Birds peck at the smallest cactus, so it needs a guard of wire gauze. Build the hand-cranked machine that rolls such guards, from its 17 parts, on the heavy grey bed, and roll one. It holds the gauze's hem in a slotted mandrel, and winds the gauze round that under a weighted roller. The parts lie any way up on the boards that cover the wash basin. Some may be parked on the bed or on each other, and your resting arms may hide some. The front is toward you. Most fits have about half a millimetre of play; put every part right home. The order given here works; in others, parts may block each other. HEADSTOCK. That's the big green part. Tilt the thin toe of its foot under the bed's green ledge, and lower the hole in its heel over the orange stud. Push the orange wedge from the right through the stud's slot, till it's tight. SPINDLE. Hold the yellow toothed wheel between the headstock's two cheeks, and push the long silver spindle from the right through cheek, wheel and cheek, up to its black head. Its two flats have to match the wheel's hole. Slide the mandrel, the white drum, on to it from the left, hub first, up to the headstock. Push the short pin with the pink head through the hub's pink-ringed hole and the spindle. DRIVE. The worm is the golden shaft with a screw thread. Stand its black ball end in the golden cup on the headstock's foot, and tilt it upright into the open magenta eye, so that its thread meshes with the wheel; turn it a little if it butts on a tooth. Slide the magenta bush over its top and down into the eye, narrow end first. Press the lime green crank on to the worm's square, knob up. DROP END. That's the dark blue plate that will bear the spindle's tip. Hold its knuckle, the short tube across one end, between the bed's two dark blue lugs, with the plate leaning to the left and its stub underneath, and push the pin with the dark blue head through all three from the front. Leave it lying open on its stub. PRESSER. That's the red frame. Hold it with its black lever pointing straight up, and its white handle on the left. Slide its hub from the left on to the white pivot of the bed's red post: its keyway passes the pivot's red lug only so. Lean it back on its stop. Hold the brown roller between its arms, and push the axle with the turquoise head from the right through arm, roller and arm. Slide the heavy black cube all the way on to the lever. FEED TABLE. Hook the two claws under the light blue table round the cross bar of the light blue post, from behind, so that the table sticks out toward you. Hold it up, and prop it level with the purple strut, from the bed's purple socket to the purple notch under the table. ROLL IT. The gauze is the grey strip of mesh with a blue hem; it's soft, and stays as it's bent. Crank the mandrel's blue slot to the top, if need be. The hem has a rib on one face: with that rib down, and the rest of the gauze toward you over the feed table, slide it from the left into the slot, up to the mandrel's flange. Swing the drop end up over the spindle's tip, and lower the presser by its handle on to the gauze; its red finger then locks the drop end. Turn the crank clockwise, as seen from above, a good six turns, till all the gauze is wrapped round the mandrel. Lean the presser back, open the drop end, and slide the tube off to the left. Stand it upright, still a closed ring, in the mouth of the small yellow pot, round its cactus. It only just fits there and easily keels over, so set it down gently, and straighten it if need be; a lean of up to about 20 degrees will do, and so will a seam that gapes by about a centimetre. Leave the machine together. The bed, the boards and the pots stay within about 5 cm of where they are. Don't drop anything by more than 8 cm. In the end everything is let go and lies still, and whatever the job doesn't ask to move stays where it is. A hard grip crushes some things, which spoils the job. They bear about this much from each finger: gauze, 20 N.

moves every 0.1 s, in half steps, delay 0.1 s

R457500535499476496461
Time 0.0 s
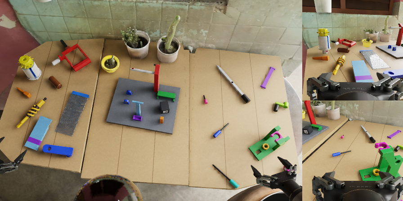C562 R602752324476557579596501528103e586724186 L380751343545526585588500453104e391756204

R414502570497454494461
R395502583495444495470e618434597
R401502580497446494489e613428614
R403508578495446493500
R401508580495446493500
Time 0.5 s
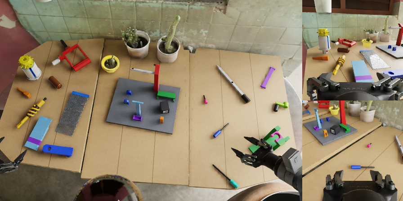C562 R579751342449560561575498566065e607713207 L380751343545526585588500453104e391756204

R403506582495446493500
R405504581495446495500
R408502585497448494500
R410504585497448492500
R408506585495448493500
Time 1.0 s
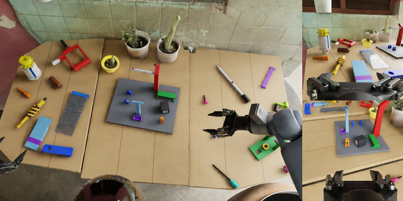C562 R552752363429566527533497594065e621698254 L380751343545526585588500453104e391756204

R410504587495448493500
R412506588497448492500
R411504593497450492500
R453502560499474496500
R492500528
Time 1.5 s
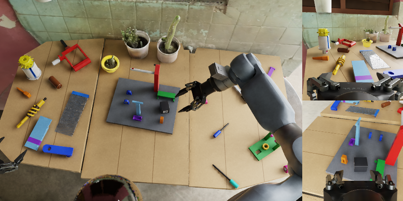C562 R525753383430571489483499599065e606689302 L380751343545526585588500453104e391756204

R515502506
hold
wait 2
R477532497498500498500
R454560493
R447562486
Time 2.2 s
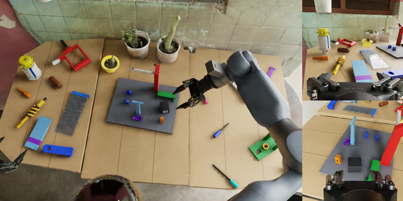C562 R523759384430571490486499599065e603690306 L380751343545526585588500453104e391756204

R455548487
R475524494
R491508495e495492505
Re496488503
R498498502
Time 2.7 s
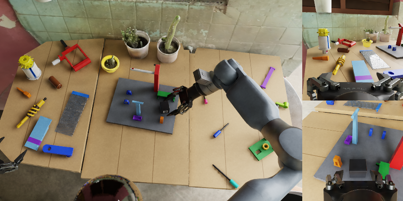C562 R517765382430571489485501599065e602692308 L380751343545526585588500453104e391756204

R499496504
R498496502
hold
hold
hold
hold
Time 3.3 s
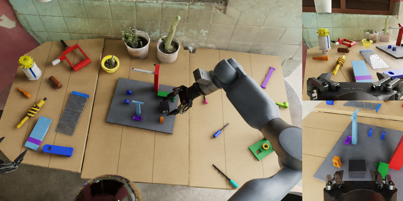C562 R517765383430571489485500599065e602691308 L380751343545526585588500453104e391756204

hold
R500500500500500498461
R500500500500500498461
R500500500500500500472
R502502498500500500487
R502502498500500500487
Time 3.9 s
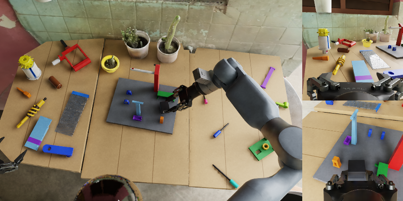C562 R517764383431571490485500599040e601690308 L380751343545526585588500453104e391756204

R500502498500500500487
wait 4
R502462500502498498490
R506424499503496495490
R519430503522484483490
R535466503538470470490
R535490493539464466490
R535494493539466466490
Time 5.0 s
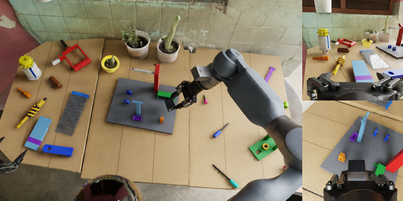C562 R524757382446584493469488594040e602682305 L380751343545526585588500453104e391756204

R533494491542466467490e509450464
R533496491542464467490e510454462
R535498489539464466490
R533498489539464466490
R533498489539464466490
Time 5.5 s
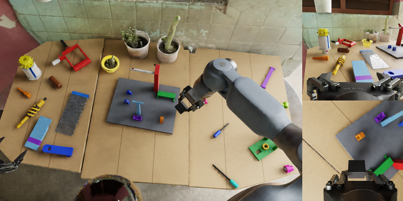C562 R537758381479596518432473568040e606673295 L380751343545526585588500453104e391756204

R531500489537464466490
R530500487537466466490
R530500487539466466490
R530502487539464466490
R530504485537464466490
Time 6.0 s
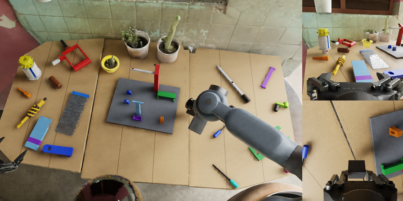C562 R547759380499589546409480536040e612674284 L380751343545526585588500453104e391756204

R530504485537466466490
R530506485537466466490
R514536488523478480490
R502566488507490493490
R501542496
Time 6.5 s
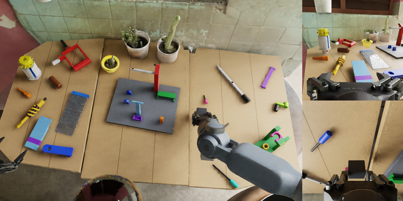C562 R554765377506571570400500508040e618683272 L380751343545526585588500453104e391756204

R500510500
R499492508
R501492508
R501492508
R501492506
R501494506
R501496504
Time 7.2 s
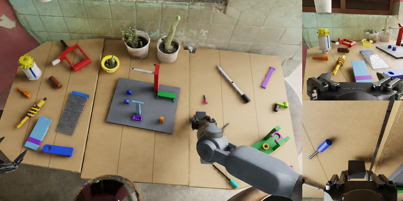C562 R554768376505571570400501507040e618684273 L380751343545526585588500453104e391756204

R501496504
hold
hold
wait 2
R500504498484500502490
R500510498468500503490
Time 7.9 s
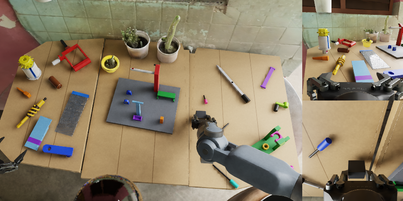C562 R554770375504576565400500507040e617682275 L380751343545526585588500453104e391756204

R503502510468500503490
R505504509468502503490
R507508507482502501490
R507510507
R501514496
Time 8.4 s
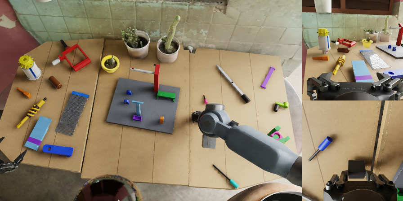C562 R554771377503587549400500508040e614677281 L380751343545526585588500453104e391756204

R499510496
R499510494
R501510494
R501510494
R501510494
R501508494
R501508494
R501508494
R501508494
R501508494
R501508494
R501508494
R500504498498500500536
R500500500500500500536
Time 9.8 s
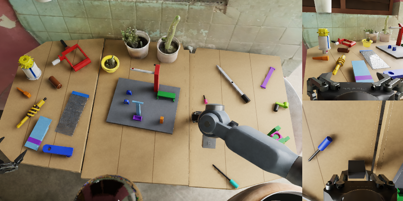C562 R554771377503587549400499508043e614677281 L380751343545526585588500453104e391756204

R500498502502500500528
R500496502500500500510
R499464480
R498430462
R509400464504506499500
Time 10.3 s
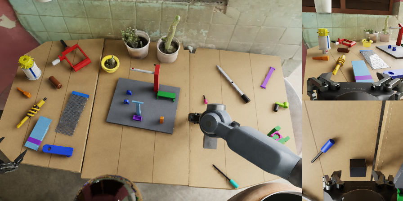C562 R555768374504588548400500509074e615677278 L380751343545526585588500453104e391756204

R526390470504512499500
R543382479504518499500
R554380482504522499500
R577396476504532499500
R594414469502540500500
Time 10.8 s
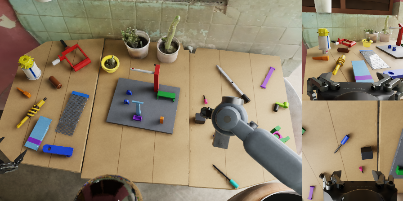C562 R565741366512588547403500525074e618677264 L380751343545526585588500453104e391756204

R607448461502546500500e509516450
R615468460504548499500e506510444
R616496452500550502500
R616504454502550500500
R618518451500550500500
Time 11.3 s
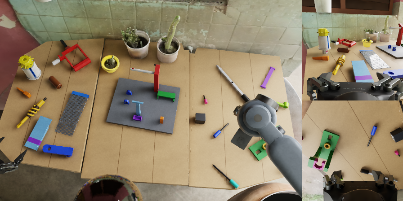C562 R594733355530587538422500563074e619679251 L380751343545526585588500453104e391756204

R616524452500548500500
R594550463500538500500
R567574474502528500500e501512480
R528552484500514500500e496494488
R500500500500500500500
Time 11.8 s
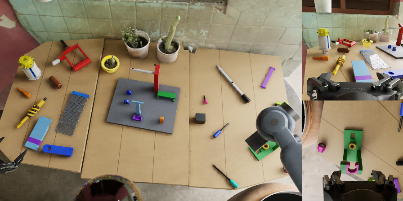C562 R616742346541587527446499584075e619680243 L380751343545526585588500453104e391756204

R500500500500500500500
R507506503
R497492505
R498494502
Re495482497
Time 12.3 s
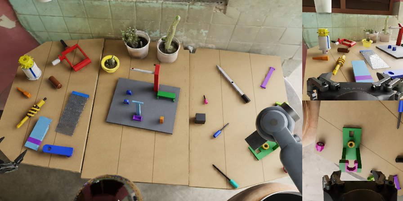C562 R616742347542586528447499585075e619680243 L380751343545526585588500453104e391756204

Re495484497
R502496498
hold
hold
hold
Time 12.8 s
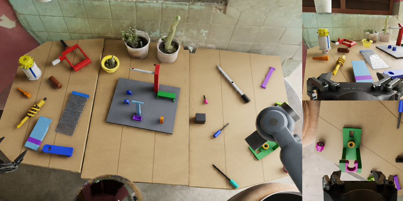C562 R616741347542587528447499585075e619679243 L380751343545526585588500453104e391756204

hold
R507506491498504500517
R513512480498510500517
R510508486498508500512e491470491
Re489466496
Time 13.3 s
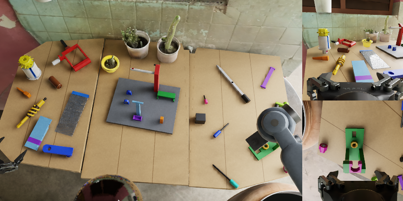C562 R617743345542587525450499587091e619678242 L380751343545526585588500453104e391756204

R504498497
hold
hold
hold
hold
R513528506500500500484
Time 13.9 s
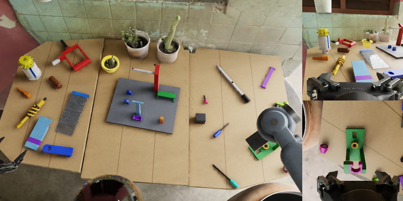C562 R617743345543587525451499587091e618675242 L380751343545526585588500453104e391756204

R526554514500500500484
R528568512498500500488e494476511
R528562512e488458514
R529550506
R523544505
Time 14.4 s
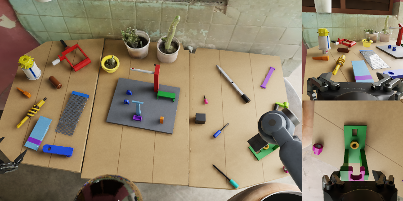C562 R624755348543586526450499587076e617672244 L380751343545526585588500453104e391756204

R511524504e495486509
R502510500e493480505
hold
hold
hold
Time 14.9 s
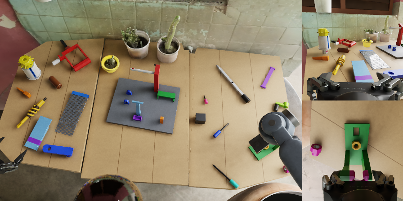C562 R626759349543587525450500587076e617671246 L380751343545526585588500453104e391756204

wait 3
R500500500500500500472
R500500500500500500472
R500500500500500500481
R500500498500500500485
R500500498500500500485
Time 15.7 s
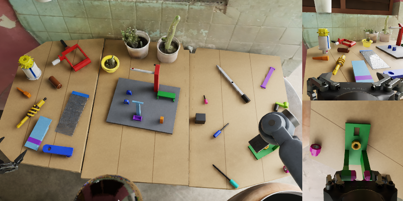C562 R626759349543587525450499587063e617671246 L380751343545526585588500453104e391756204

R500500498500500500485
hold
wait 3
R496462501
R492422503498498500490
R446422533498486502490e473432520
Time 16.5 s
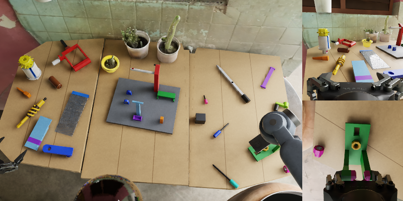C562 R624756347542588523450501587063e616668247 L380751343545526585588500453104e391756204

R404450547495478507490e465422552
R380480547489472508490
R374486550489470508490
R372488552489470508490
R374486552489472508490
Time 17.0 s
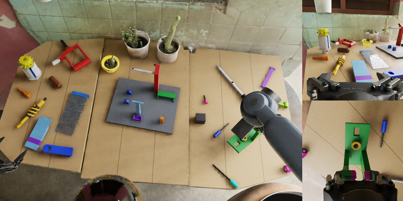C562 R594747358529593523431504572063e606652262 L380751343545526585588500453104e391756204

R374486552489472508490
R375484554489470508490
R373486554489470510490
R373486556489472510490
R373484554489472510490
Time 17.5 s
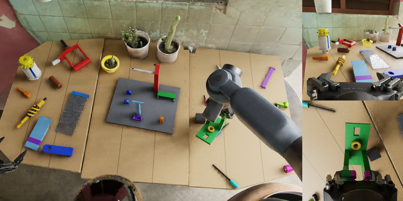C562 R561745369516597517414506551063e591642283 L380751343545526585588500453104e391756204

R371484556491472509490
R371484556491474509490
R369484555489472510490e440518586
R373486556489472510490e444530585
R373492558490474512490
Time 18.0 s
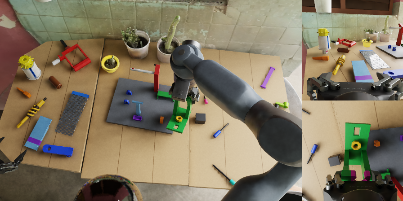C562 R531742379506599509404504529063e577642301 L380751343545526585588500453104e391756204

R425516554495486507490
R475536550
R500528528e508532525
R496506511e512520510
R493492507
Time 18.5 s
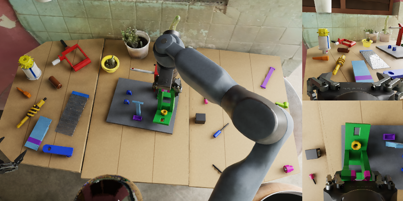C562 R518748388503600505402502520063e568649315 L380751343545526585588500453104e391756204

R497492507
R497494505
R497494505
R497496505
R499498504
hold
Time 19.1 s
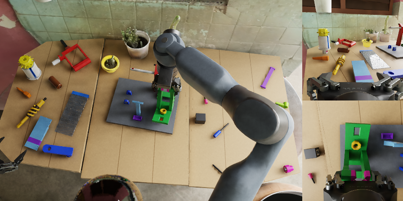C562 R518747389502600506402501520063e569650315 L380751343545526585588500453104e391756204

hold
hold
R496506503501494506490
R497514505503490510490
R500512500503494504490
R497506496
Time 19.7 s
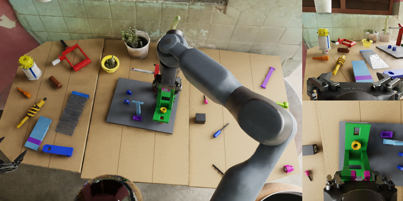C562 R518748391498600508401497517063e572651315 L380751343545526585588500453104e391756204

R496502503504498499490e515516504
R501502508506500499490e521518503
R501504506506500499490
R501502508506500499490
R503502510508500499490
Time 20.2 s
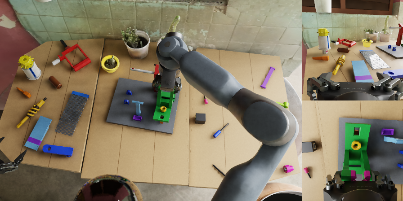C562 R518749393499599513401497516063e575654314 L380751343545526585588500453104e391756204

R504502512508500497490
R500502500514498496490
R499500492521498495490e531504481
R498500484523498494490e535502476
R496502484525500494490
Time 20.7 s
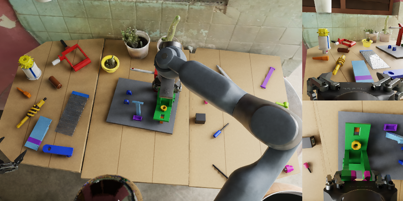C562 R518749393501597525401497515064e578654312 L380751343545526585588500453104e391756204

R496502484527500494490
R494504485527498494490
R498504484523498494490
R502506486521498495490
R500506490517498495490
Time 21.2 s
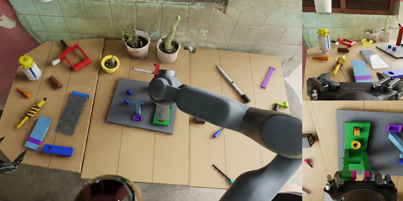C562 R517750390506588547401499515064e583652307 L380751343545526585588500453104e391756204

R497506494512500496490
R499506494508500499490
R501508492
R499508492
R499508492
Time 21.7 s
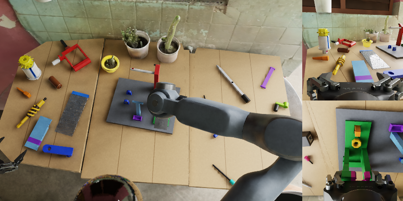C562 R517749390507583555401499515064e584652306 L380751343545526585588500453104e391756204

R499510492
R499510492
R499508492
R499508492
R499510492
R499510492
R499508492
R499508492
R499508492
R499508492
R499508492
R499504496500500500514 L500500500500500500460
R500500500500500500509 L500500500500500500460
R498500498500498500506 L500500500500500500460
L500500500500500500460
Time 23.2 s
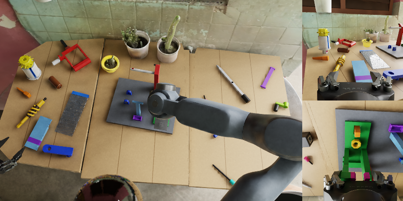C562 R517750390507583555401498515072e584651305 L380751343545526585588500453070e389755205

R498468474 L497490523495514521460
R496436450 L495478545488526542467
R490412445 L490472554488532550482e358404562
R492412447 L488482552488532550493e373392570
R505424451498506512500 L486490553488530550500
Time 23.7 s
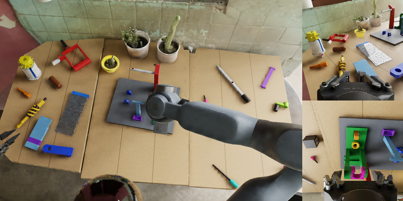C562 R516737380507583555401498515072e588648298 L379747352550546573575521437020e368742216

R517436453496516527500 L488492552487530549500
R535466466494524541500 L488494552487530549500
R543492477491528550500 L486494555488530550500e439402602
R549506478488530554500 L488494554488530550500e452406607
R547506479488530554500 L488498552485532549500
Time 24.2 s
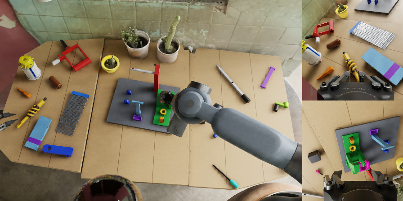C562 R523727371488586550412467534072e604657280 L377745366539575553538539416019e348718241

R547508479488530554500 L488500554487532549500
R547508479488532554500 L486498557487530549500
R547508479488532554500 L488500554487530549500
R545508479490530554500 L488500556487530549500
R545508479490530554500 L488504554487530549500
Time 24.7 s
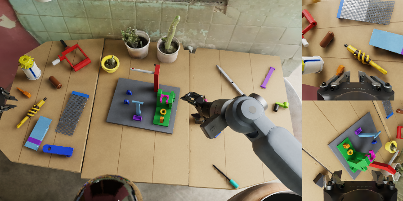C562 R536728366457575550456434561072e620687256 L373745382509594534489534407019e345699272

R545508479488530554500 L488508554487530549500
R548508481488530554500 L484510553487530549500
R550506482488530554500 L484510555488530550500
R550506482488532554500 L488520554488530550500
R550506482488532554500 L488526552485530549500
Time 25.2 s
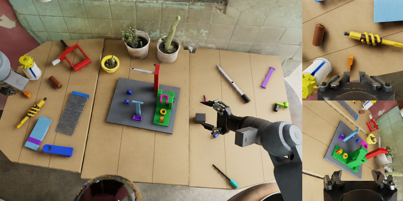C562 R547729361440556557505432573072e620711237 L371747395477594526455513412019e351685293

R529506490495518531500 L492518528490516528500e533460542
R512504498499504508500 L497508507497504507500e511474508
Re502490498 L492496501
hold
hold
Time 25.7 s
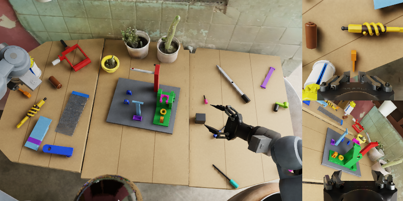C562 R552730359436546562526437574072e616722228 L370750400464590524444500417019e357679302

hold
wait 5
L489534510
L477570520502498502500
L470576515
L475560510e510492513
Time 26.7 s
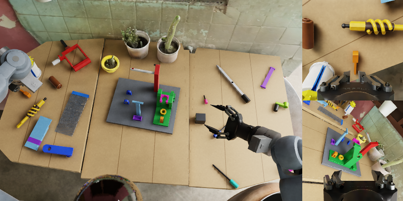C562 R552730359436546561525437574072e616721228 L367759403464590525445501417019e357680302

L485530508e509484509
L492506501
L500496502
hold
hold
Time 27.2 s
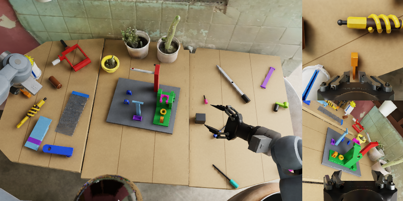C562 R552730359436546561525437574072e616721228 L364764404463590525445501417019e358679304

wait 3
L500500500500500500480
L500500500500500500480
L500500500500500500489
L500500500500500500495
L500500500500500500495
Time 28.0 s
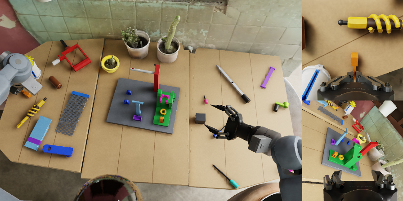C562 R552730359436546561525437574072e617720229 L364764404463589525445501416005e358679304

L500500500500500500495
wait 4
R453498473479496493460 L504462497
R409494445458490488460 L508422497
R382486431455484485468 L558430483500498488495
R389490434455486485487 L602462464496494476495e509462491
R390490432455484485500 L620486451496494474495e511458492
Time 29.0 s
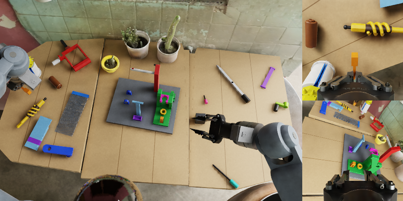C562 R535729348437566541517461590032e621707240 L372754400468592522447502415005e358676302

R393490434455484485500 L618488451496494476495
R440494465474492492500 L623496447494494475495
R489498496 L626492448496494474495
R505500503 L626490448496494474495e509470495
L625492446496494472495e513466494
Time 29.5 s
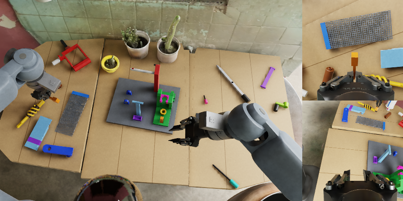C562 R518727338440578518507483598030e621687257 L405752387491598516456510411006e360670301

L617492448496492474495
L619496447496492474495
L626494448496494474495
Re497488496 L625496444494496475495e509490509
Re497486494 L623496445496494474495e511488508
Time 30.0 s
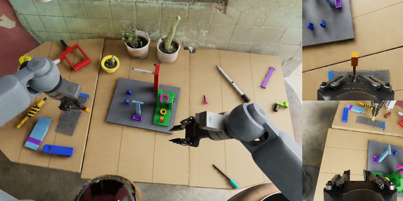C562 R518727338440578518507483598030e621687257 L437750373515598512467516407006e362667302

L619496445496494476495
L623494445496494474495
L625496444496494474495
L623496443496494474495
L622498441494494475495e524488525
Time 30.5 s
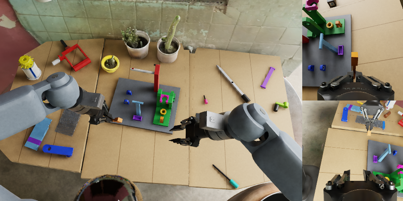C562 R518727338440578518507483598030e621685257 L473747358540591510481519404006e365667307

L622498441494494473495e530480526
Re497486496 L617496446496494474495
Re497484494 L619496443496494474495
L622498439496496474495
L571500461498498486495e534484525
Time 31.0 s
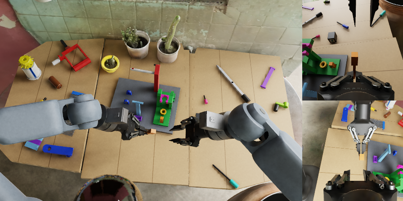C562 R518727338440578518507483598030e620684256 L502746346559580510492518402006e371667314

L518502483e516476502
L499498504
hold
hold
hold
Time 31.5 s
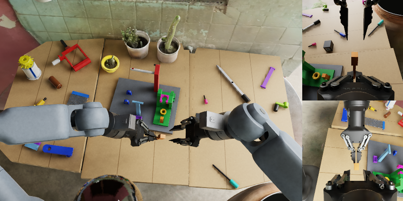C562 R518727338440578518507483598030e620683256 L508746342562578510493518402006e375665317

hold
R481524507502500502500
R464550514503498504500
R464556502
R472544500
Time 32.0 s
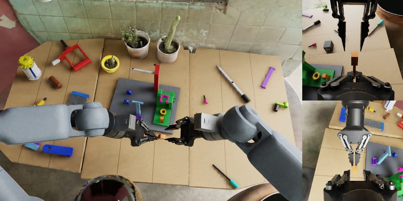C562 R514733341439576520507481598030e620682258 L508746342562578510493518402006e375665317

R484522500
R495510495
hold
hold
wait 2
R500502500500500500469
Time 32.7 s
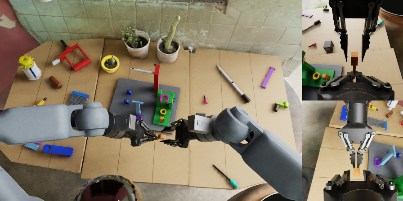C562 R511737341439577519507482598030e619680261 L508746342562578510493518402006e375665317

R500502500500500500469
R500500500500500500480
R500500500500500500487
R500500500500500500487
R500500500500500500487
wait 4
L500500500500500500514
L500500500500500500511
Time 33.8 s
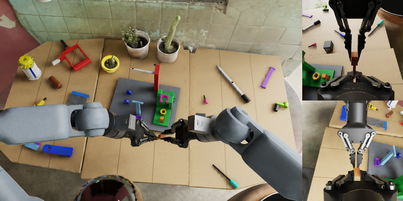C562 R511737341438577519507482598013e619680261 L508746342562578510493518402006e375665317

L500500500500500500509
hold
hold
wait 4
R502500500 L475470498
L450440493
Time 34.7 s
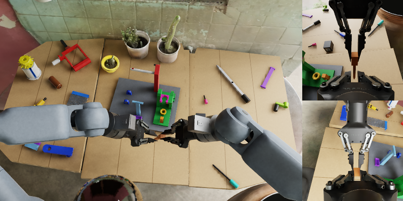C562 R511737341439577519507482598013e619680261 L507745342562578509493517402015e373666315

R502498498 L434428506490486489500e434492411
L427432511479474481500e426510400
R507498503502498498490 L418450521472464478500
R511498506505498495490e495482497 L418464523468460475500
R542504534523488480490e495480493 L418480523465460473500
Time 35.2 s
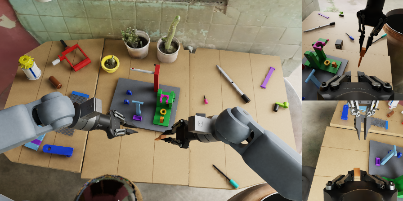C562 R512737341439577519506481598013e619680260 L489730345570571511515500401015e357670294

R571510556541476465490 L419484525467460473500e455544404
R568514562545472465490 L436490520475468480500
R556520560548472468490 L452490517484476486500
R542526550546468473490 L458494515484480486500
R526528538545464475490 L458494517484478486500
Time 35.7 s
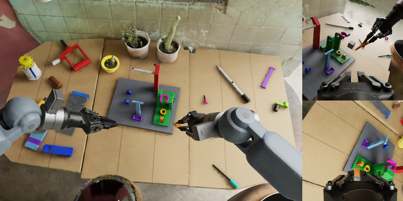C562 R528741356457581540470445578013e620681257 L471727350579559517541470414015e347681272

R519532533545462477490 L443498521477470481500e494500432
R512534526543460479490 L423500526472462476500
R516534528544460481490 L412512530467456473500
R521534533546460483490 L410522530465454471500e531404426
R532532538547462487490 L440518519479472485500e533408463
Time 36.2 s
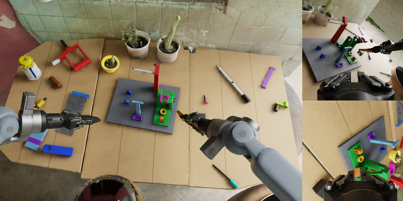C562 R532748365455569556437430535013e622691252 L456728355583548528554443438015e346679259

R543528542547462491490 L479512505494492499500
R550522537544460495490
R551520529540458498490 Le517460507
R547510513539456502490 Le524448509
R538506498537452502490
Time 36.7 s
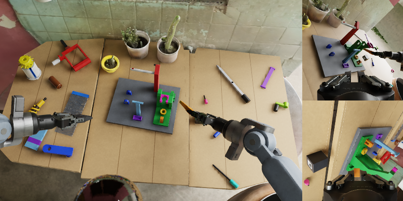C562 R540751373433545559431432474013e622700247 L450730356582547532557438446015e352665255

R531498489537450502490
R526498482535450501490 Le522458509
R518502483536452496490 Le528448512
R510506484540454494490
R496520484547462487490e490488564
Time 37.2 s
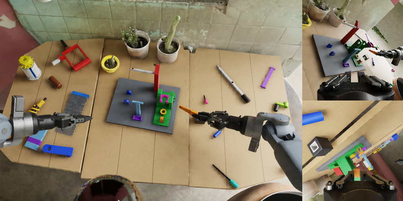C562 R542748367409526533458450424013e621688262 L450730356582547532557438446015e355658256

R486536486550468480490e493502544
R466546475551470478490 Le524460510
R455552471553472476490 Le526458512
R452548493530482487490
R457542525510494497490
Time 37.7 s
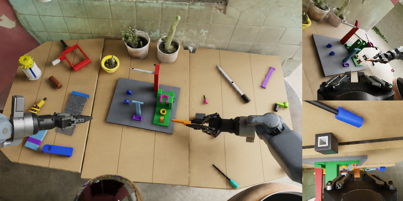C562 R535758362407532519479497402013e619686272 L451730356582547532557438446015e357654257

R481528523
R499510506e499510506 Le511482506
R505500503 Le511484506
R505502503
R502502502
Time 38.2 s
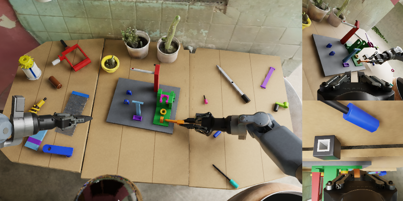C562 R531762365407532519480500402013e617686279 L451730356582547532557438446015e358652258

hold
hold
hold
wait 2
R496502501500498498490
R492502501501498496490
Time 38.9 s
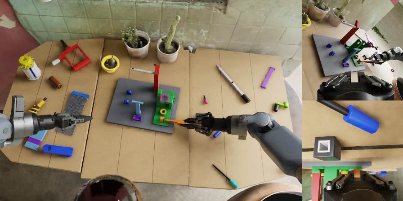C562 R531763365407532519480500402013e617686279 L451730356582547532556438446015e359652258

R490500502
R488498502
R488498500
R490498498e505512491
R490498500e505516491
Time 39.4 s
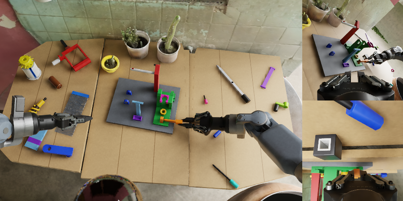C562 R529763366408534518481501402013e617686280 L451730356582547532556438446015e359652258

R492498501
R492502499
R491504497
R486502498
R480498501
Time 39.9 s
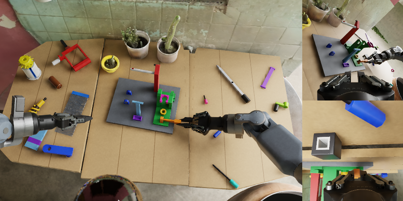C562 R528763366408534519481501402013e617688280 L451730356582547532556438446015e359652258

R476498502
R476500502
R476500502e501510504
R476500502e501510504
R478496499
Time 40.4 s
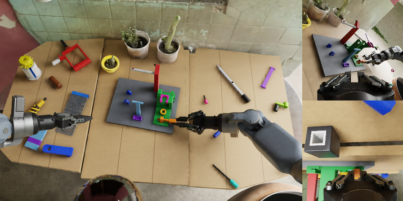C562 R523764367408534518481501402013e616688282 L451730356582547532556438446015e359652258

R475494496
R477494495
R481492493
R483492493
R483494493
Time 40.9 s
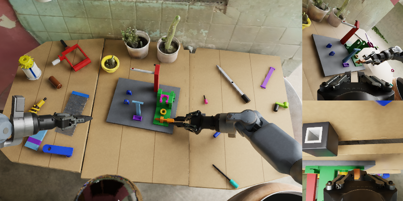C562 R521763367408535519480501402013e616688282 L451730356582547532556438446015e359652258

R483494493
R483492493
R483492493
R483494493
R483494493
R483492493
R483492493
R483494493
R483494493
R483492493
R483492493
R491496497500498500537 L500500500500500500540
R500500500500500500537 L500500500500500500540
R502500502500500500531 L500500500500500500540
R504500501500500500512 L500500500500500500528
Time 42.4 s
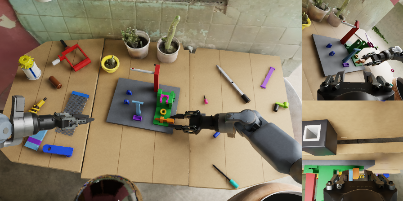C562 R521763367408535519480501402042e617688281 L451730356582547532556438446050e359651259

R533488493 L477498520509520519517
R565476488500502500500 L451498538516538540508
R601482515494518489500 L433490565521538547500e548444574
R614492533487528480500 L435492563521540547500e568426576
R620490544486534476500 L434496559521542547500
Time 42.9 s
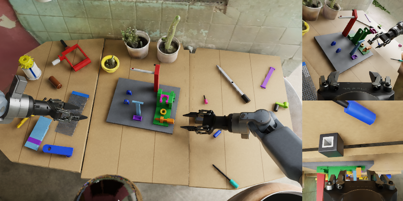C562 R536761368412541524473498404049e619688272 L442730362573566516553460425072e364646269

R622494546484536472500 L434494561519540546500
R621494548484538472500 L436492560519540548500
R621492550486538472500 L436492560521540547500
R623494548484536472500 L436492558521540545500
R623494548484536474500 L438492556521540545500
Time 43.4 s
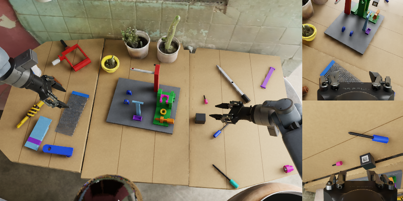C562 R571761380440569541439494421049e620687263 L424729376539592507524497403072e382634285

R625496550484538472500 L440492556521542547500
R625496548484538472500 L441490554519542548500
R623494548484536472500 L441492554519540546500
R627496547481536471500 L439492554519540546500
R575498529489522483500 L441492552519542548500
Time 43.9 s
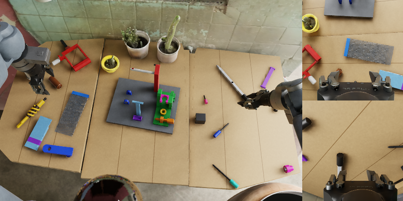C562 R600761391472586543417501444049e618680269 L410728389504599515485516402072e394629291

R524502509497506496500 L441494550519542548500e518492501
R504508497e492478503 L442498545517542546500e510494497
R500504498e491474505 L448496546519542544500
R504496501 L444494545519542546500
L442496541517542546500
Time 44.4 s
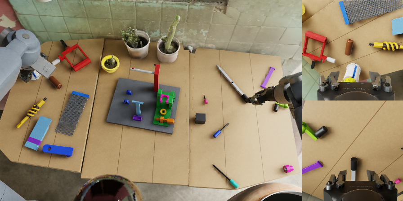C562 R606761393478588542414503449049e615674274 L394725403472588539441516421072e400626291

L444498541515542546500
Re490476503 L444498541517542546500
Re490476503 L467502519510522525500e488504498
R504496501 L489508496e484506498
hold
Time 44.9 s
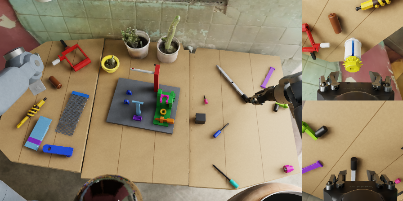C562 R606761393478588542414503449049e614672275 L382725412461571559417500444072e402625291

L501496504
L498496502
L498496502
L498496502
hold
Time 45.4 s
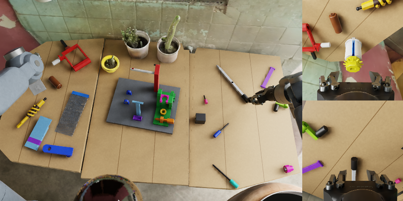C562 R606761393478588542414503449049e614672276 L382725412461571559417501444072e401625291

hold
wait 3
R497532517500502498500 L488526524
R493564533498504498500 L475552548
R488574526 L471562545
R493560521e481502549 L473548536
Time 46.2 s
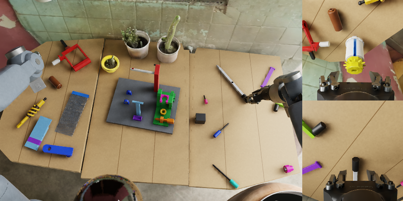C562 R605768398479588542413503450049e613672281 L379731418461570559417501444072e400628297

R496532511e486496528 L483524521
R504514499 L493510505
R504504499
R502504498
R499504496
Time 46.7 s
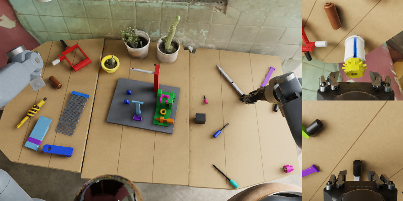C562 R605773400480589542413503451049e610672286 L377735422461570559417501444072e399631302

R499504496
R500504498
R500504498
hold
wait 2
R498500500500500500460 L500500500498500502460
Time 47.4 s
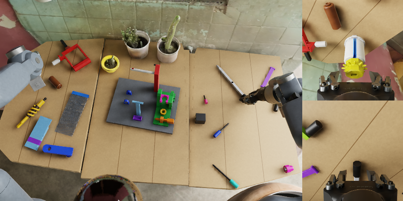C562 R604774400480589541413503451049e610672286 L377735422461570559417501444072e400632302

R500500500500500500460 L500500500500500502460
R500500500500500500470 L500498500500500500466
R500500500500500500488 L500500500500500500485
R500500500500500500488 L500500500500500500487
R500500500500500500488 L500500500500500500487
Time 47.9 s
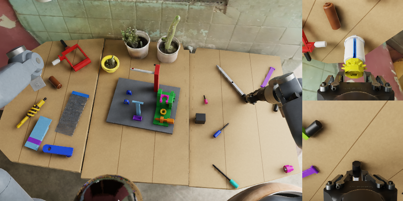C562 R604774400480589541413503451020e610672286 L377735422460570559417500444043e400631302

L500500500500500500487
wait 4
R498466500 L504460499
R498430498500498500490 L508418499500500498490
R477416483502478502490 L552402496500494484490
R458426464501458504490 L597416487497490470490
R448442449501450504490e491466483 L625430483496492464490e487492470
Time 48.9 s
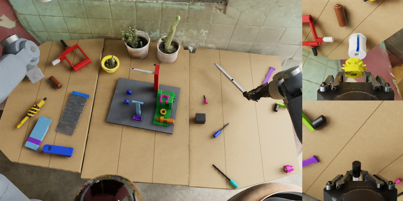C562 R600761395472589536422501437020e610668283 L387721419467577555420508440043e401628296

R447450447501446504490e490470489 L627438481496490462490e481498479
R445454444499444504490 L632454480492490459490
R447454445501446504490 L636462479490490459490
R448452449503446504490 L634472477488488459490
R443452448501444504490 L636480477486488460490e495512523
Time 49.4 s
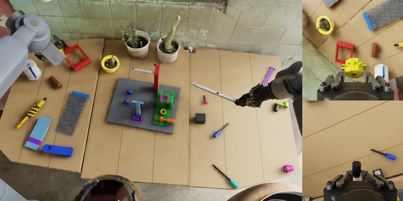C562 R587751381455588519459498409020e608663281 L418712412490589545433528431043e400627294

R441466473500464502490 L634488477482488460490e493518533
R441480499502486502490e478470514 L638492475479488459490
R460492500500494502490e481474511 L636496477478488461490
R490498498 L636498475476488461490
L636504475472488462490e506532554
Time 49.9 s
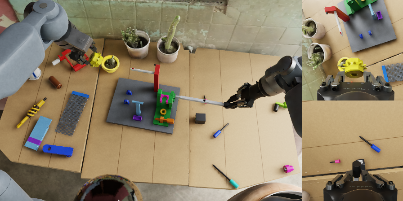C562 R575746375451587508480498402020e605658283 L455710404520594528454534418043e401631302

R500496502 L636508475470488462490e505538560
R498496502 L638516475468490460490
R498496502 L634522473464490463490
Re488484504 L629538472462492465490
Re486482504 L626548475463494467490
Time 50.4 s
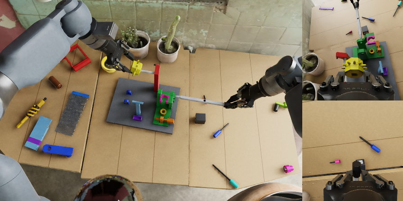C562 R575746375450586508480497402020e605658283 L490715396551586503474519405043e405641318

R502498502 L618560476463494469490
L614566476465494471490e515586571
L566568480479496483490e497568547
L524564484491500493490
L505532491
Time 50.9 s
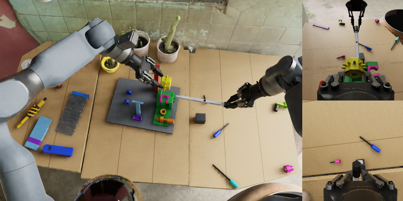C562 R575746376451587508480498402020e603656284 L515732391569571485481498402043e408657332

Re492490503 L503512493
Re492490503
hold
hold
hold
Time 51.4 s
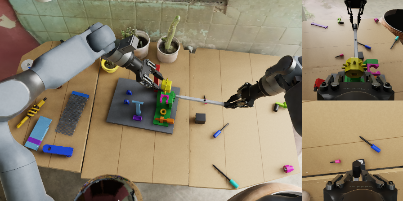C562 R575746376451587508480498402020e602655284 L515734390569571484480498402043e408659333

L500502502
L499506504500500502490
L498512500
L500518498
L497518496
L497512496
L498508498
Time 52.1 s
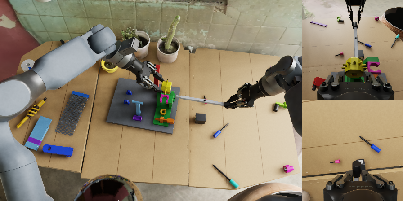C562 R575746376451587508480498402020e602655284 L515736390568571484480498402043e408659334

L498510500
L498510500
L500510500
L500508498e490512503
L497510496e488512504
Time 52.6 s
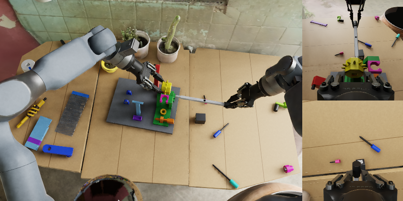C562 R575746376451587508480498402020e602655284 L515737390568571485480498402043e408660334

L497508496
L498508498
L498508498
L498508498
L496508499
L496506499
L498506498
L498506498
L498506498
L498506498
L498506498
L498506498
L498506498
L498506498
L498504498
L500504498
L500504498
L500506498
L500504500
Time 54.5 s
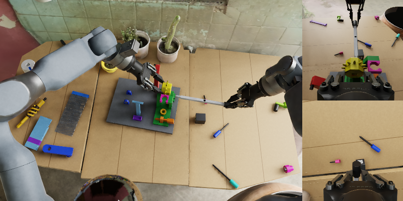C562 R575746376451587508480498402020e602655284 L515738389568571484480498402043e407661334

L502500502
L500500502
L500502502
hold
L501496504
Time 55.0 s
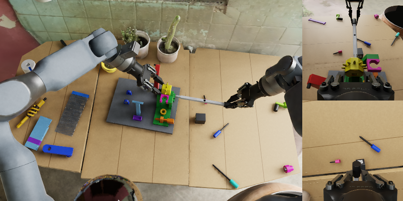C562 R575746376451587508480498402020e602655284 L515740388568572484480497402043e407662335

L501494504
L501494504
L501494504
L501494504
L501494504
L500494502
L500496502
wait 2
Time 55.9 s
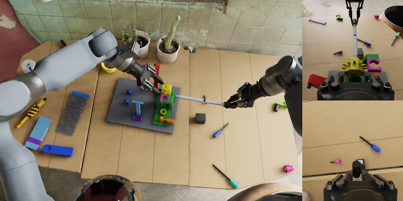C562 R575746376451587508480498402020e602655284 L515740389568572484480497402043e407662335

hold
L500502502
L500506502
L500512500
L499518496
L497518492
L497518490
L497518492
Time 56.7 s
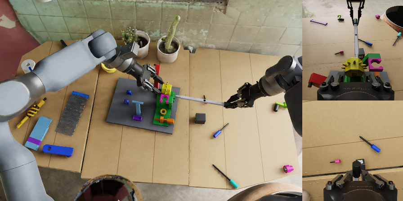C562 R575746376451587508480498402020e602655284 L515740389569571485481499402043e406662335

L497518494
L499526492
L498534490
L498528488
L498516490
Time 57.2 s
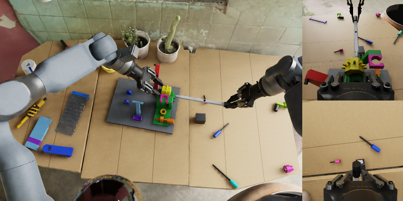C562 R575746376451587508480498402020e602655284 L515744389569571485481498402043e406663335

L499510492
L499510492
L499510494
L499508496
L499504496
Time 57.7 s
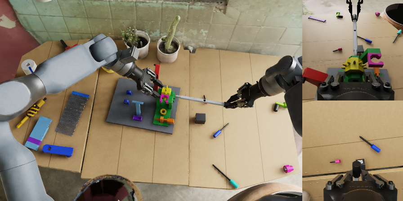C562 R575746376451587508480498402020e602655284 L515745388569571485480498402043e406664335

hold
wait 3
R496500499500502498490 L500502498501500504490
R492502499 L499504496
R482500501 L500502498
R476500504
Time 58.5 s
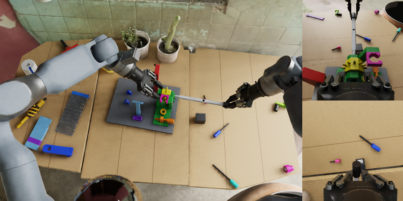C562 R574746376451587508480498402020e602654284 L515746387567573484480497402043e407663335

R472498504
R472500504e483482509
R474498504e481482509
R476496502
R484496500
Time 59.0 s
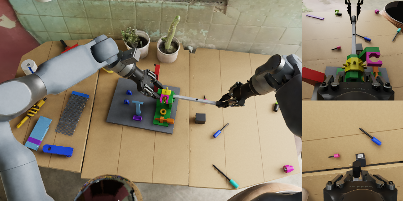C562 R567746377452587508479498402020e599651285 L515746387567573484480497402043e407663335

R488496500
R488496502
R490498503
R490500502
R490502500
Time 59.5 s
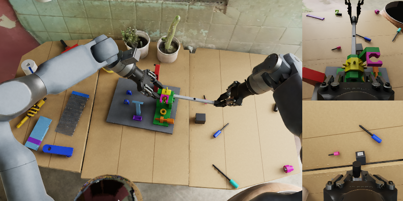C562 R565745377452587508479498402020e598650286 L515746387567573484480498402043e407663335

R484500500
R482500501e487488506
R486498502e487490506
R494498499
hold
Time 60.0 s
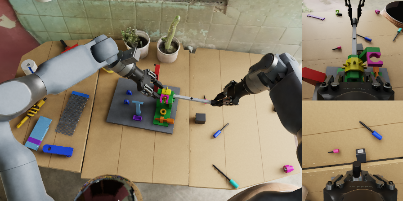C562 R563745378452587508479498402020e596649287 L515746388567573485480498402043e407663335

hold
R496500499 L502500498
R492500499501500504490
R478500503
R466498505
R466498505
R474500504
R480500501
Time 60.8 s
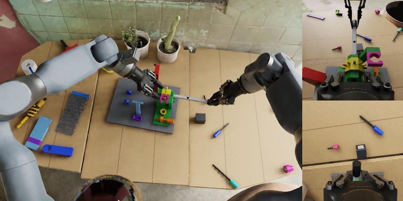C562 R558745379451587509479498402020e596648287 L515746388567573485480498402043e407663335

R486500500
R488500500
R486500502
R474500504e484492513
R462500506e480488515
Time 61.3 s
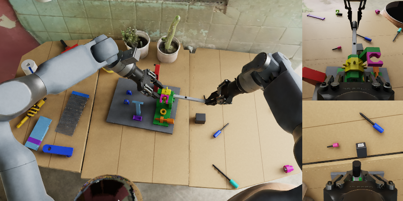C562 R555745379450586509479498402020e594648288 L515746388567573485480498402043e407663335

R462500506
R462500504
R460500504
R458502506
R458502506
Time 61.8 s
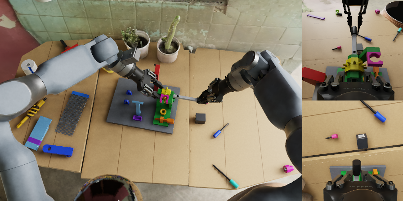C562 R548745381451586509479498402020e591646291 L515746388567573485480498402043e407663335

R460502504 Le494510503
R462502504 Le494510503
R462502504
R462502504
R462502506
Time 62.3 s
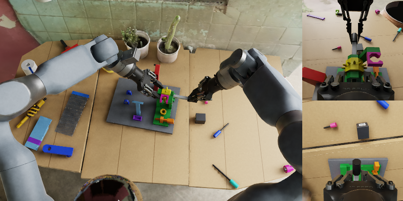C562 R538745383450586509479498402020e587644294 L515746388567573485480498402043e406664336

R460504506
R460504506
R462504504
R464504504
R470502503
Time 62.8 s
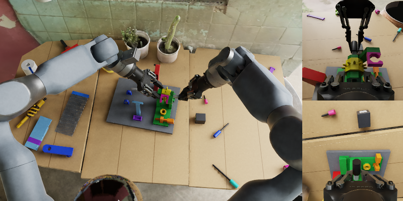C562 R529745385450586509479498402020e584643297 L515746387567573485480498402043e406664336

R474502500
R484502498
R490502498
R493502497
R493502497
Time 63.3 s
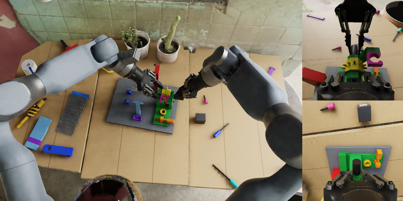C562 R527745385451586509479499402020e582643298 L515746387567573485480498402043e406664336

R493502497
R495502497
R495502497
R497502496
R497502496
R497502496
R497502496
R497502496
R497502496
R497502496
R497502496
R499502496
R499502496 L500500500500500502514
R497502496 L500500500500500502509
R499502496 L500500502500500500507
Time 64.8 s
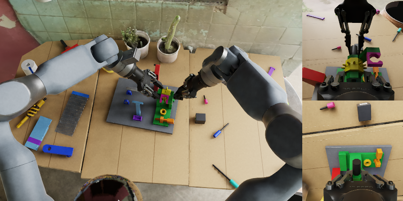C562 R526745385450586509479499402020e582643298 L515746387567573484480497402047e406664336

L499498506
L499500504
hold
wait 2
L471468509
L444438515
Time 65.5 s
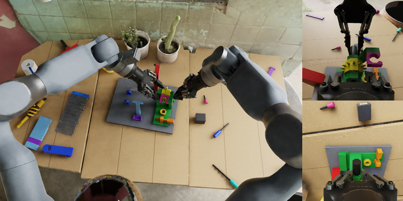C562 R526745385450586509479498402020e582643298 L514746387567573484480497402051e405664335

L427420523
L428424521503498504500
L415452523523498519500
L403474525541498532500
L406490510546500537500
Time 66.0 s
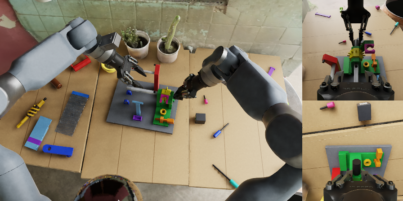C562 R526745385450586509479498402020e582643298 L494730393560580494481507402051e397655326

L410504506547500541500e463448431
L408508504547506541500e464458435
L408508504547510539500
L402508505547514541500
L399510503545518542500
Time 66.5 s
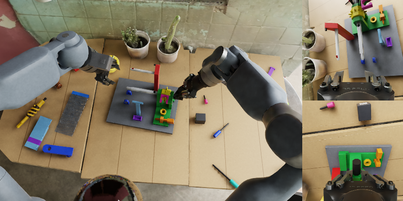C562 R526745385450586509479498402020e582643298 L468730399528590533469541415051e388642308

L396510506541524542500
L392512507537528543500
L384512508533532542500e449508447
L380512508529534542500e441520446
L376514511521538541500
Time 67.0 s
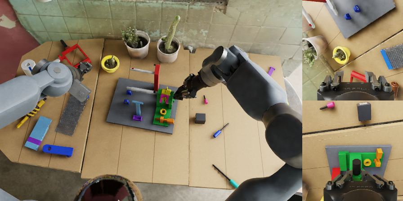C562 R526745385450586509479498402020e582643298 L438731404507578562431549446051e379640293

L374512511513540543500
L365510517504536538500
L365508519497534535500e454536467
L360502526491530532500e463534483
L362502525482526527500
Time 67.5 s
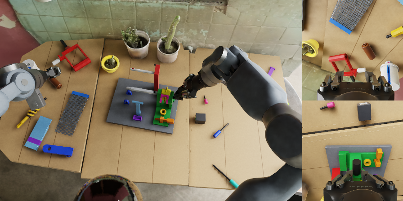C562 R526745385450586509479498402020e582643298 L402735408503578563403517483051e367646284

L357498528478520526500
L353502529473514524500
L410498520486506512500
L468490515e512492510
L500496502e510490502
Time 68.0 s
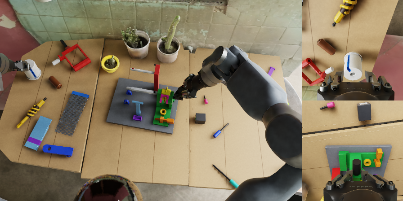C562 R526745385450586509479498402020e582643298 L377736413498587550400501494051e367648288

hold
hold
hold
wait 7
L500526516498500502534
L503554532498498502534
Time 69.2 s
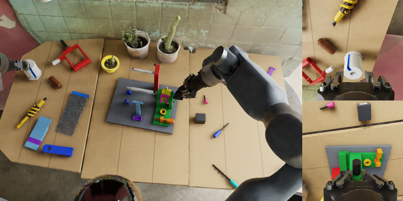C562 R526745385450586509479498402020e582643298 L377736413497586550400500494056e369647289

L504564536498498500525
L501560534498500500508e533500554
L499546531e536494547
L493540521
L494524511
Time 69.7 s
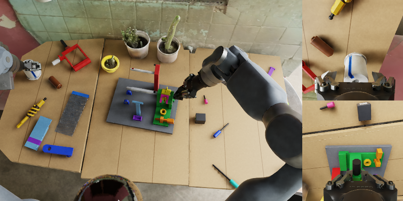C562 R526745385450586509479498402020e582643298 L378750421496587549400500494085e375648301

L498508502
L501498504
L503498504
hold
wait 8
L500500500500500500460
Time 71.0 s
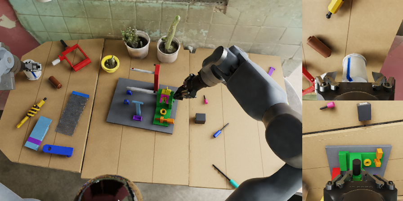C562 R526745385450586509479498402020e582643298 L377752422496587549400500493085e375649303

L500500500500500500460
L500500500500500500466
L500500500500500500484
L500500500500500500486
L500500500500500500486
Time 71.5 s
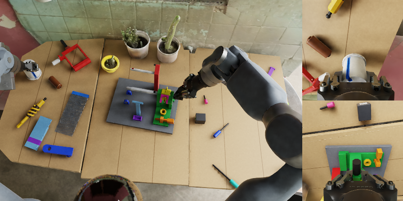C562 R526745385450586509479498402020e582643298 L377752422496587549400499493056e375649302

L500500500500500500486
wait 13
L504460497500498498490
L508420497499498496490
L549416492500486474490
L592440480495474452490e515470477
L607472469486472450490e521474493
L601486470482470450490
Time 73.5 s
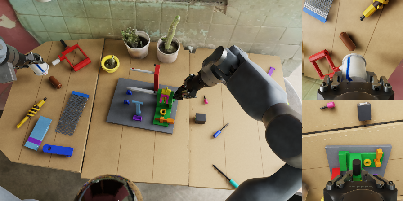C562 R526745385450586509479498402020e582643298 L392738419512588546405524480056e377644299

L598500467474470451490
L594504467470472452490
L591506474469474454490e487526522
L585512473467474455490e469544521
L595508475466478449490
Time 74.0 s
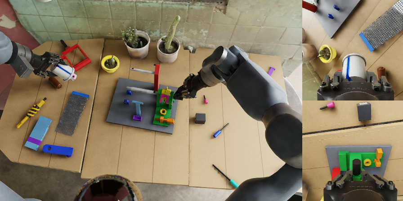C562 R526745385450586509479498402020e582643298 L419738410542585531434552446056e380645302

L595510473464482451490
L591516474464486451490e460574532
L595520473464490447490e446596533
L599528473465494443490
L605536472469498444490
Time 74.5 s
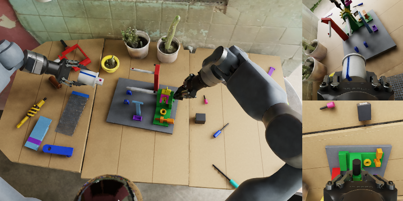C562 R526745385450586509479498402020e582643298 L445741403576563513469553421056e372660310

L589530474480500463490e478582528
L576520478489500479490e477564512
L549496490498500488490
L517500491
hold
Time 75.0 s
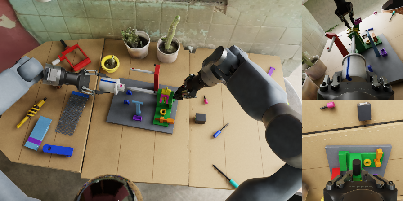C562 R526745385450586509479498402020e582643298 L463746399589545506482548414056e369675316

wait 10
L504498499
L508496499502500498490
L518498497e487522494
L525502494e485526494
L529504491
L529502491
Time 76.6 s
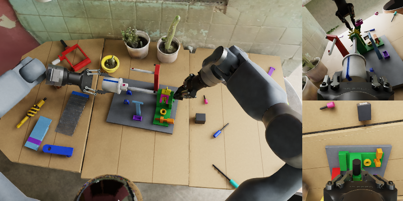C562 R526745385450586509479498402020e582643298 L466745398590544507483549415056e367678316

L521500493
L511500492e489518494
L506500497e485524494
L508502497
L510500498
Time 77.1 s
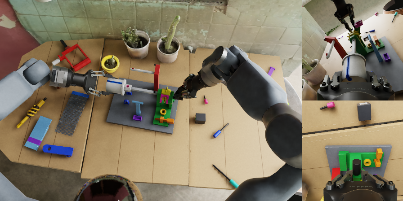C562 R526745385450586509479498402020e582643298 L470746397590544507483549415056e366681316

L508498499
L508498497
L509498495e491516493
L519500493e491518497
L529500491
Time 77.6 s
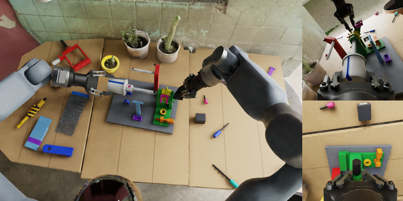C562 R526745385450586509479498402020e582643298 L472746397590544508483549415056e366682316

L533500491
L533500491
L533500491
L533500491
L531500491e503508506
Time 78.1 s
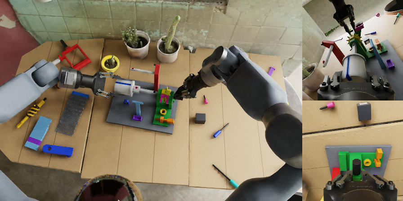C562 R526745385450586509479498402020e582643298 L479746396590544507483549415056e367683317

L535498491e503510506
L535498491
L537498488
L537498488
L535498491
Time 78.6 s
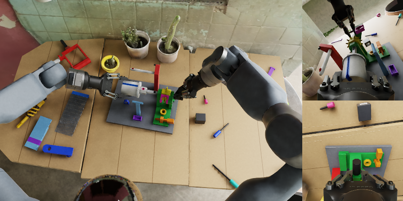C562 R526745385450586509479499402020e582643298 L485746394590544508483549415056e368683319

L537498490
L535498491
L533498491
L533498491
L527498492
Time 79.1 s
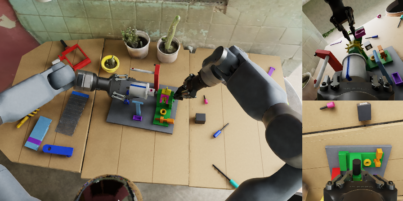C562 R526745385450586509479499402020e582643298 L494746392590544507483549415056e371683322

L519498493
L512498496
L510498497
L508498497
L506498497
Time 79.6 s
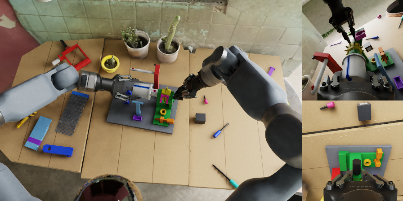C562 R526745385450586509479499402020e582643298 L496746392590544507483549415056e372682323

L506498497
L506498497
L506498497
L506498497
L506498497
L506498497
L506498497
L506498497
L506498497
R500500498498498500523 L506498497
R500500498498498500523 L506498497
R500502500500500498518 L506498497
R505498509502502498505 L506498497
R505496507 L506498497
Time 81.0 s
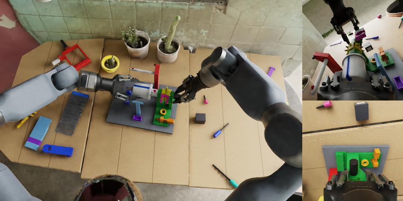C562 R525746384450586507480497402041e582643299 L496746392590544507483549415056e372682323

R505496507 L506498497
R505498505 L506498497
R503498504 L506498497
L506498497
R524468498502504500500 L506498497
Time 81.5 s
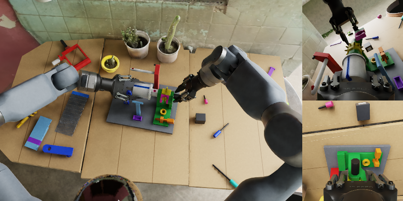C562 R526745385450586508480497402041e582643298 L496746392590544507483549415056e372682323

R546434495502508500500 L506498497
R557448499504532501500 L506498497
R557480505505554503500 L506498497
R553504492501558504500 L506498497
R547506491502558502500 L506498497
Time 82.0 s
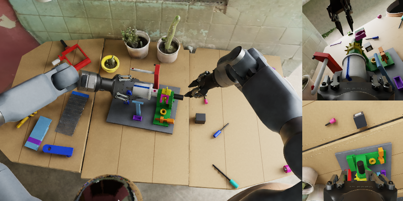C562 R538736386454585524453499412041e588640285 L496746392590544507483549415056e372682323

R545504491504556501500 L506498497
R547504489503556504500 L506498497
R547516491503556504500 L506498497
R547528493502556502500e491482469 L506498497
R543562489500552502500e485484496 L506498497
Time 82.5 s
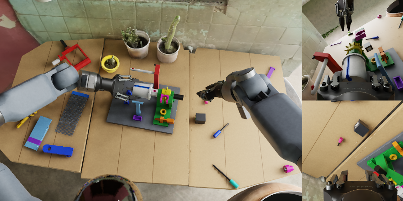C562 R552738387472583549413500450041e595640271 L496746392590544507483549415056e372682323

R543588491502548500500 L506498497
R534618487500542502500 L506498497
R526630486498536502500 L506498497
R512584486496518501500 L506498497
R498530488e510516511 L506498497
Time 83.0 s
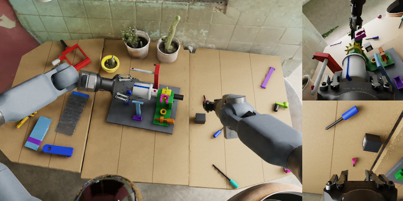C562 R562760387493581558401500487041e595642277 L496746392590544507483549415056e372682323

Re510508497 L506498497
L506498497
L506498497
L506498497
L506498497
L506498497
L506498497
L506498497
L506498497
L506498497
L506498497
R501520518500502500500 L506498497
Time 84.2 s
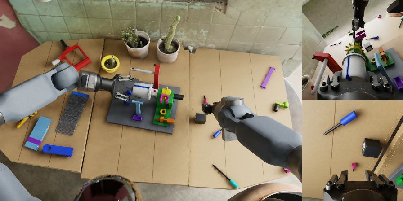C562 R562762386493581558401500488041e596644279 L496746392590544507483549415056e372682323

R503542534 L506498497
R508546539502504500500 L506498497
R508542539 L506498497
R503534532 L506498497
R500528528 L506498497
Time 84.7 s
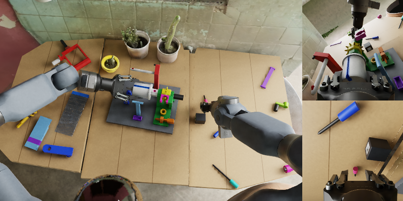C562 R562772393494581558401500489041e595648289 L496746392590544507483549415056e372682323

R499514518 L506498497
R501502508 L506498497
R501496506 L506498497
R501496506 L506498497
R501496506 L506498497
R501496504 L506498497
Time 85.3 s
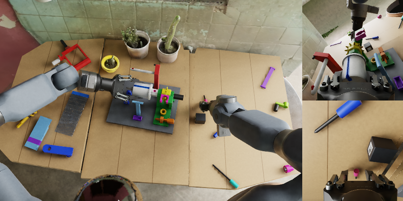C562 R562775395494581558401500490041e594650293 L496746392590544507483549415056e372682323

L506498497
L506498497
L506498497
L506498497
L506498497
L506498497
L506498497
L506498497
R500500500500502500460 L506498497
R500500500500502500460 L506498497
R500500500500500500470 L506498497
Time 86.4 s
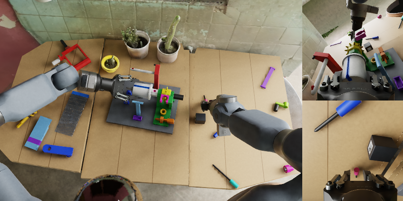C562 R562775396495581558400500490012e594650292 L496746392590544507483549415056e372682323

R500502500500500500488 L506498497
R500502500500500500488 L506498497
R500502500500500500488 L506498497
L506498497
L506498497
L506498497
L506498497
L506498497
L506498497
L506498497
L506498497
L506498497
L506498497
L506498497
L506498497
L506498497
R500458498 L506498497
R498418498498502502490 L506498497
R481378505493510509490 L506498497
R468368503484518515490 L506498497
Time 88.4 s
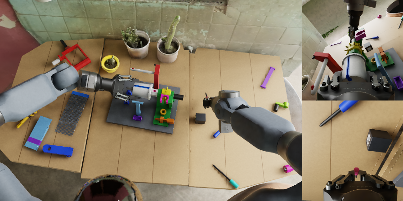C562 R562765394494583556400498493012e592646288 L496746392590544507483549415056e372682323

R461354510484522517490 L506498497
R461352510482524517490e456452476 L506498497
R453372507475530522490e439454501 L506498497
R445388510470538527490 L506498497
R445420509466540528490 L506498497
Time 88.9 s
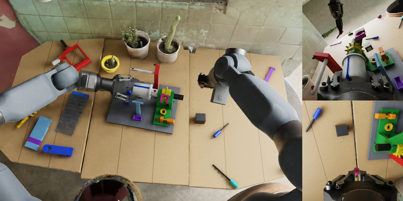C562 R550734392488593536404480521012e581634284 L496746392590544507483549415056e372682323

R447442510468542527490e465504548 L506498497
R444470505464542530490 L506498497
R438480504464542530490 L506498497
R442492505464542528490e505540556 L506498497
R442498503464542530490e528552552 L506498497
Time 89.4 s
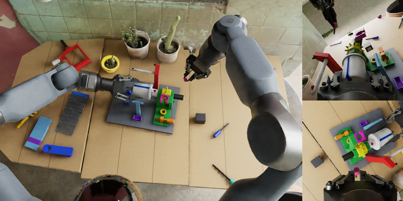C562 R533724392471595510429471564012e569634296 L496746392590544507483549415056e372682323

R435500500463542534490 L506498497
R435502500462540532490 L506498497
R437502500464542532490 L506498497
R437500498462542530490 L506498497
R437496496462540530490 L506498497
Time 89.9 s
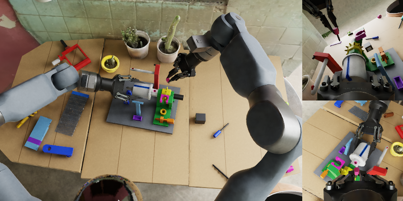C562 R515725391442581494473487596012e574645307 L496746392590544507483549415056e372682323

R437494496462540532490 L506498497
R459522496477526520490e529532508 L506498497
R481556493489510508490e524532510 L506498497
R487538492495502505490 L506498497
R495512495 L506498497
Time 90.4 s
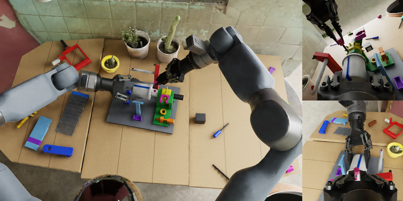C562 R506731390429570493494504600012e578651310 L496746392590544507483549415056e372682323

R498494500 L506498497
R498494500 L506498497
R496494501 L506498497
R496494501 L506498497
R498496500 L506498497
L506498497
L506498497
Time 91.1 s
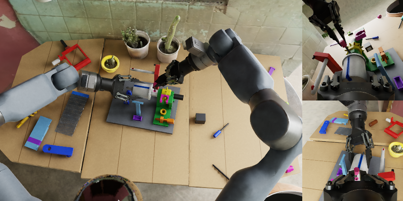C562 R506731390428570494494503600012e578652311 L496746392590544507483549415056e372682323

L506498497
L506498497
L506498497
L506498497
R498504500 L506498497
R498508502502502498490 L506498497
R500514500 L506498497
R501516496 L506498497
R501514496 L506498497
R503514495 L506498497
R502514498 L506498497
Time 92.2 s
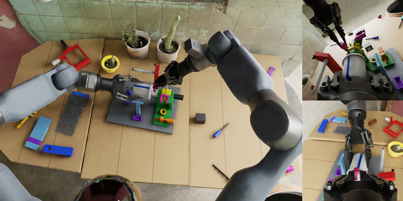C562 R506732390429570495494502600012e578652310 L496746392590544507483549415056e372682323

R500514500 L506498497
R502512498 L506498497
R504512497 L506498497
R504514499 L506498497
R504516499 L506496497
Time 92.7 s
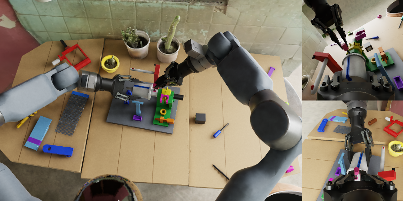C562 R506733390429570495494502600012e578652311 L496746392590544507483549414056e372682323

R504516497 L505496495
R503518495 L505496495
R501526496 L506496497
R501530496 L506496497
R500526498 L505496495
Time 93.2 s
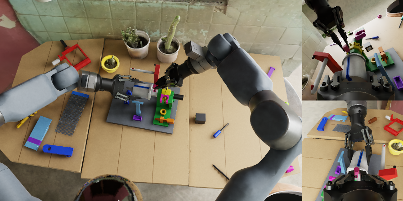C562 R506736390429570495495502600012e579653311 L496746392590544507483549414056e372682323

R500524498 L505496495
R499524496 L506496497
R501522496 L506496497
R501516496 L505496495
R501510496e509510503 L505496495
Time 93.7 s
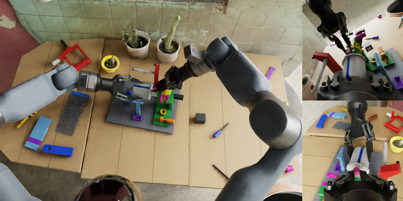C562 R506740390429570495495502600012e579654312 L496746392590544507483549414056e372682323

R501508496 L506496497
R499508496 L506496497
R499508496 L505496495
R501508496 L505496495
R501506496 L506496497
R499506496 L506496497
R499506496 L505496495
R501506496 L506496497
R501506496 L506496497
R499506496 L505496495
R499506496 L506496497
R500504498500500500521 L502498498500500500514
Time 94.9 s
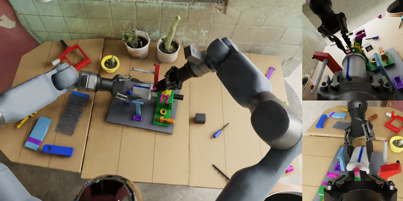C562 R506740390429570495495502600012e580655312 L496746392590544507483549414056e372682323

R500500500500500500521 L500498500500500500509
R500498502500500500517 L500500500500500500506
R501494506502500500506 L496506501
R531466507 L459488498
R562436507 L424468493
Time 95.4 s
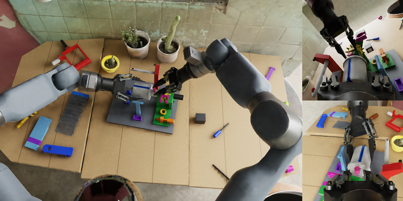C562 R506741389429570494494503600032e580655312 L496745391590543507483549415064e371682321

R601450513506500485500 L401464503505496505500
R622480516508500472500 L403472501510498511500
R628504507509498464500 L423498514524494527500
R634516502510498458500 L444522529541488540500
R632520488508498458500e511478468 L455518523545492542500
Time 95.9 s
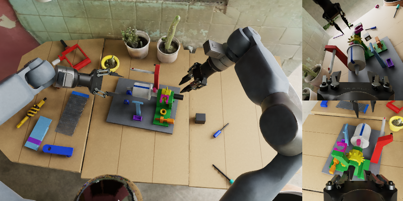C562 R534738389446584495493501600032e582650306 L474739395583553518479559422064e361679309

R628522476508496458500e517478463 L452514519545496540500
R621524461506496461500 L445502523547500539500
R615522448506496463500 L441494521547504539500
R609522435506496463500 L437490522548508537500
R606522425505496465500 L436494520546512535500e474518462
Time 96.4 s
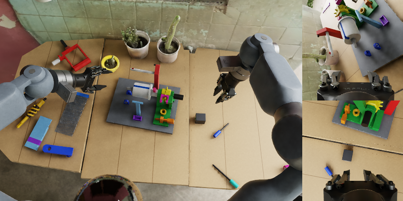C562 R568746380483598499489499599032e585643295 L461739403560565547455576454064e357675299

R598522416505496467500 L434500518544518536500
R598522412505498467500 L436498518544522536500
R588520403503496469500 L431502509540526536500
R584520400503496469500e525488411 L425506501536530539500
R579522395504498471500e526494407 L416510495530532540500
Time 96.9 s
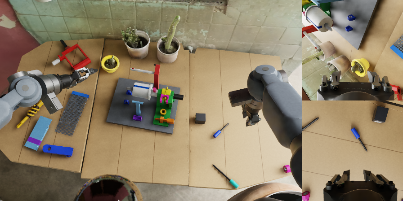C562 R596752358516599504485499599032e587635276 L444737407551560562424565499064e351681289

R571522394504496473500 L413512489526534538500
R572520392504496473500 L394514480518534540500
R570520390504498475500 L378518470511536543500
R570522388504498475500 L371518463504532538500
R570520388504498473500e489492429 L370520457499528535500
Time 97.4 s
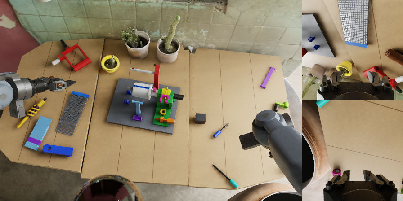C562 R618758331541591508482499598032e589633256 L421740400549567556413532539064e346689276

R536512432500500486500e496498458 L349528436492526538500e520384444
R503504479 L324534422486522539500e521402442
R501496506 L330534421483516533500e525412454
R503496506 L362530434484512527500
R503494506 L424520465492506515500
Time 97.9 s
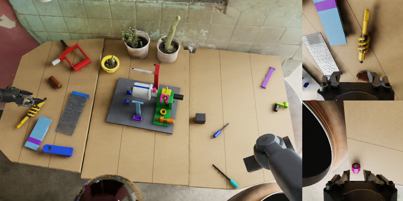C562 R624760319549587508482501598032e588632248 L387747382538585536419512557064e350668267

R503494506 L471508492e510480498
R501496504 L492506499e507486503
L492508499
L492508499
L492506499
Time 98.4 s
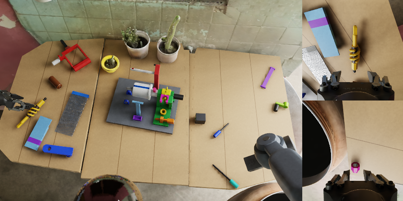C562 R624760320549587509482500598032e588632248 L384748381537586536419511557064e352663266

L494506499
L496504501
hold
hold
hold
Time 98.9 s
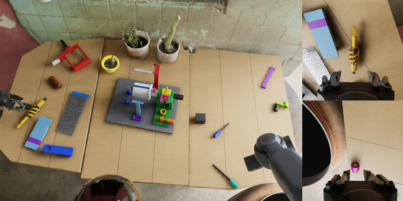C562 R624760320549587509482500598032e589632249 L384748381536586536418511557064e353663268

hold
R516522502502500500524 L514532514498500498484
R533544505502502498524 L529566530495500497484
R538552498498504498517 L534570525495500495488e516488564
R535548501498502498505 L528554522e527466557
R529540502 L510530511
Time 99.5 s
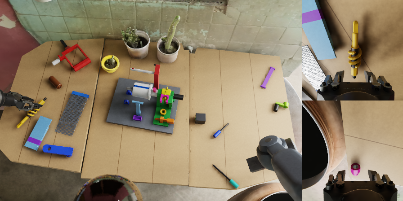C562 R630767321550586509483500598055e593636252 L389759386538586535419513556049e353664275

R522536501 L504512499
R514520500 L502496502e514480510
R508508497 L502494502e513480508
R504500499
hold
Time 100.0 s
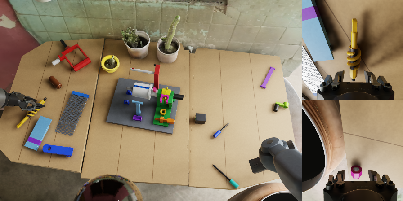C562 R633773321550586508483500599055e596639256 L389762387538586534418513556049e356659279

hold
hold
hold
hold
hold
hold
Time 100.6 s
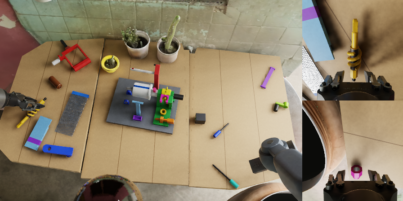C562 R633773321550586508483500599055e596639256 L389762387538586534419513556049e356659279

hold
R500500500500502500460 L500500500498500500460
R500500500500502500460 L500500500498500500460
R498500500500500500468 L500502502500500500469
R498500500500500500486 L500502500500500500488
R498500500500500500487 L500502500500500500489
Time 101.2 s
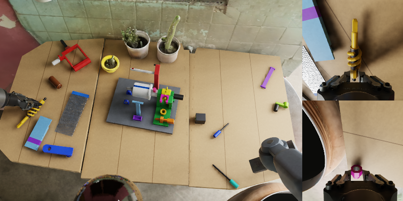C562 R634773321550586508484500599026e596639256 L390762387538586534419514556018e357659279

R498502498500500500487 L500500500500500500489
R498502498 L500500500500500500489
hold
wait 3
R498462500 L504462497
R496424503500500502490 L505424495498498498490
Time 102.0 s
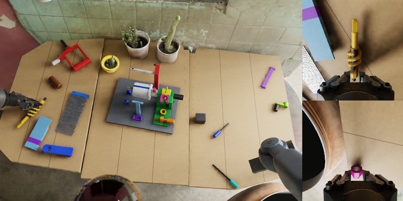C562 R633772321550586508484501599026e596639256 L390761387538586533418514556018e357658279

R460416528502502516490 L542430473487484482490e531446479
R424430542503506530490 L571462447476468465490e529452475
R408436561505506536490 L581492425470466462490
R405440563504508538490 L586498426470466462490
R401444564504508540490 L593496431470466460490e528460482
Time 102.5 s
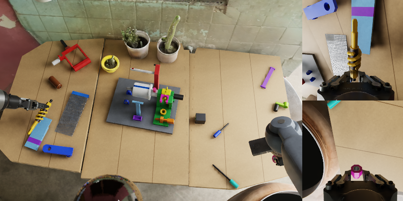C562 R612755329525597505489497599026e592635248 L407749374554579529416547528018e363648273

R401446564504508540490e528524508 L593498431469466458490e543444493
R400448562504506540490e531528516 L588500438470466462490
R398448562504506542490 L588502440468466460490
R398448560502508540490 L591498450470466460490
R400448560502508540490 L591500458470464460490e533472515
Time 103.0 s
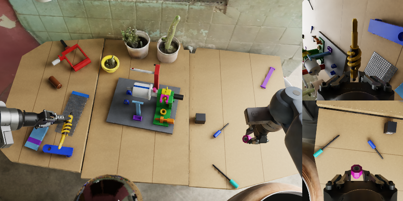C562 R586743342490599506497494600026e598640252 L428748362571564530436576489018e369641271

R400450560502508540490 L594500463468466460490e526478524
R400450560502508540490 L594502465468466460490
R398450558502508540490 L595500473469466458490
R398450558502508540490 L598500477469466458490
R398452558500508540490 L599496487469466458490
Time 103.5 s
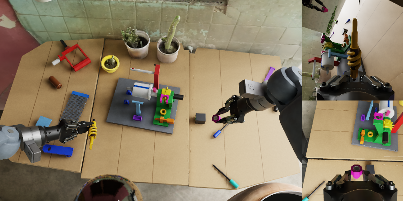C562 R557730356454588509507494600026e601644262 L451747356579545541478584451018e372640277

R398452558500508540490 L601496488469466458490e453560534
R400452558502510540490e517532542 L601496497469466458490e438588542
R397452556502510542490e517536542 L604492502469468456490
R395452555502508542490 L603492512469468456490
R395454555502506540490 L602496517469466458490
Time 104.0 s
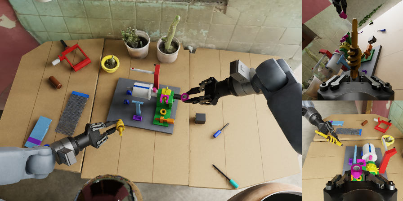C562 R529717371425564514517498599026e604651273 L476745359576528559529566431018e364657292

R427490540500504528490 L602496521469466458490e541600646
R459528523500502516490e507530533 L606498520469470458490e579592656
R483524511499502506490e508522515 L604502529472470460490
R494506501 L602504535474470462490
R498494502 L580516532484482476490
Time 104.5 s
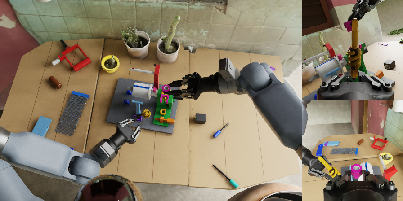C562 R515717377415550517520501598026e604656281 L501745367563520575570527434018e378680326

L559526529495494491490
L540534534
L539532532e536538525
L521518521e516528512
L507504509
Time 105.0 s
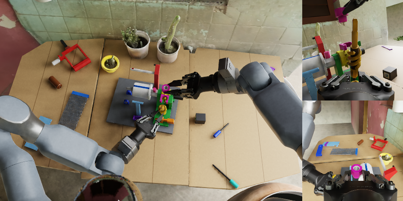C562 R515717377415549517520501598026e604656281 L514752375560520578576518437018e394691339

L502496502
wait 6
L498504500502504500490
L496506499
L492514501
L498514500
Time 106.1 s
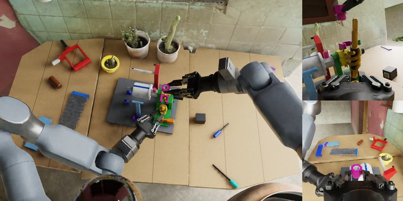C562 R515717378415549517520501598026e604656281 L515752375561518577574519436018e394692339

L496514501
L496510499
L498510500
L498510502
L500510500
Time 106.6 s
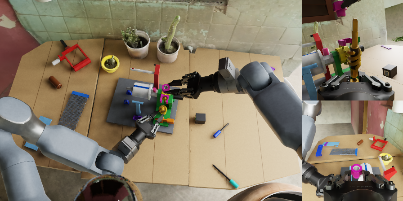C562 R515717378415549517520501598026e604656281 L514754375561518577575519436018e394694340

L501510496
L497510496
L494510499
L496514499
L498516500
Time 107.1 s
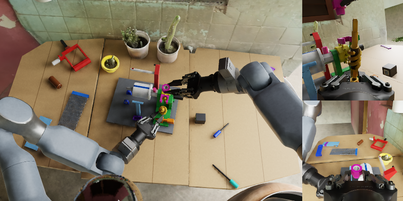C562 R515717378415549517520501598026e604656281 L514756375561518577575519436018e395694340

L498510500
L498504500
L498504498
L500504498
L500504498
L498504500
L498504500
L500504498
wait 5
L500502502486490500490
L501500506474480500490
L503498506472478500490
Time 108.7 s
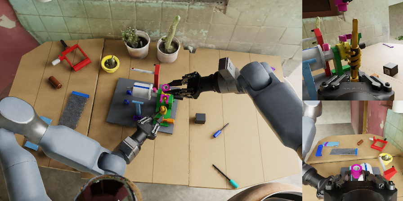C562 R515716378415549517520501598026e604656281 L514756375557523579578514439018e396695340

L503498506472480500490
L501500506478490503490
L501500504484498504490
L501500504484500502490
L501500504484500502490
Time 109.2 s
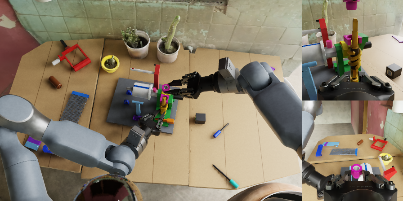C562 R515716378415549517520501598026e604656281 L515756376548540578584504446018e398692341

L501500504484500502490
L501500504484500504490
L501500504490500503490
hold
hold
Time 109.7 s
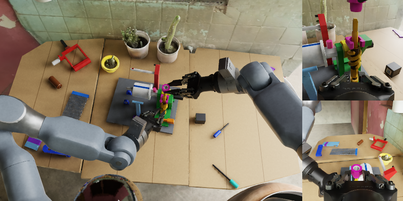C562 R515716378415549517520501598026e604656281 L515756377547550573584501446018e396689340

hold
R498504502502500498490
R498508502501500496490
R496512501
R498518498
R497518494
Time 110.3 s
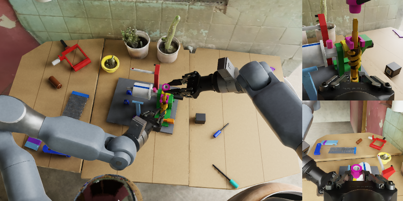C562 R515718379416551518521499598026e604656281 L515756377547550573584501446018e396689340

R497514492
R497510496
R496512499
R498518498
R499522496
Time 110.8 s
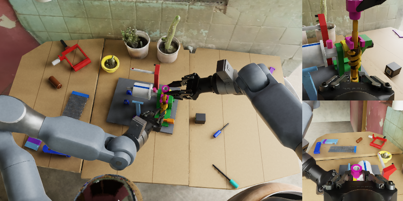C562 R515720378416551518520499598026e604657282 L515756377547550573584501446018e396689340

R499518496
R500514498
R500508498
R500506498
R498506498
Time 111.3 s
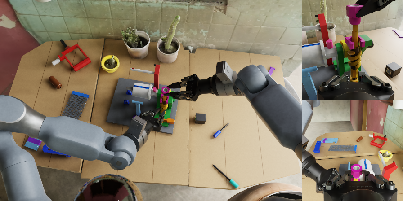C562 R515722378416551518520500598026e604657282 L515756377547550573584501446018e396689340

R498506498
hold
hold
hold
L500500500500500500514
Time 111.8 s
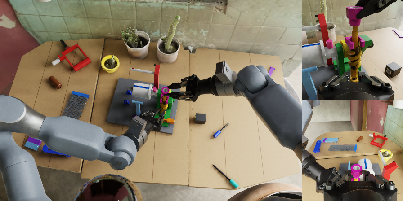C562 R515722378416551517520500598026e604657283 L515756377547550573584501446018e396689340

L500500500500500500509
L500500500500500500506
L502494502
L502494502
L502494502
L500496502
hold
R500500498
hold
R502506498
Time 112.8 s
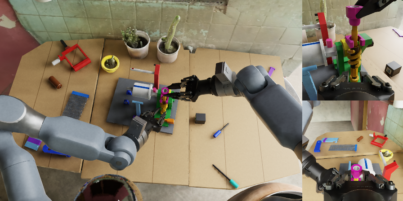C562 R515723378416551517520500598026e604657283 L515757377547550573584501446026e396690340

R502516500
R502522498
R502524498
R500522498
R500522498
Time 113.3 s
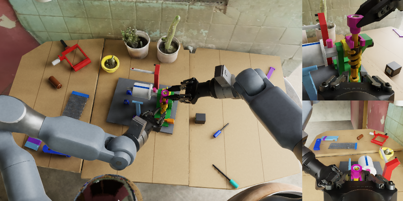C562 R515727378416551517520500598026e605658284 L515756377547550573584501446026e396689340

R500514498
R502508498
R500506500
R498508500
R500508502
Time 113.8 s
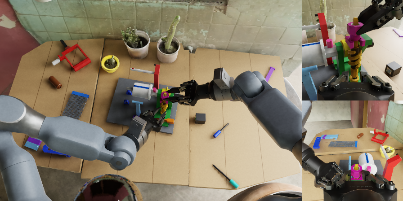C562 R515730378416551517520500598026e605659284 L515756377547550573584501446026e396689340

R502506502
R502506500
R502506498
R500506498
R498506500
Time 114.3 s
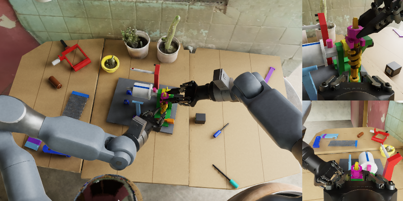C562 R515731378416551517520500598026e605659285 L515756377547550573584501446026e396689340

R500510500
R502514500
R502510500
R502508500
R502508500
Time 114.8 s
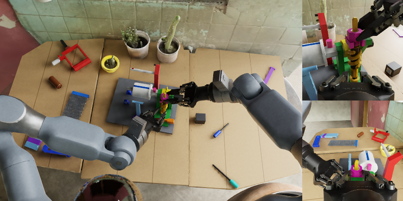C562 R515732378415550517520500598026e605660285 L515756377547550573584501446026e396689340

R502508500
R502508500
R502508500
R502508500
R502508500
R502508500
R502508500
R502508500
R502508500
R502508500
R502504500500500500518 L500500500500500500533
R500500500500500500518 L500500500500500500533
R500500500500500500514 L500500500500500500525
L500500500500500500508
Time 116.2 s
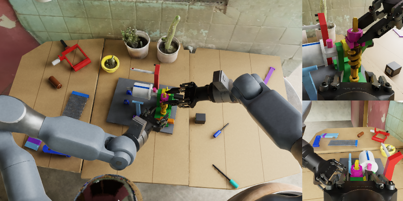C562 R515733378415550517520499598041e605660285 L515756377547550573584501446055e395689339

R537478492 L481476469
R573458485500500498500 L460452437
R587480485509492476500 L470414440
R577512476515478455500 L486386462
R560528470516474447500 L464378477500512502500
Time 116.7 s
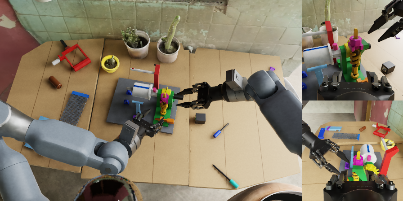C562 R528731373421560514513495599042e607658279 L509744368546551572584500446059e386684333

R553536474516474445500e480464489 L434394478499522504500
R545542467516470443500e478466491 L399422473497528507500
R543542465516470445500 L383444465497532509500
R541542465516472445500 L409466476497522507500
R543546463514472443500 L446476488499512504500
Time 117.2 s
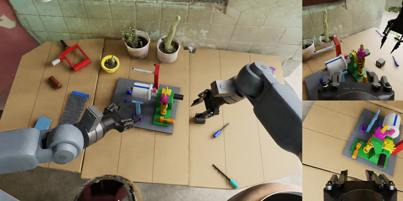C562 R544743365464593510477480595042e599647276 L486723361559557558568503427059e355683299

R543546463514472443500 L460482492499512504500e472512438
R545546463514472445500e469464493 L457480495501510504500e475498431
R544546459514470443500e467468497 L455482495499510504500
R542548459514470443500 L456482493498510502500
R540548457512470444500 L440482493499512504500
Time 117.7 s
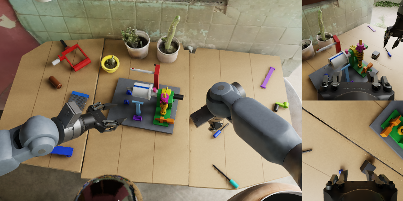C562 R556754359508598520448487584042e591638275 L477720357563560550560504420059e348683281

R544550457512472444500 L432482490499516506500e505432386
R523532468505484469500 L424484490499516506500e505458400
R503516477497496492500 L416482491499516506500e501486417
L397488486497522509500
Re508504499 L373496477496530511500
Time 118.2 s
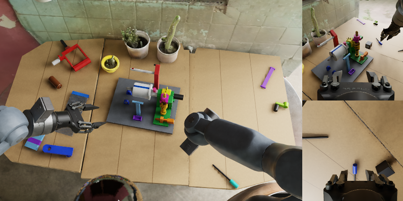C562 R563761352532590529433500575043e580631280 L457718351567566534541506409059e348673257

Re508504499 L365506476493532509500e515472441
L363516479495532509500e525438454
L363542479494530511500
L373556479494528511500
L390578481495524509500
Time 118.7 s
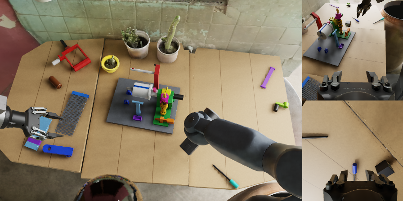C562 R563761353532590529434500575043e581632280 L423725342567574508508504400059e349671250

L404594482495522507500
L412606479493522507500e500492526
L414606481495520507500e501486532
L448566488495510505500
L485520496
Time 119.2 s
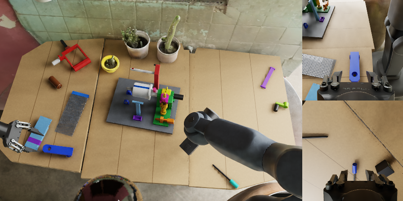C562 R563761352533590529434500575043e581632280 L403749337563578493489500401059e349672254

hold
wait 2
R513524508 L522528501
R525546516 L548560499499500496500
R528554514 L555564490
R524550514 L545552489e501494520
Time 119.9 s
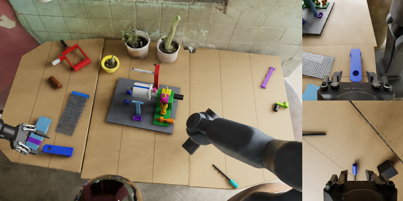C562 R566767355533590529433500575043e582634284 L408756338563577494489501401059e348674256

R520544513 L523526494e506480515
R516538510 L509508493
R507520505
R502506500e509508503
Re508506499
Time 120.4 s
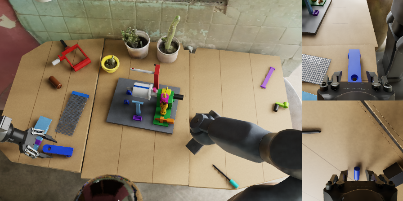C562 R570775357533590529434500575043e583638291 L412761337564577493489500401059e348673259

hold
hold
hold
R500500500500502500460 L500500500500498500460
R500500500500502500460 L500500500500498500460
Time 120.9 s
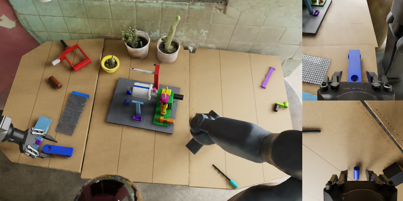C562 R570775357533590529434500575037e584639290 L413761337564577493489500401054e348673259

R500500500500500500468 L500502498500500500467
R500500500500500500487 L500500500500500500485
R500500500500500500487 L500500500500500500487
R500500500500500500487 L500500500500500500487
L500500500500500500487
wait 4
R498460500 L503462504
R496422501 L507422507
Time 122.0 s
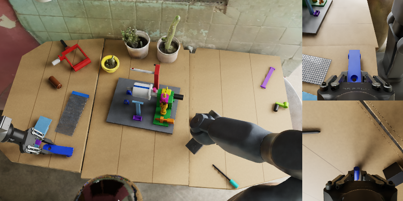C562 R570773357533590527434501575013e583637288 L413759336564576492489499401030e349672261

R466396513508490497490 L539436555501494508490
R440394517511480494490 L571476592500488512490e498512581
R418396507513472492490e483468442 L590498599501492508490e518480615
R411398498515468492490e492474436 L589506602501496508490
R403402489519460495490 L590512601501502506490
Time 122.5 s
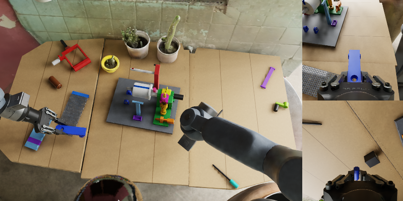C562 R557749359532586539424498565013e580630274 L428750355559581497496500400030e352669275

R404402482525456494490 L589512604501504504490
R399410489523454494490 L587510606500508498490
R395418502521454493490 L585508608501510494490
R385436516513460492490 L584508613500512488490e578528626
R378452521505464491490e465484536 L586506612498514484490e582548623
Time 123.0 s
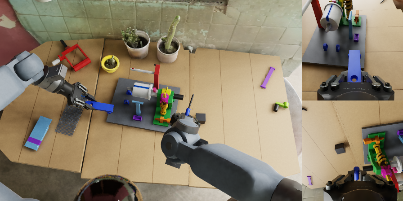C562 R531726358516575564405494530013e579626260 L452752380560580493488500401030e371659308

R370472522497468494490e455484562 L569520597498510484490
R367490516491472495490 L553530579500508486490
R365508507488474498490 L521522543499502494490
R364518499486476500490 L507506519
R373542493482482503490e444512598 L503494508
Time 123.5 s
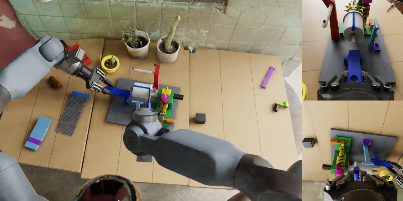C562 R494724360501580560400500502013e562622276 L465757397566574487481500402030e386670328

R381560490479486505490e451526613 L505496503
R417594499477500508490 L504496501
R445614510481512507490 L504496501
R471626521490528500490e428566622
R480626529499536494490e416584626
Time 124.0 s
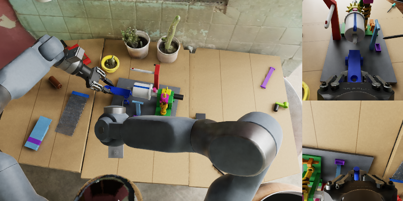C562 R476745361499587549400497505013e548629299 L465756398567573487481500402030e386670328

R480606525501524496490
R488578528501512496490
R497538519e506560554
R494514503e510528525
R494498501
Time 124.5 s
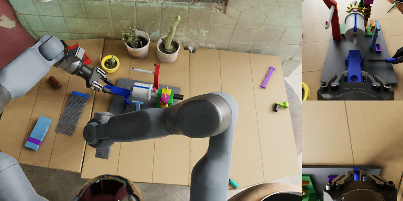C562 R473765367510587548402500520013e537646320 L466756398567573487481500402030e386670329

hold
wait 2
L500506500499500496490
L500510498499498494490
L498512498
L500508498
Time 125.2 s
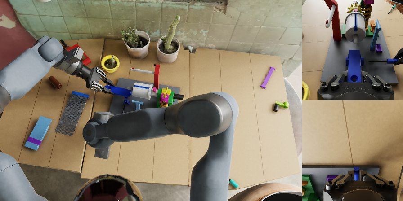C562 R472765367510587548402500520013e538646321 L466757398568572487481500402030e385671329

L499506496
L499508496
L500508498
L498510500
L500510500
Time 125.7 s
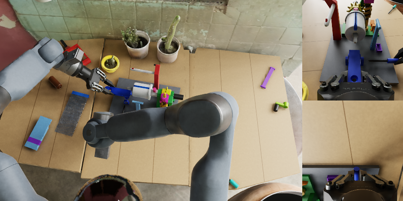C562 R472764367510587548402500520013e538646321 L466758398569571487481500402030e385672329

L502510500
L500520500
L498530500
L496524501
L496510501
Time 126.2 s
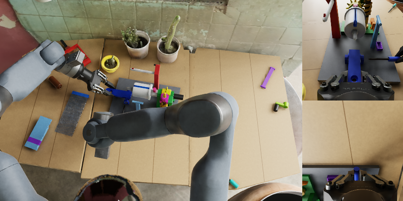C562 R472764367510587548402500520013e538646321 L466761397569571487481500402030e385673329

L496504501
L496502501
L496502501
L496504501
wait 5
R503500506504500499490
R503502510506500499490 L498500500
R506504513e521530521
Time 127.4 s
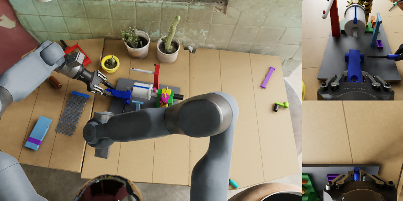C562 R473764368510586550402499520013e538647321 L466762398569571487481500402030e385673330

R505504519e533540527
R502504512
R499500508
R502498510e521528515
R502500516e527536520
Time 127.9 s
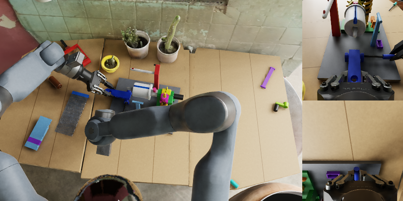C562 R474765371510586551402500520013e542652325 L465762398569571487481500402030e385673329

R502500516
R502498510
R501500508
R499500508e512524512
R500498510e516526514
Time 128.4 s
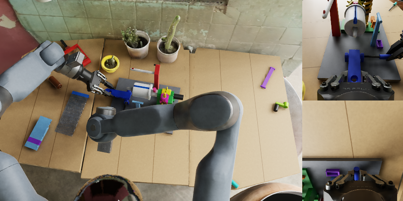C562 R474765374510586551402500520014e545657327 L465762398569571487481500402030e385673329

R500498510
R502498510
R502498510
R502498510
R502496510
R501496508
R502496510
R502498510
R501498508
R501496508
R501496508
R501498508
R501498508
R501498508
R502498510 L498500500
R502498510500500502490 L498498500
R502498510 L500498500
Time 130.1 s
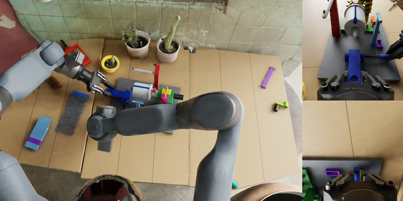C562 R474765374510586550402500519013e547660329 L465762398569572487481500402030e385673329

R502496510 L502498500
R502496510 L502502500
R502496512e509514505 L502504500
R502496512e509514507 L500504500
R500496512 L498502500
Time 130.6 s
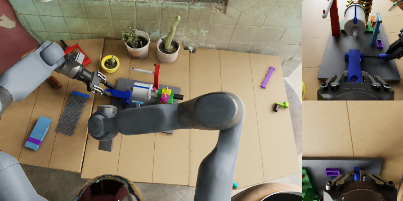C562 R474765374509586549402500519013e548661329 L465762398569571487481500402030e385673330

R502496512 L498500500
R502496512 L500500500
R502496512
R502496512
R502494512
R502494512
R502496512
R502496512
R502494512
R502494512
R502496512
R502496512
R502494512
R502494512
R502496512
R502492510500502502490
R501490508498502502490
R502490510
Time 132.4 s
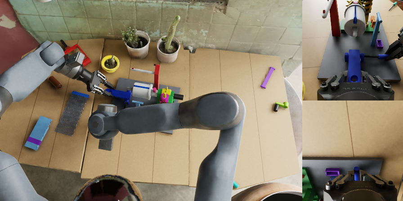C562 R474765374509587548402499519013e549662330 L466762398569571487481500402030e385673330

R502492512
R502492516
R503492518
R503494518
R502494514
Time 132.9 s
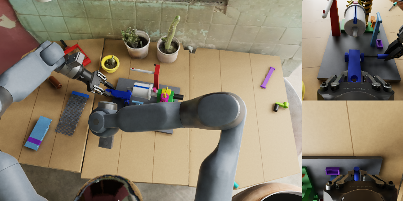C562 R475765375509588547402499520014e550662330 L466762398569571487481500402030e385673330

R502494510
R501494508
R501494508
R501494506
R501496506
R501496506
R501496506
R501496504
R501496504
R501496504
R501496504
R501496504
R501496504
R501496506 L498498500500502502490
R502496510504502499490 L498498498
R503496520
R504496528
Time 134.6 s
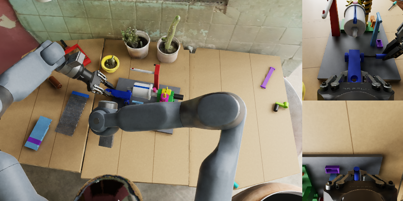C562 R475765377509587548402499520013e550662330 L466762398568572487481500402030e385673330

R507496531
R506496527
R506496523
R503494520
R505496517
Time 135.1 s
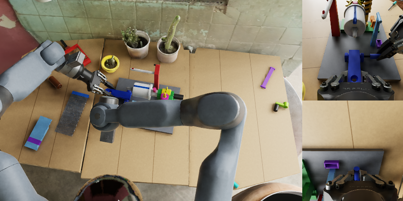C562 R476765380509587548402500520014e550663330 L466762398568572487481500402030e385673330

R505496517e511512504
R506496527e511514504
R507494531
R506492527
R505492521
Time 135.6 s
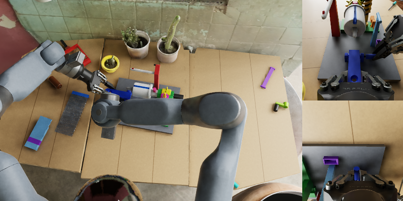C562 R476765384509587548402500520013e551664331 L466762398568572487481500402030e385673330

R502492514
R502492512
R502492512
R502492512
R502492512
R502492512
R502492510
R502492510
R502492512
R502492510
R502492510
R502492510
R502492510
R501496506502500502533 L498502500498500500514
R500500500500500500533 L498502500498500500509
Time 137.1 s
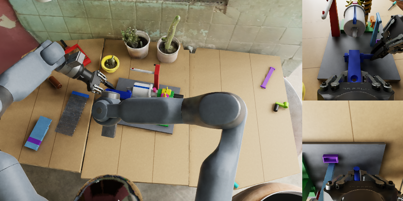C562 R477764386509586550402499520018e551664330 L465762397568572486480500402031e385673330

R498504490498500500527 L500502500500500500506
R494508485496498499510 L506502497
R491468465 L474472504
R488428447498498500500 L445440512
R480410438 L422440542513512516500
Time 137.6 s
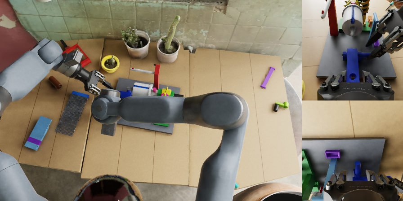C562 R477758384510586549402499522045e552662329 L461759397568572485480499402038e386672330

R485418429 L416458559523524533500
R518436422490512502500e513436453 L424470570529530542500
R552452417486526504500e530436445 L420480573529532544500
R592478425485540508500 L424484570529534546500
R613504422481550511500 L424484570529532546500
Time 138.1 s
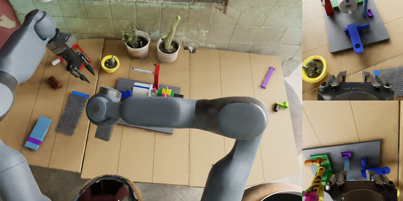C562 R483739369513589543407496536045e559648318 L440752411536593489454507411038e397666333

R625514430480556513500e584482439 L425482568529532544500
R622514441480556515500e584478428 L425482568529534544500
R625508469484560517500 L425484566527534546500
R621510483482560517500 L431486563527534544500
R618518502483560519500e568514445 L464492532514520524500
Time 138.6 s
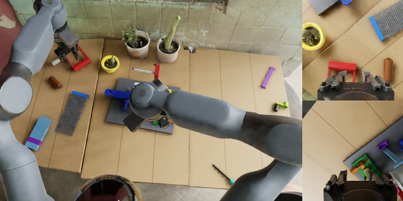C562 R516740358516596521440493580045e582647303 L418748430493599511427503432038e408660334

R615522523485562521500e555510449 L494500503501506506500
R612536543489560518500
R602554557489558520500
R589580555487552518500
R582592558488548516500e504532526 Le488504500
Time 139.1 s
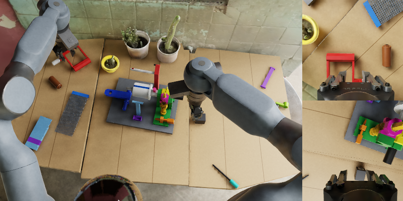C562 R548751370504600504496496600045e596655296 L416748432487598515423500437038e410659334

R541560528493526509500e493506517 Le488504500
R513520504498506502500
R485502492
R486504490
R486504490
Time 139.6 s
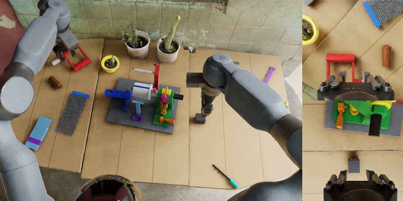C562 R555758375501600502509498600045e597658298 L416748432487598515423499437038e409659334

R486504490
R491504495
R493502497
R495502497
hold
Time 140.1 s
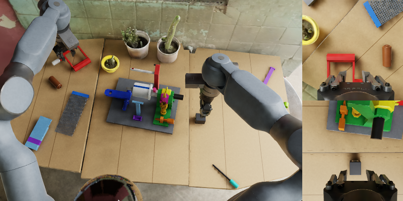C562 R553758374500600501508499600045e596658298 L416748432487598515423500437038e409659334

hold
hold
hold
R504538499497500496518 L497536505
R510576498497500494518 L494574511500498502500
R511582494497502494513 L491582507
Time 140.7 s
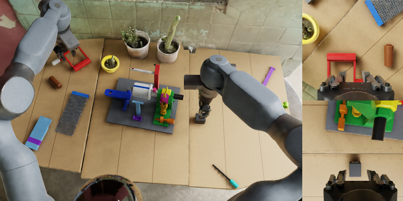C562 R553763375501600501507499600055e596659299 L416752434487598516423500436038e409661335

R507566495e487506520 L493566505
R504534497e488494512 L497530507
R506510497 L498510500e492512503
Le492506501
hold
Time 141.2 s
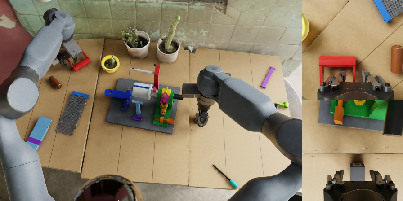C562 R554774374503600499508500600063e594662303 L414763435486598515423499436038e409667338

hold
hold
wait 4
R502500500500500500460 L500500500500500500462
R502500500500500500460 L500500500500500500462
R500500500500500500467 L500500500500500500473
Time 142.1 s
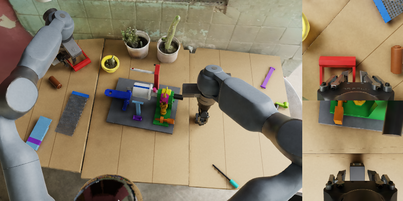C562 R554774374503600500508500600043e594661303 L414763435486598515423499436018e408667337

R500500500500500500486 L500500500500500500492
R500500500500500500486 L500500500500500500495
R500500500500500500486 L500500500500500500495
L500500500500500500495
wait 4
R500460500 L504458499502502502495
R500422500 L506418499507504503495
R498386525508516515490 L532412495531516505495
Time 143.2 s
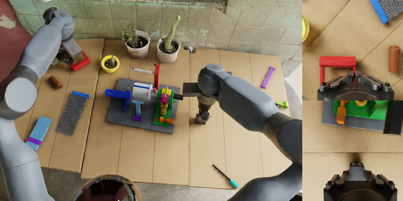C562 R554770373503600498508502600034e594660302 L414758434485598516423499437006e407664335

R496376541514534526490e518468445 L552436484550528510495
R483390575516540538490e510484470 L568468453551536514495
R463408601515534542490 L573480448549536515495e447442421
R456418608514530549490 L569482449549534515495e454464438
R449416605514528552490 L574478454550534512495
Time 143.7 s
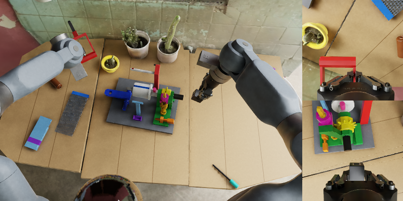C562 R547743388473596510534499594034e597657295 L426742432485577562409514460006e398643317

R447408589518524554490e514524502 L572478455553534514495
R441400576523520557490e523522488 L564480458553534514494
R428406556527516557490 L564482458551534514495
R413414542531512556490 L563478460551532516495
R408422545519506558490 L563480460551532516494e386632546
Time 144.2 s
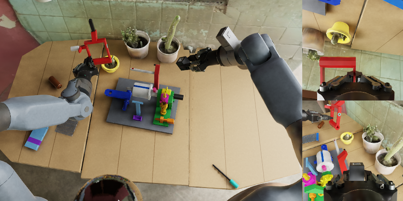C562 R530719408434566536551504586034e602665296 L444732425501533594401512497006e396642313

R414422560509502559490 L563476464554532510495e365672545
R441420590500498555490 L574472466548526507495e405656543
R459418601492490552490 L580476467539520504494e456622545
R455410600492482554490 L553488478520510501495e478578528
R447406591494478554490 L515504492
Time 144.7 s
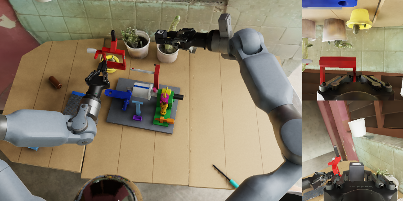C562 R509698425408524532538528588034e595676311 L460728418520501598402499520006e379668322

R458454555496484539490 L498496502
R473494524500492526490 L500496502e475536494
R497506509500496514490 Le475536494
R496498503 L494498503
R502488502 L500496502
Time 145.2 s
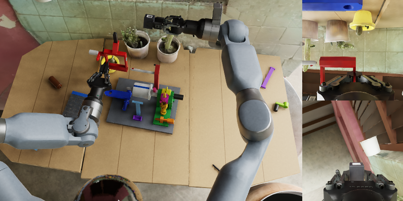C562 R500692434402501519518538591034e577688328 L461728417520501598402500520006e375674322

R502490500
R502490500
R500490500
R500494500
R500494500
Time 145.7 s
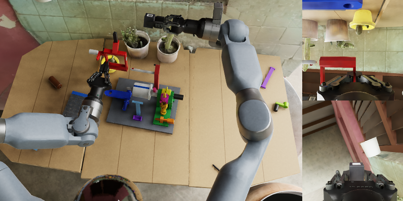C562 R500692434402500520518538591034e576688329 L461728417520501598402500520006e375675322

R500496500
hold
hold
hold
L504498497
L507498493502500498495
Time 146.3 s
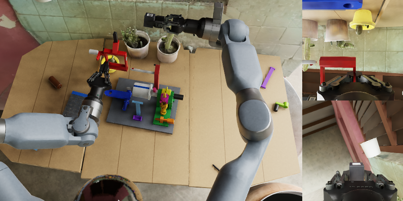C562 R500691434402500520518538591034e576688329 L460728417520501598402499520006e375676322

L513498492e488536504
L519502493e484546502
L511504494
L509502495
L508502497e488532498
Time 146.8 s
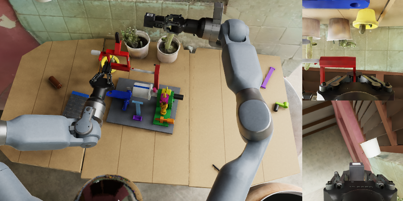C562 R500691434402500520518538591034e576688329 L463727416520500598402500520006e373681323

L510502498e486542498
L506504499
L508498499
L506498497
L507500495e491528497
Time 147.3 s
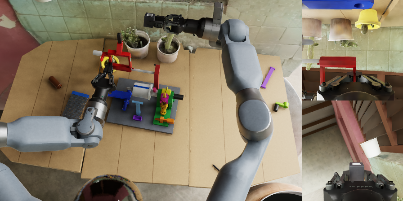C562 R500691434402500520518538591034e576688329 L464727416520500598402500520006e372686323

L510500497e490534500
L510502498
L514500498
L517498495
L514498496e503514506
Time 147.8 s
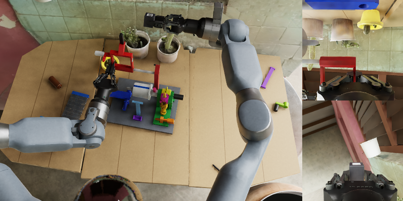C562 R500691434402500520518538591034e576688329 L467727416520500598402500520006e371690324

L508500497e498514500
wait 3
L500500500
hold
L514500498
L527500494e514518514
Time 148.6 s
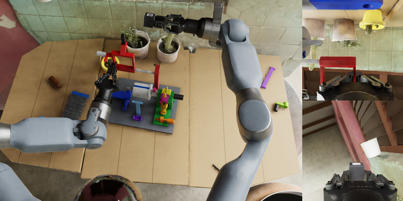C562 R500691434402499520518538591034e576688329 L468727415520500598402500520006e372692325

L535498493e519522519
L535500493
L537500492
L535498493
L535498493
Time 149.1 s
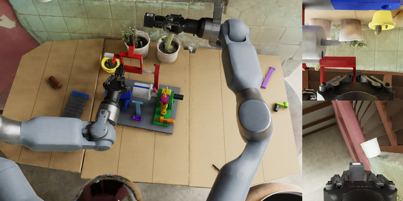C562 R500691434402499520518538591034e576688329 L476728414519500598402500519006e378695330

L537498492e523518519
L539498492e523522519
L539500492
L535498493
L529498493
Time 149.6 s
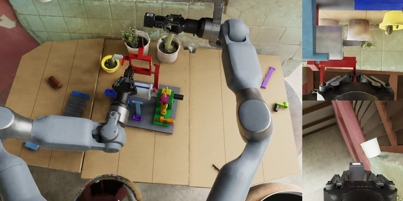C562 R500691434402499520518538591034e576688329 L485728412519500598402500519006e384698335

L516498498
L508498499
L504498499
L504498499
L504498499
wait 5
L503502504480500503495
L501502508459500508495
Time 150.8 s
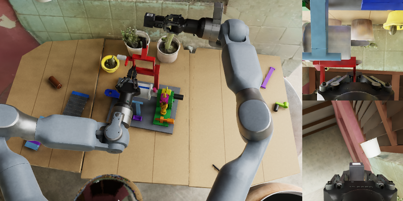C562 R500691434402499520518538591034e576688329 L487728412519506598402500519006e387697336

L501502508453502509494
L501502508455500509494
L501500504475500506495
L500498502494500501495e502482498
Le502488498
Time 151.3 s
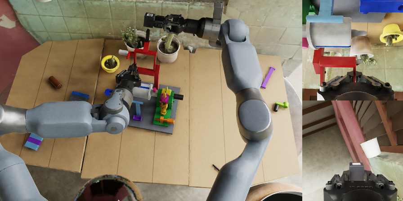C562 R500691434402499520518538591034e576688329 L487729413518536592402500519006e385689334

hold
hold
hold
R499500496502500498490
R497500492503500495490
R496502488505500495490
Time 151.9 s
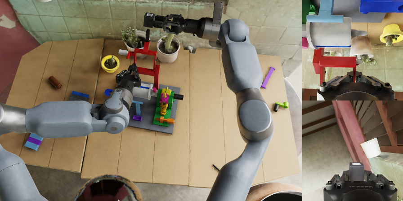C562 R500691433402500520518537591034e577688328 L487729413518536592402500519006e385687334

R496506488503498495490
R498512490
R499514492
R497514496
R498512498
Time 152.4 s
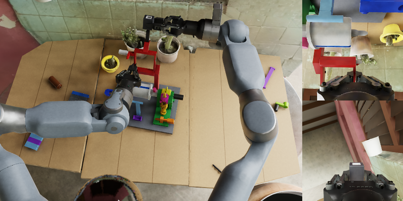C562 R499691431402501519518534592034e579687327 L487729413518536592402500519006e385687334

R500514498
R502514498
R504514497
R499514496e513512494
R499524496e515518494
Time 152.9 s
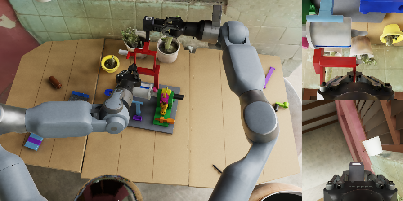C562 R499692431402501519518534592034e580687326 L487729413518536592402500519006e385687334

R499534494
R499540492
R497542490
R497538490
R497536490
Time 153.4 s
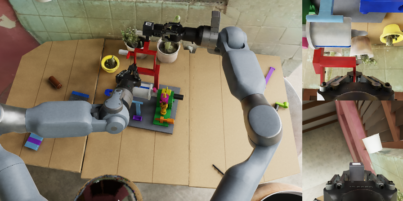C562 R499698429402501519518534592034e583690325 L487729413518536592402500519006e385687334

R497536490
R496542488
R495542491
R495540491495498495490
R495540493495498495490
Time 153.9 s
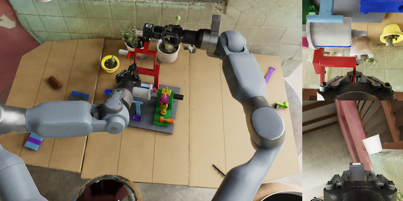C562 R499699428402499520519532593034e585691324 L487729413518536592402500519006e385687334

R495540493495498495490
R495540493495498495490
R495540493495498495490
R495540493495498495490
R495540493495498495490
R495540493495498495490
R495540493495498495490
R495540493493498495490
R495540493493498495490
R495540493495498495490
R500500500500500500490
hold
R500504500
R500504500
R500504502498500498490e496500503
R499502506495498495490e487494508
R499500506495498495490e485492508
R501498506e493494505
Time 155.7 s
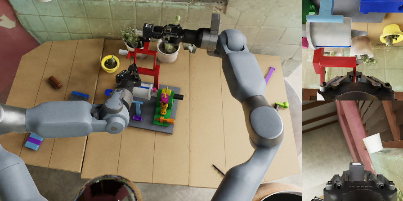C562 R498699428402501518518534592034e584691325 L487729413518536592402500519006e385687334

R501500506
R501500506
R501498504
R501498504
R501498504
R501498504
R501498504
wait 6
R500502500498500500490
R500504498496500501490
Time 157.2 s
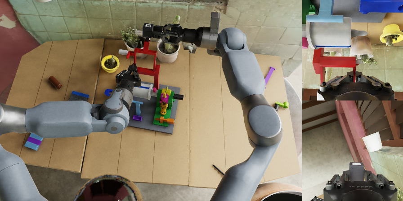C562 R498699429402502519518534592034e583690325 L487729413518536592402500519006e385687334

R499508496
R499512494
R499514494
R499518492
R499516494
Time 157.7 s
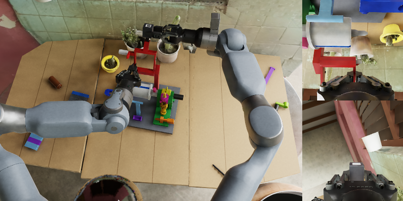C562 R499699429402501519518535592034e583690325 L487729413518536592402500519006e385687334

R499512494
R499510496
R499510496
R499510496
R499510496
R499510496
R500506498
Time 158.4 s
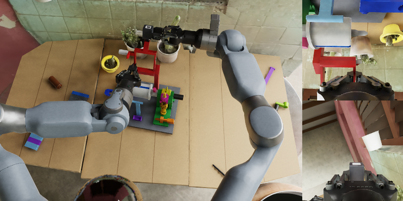C562 R498700428402502519518536592034e584691325 L487729413518536592402500519006e385687334

R500504498
hold
hold
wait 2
R500502498
R499506496498500500490
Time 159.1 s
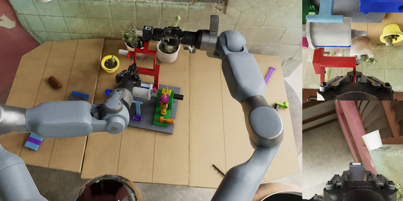C562 R498701428402502519518536592034e584691324 L487729413518536592402500519006e385687334

R499510496
R499510496
R499508496
R499508496
R500504498
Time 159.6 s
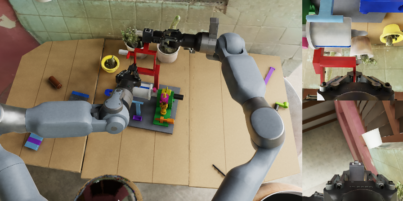C562 R498704427402502519518536591034e585692324 L487729413518536592402500519006e385687334

hold
hold
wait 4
R500502500500500500514 L500500500500500500540
R500502500500500500510 L500500500500500500540
R498502500500500500508 L496504501498498500540
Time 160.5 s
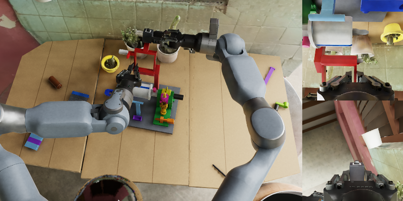C562 R498704427402502519518537591042e585692324 L488727413519535592402501520031e385687334

L492508503498498500524
L494506503498498500511
L494504503500498500505
L494504503
L496506501
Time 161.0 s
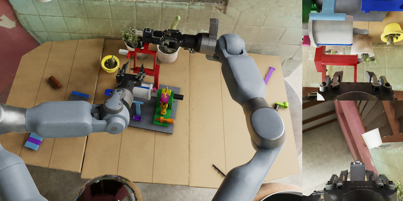C562 R498704427402502519518536591043e585692324 L488728413519535592402501519055e385687334

hold
hold
hold
R541498492 L482490464496498501500
R580498484 L465478431492494499500
R599514458499506494500 L430490450479482493500
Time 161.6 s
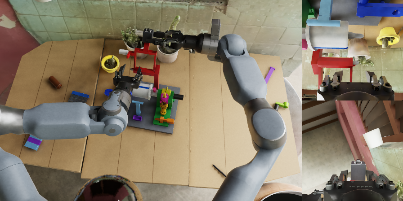C562 R502704425402502518517536592043e588692321 L484728409516538591401501516055e383686332

R587528434500510490500 L395516488466468487500e457466460
R566538403502508488500 L374524511464460487500e459462456
R550548391500506486500 L373518516464460487500
R549546385500506486500 L371526514462460488500
R549546387502508486500 L371522518464460487500e470476464
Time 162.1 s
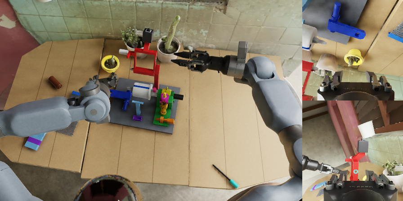C562 R524714406405512527530533589043e608690297 L455735405495566575402511484055e373681323

R552544389502508486500 L373524517462460488500e479466467
R550546391500508488500 L368520520462458488500
R552546393500510488500 L365524519462456488500
R552548393502510486500 L365526517462456488500e498480490
R552544393502508486500 L367530514461458486500e510472498
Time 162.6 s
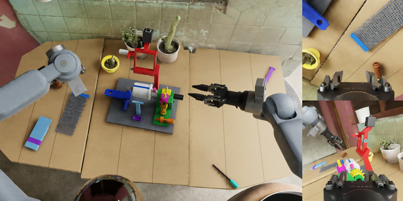C562 R540728379410525537543527586043e621695263 L423743407482589541416508446055e369678317

R553544395500508486500 L363522519464458487500
R553544397502510488500 L417510515479474493500
R553542397502510488500 L473502510496490499500e514472502
R555542394502510486500 L505498503e516462498
R555542396502510486500 L500494502
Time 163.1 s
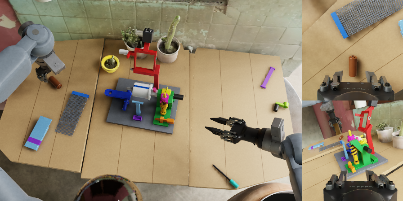C562 R556741352419537545554519582043e618707228 L402748409482597518430500428055e371673318

R555546398500510488500
R557548398500512488500 L504498501
R557550398502512486500 Le517462493
R557550398502510486500 Le521452493
R559548400500510486500 L494494501
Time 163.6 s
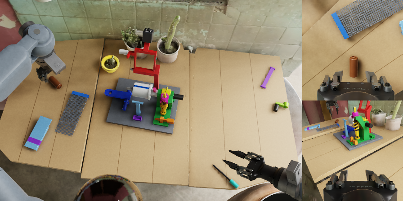C562 R571754326429546553564510576043e602713199 L403748409482597518430500428055e373668317

R561550399500512486500e423474421
R561550399502512486500e424464429 Le519464495
R563552395500514486500 Le525454494
R541530437499510492500 L496494501
R513510482e491488491
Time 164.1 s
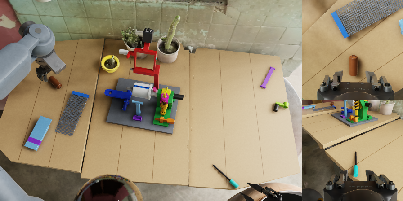C562 R587766300442554561572500569043e584709181 L403747410482597518430500429055e376662316

Re504490501
hold
hold
hold
hold
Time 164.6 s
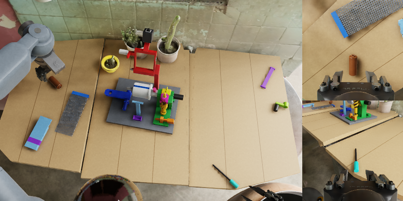C562 R587766300442554561572500569043e583708180 L402747409482597518430500428055e377661316

hold
hold
R479522523 L497538509
R459544547 L492576515
R446540547 L483584511
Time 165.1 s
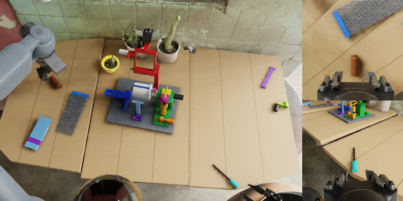C562 R585770303443554561573499568043e584708181 L403752411483597519430501429055e377662317

R455530537 L483566511e510510515
R475516520 L489532508e509498507
R489504506 L492510501
hold
hold
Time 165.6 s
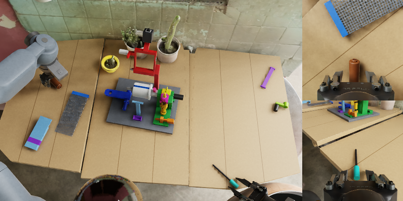C562 R578775309442554561572500569043e588710183 L400763412482597518430500428055e379664320

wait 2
R500502500500502500460 L500500500500500500460
R500502500500502500460 L500500500500500500460
R498500498500500502468 L500500500500500500466
R500500500500500500487 L500500500500500500485
R500500500500500500487 L500500500500500500487
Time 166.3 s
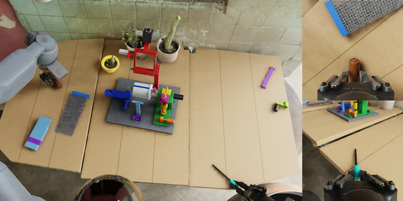C562 R578775309442554561573500569014e587710183 L400763412482597518430500428026e379664320

R500500500500500500487 L500500500500500500487
L500500500500500500486
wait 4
R500460502 L502460500
R499422506 L502422500500502502490
R479418546513492494490 L519384507504510514490
R462432583523484488490 L537374502504518526490
R449438605526478486490 L553370500503526532490e584412491
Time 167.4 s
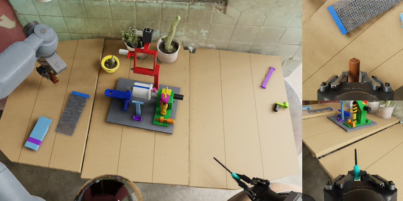C562 R576762316442552562571495571014e590710186 L402747412476595518427494432026e383658318

R450442611528478486490 L550370498502528536490e595408485
R448446611528478488490 L548372497502530542490
R450448609528480488490 L552378496502530542490
R454448610528480486490 L562402495503536546490e599434473
R455448612528480486490 L570420495505540548490e606434463
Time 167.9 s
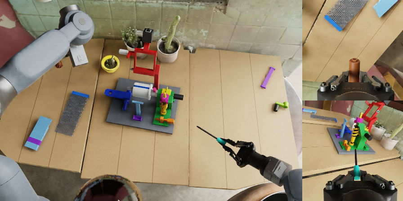C562 R563748345436544563554468578014e608712207 L416716411451582529418467453026e404639315

R457448612528480486490 L567442490506542550490
R458450612526482486490 L566454492506542550490
R459450614526482488490 L571470489505544548490e568470467
R458450612528480488490 L575476490507546545490e560474469
R463452613528482486490 L569482487509546547490
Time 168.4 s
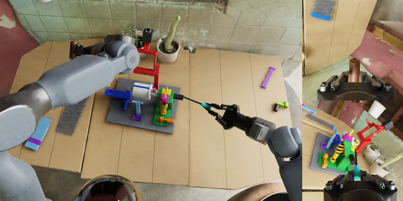C562 R550734374429536561534442574014e621703240 L435703410437554556427434482026e425628308

R463450615526482486490 L573492487511546545490
R463450615526482486490 L577500486512548541490
R466452619528484486490 L575502488512550541490e506502501
R458470585519490491490 L575506486512550539490e496508513
R451484552507496495490 L575514486514550536490
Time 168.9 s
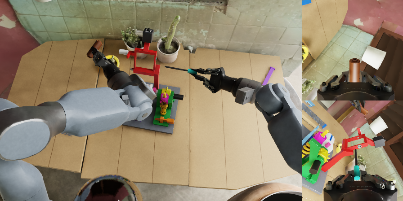C562 R538721402423530556514422561014e620691271 L455701409454523586454411499026e432627305

R469498521 L575518486515552534490
R491498507 L575522484515552532490e485522535
R507502503 L571526485517552530490e467532550
R504502501 L571526485518552528490
R504502501 L571524485518552524490
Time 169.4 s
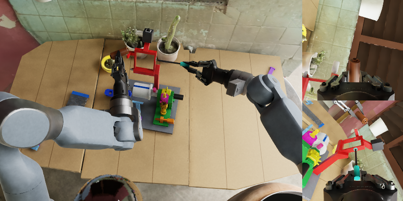C562 R533719406422530555512421560014e617688279 L477704406498499600483402499026e430631312

R504502501 L571516487517554522490e457532537
L563530490517550520490e447548553
L552546494517544516490
L533552519509524509490
Re502510498 L509546545e476564554
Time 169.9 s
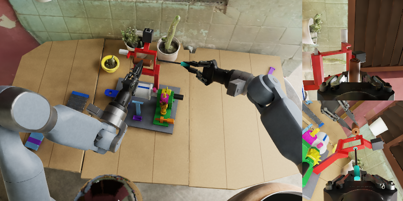C562 R533719407423530556512421560014e617688279 L495713403543488589498401488026e425640322

Re502510498 L505520532e465546538
L498500514
L504490501
L504492499
L504492499
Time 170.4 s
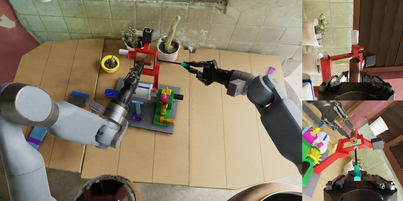C562 R533720407423530556512421560014e618689278 L496718408544488589498401488026e422647329

L504492499
L502494500
L502494500
hold
hold
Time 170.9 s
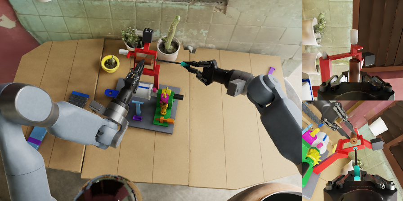C562 R533719407423530556512421560014e618690278 L496717408544488589498401487026e422648329

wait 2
L499502504500492502490
L495506507503482506490
L501510508501488504490e475536524
L505510509e457538523
L498506510
L504506501
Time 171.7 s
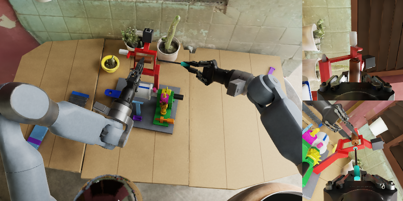C562 R533719407423530556512421560014e618690278 L496717410537487592502401486026e419652332

L504506499e485516508
L506506497e481520509
L502506500
L502504500
L500504500
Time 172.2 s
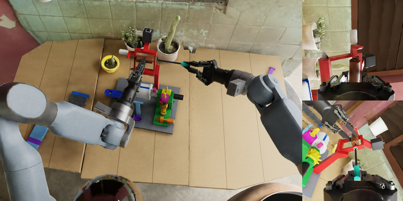C562 R533719407423530556512421560014e618690278 L497718410537487592502401486026e416655333

L500504500
L500504498
L500504498
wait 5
L500502500500504498490
L500502502499508496490
L501502504499510496490
L501500504499510496490
L501502506500506498490e472516502
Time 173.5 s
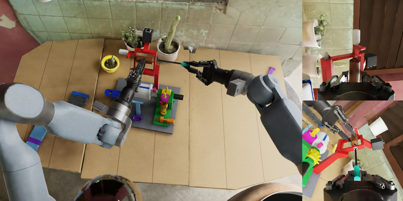C562 R533719407423530556512421560014e618690278 L497718410542487590498401487026e414655333

L501502508502504500490e473520506
L502504512
L502502514
L502502512
L502502510
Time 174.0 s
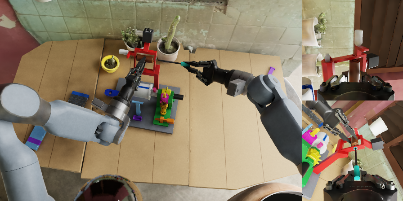C562 R533720407423530556512421560014e618690278 L497719413544486589497401486026e411658334

L501502508e488510504
Le488508502
hold
hold
hold
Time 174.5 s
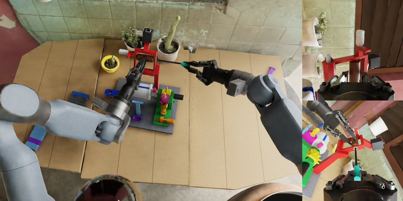C562 R533720407423530556512421560014e618690279 L497720414544486589497401486026e410659334

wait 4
R496502503500502500490
R493504505500504498490
R486502502
R484500500
R486498498
R488498498
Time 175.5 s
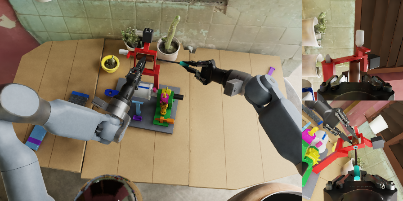C562 R532720408424531557513421560014e617689279 L497720414544486589497401486026e410659334

R486498500
R484498502
R484498502
R484496502
R482496501
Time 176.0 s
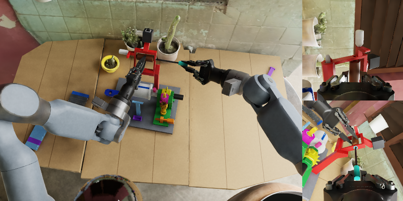C562 R531720408424532557512421560014e617689280 L497720414544486589497401486026e410659334

R488500500
R488500500
R486498498
R490498498
R492500499
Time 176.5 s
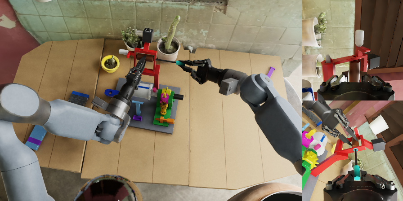C562 R529720409424531557513421560014e617689281 L497720414544486589497401486026e410659334

R492500499
R494498499
R494500499
R494500499
R496500499
R495500497
R498500498
R498500498
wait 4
R500498498500502500490 L500500498
R500500498500504498490 L502500498498502498490
R498500498
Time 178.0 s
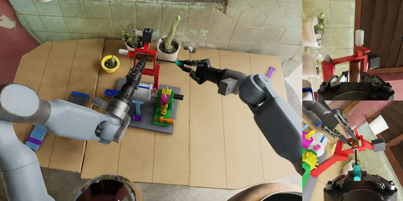C562 R528720409425531558513421560014e617689281 L497720414544486589497401486026e410659334

R498500498
R496500501
R494498501
R494500501
R494502501 Le490508502
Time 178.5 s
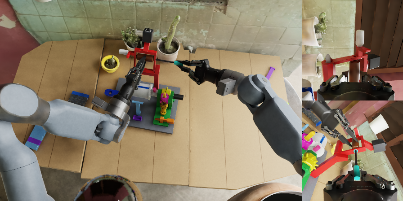C562 R527720409425532558513421560014e617689281 L497720414544487589497401487026e410659334

R484500502 Le490508502
R476500504
R484500502
R496502501
hold
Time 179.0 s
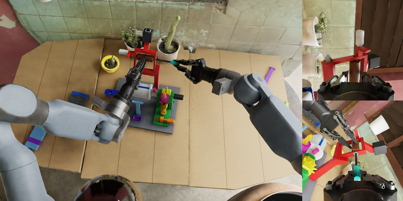C562 R524720409425532558513421560014e616688282 L497720414544487589497401487026e409660334

hold
hold
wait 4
R496500503
R492502503500498500490 L502500502502500502490
R481502505 L500500502
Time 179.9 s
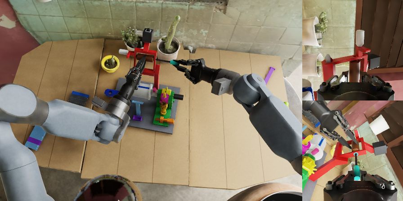C562 R523720409425532558513421560014e616688283 L497720414544487589497401487026e409660334

R473500508 L500502500
R469502507 L500502500
R471502507
R471502507
R469502507
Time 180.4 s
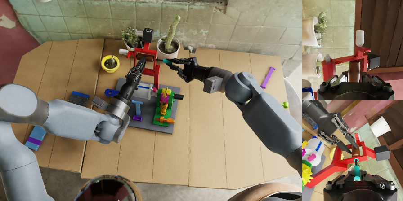C562 R516720411425532558512421559013e614687287 L498720414544486589497401486026e409660334

R481502505
R490502503
R494502501
R494502501
R494500501
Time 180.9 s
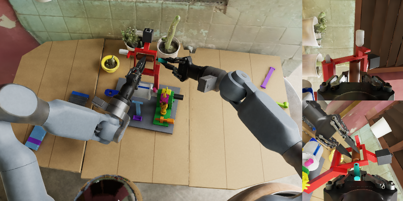C562 R512720411425532558512420559014e613687289 L498720414544486589497401486026e409660334

R494500503
R488500502
R482502501
R486502500
R494502499
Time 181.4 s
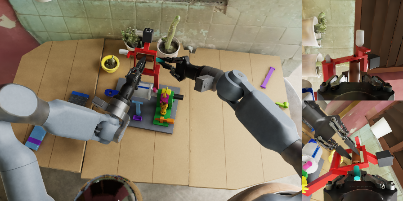C562 R510720412425532558513421559014e612686291 L497720414544486589497401486026e409660334

R494502499
R494502499
R494502499
R494502499
R494502499
R494502499
R494502499
R494502499
R494502499
R494502499
R494502499
R498500498500500500532 L500500500500500500514
R500500500500500500532 L500500500500500500509
R502500502500500500527 L498500502500498500506
R507500505500502500510 L494502503
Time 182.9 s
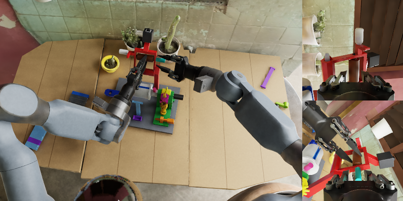C562 R509720411425532558512421560039e613686290 L498719413545486588497401486034e408660334

R536488482 L471504468495496497500
R565474460 L449504431493496493500
R595486471502502484500 L443496444477486479500
R607510488503500469500 L445488474460476466500
R621526510504500459500 L481486481456474462500e474480476
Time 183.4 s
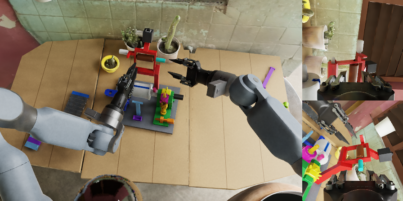C562 R522720404427539557504420560045e616687281 L488720405535493593487401498034e401660331

R631540520503502451500 L505506477452476465500e508474489
R629542525502502449500 L521508468454476467500
R627542525502500449500 L519508469455472469500
R627544523502500449500 L514498470459470468500e538454486
R627542523504500449500 L502486473461464468500e540436470
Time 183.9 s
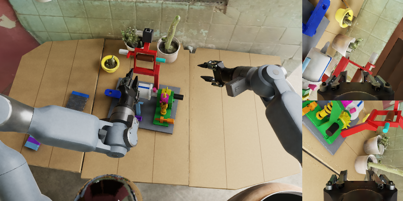C562 R556734408454569556462428558045e617684279 L487724397510533594449421533034e401654327

R627544521502500449500 L494466473467462467500
R624544519502502449500 L488460476468460464500
R624544519502500449500 L489472469466458465500e515446455
R622546516502500449500 L497474468466458465500e523438450
R624546517502500449500 L516492461464462465500
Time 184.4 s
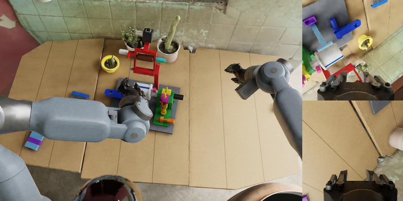C562 R585746411487581557433450555045e615682280 L485720388493561579419450532034e406643321

R622550516501500451500 L531514455462466463500
R621552514501500451500 L542538447460468464500e524488496
R623552513502500449500 L548554444456468464500e522492501
R621554514502500449500 L541554451458468464500
R621554514500500449500 L533558454458468462500
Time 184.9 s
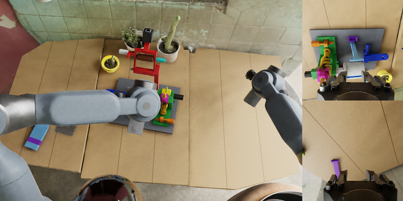C562 R616759416525577559416486553045e614682284 L494729373498587548402489515034e410640319

R574532507500502472500 L522556456458466464500
R526510500499502494500 L512550460458466464500e456538517
R509492503 L497540468460464464500e436540506
R509492503 L480534477462460465500
R509492503 L470530474462460465500
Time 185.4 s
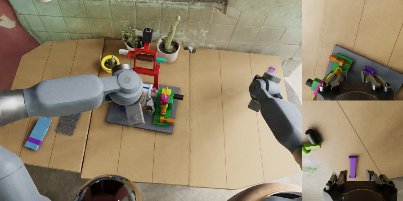C562 R627765416537572559415501553045e613683287 L497742362523596513406525475034e395653322

R509494503 L464524473462460465500
R507496503 L458518476462458463500
R504496501 L458514474462460463500
L457510472464462463500
L459506470464462463500
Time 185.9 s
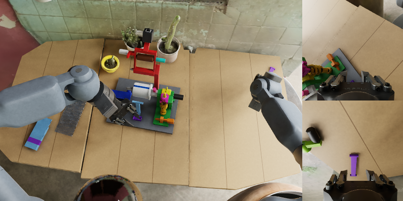C562 R628764417538571559415501553045e613683287 L488745357550587497432537437034e372668315

L462500465464462461500
L468494462463464459500
L474488460463468457500
L480482461465470455500
L484478460466470453500
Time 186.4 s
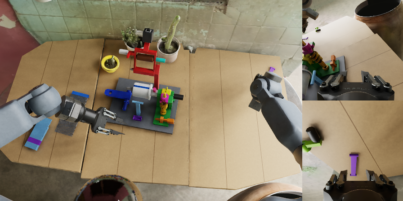C562 R628764417538571559415501553045e613683287 L480742349580560495471530409034e352687295

L485476458466470453500
L491488471480484473500
L500498486493498493500
L504496497
hold
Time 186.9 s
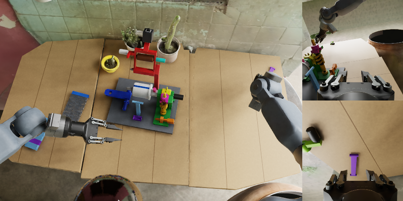C562 R628764417538571559415501553045e613683287 L477739343593538500492518402034e345697279

hold
hold
hold
hold
R515518516502502500500
R529534532
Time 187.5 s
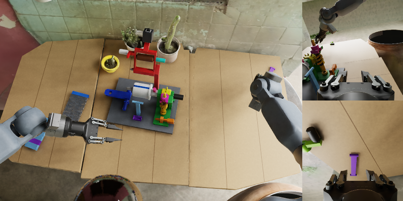C562 R629764417538571559415500553045e613684288 L477739343593537499492517402034e345697279

R536544535
R537542533502502498500
R530536526
R521534521
R510518513
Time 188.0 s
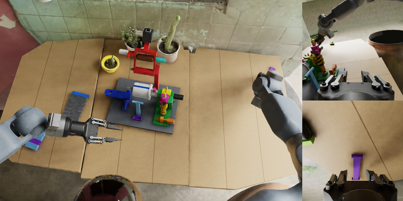C562 R636773425538570560416500554045e610687296 L477739343593537499492517402034e345697279

R503508504
hold
hold
hold
hold
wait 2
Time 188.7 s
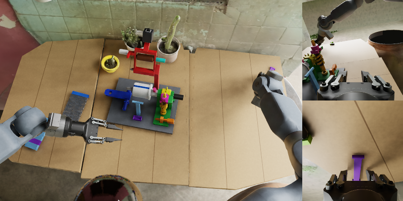C562 R637775427539570560416500554045e609688298 L477739343593537499492517402034e345697279

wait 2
R500500500500500500460
R500500500500500500460
R502500498500500498472
R502500500500500498491
R500500500500500500491
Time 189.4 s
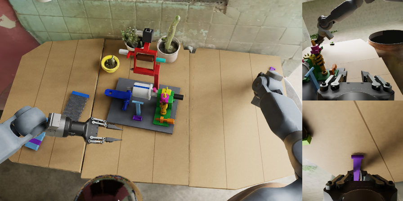C562 R637775427539570560416500554015e609688298 L477739343593537499492517402034e345697279

R500500500498500500491
hold
hold
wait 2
R497460494
R493420493500500502490
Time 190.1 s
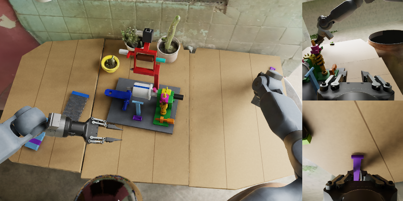C562 R637773425539571558416502554016e609686296 L477739343593537499492517402034e345697279

R454422463497504517490
R418452426490508528490
R397472411489506532490
R391476410489506532490
R391476410489506532490
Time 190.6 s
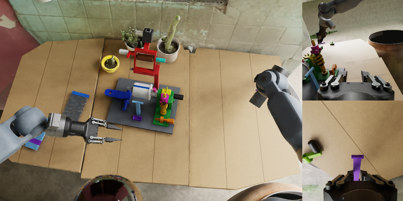C562 R622762409528582550421490561016e614682284 L477739343593537499492517402034e345697279

R389476412489506534490
R393476411487508534490
R394476413487508534490
R392474417489508534490
R392474417487510536490
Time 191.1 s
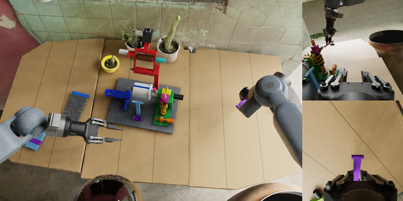C562 R594758385503593537433474570016e618684271 L477739343593537499492517402034e345697279

R387474420486510539490
R387474424486510539490
R386476429486510539490
R384476431486510539490
R380476433484512541490
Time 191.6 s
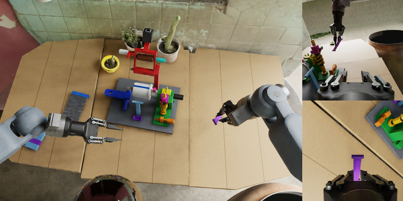C562 R564753364471593524453464580016e621687263 L477739343593537499492517402034e345697279

R379476438482512541490
R376476446482512543490
R373478449482512543490
R372478457481512545490
R369478464481512547490
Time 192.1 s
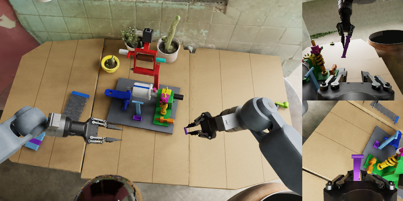C562 R531746349437576515478464591016e621691259 L477739343593537499492517402034e345697279

R370480469479514546490
R366482470477512546490
R365480476479512548490
R365482478479512548490
R420494482486506526490
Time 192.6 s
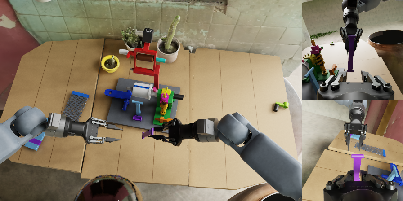C562 R496738344411543514505478597016e621691265 L477739343593537499492517402034e345697279

R477506485495498505490
hold
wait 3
L528510498500498502500
L558520493
L560522485
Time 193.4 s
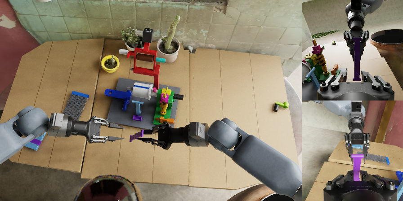C562 R489738342408538513507483598016e620691269 L483740344593538501494518402034e346696282

L545520489
L521512495
L505506495
hold
hold
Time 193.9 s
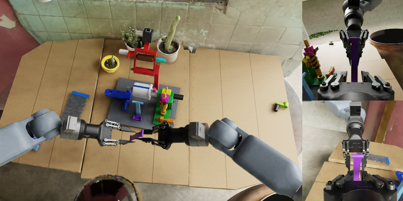C562 R489738342408538513507483598016e620691269 L489742342592538500493518402034e348694289

L500502500498498500472
L500502500498498500472
L500502498500500500481
L500500500500500500491
L500500500500500500491
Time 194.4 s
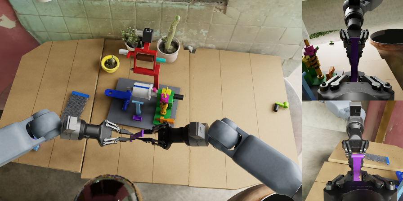C562 R489738342408538513507482598016e620691269 L489743342593538500493517402016e348694289

L500500500500500500491
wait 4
R500500500500500500514
R500500500500500500511
R500500500500500500509
hold
hold
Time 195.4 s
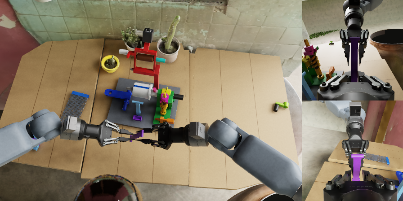C562 R489738342408538513507482598025e620691268 L489743342593538500493517402016e348694289

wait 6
L498500500
hold
R536484495 L498498500498500500490
R573470489 L498498498494500501490
R559470503518490483500 L500498500468494505490
R525480506531476467500 L502498500444490507490
R501480506534470460500 L504496499440490507490
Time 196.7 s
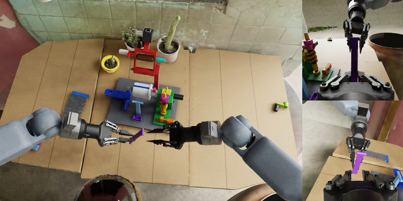C562 R499734340411545510498475597025e621692262 L489743341592540496496499400016e349693291

R493486507534472460500 L503496504440488507490
R489488506535470462500 L502494502440488507490
R489490506535470462500 L502496502438488507490
R489488506535470462500 L502498502438488507490
R488488504535468462500 L501500504438488507490
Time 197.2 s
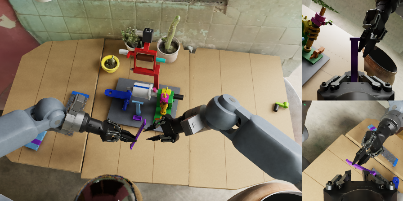C562 R497732341433574506456454577025e615677277 L490741340590538480509439421016e354689300

R488488504534468460500 L500500502438488507490
R488488504534470460500 L502502502438488507490e527462532
R488488504535470462500 L500502502464494505490e524456525
R488490500533468463500 L497504507494498503490
R488490500532468461500 L499496506
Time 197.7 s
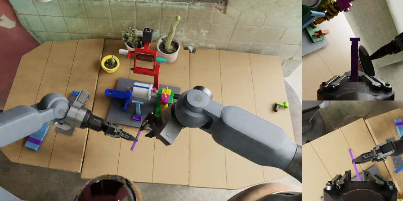C562 R495730342458589515424456548025e606663286 L490741339590533473517414451015e358683305

R488490500534468460500 Le511470506
R491494497519480477500 Le513470506
R495498497505494493500
hold
hold
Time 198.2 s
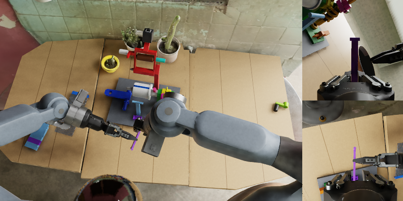C562 R493729342474593525409467527025e597652291 L490741340590533473517414451016e359680306

hold
hold
hold
hold
hold
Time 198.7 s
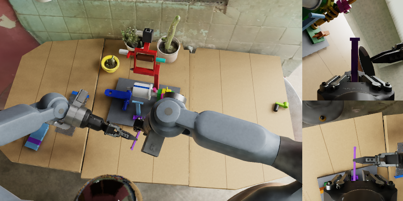C562 R493729342474593525410467527025e597652291 L490741340590533473517414451016e359680306

hold
R497526509500502502500
R495550517
R495556507
R493544505496502501500
R493536505
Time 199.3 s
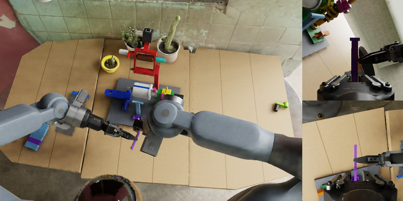C562 R491737346473593526411466529025e596654294 L490741340590533473517414451016e359679306

R494534503
R496520499
R499510496
R500504498
R499504496
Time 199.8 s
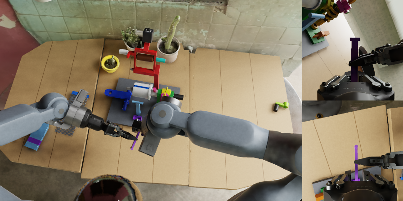C562 R491741347473593526411466529025e595655297 L490741340590533473517414451016e359679306

R499502496
R499502496
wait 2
R500500500500500500474
R500500500500500500474
R500500500500500500484
R500500500500500500495
R500500500500500500495
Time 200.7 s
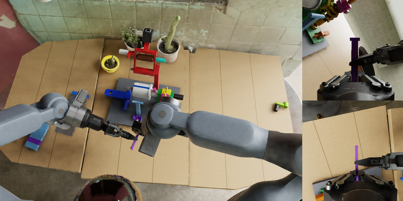C562 R491741347473593526411466529005e595655297 L490741340590533473517414451016e359679306

R500500500500500500495
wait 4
L500500500500500500540
L500500500500500500540
L500500500500500500540
L500500498500500500540
L500500500500500500527
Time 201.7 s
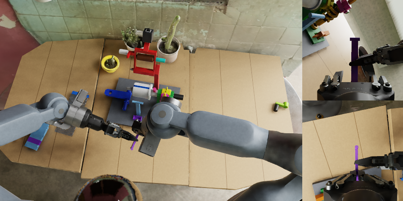C562 R491741347473593526411466529006e595655297 L490741340590533473517414451065e359679306

L500500500500500500515
hold
hold
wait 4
L459488510500502500500
L418476521502504500500
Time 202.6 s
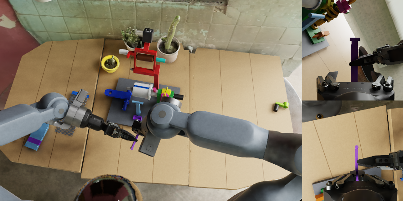C562 R491741347473593526411466529006e595655297 L489740340590533472516414451080e359679306

R500498500 L414498519523518503500
L427524499541536506500e515464504
R502496502502498500495 L437530487546542507500e522458513
R503494504 L437532485548544509500
R505468536522480499495 L435528486548544509500
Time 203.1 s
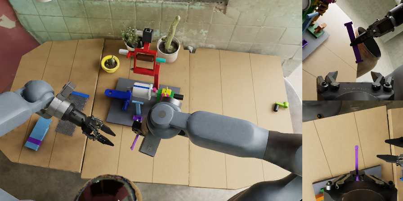C562 R491741347473593526410466529006e595655296 L469744338579546460501433426080e360673302

R511440569542462498495 L436526490546542509500
R512438575548458497495 L434520494546542511500e501472482
R513450569546458497495 L433520496549542513500e498472474
R510468555544456497495 L433516500549542513500
R514480549544458497495 L436512502546542511500
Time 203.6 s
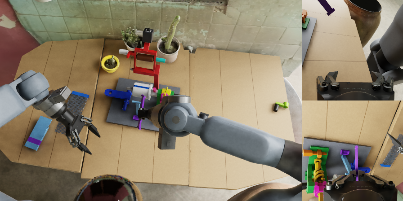C562 R493728364462579548407467482006e603661289 L451751337556572459472470409080e360667298

R511492531542458498495 L436508508549542513500
R509496521542458498495 L436506508549540513500
R509504509542458498495 L440502507549542513500e481494442
R510510498542458498495 L442502507547542513500e480498438
R508516487542458498495 L442498507547542513500
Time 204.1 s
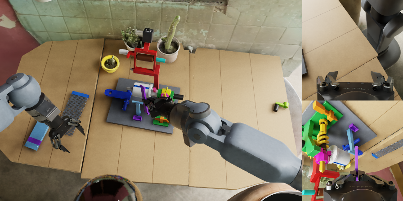C562 R496724372442556559424489436006e615678278 L434753340533592480439504421080e354668285

R507518481542458498495 L444500505547544513500
R507528467542458498495 L445502498545546515500e460574427
R508536458542458498495 L444502494545546515500e459622429
R508560448542458498495 L455502495534536513500
R510576446544460497495 L473502498526526508500
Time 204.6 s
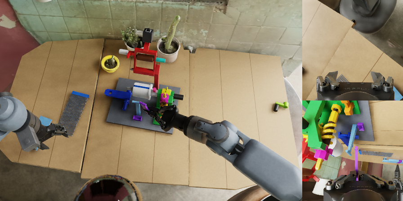C562 R496729363420533550457526413006e621691265 L417754341517598510412519456080e345684266

R509604438540460498495 L470502503524522510500
R508618436540460496495 L460500500526522512500e522394395
R511580466520480497495 L446500502534532513500e536402367
R510530497 L430504507541542518500
R503500504 L428498507538548510500
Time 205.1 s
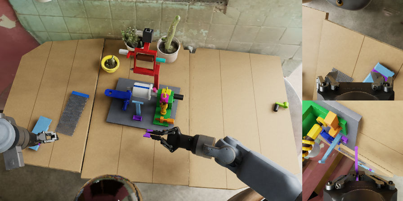C562 R497749350408522532483553417006e621696264 L403754344512593536402515492080e350675242

L429488513535552503500
L416484509535562517500e568434405
L411484498538570526500e561462410
L435490486526554522500e546478432
L460502474511534517500e530488457
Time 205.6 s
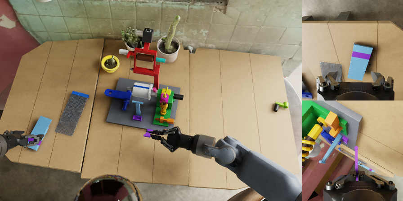C562 R497749350408522533483553417006e621696264 L393750350519582553403506525080e359667225

L481504483501512506500e513496482
L495500497
hold
hold
hold
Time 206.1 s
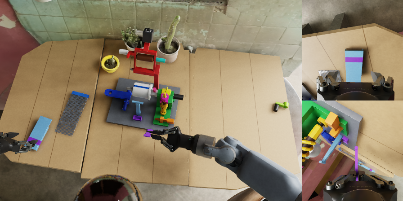C562 R497749350408522533483553417006e621696264 L389751347521582553406501535080e362665221

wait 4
L508522515502500500500
L517542530
L523552529502500500500e483478559
L522546527e489468560
L517544518
L515534518
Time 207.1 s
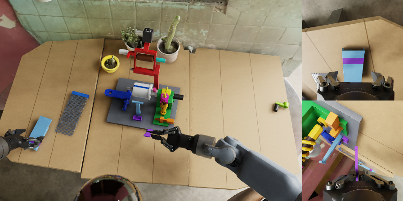C562 R497749350408522533483553417006e621696264 L392760354520581556406500534080e358663230

L506516511
L501506504e502488512
Le505486507
hold
hold
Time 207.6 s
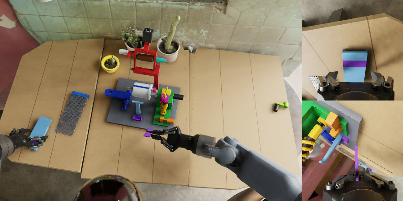C562 R497749350408522533483553417006e621696264 L393764356520581555406500535080e356663235

hold
L502498500500500498460
L502500500500500500460
L498500500500500500466
L502500500500500500485
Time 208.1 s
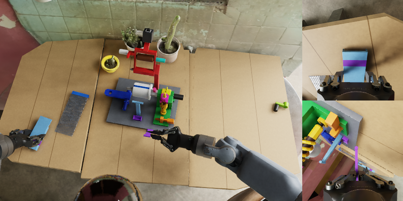C562 R497749350408522533483553417006e621696264 L393763356520581555406500535051e356663235

L500500500500500500488
L500500500500500500488
L502500498500500500488
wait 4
L500464500
L502426502
L526402510507492507490e542444481
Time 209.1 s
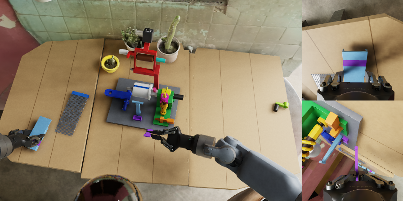C562 R497749350408522533483553417006e621696264 L394759355521581554406501534050e358661234

L549400515510484513490e550426494
L580410506509484519490
L588414507509480521490
L604434508509482519490e571398564
L615452513509482519490e599378590
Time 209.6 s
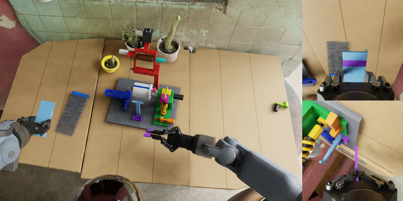C562 R497749350408522533483553417006e621696264 L409734359500577564402488515050e370645237

L621476512504486516490
L626486515502490512490
L625492521495492505490
L629494525492496499490e592460601
L628492527485498494490e561484604
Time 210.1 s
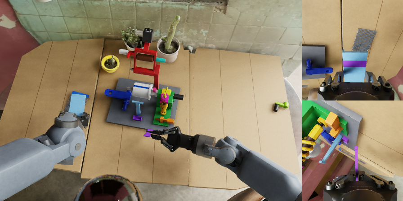C562 R497749350408522533483553417006e621696264 L443728363484577562402479501050e400621264

L631494524476502491490
L632490528470506486490
L632488528463510485490e520524618
L628488531457514484490e506544643
L632492528450518479490
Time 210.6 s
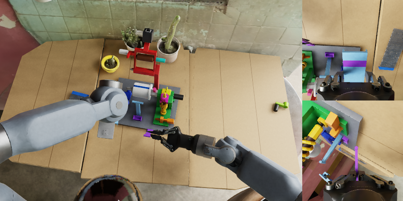C562 R497749350408522533483553417006e621696264 L472729365493592538401488511050e411621288

L589512527467512485490
L548534525485504492490e498554589
L519528505491502497490e483542559
L510508502
L505494503
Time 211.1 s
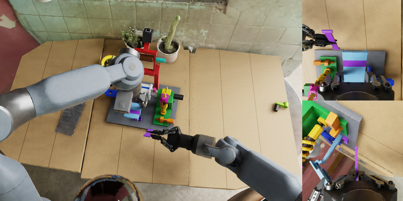C562 R497749350408522533483553417006e621696264 L488734369503599516402500520050e413632310

hold
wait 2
L500510502502500500490
L501520504
L500528498502502500490e474530530
L498528500e469536533
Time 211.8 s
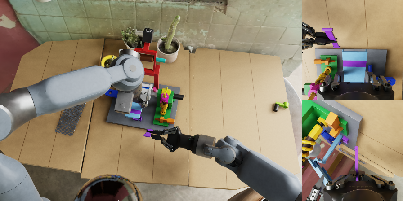C562 R497749350408522533483553417006e621696264 L488736370504598518402500520050e413633311

L501518492
L500504490
L499498492
L499500492e481516511
L501498492e480520513
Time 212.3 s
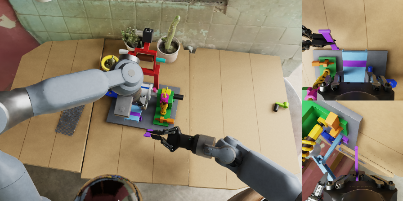C562 R497749350408522533483553417006e621696264 L488738369504598519402500520050e409637315

L503498493
L499498494
L497500492
L498500488
L500500484e486508502
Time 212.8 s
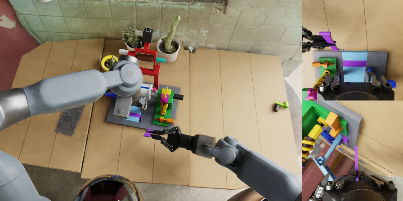C562 R497749350408522533483553417006e621696264 L487738368504598519402500520050e406639317

L500500488e486510504
L501502494
L501504496
L501504496
L501502496
L501502496
L501502496
L501502496
L499502496
L499502496
L501502496
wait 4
R463502520
R427504538
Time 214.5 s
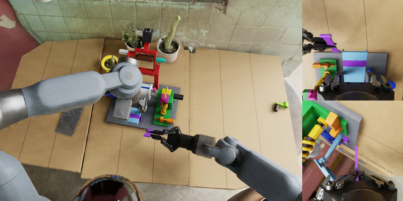C562 R496749351408522533483553417006e621696266 L487738366504598519402500520050e405640317

R428504543500500498495
R449506550
R480504552
R503504548
R510504529
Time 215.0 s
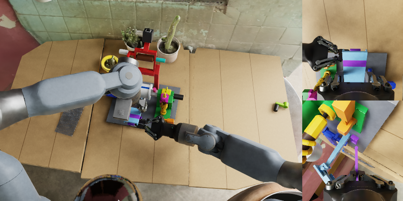C562 R484750363408522533483553417006e615693286 L487738366504598519402500520050e405640317

R503502510
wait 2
R500504498
R500508498500502500495
R500510500
R499510496
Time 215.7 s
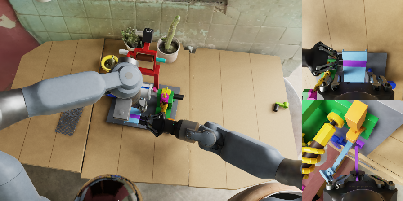C562 R485751366409522535482554418006e615693287 L487738366504598519402500520050e405640317

R499508496
R502506498
R500506498
R498508498
R500512500
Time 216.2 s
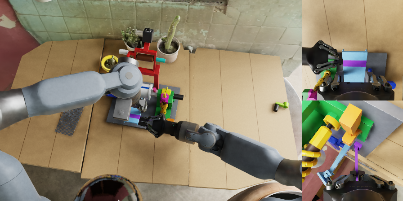C562 R485752365409522535482554418006e615694287 L487738366504598519402500520050e405640317

R502516500
R502514500
R502512498
R502506500
R502506500
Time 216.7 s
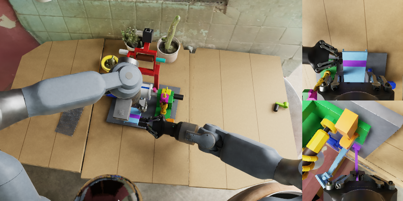C562 R485754365409522534482554418006e615694288 L487738366504598519402500520050e405640317

R502506500
R502506500
R502506500
R502506500
R502506500
R500504500
R500504500
R502504500
R502504500
R500504500 L500504498508500497490
R500504500 L500504498518500497490
R502504500 L500506498520500497490
R502504500 L500506498520502497490
R502504500 L500506498519502495490
R502504500 L500506498519500495490
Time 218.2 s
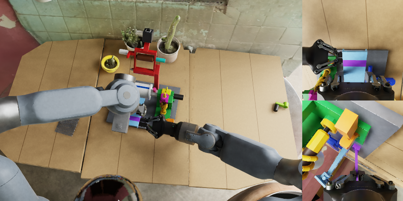C562 R485754365409522534482554418006e615694288 L487739366507594533402500520050e401639314

R502504500 L500506498520500497490
R502504500 L500506498520502497490
R502504500 L500506500519502495490
R502504500 L500506500519500495490
R500504500 L500504500512500498490
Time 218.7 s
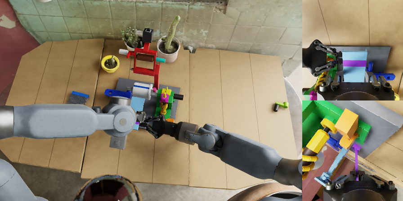C562 R485754365409522535482554418006e615694288 L487741366510587549402500520050e399638312

R500504500
R500504500
R500504500
R502504500
R502504500
R500504500
R500504500
R500504500
R500504500
R502504500
R502504500
R500504500
R500504500500500498517 L500500500500500500540
R502504500500500498517 L500500500500500500540
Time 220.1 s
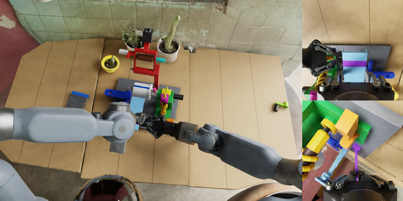C562 R485754365409522535482554418007e614694288 L487742365511585552402500520053e399638311

R500500498500500500513 L499496506502500500540
R496490501 L499496508502500500527
R496490501 L499496506502500500514
R498492498 L501496504502500500506
R498494498 L501496504
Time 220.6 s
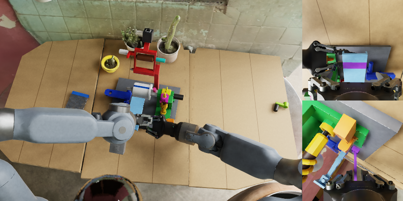C562 R485755365409523535482553417020e615694287 L487742365511585552402500520101e399638311

hold
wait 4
R540490486 L495464479
R581482471 L489428457500498498500
R614492491492508485500 L478444489497482478500
R623498507484512474500 L464482532490466461500
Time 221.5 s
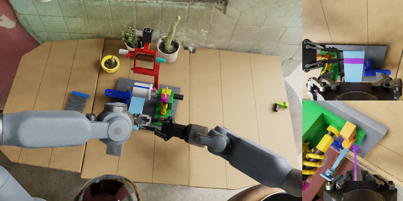C562 R496753362410525535483553417020e618694277 L486733362512584552402504517102e394637306

R630494527481514469500 L453514550485458458500
R635504536478518463500 L456522557487458455500
R638500543478520463500 L456528555487458455500
R638500540478518463500 L456528553485456456500
R640500541478518463500 L457526549485458456500
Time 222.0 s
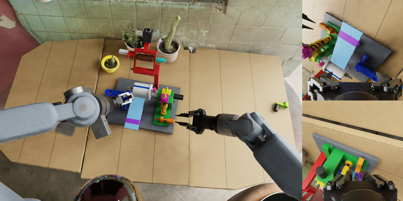C562 R529755367428559536486539409020e621693261 L475735376527581551412543479102e373652303

R640500541478518463500 L455524549487458455500e435582486
R640502541478518461500 L456526541487458453500e438582479
R642502541476520461500 L458524533487458453500
R642504539476520463500 L455526525487458455500
R643506537476520463500 L456526519487460455500
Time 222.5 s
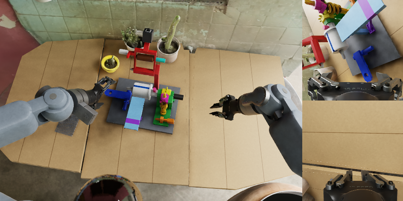C562 R565756376459587529484524404020e619685268 L463740388539572557453569445102e358672298

R643506535476520461500 L457528511487460455500
R643504537476520461500 L457526509487458455500
R643504535476520461500e442424586 L458524504487460455500
R647506532476520461500e427426594 L458522500487460455500
R653500531476520459500 L457524495487460453500
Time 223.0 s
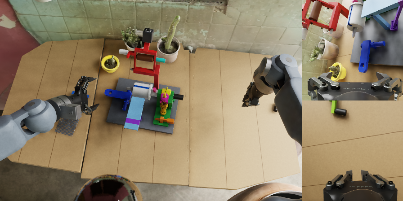C562 R599758384496599511475509404020e608671288 L451745392544561566509570429102e348689285

R651502533476522459500 L458524488489460455500
R646508530476520459500e404510624 L457524480487460455500
R646506530476520459500e397548631 L459524472487460455500
R598496517486514474500 L459524470487460455500
R537498506499508492500 L460526466487462453500
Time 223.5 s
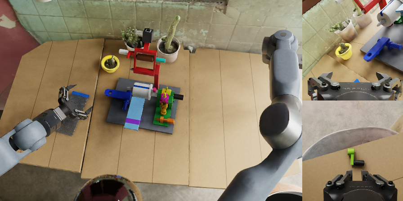C562 R633760392529595488463499407020e587670315 L437750390539550577562547438102e344702268

R510496498 L458524464489460453500
L457524460487460455500
Re487490506 L461522455487460455500
Re485488506 L457520458489460455500
R506494499 L482514472494478473500
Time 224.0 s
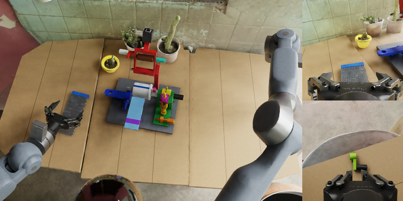C562 R636759392530594487460500408020e585672318 L423756380525544586595504470102e344711250

L500506490497496492500
L508500497
L504498499
L504498499
L504498499
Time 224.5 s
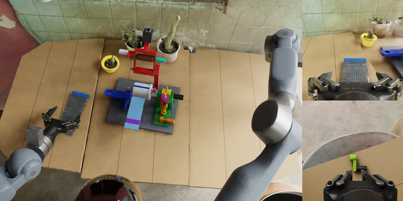C562 R636759391530594487460500408020e584671318 L422757379525545586596500472102e345712246

hold
hold
hold
R516530498500498498500 L512514528
R529558493499498496500 L523528555
R530566483 L513534557
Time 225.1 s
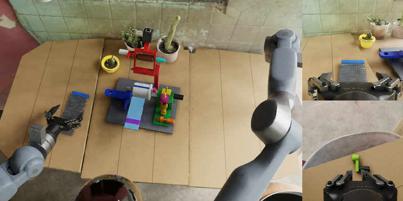C562 R638762393531594488461501408020e584672319 L426758383526544586596499471102e344710252

R522554484 L503530546
R513538490e493512509 L501522534
R511532492e491508509 L500522526
R509516493 L498516514
R503510495 L493510505
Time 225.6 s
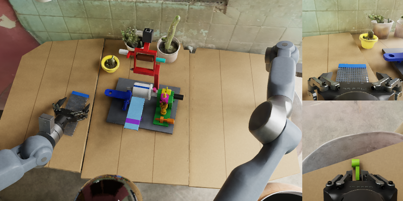C562 R642773390532594487461501408020e585676320 L429762393526544586596500471102e344701271

R500504498 L494506499
R500504498 L496506499
R500504498 L496506499
R500504498 L496506499
L496502501
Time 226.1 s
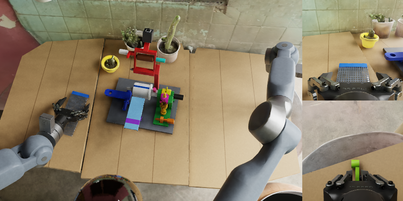C562 R642773390532594487461500408020e585677320 L428763393526544586596500471102e344700271

hold
hold
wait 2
R500500500500500498495 L500500500500500500495
R500500500500500498495 L500500500500500500495
R498500500500500500490 L500500500500500500490
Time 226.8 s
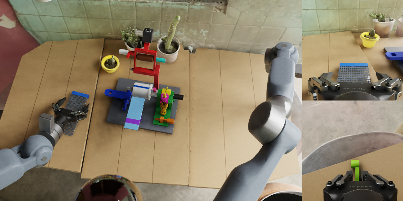C562 R642773390532594487461500408018e585677321 L428763393525545586596500471100e344700271

R500498500500500500491 L500500500500500500490
R500498500500500500493 L500500500500500500490
R500498500500500500495 L500500500500500500490
R500500500500500500495 L500500500500500500490
R500500500500500500495 L500500500500500500490
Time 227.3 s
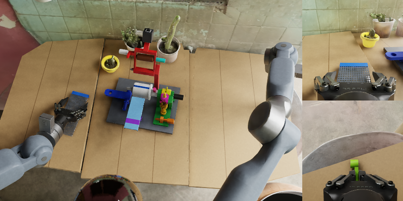C562 R642774390532594487461500408008e584677321 L428763393525545586596500471085e344700271

R500500500500500500495 L500500500500500500490
R500500500500500500505 L500500500500500500490
L500500500500500500492
L500500500500500500495
hold
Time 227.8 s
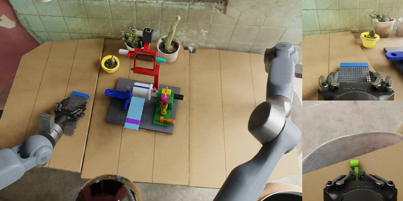C562 R642774390532594487461500408008e585676320 L428763393525545586596500472074e344700272

hold
L500500500500500500506
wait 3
R500460500 L504460499
R500420500 L508420499
R455420485509512521500 L559408503500498500500
R411444463517524542500 L604424502496494501500
R393462448518530552500e543422414 L637436495496498503500
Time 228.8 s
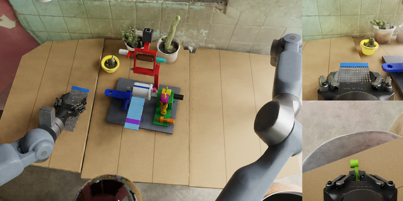C562 R636761388522597489455500411008e587668314 L433752393522548585597499476074e346696277

R387470449518532554500e541434409 L637442495496498503500
R402450444520532552500 L635450493494498503500
R412430441526532551500 L629452496496496501500
R397434463524528553500 L601470497
R378452480521524557500e545504400 L578486492
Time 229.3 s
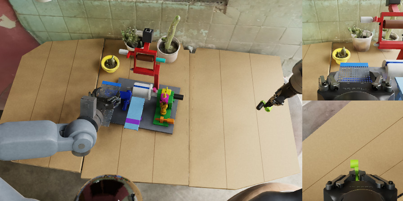C562 R610747375473596511432490427009e602655286 L466740392517553583598500480074e366674313

R371470491511524559500e533516436 L538498494
R373480493503524560500 L516496500
R373482501495524559500
R371476504491522560500e518526485
R374470509487520559500e506512501
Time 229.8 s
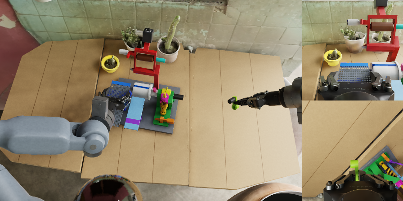C562 R577737376432567529431455443009e611662270 L473739391517552583598500480074e374671320

R383476504479520558500
R384470508474518557500
R380464508470516557500e487490532
R378458509466510554500e470470553
R380462506463504550500
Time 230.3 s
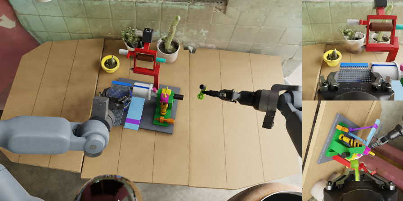C562 R546725380411529534460414468009e611663274 L473739391517552583598499480074e374671320

R378456507459500551500
R373452501457494549500e453476576
R405488498469492533500e456484571 Le504488497
R441530497481494519500 Le504488497
R478532499489500510500
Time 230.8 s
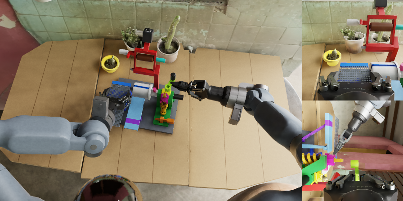C562 R518716382404501528499400499009e602659290 L473739391517552583598499480074e375670320

R491512497
hold
hold
hold
hold
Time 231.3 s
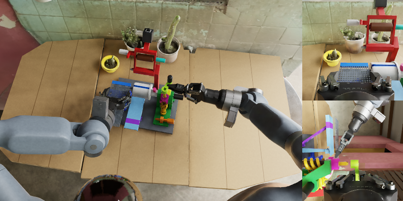C562 R517718382404500528500400500009e601661293 L473739391517552583598499480074e375669320

hold
R500502500500494500490
R502504500500490500491
R503506504498488502492
R503508504498488502492e466494544
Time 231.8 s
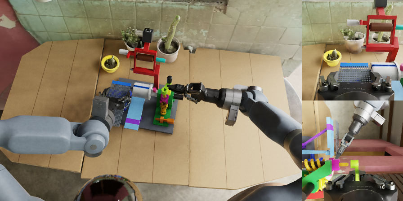C562 R517718381403499523501400500008e601662295 L473739391517552583598499480074e375669320

R503512504
R505510503
R504508499
R502508500e512514496
R502510502e512514496
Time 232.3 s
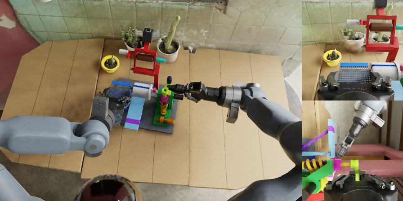C562 R517719381402499519501400501008e597661300 L473739391517552583598499480074e375669320

R500508502
R500508502
R502508502
R502510502
R502510502
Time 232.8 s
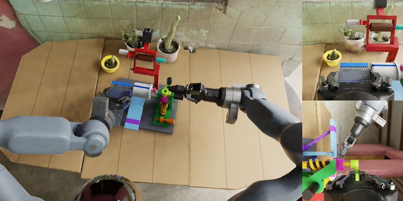C562 R517721381402499519501400501008e598663300 L473739391517552583598499480074e375669320

R500506500
Re508508497
Re507508495
hold
hold
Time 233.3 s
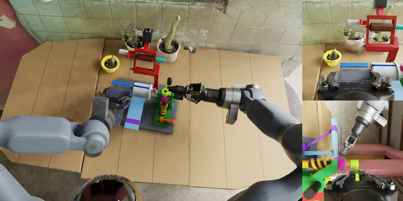C562 R517722382402499519501400500008e599664300 L473739391517552583598499480074e375669320

hold
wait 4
R500504500
R500508500
R500512500
R500516500
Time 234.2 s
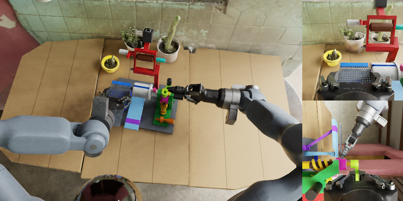C562 R517722381402498519502400501008e599665300 L473739391517552583598499480074e375669320

R500516500
R500510500
R500508500
R502510500
R502508500
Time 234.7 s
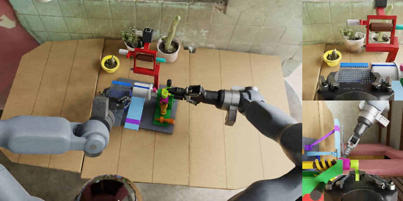C562 R517725381402498519502400501008e599666301 L473739391517552583598499480074e375669320

R500506500
R500506500
R500506500
R500504500
R500504500
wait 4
R502502498500498498514
R502502498500498498509
R500502500500500500507
R498496502
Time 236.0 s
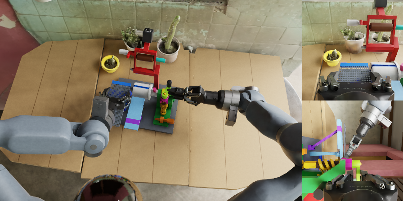C562 R517726381402500518500400501017e599666301 L473739391517552583598499480074e375669320

R498494500
R500496500
R500496500
R500496500
L504500499
L508498499498502502500
L510498498
L512494500
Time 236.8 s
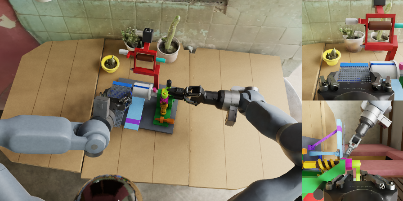C562 R517726381402499519501400501017e599666301 L474739391518553583598500479074e376669320

L510498498
L506498499
L506500499
L506500501
L504500499
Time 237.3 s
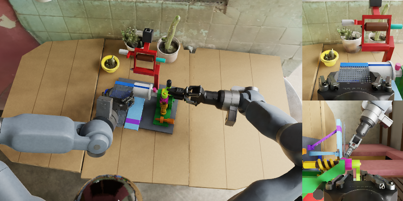C562 R517726381402499519501400501017e599666301 L476738390518553583598500479074e378668321

L502498500
hold
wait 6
L504500499
L508500499
L517500495
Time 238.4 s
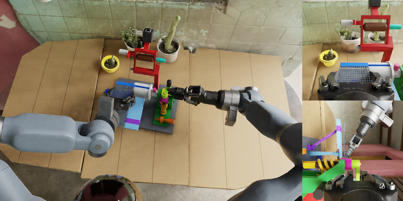C562 R517726381402499519501400501017e599666301 L477738390517553583598500479074e379668323

L523500494
L529498493
L528498496
L528498496e532478511
L528498496e534476509
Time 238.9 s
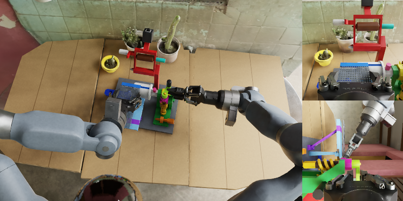C562 R517726381402499519501400501017e599666301 L483739389517553583598500480074e385666326

L526498496
L526498496
L524498496
L522498497e527478502
L514498498e522476497
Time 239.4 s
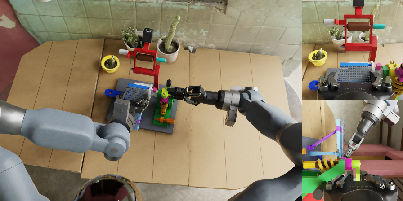C562 R517726381402499519501400501017e599666301 L489739387517553583598500479074e393663329

L508496499
L504498499
L504498499
Le507486495
Le505486495
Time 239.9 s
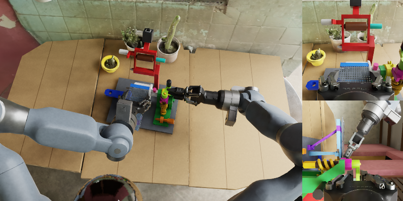C562 R517726381402499519501400501017e599666301 L491739387517553583598500480074e396660329

hold
hold
hold
L502498500500500500514
L502498500500500500509
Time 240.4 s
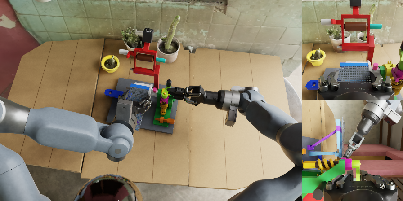C562 R517726381402499519501400501017e599666301 L491738387517553583598500479075e397659329

L500500500500500500506
hold
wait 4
R535498493503498495500 L491478465
R573496487509498491500 L483456432
R559490501524498474500 L475456453500530502500
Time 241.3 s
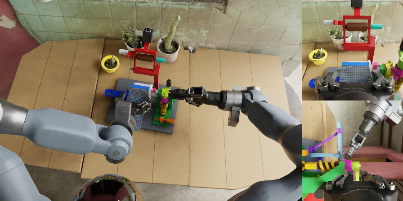C562 R521726379401501517499400499017e600665299 L489736383516554583598500480083e393659325

R519486505537492462500 L458474490497554507500
R497474507544488459500 L434498518493556507500
R497480509542490457500 L440504530493558507500
R495480505542490459500 L434506543493554507500
R492482503542490459500 L435498549495554507500
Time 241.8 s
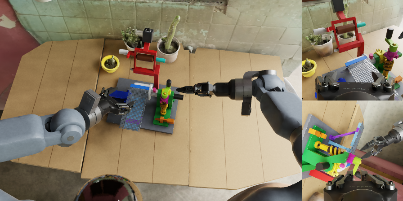C562 R526722380405529515467412465017e599655291 L480732382552558563575504434083e360670301

R494482501540490457500e461430468 L431500553495556509500e486506474
R492480501540490457500e454426467 L425504554493560509500e511476506
R494484501540490457500 L420514557494564511500
R496484501540488459500 L412522560494568513500
R494482501540488459500 L410556560492568513500e570484601
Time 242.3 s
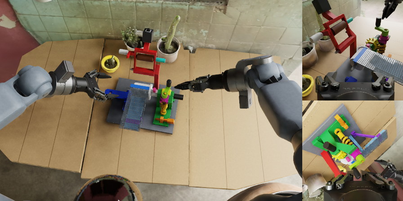C562 R525718381421556523445450433017e591640281 L469732389572564527531504405083e359673300

R492482501540490457500 L410582560494564513500e583506621
R492482499540490457500 L420612561496550513500
R492482499540488459500 L436622554496540511500
R493490497523492476500 L464576532497520507500
R495498495505498493500 L483524521
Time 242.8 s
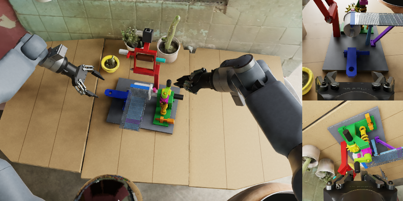C562 R523714382441571540442498418017e584630269 L453754399569570486480500402083e377676325

R502504500 L495496509
hold
hold
hold
hold
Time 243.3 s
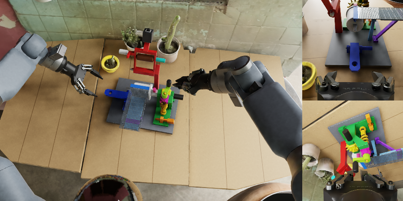C562 R523714382442571540442500418017e583630269 L451755401569571486480500402083e379678327

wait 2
R487516510502502500519 L517518495500500500467
R473532520502502500519 L533534491500500500467
R466540515498500500513 L538538484498500500476
R472534514 L532534487498500500492
R483518509 L517520491
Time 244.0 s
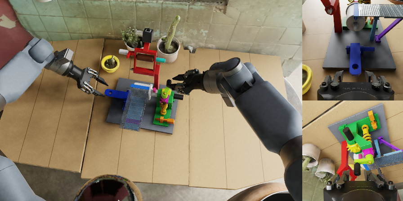C562 R519719386443571542441501419035e581630273 L457761400569571487481501402051e380679328

R494508501 L505508495
hold
hold
R498502500500500500471 L498502500500500500474
R498502500500500500471 L498502500500500500474
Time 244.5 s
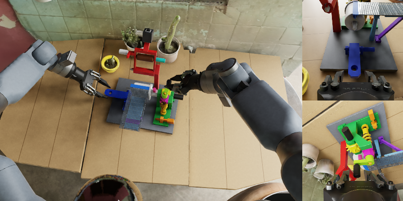C562 R518720386443571542441501419030e581630275 L459762399569571486481500402047e380680328

R498502500500498500481 L498502500500500500481
R500500500500498500490 L500502500500500500494
R500500500500500500490 L500502500500500500494
R500500500500500500490 L500502498500500500494
L500502498500500500504
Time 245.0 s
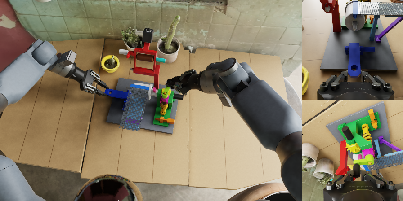C562 R517720386443571542442501419017e581630275 L459762399569571487481500402030e380679328

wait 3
L502486500
L506470499
L512458498
L516454500
L520456499
L524456496
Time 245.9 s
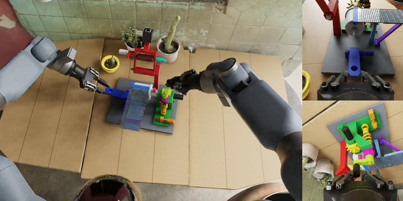C562 R517720386443571542442501419017e581630275 L460756399569572487481500402030e380676327

L530456495
L534456495
L536460495
L536464495
L538468494502502500500
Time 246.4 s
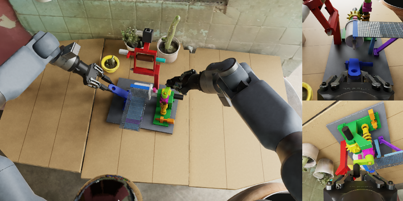C562 R517720386443571542442501419017e581630275 L466749397568572487481499402030e382673327

L542468494
L543472491
L543476491
L543480491
L543484491
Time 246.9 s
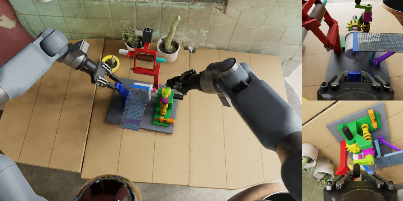C562 R517720386443571542442501419017e581630275 L473745396568572487481500402030e384670327

L543488491
L543492489
L527494494
L512494496e510492502
L506494499e508492501
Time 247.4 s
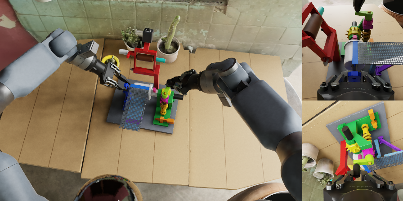C562 R517720386443571542442501419017e581630275 L481744395568572487481500402030e386669328

L504494499
L504494499
L504494499
L504494499
L504494499
L504496499
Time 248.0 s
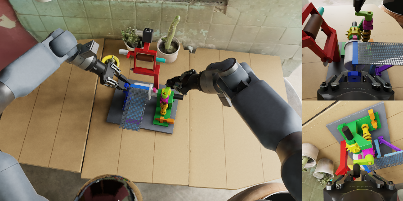C562 R517720386443571542442501419017e581630275 L481744395568572487481500402030e387668328

L502496500
L502496500
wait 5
L504500499501500506500
L508500499502500512500
L510500498504500514500
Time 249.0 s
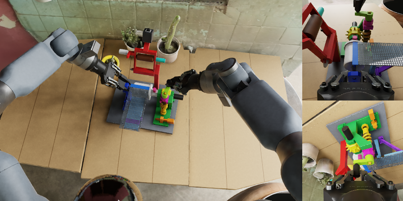C562 R517720386443571542442501419017e581630275 L482744394566574487481500402030e388667328

L508502499504500514500
L504500499501500508500
hold
hold
hold
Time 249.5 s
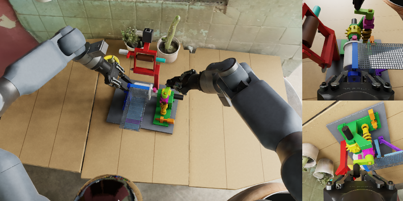C562 R517720386443571542442501419017e581630275 L484744394561578488480500402030e392663329

L498498500500500500514
L498498500500500500514
L494506503500500502511
L494510503
L496510501
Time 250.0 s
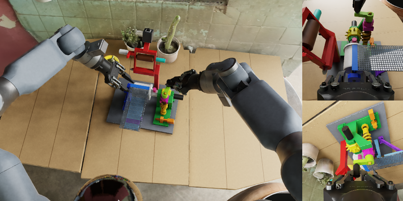C562 R517720386443571542442501419017e581630275 L484743394561578488480500402042e392663329

L498506498
L498504500
hold
hold
L474466504
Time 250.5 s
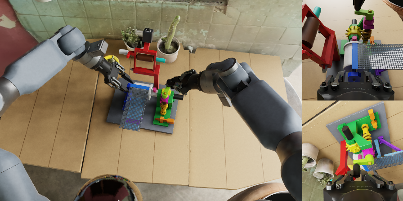C562 R517720386443571542442501419017e581630275 L484744394561578488480500402042e389662326

L447432510
L446416478514496500500
L459422433525496502500
L482418446535502505500
L491414493546502507500
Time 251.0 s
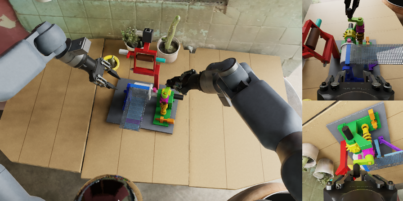C562 R517720386443571542442501419017e581630275 L473727389560580499482512402042e381656316

L497428561537500504500
L504444605525500502500
L500460634521496503500
L499458638520496501500e554514561
L499474583510498500500e530516540
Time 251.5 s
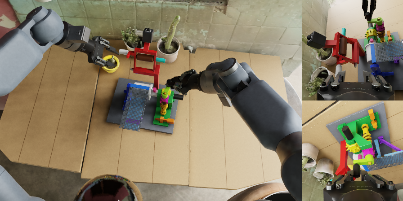C562 R517720386443571542442501419017e581630275 L472713409556580521481537409042e384651314

L498488529
L499492504
L502496500
L502496500
L502496500
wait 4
L513520506500500500494
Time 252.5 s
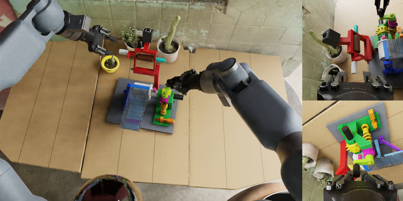C562 R517720386443571542442501419016e581630275 L472711416556580524482540410042e388653319

L526540512500500500494
L530548512
L526540508
L515520504
L504506499
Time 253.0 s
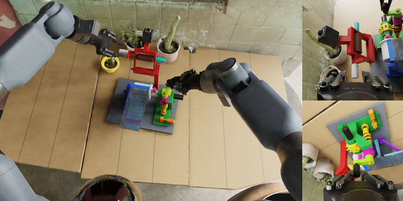C562 R517720386443571542442501419016e581630275 L478719419556580524481540410038e391655322

hold
hold
L502500500500500500470
L502500500500500500470
L500500500500500500480
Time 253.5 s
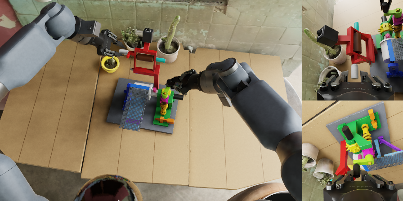C562 R517720386443571542442501419016e581630275 L478719419556580524481540410023e391655323

L500500502502498500492
L500500502502498500492
L500500500500500500492
hold
hold
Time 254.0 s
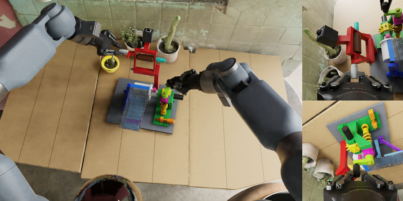C562 R517720386443571542442501419016e581630275 L478719419555580524482540410017e390655322

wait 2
L496494474
L490490447
L487498429
L487508431
L490522437
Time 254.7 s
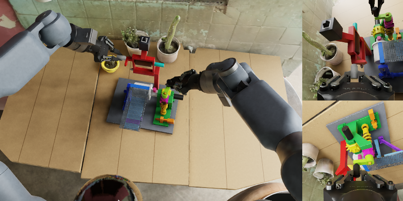C562 R517720386443571542442501419016e581630275 L475718408556579525482540410017e383654316

L491530443
L493536455
L494540460
L496538472
L497536480
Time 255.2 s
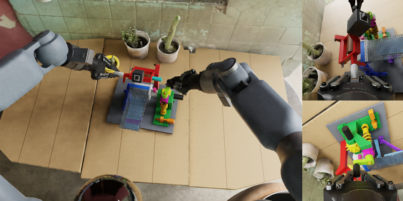C562 R517720386443571542442501419016e581630275 L473727397555580523481539410017e375655310

L498530490e481520497
L499526494e484520500
L502524498
L502520500
L502510500
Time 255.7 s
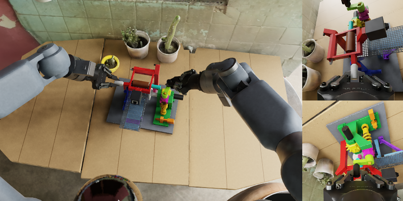C562 R517720386443571542442501419016e581630275 L473736394555580523482539410017e372659310

hold
hold
hold
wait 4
L500498500500500500520
L500498500500500500520
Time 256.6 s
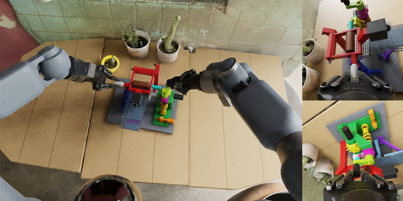C562 R517720386443571542442501419016e581630275 L473737394555580524482540410018e372660310

L500500500500500500516
L496506499500500500505
L496506499
L498506498
L498504498
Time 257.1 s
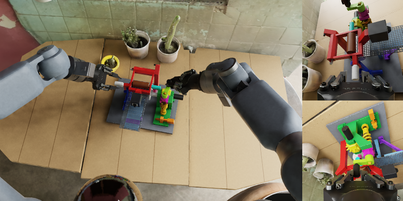C562 R517720386443571542442501419016e581630275 L473736395556579525482541410035e372660309

L498504498
hold
R507500495
R513500490
R519500481
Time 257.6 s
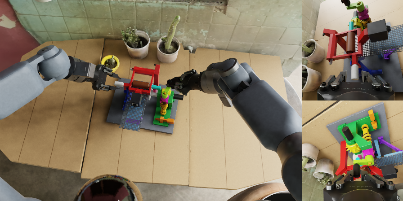C562 R518720386443571541442501419016e581630274 L473736394556579524482541410035e372660309

R522500474
R516502459
R510502448
R491502445
R476502447
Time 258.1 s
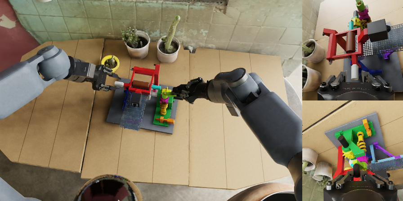C562 R522720377443571542441501419016e585630266 L473736394556579524482540410035e372660309

R457502456
R442502464
R435502484
R436502502
R451502526
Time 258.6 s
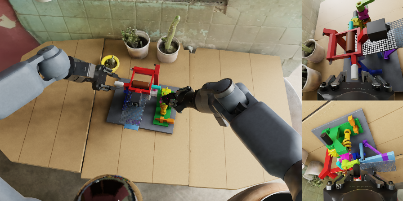C562 R511720370443571542441501419016e582628263 L473736394556579524482540410035e372660309

R461500538
R479500550
R494500556
R516500554
R532500552
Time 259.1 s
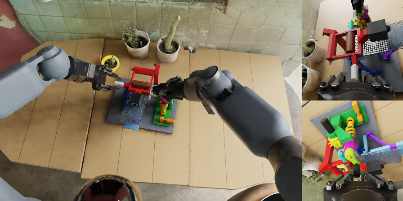C562 R505721382442571541442500418016e578628274 L473736394556579524482540410035e372660309

R549500539
R561500529
R561500503
R556500485
R543500467
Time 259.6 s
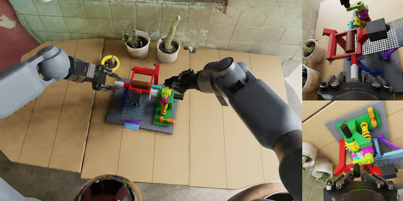C562 R518720385443571541442500419016e581630274 L473736394556579524482540410035e372660309

R531500455
R510500446
R495500444
R476500449
R463500455
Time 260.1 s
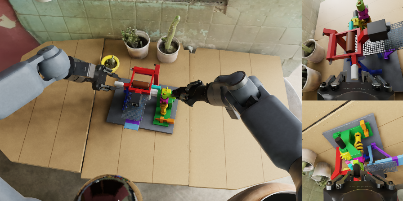C562 R521720375443571542441501419016e585630264 L473736394556579524482540410035e372660309

R446500468e476482488
R436500479e470480505
R438502504
R445500523
R461500538
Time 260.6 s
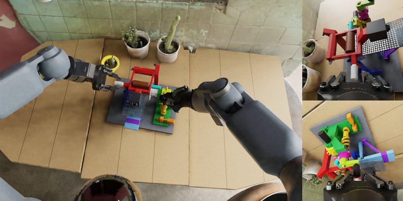C562 R509721371443571542441501419016e580627264 L473736394556579524482540410035e372660309

R475500548
R494500556
R511500557
R530500548
R545500540
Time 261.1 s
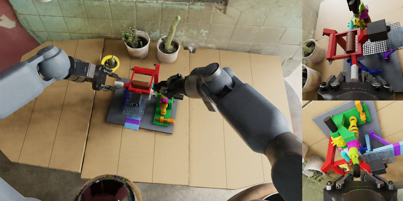C562 R507721384442571541443500418016e577627275 L473736394556579524482540410035e372660309

R556500524
R564500510
R557500487
R548500470
R529500455
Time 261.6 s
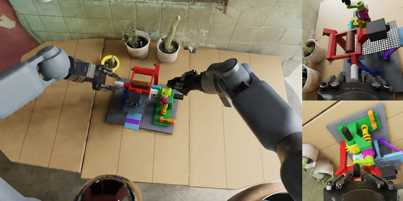C562 R519720385443571541442501419016e581629274 L473736394556579524482540410035e372660309

R516500447
R501500453
R490500461
R486500472
R484500478
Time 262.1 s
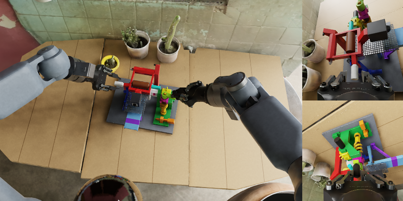C562 R521720375443571542441501419016e584629264 L473736394556579524482540410035e372660309

R488500486
R490500489
R493500493
R493500495
R493500495
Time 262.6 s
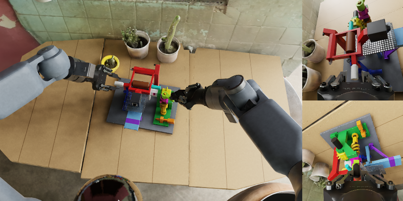C562 R520721373443571542441501419016e584629262 L473736394556579524482540410035e372660309

R493500495
R495500495
R495500497
hold
hold
hold
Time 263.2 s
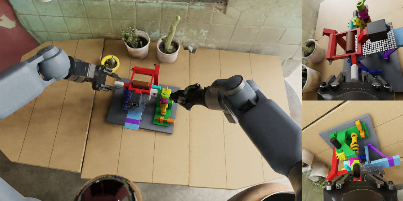C562 R520721372443571542442501419016e583629262 L473736394556579524482540410035e372660309

hold
R493500495
R486500490
R476500486
R467500485
R457500495
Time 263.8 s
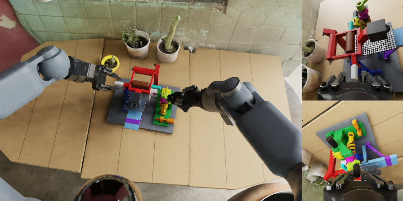C562 R515720370443571542442501419016e582628262 L473736394556579524482540410035e372660309

R450500506
R453500523
R461500536
R477500548
R488500556
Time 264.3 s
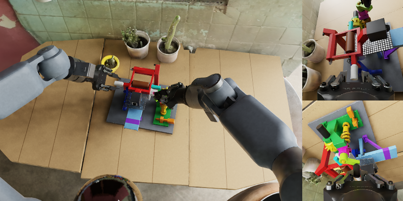C562 R505721375443571541442501419016e577626268 L473736394556579524482540410035e372660309

R509500557
R524500553
R541500544
R556500538
R568500520
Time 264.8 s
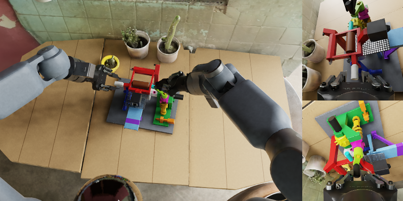C562 R508721385442571540443500418016e576628276 L473736394556579524482540410035e372660309

R572500505502506498490
R560502481
R545500463
R525500452
R508500446
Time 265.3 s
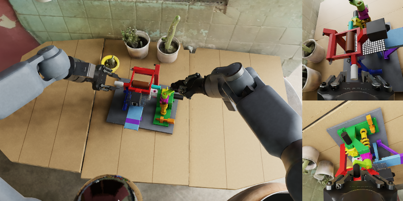C562 R521720381443571542441501419016e582629270 L473736394556579524482540410035e372660309

R488500449
R475500453
R458500466
R448500476
R445500496
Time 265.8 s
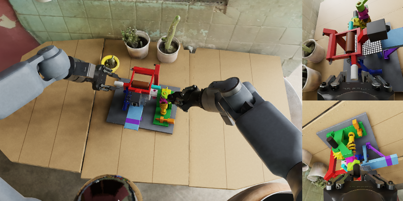C562 R516721371443571542441501419016e582628262 L473736394556579524482540410035e372660309

R449500512
R458500531
R466500544
R484500553
R499500557
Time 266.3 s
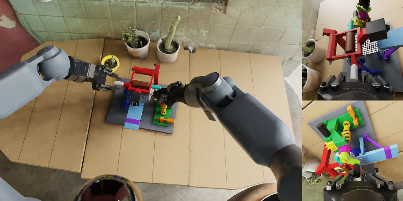C562 R505721376443571542441501419016e577626269 L473736394556579524482540410035e372660309

R519498556
R532498552
R549500541
R564500533
R571500511
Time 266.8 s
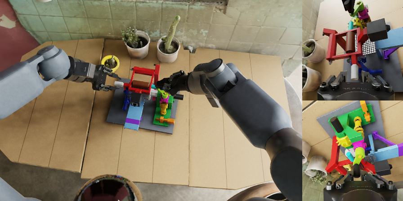C562 R511720386442571541443500418016e577628276 L473736394556579524482540410035e372660309

R568500494
R552502470
R536500458
R514500449
R500500447
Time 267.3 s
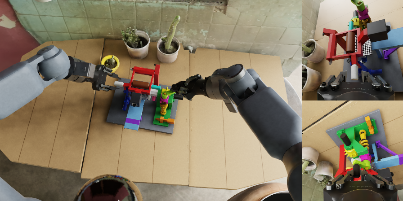C562 R522721379443571542441501419016e582629269 L473736394556579524482540410035e372660309

R497500466
R498500488
Re492496501
Re492496501
hold
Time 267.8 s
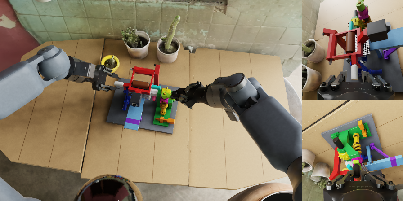C562 R521721374443571542441501419016e583629263 L473736394556579524482540410035e372660309

hold
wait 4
R486500486
R469500470
R449500469
R436500478
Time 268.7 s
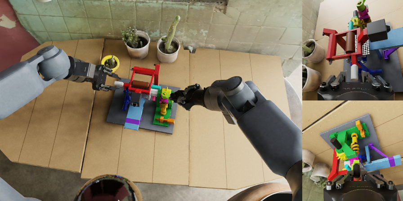C562 R518721372444571543440501420016e581627262 L473736394556579524482540410035e372660309

R439500501
R446500520
R459500539
R471500547
R490500554
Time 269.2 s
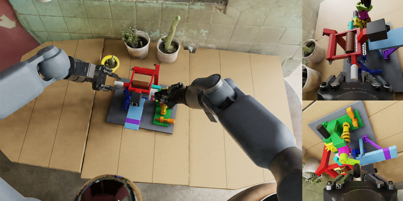C562 R506721375443571542441501419016e576625268 L473736394556579524482540410035e372660309

R505500556
R524500551
R537500545
R554500532
R566500522
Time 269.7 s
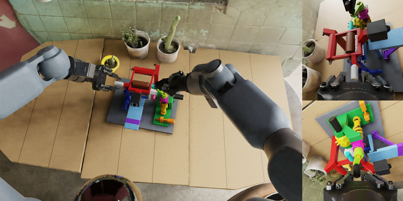C562 R510721386443571541442501418016e576627276 L473736394556579524482540410035e372660309

R562500496
R554500480
R537500462
R525500454
R504500449
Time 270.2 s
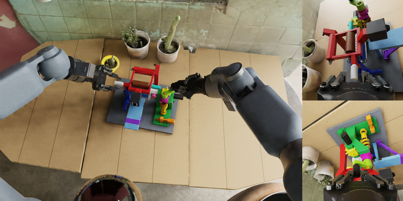C562 R521721381443571542441501419016e580628270 L473736394556579524482540410035e372660309

R490500447
R471500454
R455500460
R444500476
R440500491
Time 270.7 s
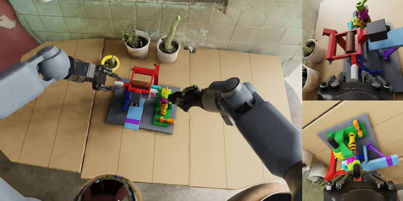C562 R515721370444571542441501419016e580627262 L473736394556579524482540410035e372660309

R445500512
R452500528
R466500544
R478500554
R499500557
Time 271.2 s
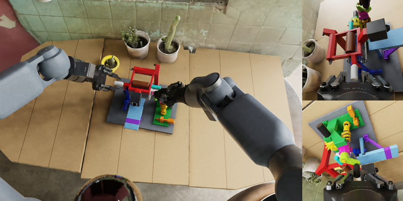C562 R505721376444571542441501419016e575625269 L473736394556579524482540410035e372660309

R514500554
R532500548
R545500540
R556500524
R562500509
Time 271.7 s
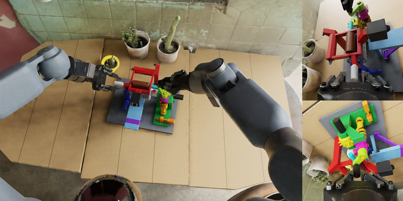C562 R511721386443571541442501419016e575627276 L473736394556579524482540410035e372660309

R554500486
R546500471
R528500455
R516500449
R501500455
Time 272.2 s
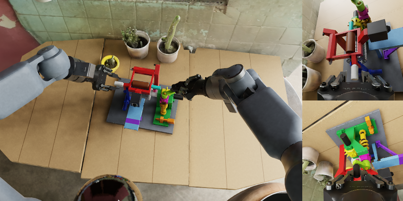C562 R522721380443571542441501419016e581628269 L473736394556579524482540410035e372660309

R490500463
R486500474
R485500480e490492489
R490500489
R493500495
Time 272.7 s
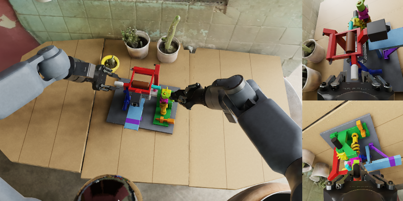C562 R520721373444571542441501419016e581627262 L473736394556579524482540410035e372660309

hold
hold
R498500500500498500522 L500500500500500500472
R498500500500498500522 L500500500500500500472
R498500502500500500518 L500500500500500500480
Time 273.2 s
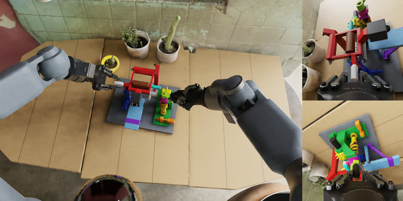C562 R519721372443571542442501419026e581627262 L473736394556579524481540410022e372660309

R500498502500500500505 L500500502500500500491
L500500502500500500491
L500500502500500500491
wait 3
R513478492
R524456482
R530440485
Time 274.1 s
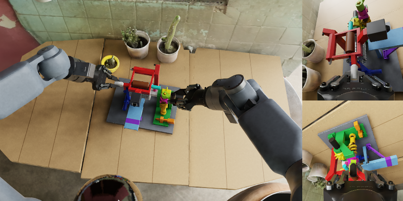C562 R521718371443572540442500418037e581627260 L473736394556579524481540410017e372660310

R530440485
R532448473509508509500
R534456460517512518500
R527482437523518531500
R523498428530524540500
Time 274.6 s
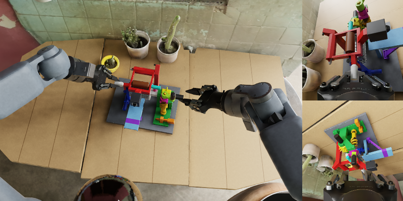C562 R530705364440562551436502423037e586631242 L473736394556579524481540410017e372660310

R504508445516512528500
R490506475503502508500
R498496498
hold
hold
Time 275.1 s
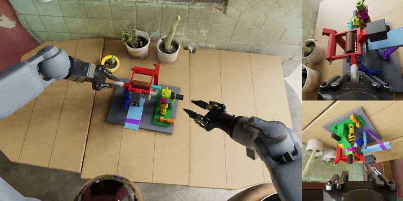C562 R531706356437548562430500429037e593642225 L473737394556579524481540410017e372659310

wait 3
L503472504
L503446510
L506428523
L507420535
L512426549506498497490
L513430561507498495490
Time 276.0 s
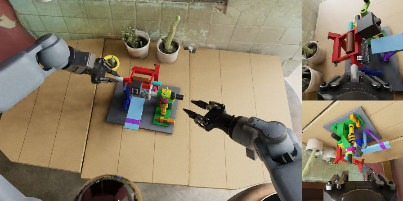C562 R531706356437547562430500429037e593642225 L473728396554582520480536409017e376656311

L515442571509496495490
L513460571508496497490
L510486549
L506496538
L505502536
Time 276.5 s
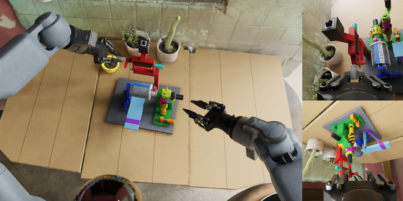C562 R531706356437547562430500429037e593642225 L476718410556579525482541411017e384654317

L505504532
L504508526
L504508524
L502506512
hold
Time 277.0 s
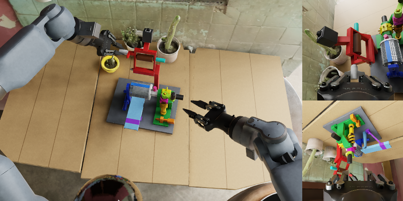C562 R531706356437547562430500429037e593642225 L478719418556579525482541410017e389656322

hold
hold
L500502500500500500530
L500502500500500500530
L500500498498500500524
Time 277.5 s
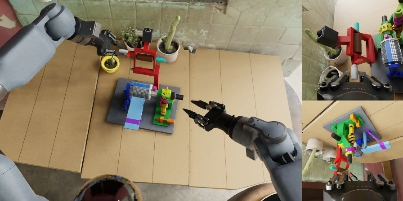C562 R531706356437547562430500429037e593642225 L478719419556579525482540410030e390656323

L499500496500500500508
hold
hold
hold
hold
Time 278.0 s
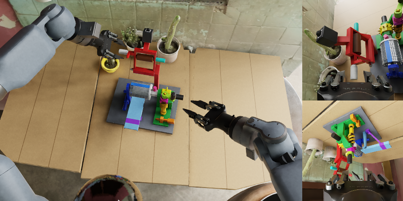C562 R531706356437547562430500429037e593642225 L478719418556579524482540410045e389655322

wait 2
L477472483498500500500
L456444464496500503500
L469466428495498507500
L493512392490498512500
L508544369484502517500
L509546371482500517500
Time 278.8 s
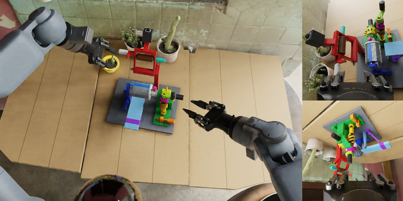C562 R531706356437547562430500429037e593642225 L472715401550584520482533407045e384651314

L518564404474498526500
L523582438467498533500
L529578520468498531500e624494584
L524564589474494526500
L512532579488494514500
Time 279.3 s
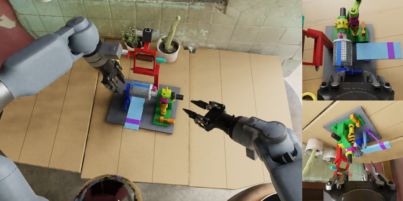C562 R531706356437547562430500429037e593642225 L477732388527596497478503403045e397646319

L500504536
L494494513
hold
hold
hold
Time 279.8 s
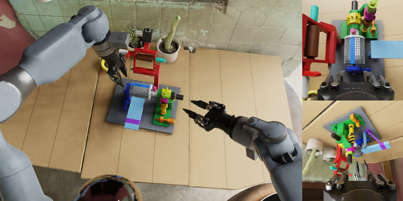C562 R531706356437547562430500429037e593642225 L478734395523597495480500402045e408649327

hold
L506526499
L510548497502498500500
L511554490
L511544490
L507522495
L505506495
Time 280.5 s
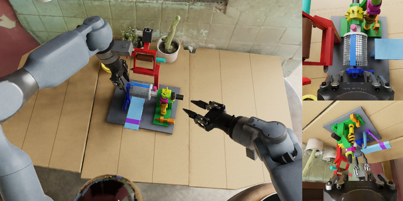C562 R531706356437547562430500429037e593642225 L479745395523597496480501402045e408652328

hold
hold
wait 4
L500500500500500500479
L500500500500500500478
L500500500500500500484
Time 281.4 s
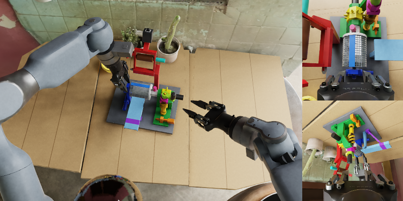C562 R531706356437547562430500429037e593642225 L480744395523597496481501402030e407652328

L500500500500500500494
L500500500500500500494
L500500500500500500494
L500500500500500500504
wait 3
L486500504499500496507
L473500506498500490500
L461504508498498488500
L461508508497498490500
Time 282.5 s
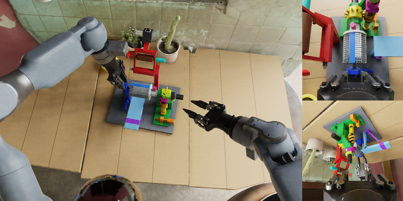C562 R531706356437547562430500429037e593642225 L477744395528596495481501402030e403653328

L463514508497500492500
L463518508497500490500
L463522508497498490500
L463524508497498492500e475514496
L466526505497500492500e479514497
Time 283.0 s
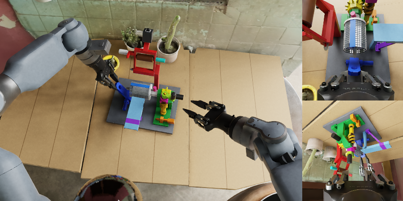C562 R531706356437547562430500429037e593642225 L469746397537593493481501402030e394658327

L467528507497500490500
L469532507497498490500
L472534504497498490500
L476534504498500490500
L478536503497500490500
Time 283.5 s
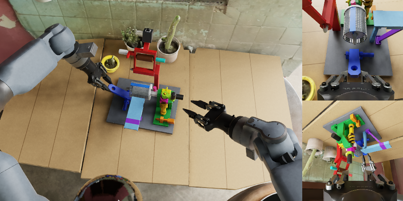C562 R531706356437547562430500429037e593642225 L462753398546588491481501402030e388664327

L482538503497498490500
L484538502497498490500
L488538502497500490500
L492538503497500490500
L494524503499500494500
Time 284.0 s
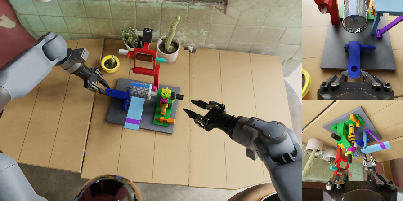C562 R531706356437547562430500429037e593642225 L459761399554584489481500402030e385670328

L496512501
L496510501
L496510501
L494510501
L494510501
L496510501
L496510501
L496510501
L496510501
L494508501
L494508501
L496508501
L498504500500500500540
L500498500500500500540
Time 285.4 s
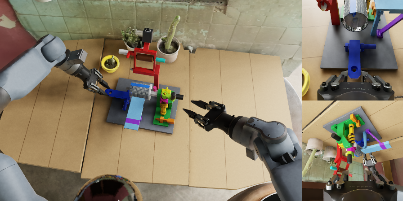C562 R531706356437547562430500429037e593642225 L459763399555583489481500402039e384672328

L502494500500500500536
L502492500500500500517
L488460500501502496506
L474426502503502491500
L526414496516502471500
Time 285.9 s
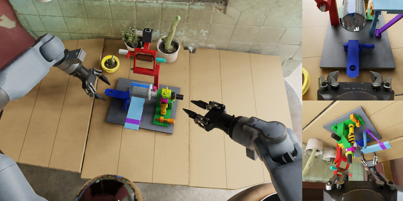C562 R531706356437547562430500429037e593642225 L457759399556582489480500402074e382672327

L588420482525506454500
L617434456525512450500
L620436453527512449500
L570464467514508470500
L523490478501504492500
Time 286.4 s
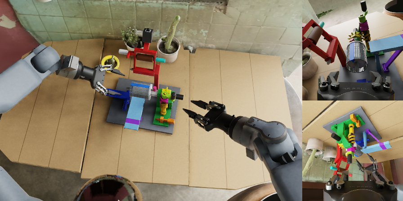C562 R531706356437547562430500429037e593642225 L477742395583556501481529406074e371675319

L504494497
L502494498
L500492500
L500492500
L500494500
hold
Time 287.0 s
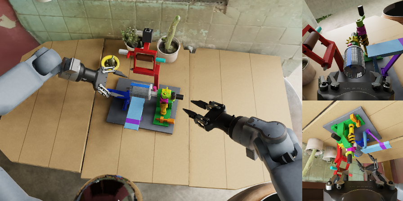C562 R531706356437547562430500429037e593642225 L479741393584555500481530406074e371676319

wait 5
L522514499
L544530499498498498500
L551536492
L543532493
L524518496
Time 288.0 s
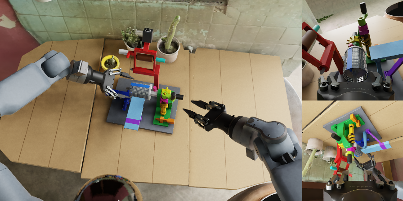C562 R531706356437547562430500429037e593642225 L486745394584554501482529406074e374677322

L507510495
hold
hold
L502504498
L502504498
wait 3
L500502500500500500495
L500500500500500500495
L500500500500500500492
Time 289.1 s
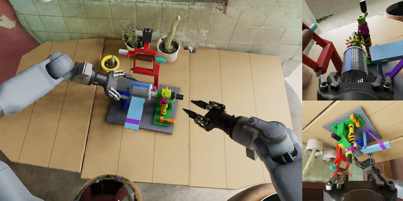C562 R531706356437547562430500429037e593642225 L488746393584554501482529406072e375677323

L500500500500500500492
L500500500500500500492
L500500500500500500492
L500500500500500500492
L500500500500500500495
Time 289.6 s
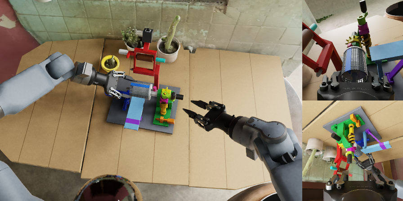C562 R531706356437547562430500429037e593642225 L488747393584554501482529406061e375677323

hold
hold
hold
L500500500500500500506
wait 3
L484500504
L471500507
L461500510
L461500510
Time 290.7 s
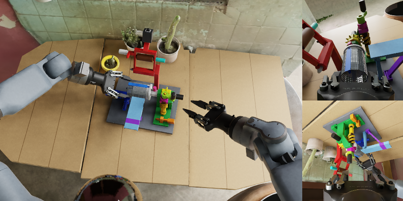C562 R531706356437547562430500429037e593642225 L484746394584554500482529406060e373678322

L461500510
L461500510
L463500510
L461500510
L461498510
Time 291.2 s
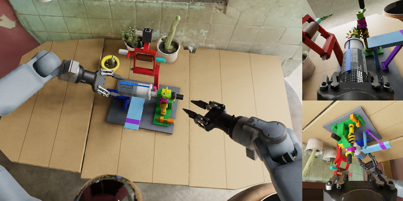C562 R531706356437547562430500429037e593642225 L476746395584554500482529406060e371679320

L461500512
L463500512
L461500512
L461498510
L461498512
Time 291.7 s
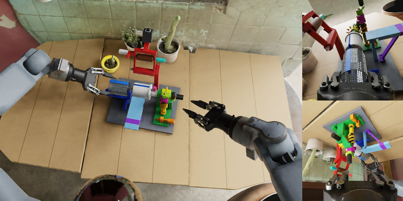C562 R531706356437547562430500429037e593642225 L467747397584554500482529406060e369680318

L477498508
L493498505
hold
hold
L498492516521502517500
L495486531540502534500
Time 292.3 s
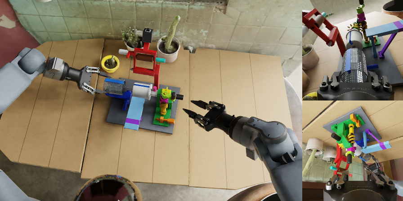C562 R531706356437547562430500429037e593642225 L462747399582557502481531407060e368679317

L505470532548506537500
L504478526548508537500
L502482526548512537500
L504480526548516535500
L504480528546520533500
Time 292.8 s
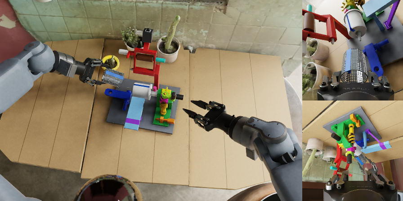C562 R531706356437547562430500429037e593642225 L461743409560575528460558429060e370667313

L502482526546522533500
L500482528545526531500
L500482528543530530500
L501482530541532530500
L501482530539534530500e505496503
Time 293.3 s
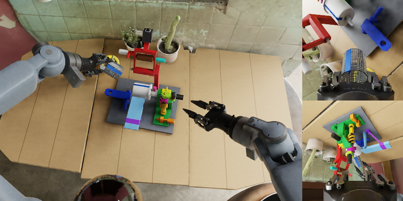C562 R531706356437547562430500429037e593642225 L460739418546575548429563470060e372661312

L501482530535538533500e507498507
L503482530531540532500
L500478536527542532500
L496480539526542535500
L492478542520542537500
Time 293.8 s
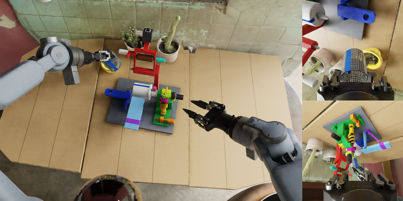C562 R531706356437547562430500429037e593642225 L460735426543573553410539519060e377659314

L494480539516542538500
L493476546512542539500
L493478544508540541500e586460531
L495506535506524527500e572464521
L487536522504510514500
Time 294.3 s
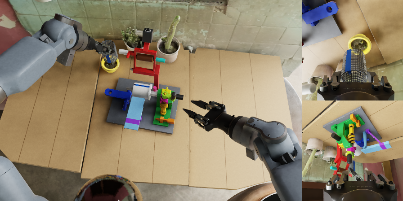C562 R531706356437547562430500429037e593642225 L460732434536581546418504556060e390653321

L487536508501502506500
L496512503e510494502
L504494501e510490498
L500494502
L500496502
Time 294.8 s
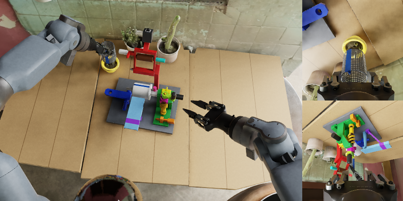C562 R531706356437547562430500429037e593642225 L458737436533582546419500558060e395652323

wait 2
L503504504
L505512505501500504500
L503518506e533482503
L505520503501500504500e538476500
L494516503
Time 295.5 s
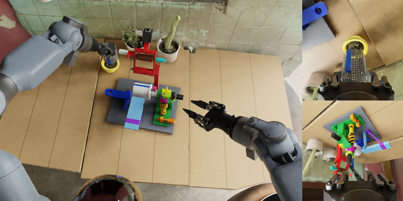C562 R531706356437547562430500429037e593642225 L460739437532583546419498559060e398651324

L498516500
L498518498
L497518496e522486499
L497518494e526482496
L497514494
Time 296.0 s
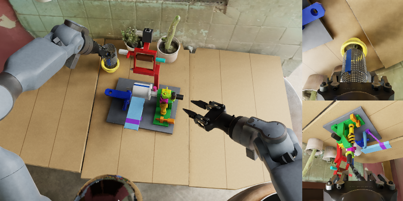C562 R531706356437547562430500429037e593642225 L459743437531583547419497558060e402649324

L497508496
L500504498
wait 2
L497504496
L497508496
L497508496
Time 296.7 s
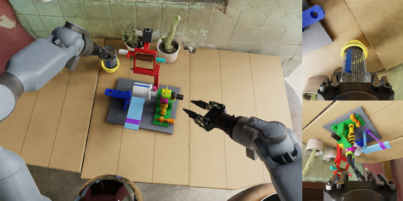C562 R531706356437547562430500429037e593642225 L459744436531583547419497558060e404648324

L500508498e516492500
L500510500e520490501
L500508500
hold
hold
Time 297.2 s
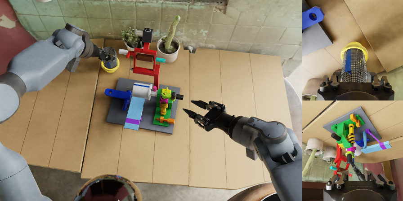C562 R531706356437547562430500429037e593642225 L459746436531583547419497558060e405647324

hold
hold
L500500500500500500514
L500500500500500500505
hold
hold
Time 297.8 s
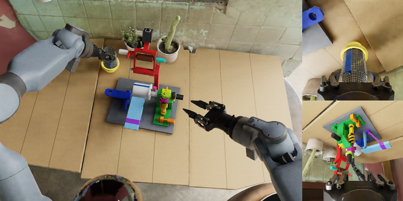C562 R531706356437547562430500429037e593642225 L459746436531583547419497558067e406647324

hold
hold
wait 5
L500500500500500500519
L500500500500500500519
L500500500500500500514
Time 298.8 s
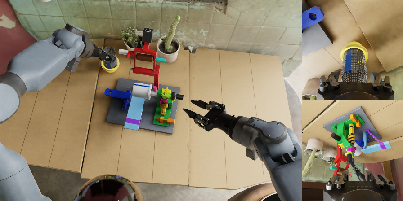C562 R531706356437547562430500429037e593642225 L459746436531583547419497558075e405647324

hold
hold
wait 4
L490476485
L481452471
L477434467
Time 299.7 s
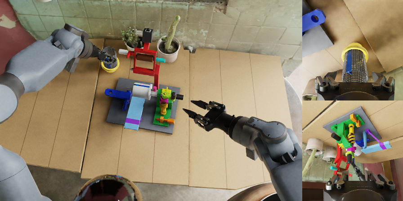C562 R531706356437547562430500429037e593642225 L457742433531583547419497558084e404644320

L478438465
L476440465e501456451
L476440465e508456448
L485462482
L495488495
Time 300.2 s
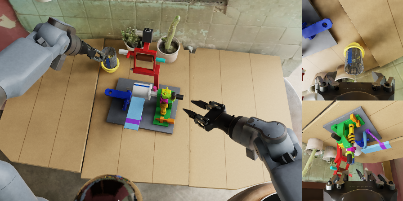C562 R531706356437547562430500429037e593642225 L452728426531583547419497558084e402636310

L499504496
hold
hold
hold
hold
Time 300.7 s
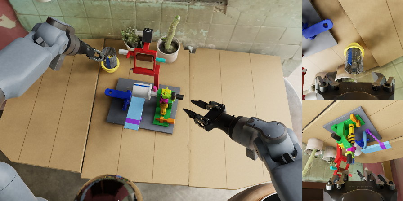C562 R531706356437547562430500429037e593642225 L452728425531583547419497558084e402635309

hold
hold
hold
hold
hold
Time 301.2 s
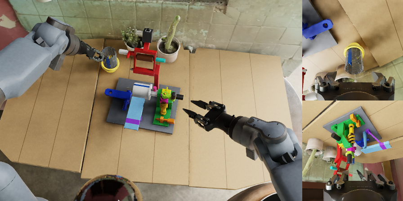C562 R531706356437547562430500429037e593642225 L452728425531583547419497558084e402635309

hold
hold
hold
hold
hold
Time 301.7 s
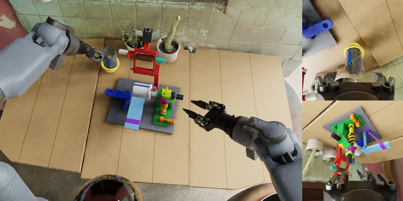C562 R531706356437547562430500429037e593642225 L452728425531583547419497558084e402635309

done
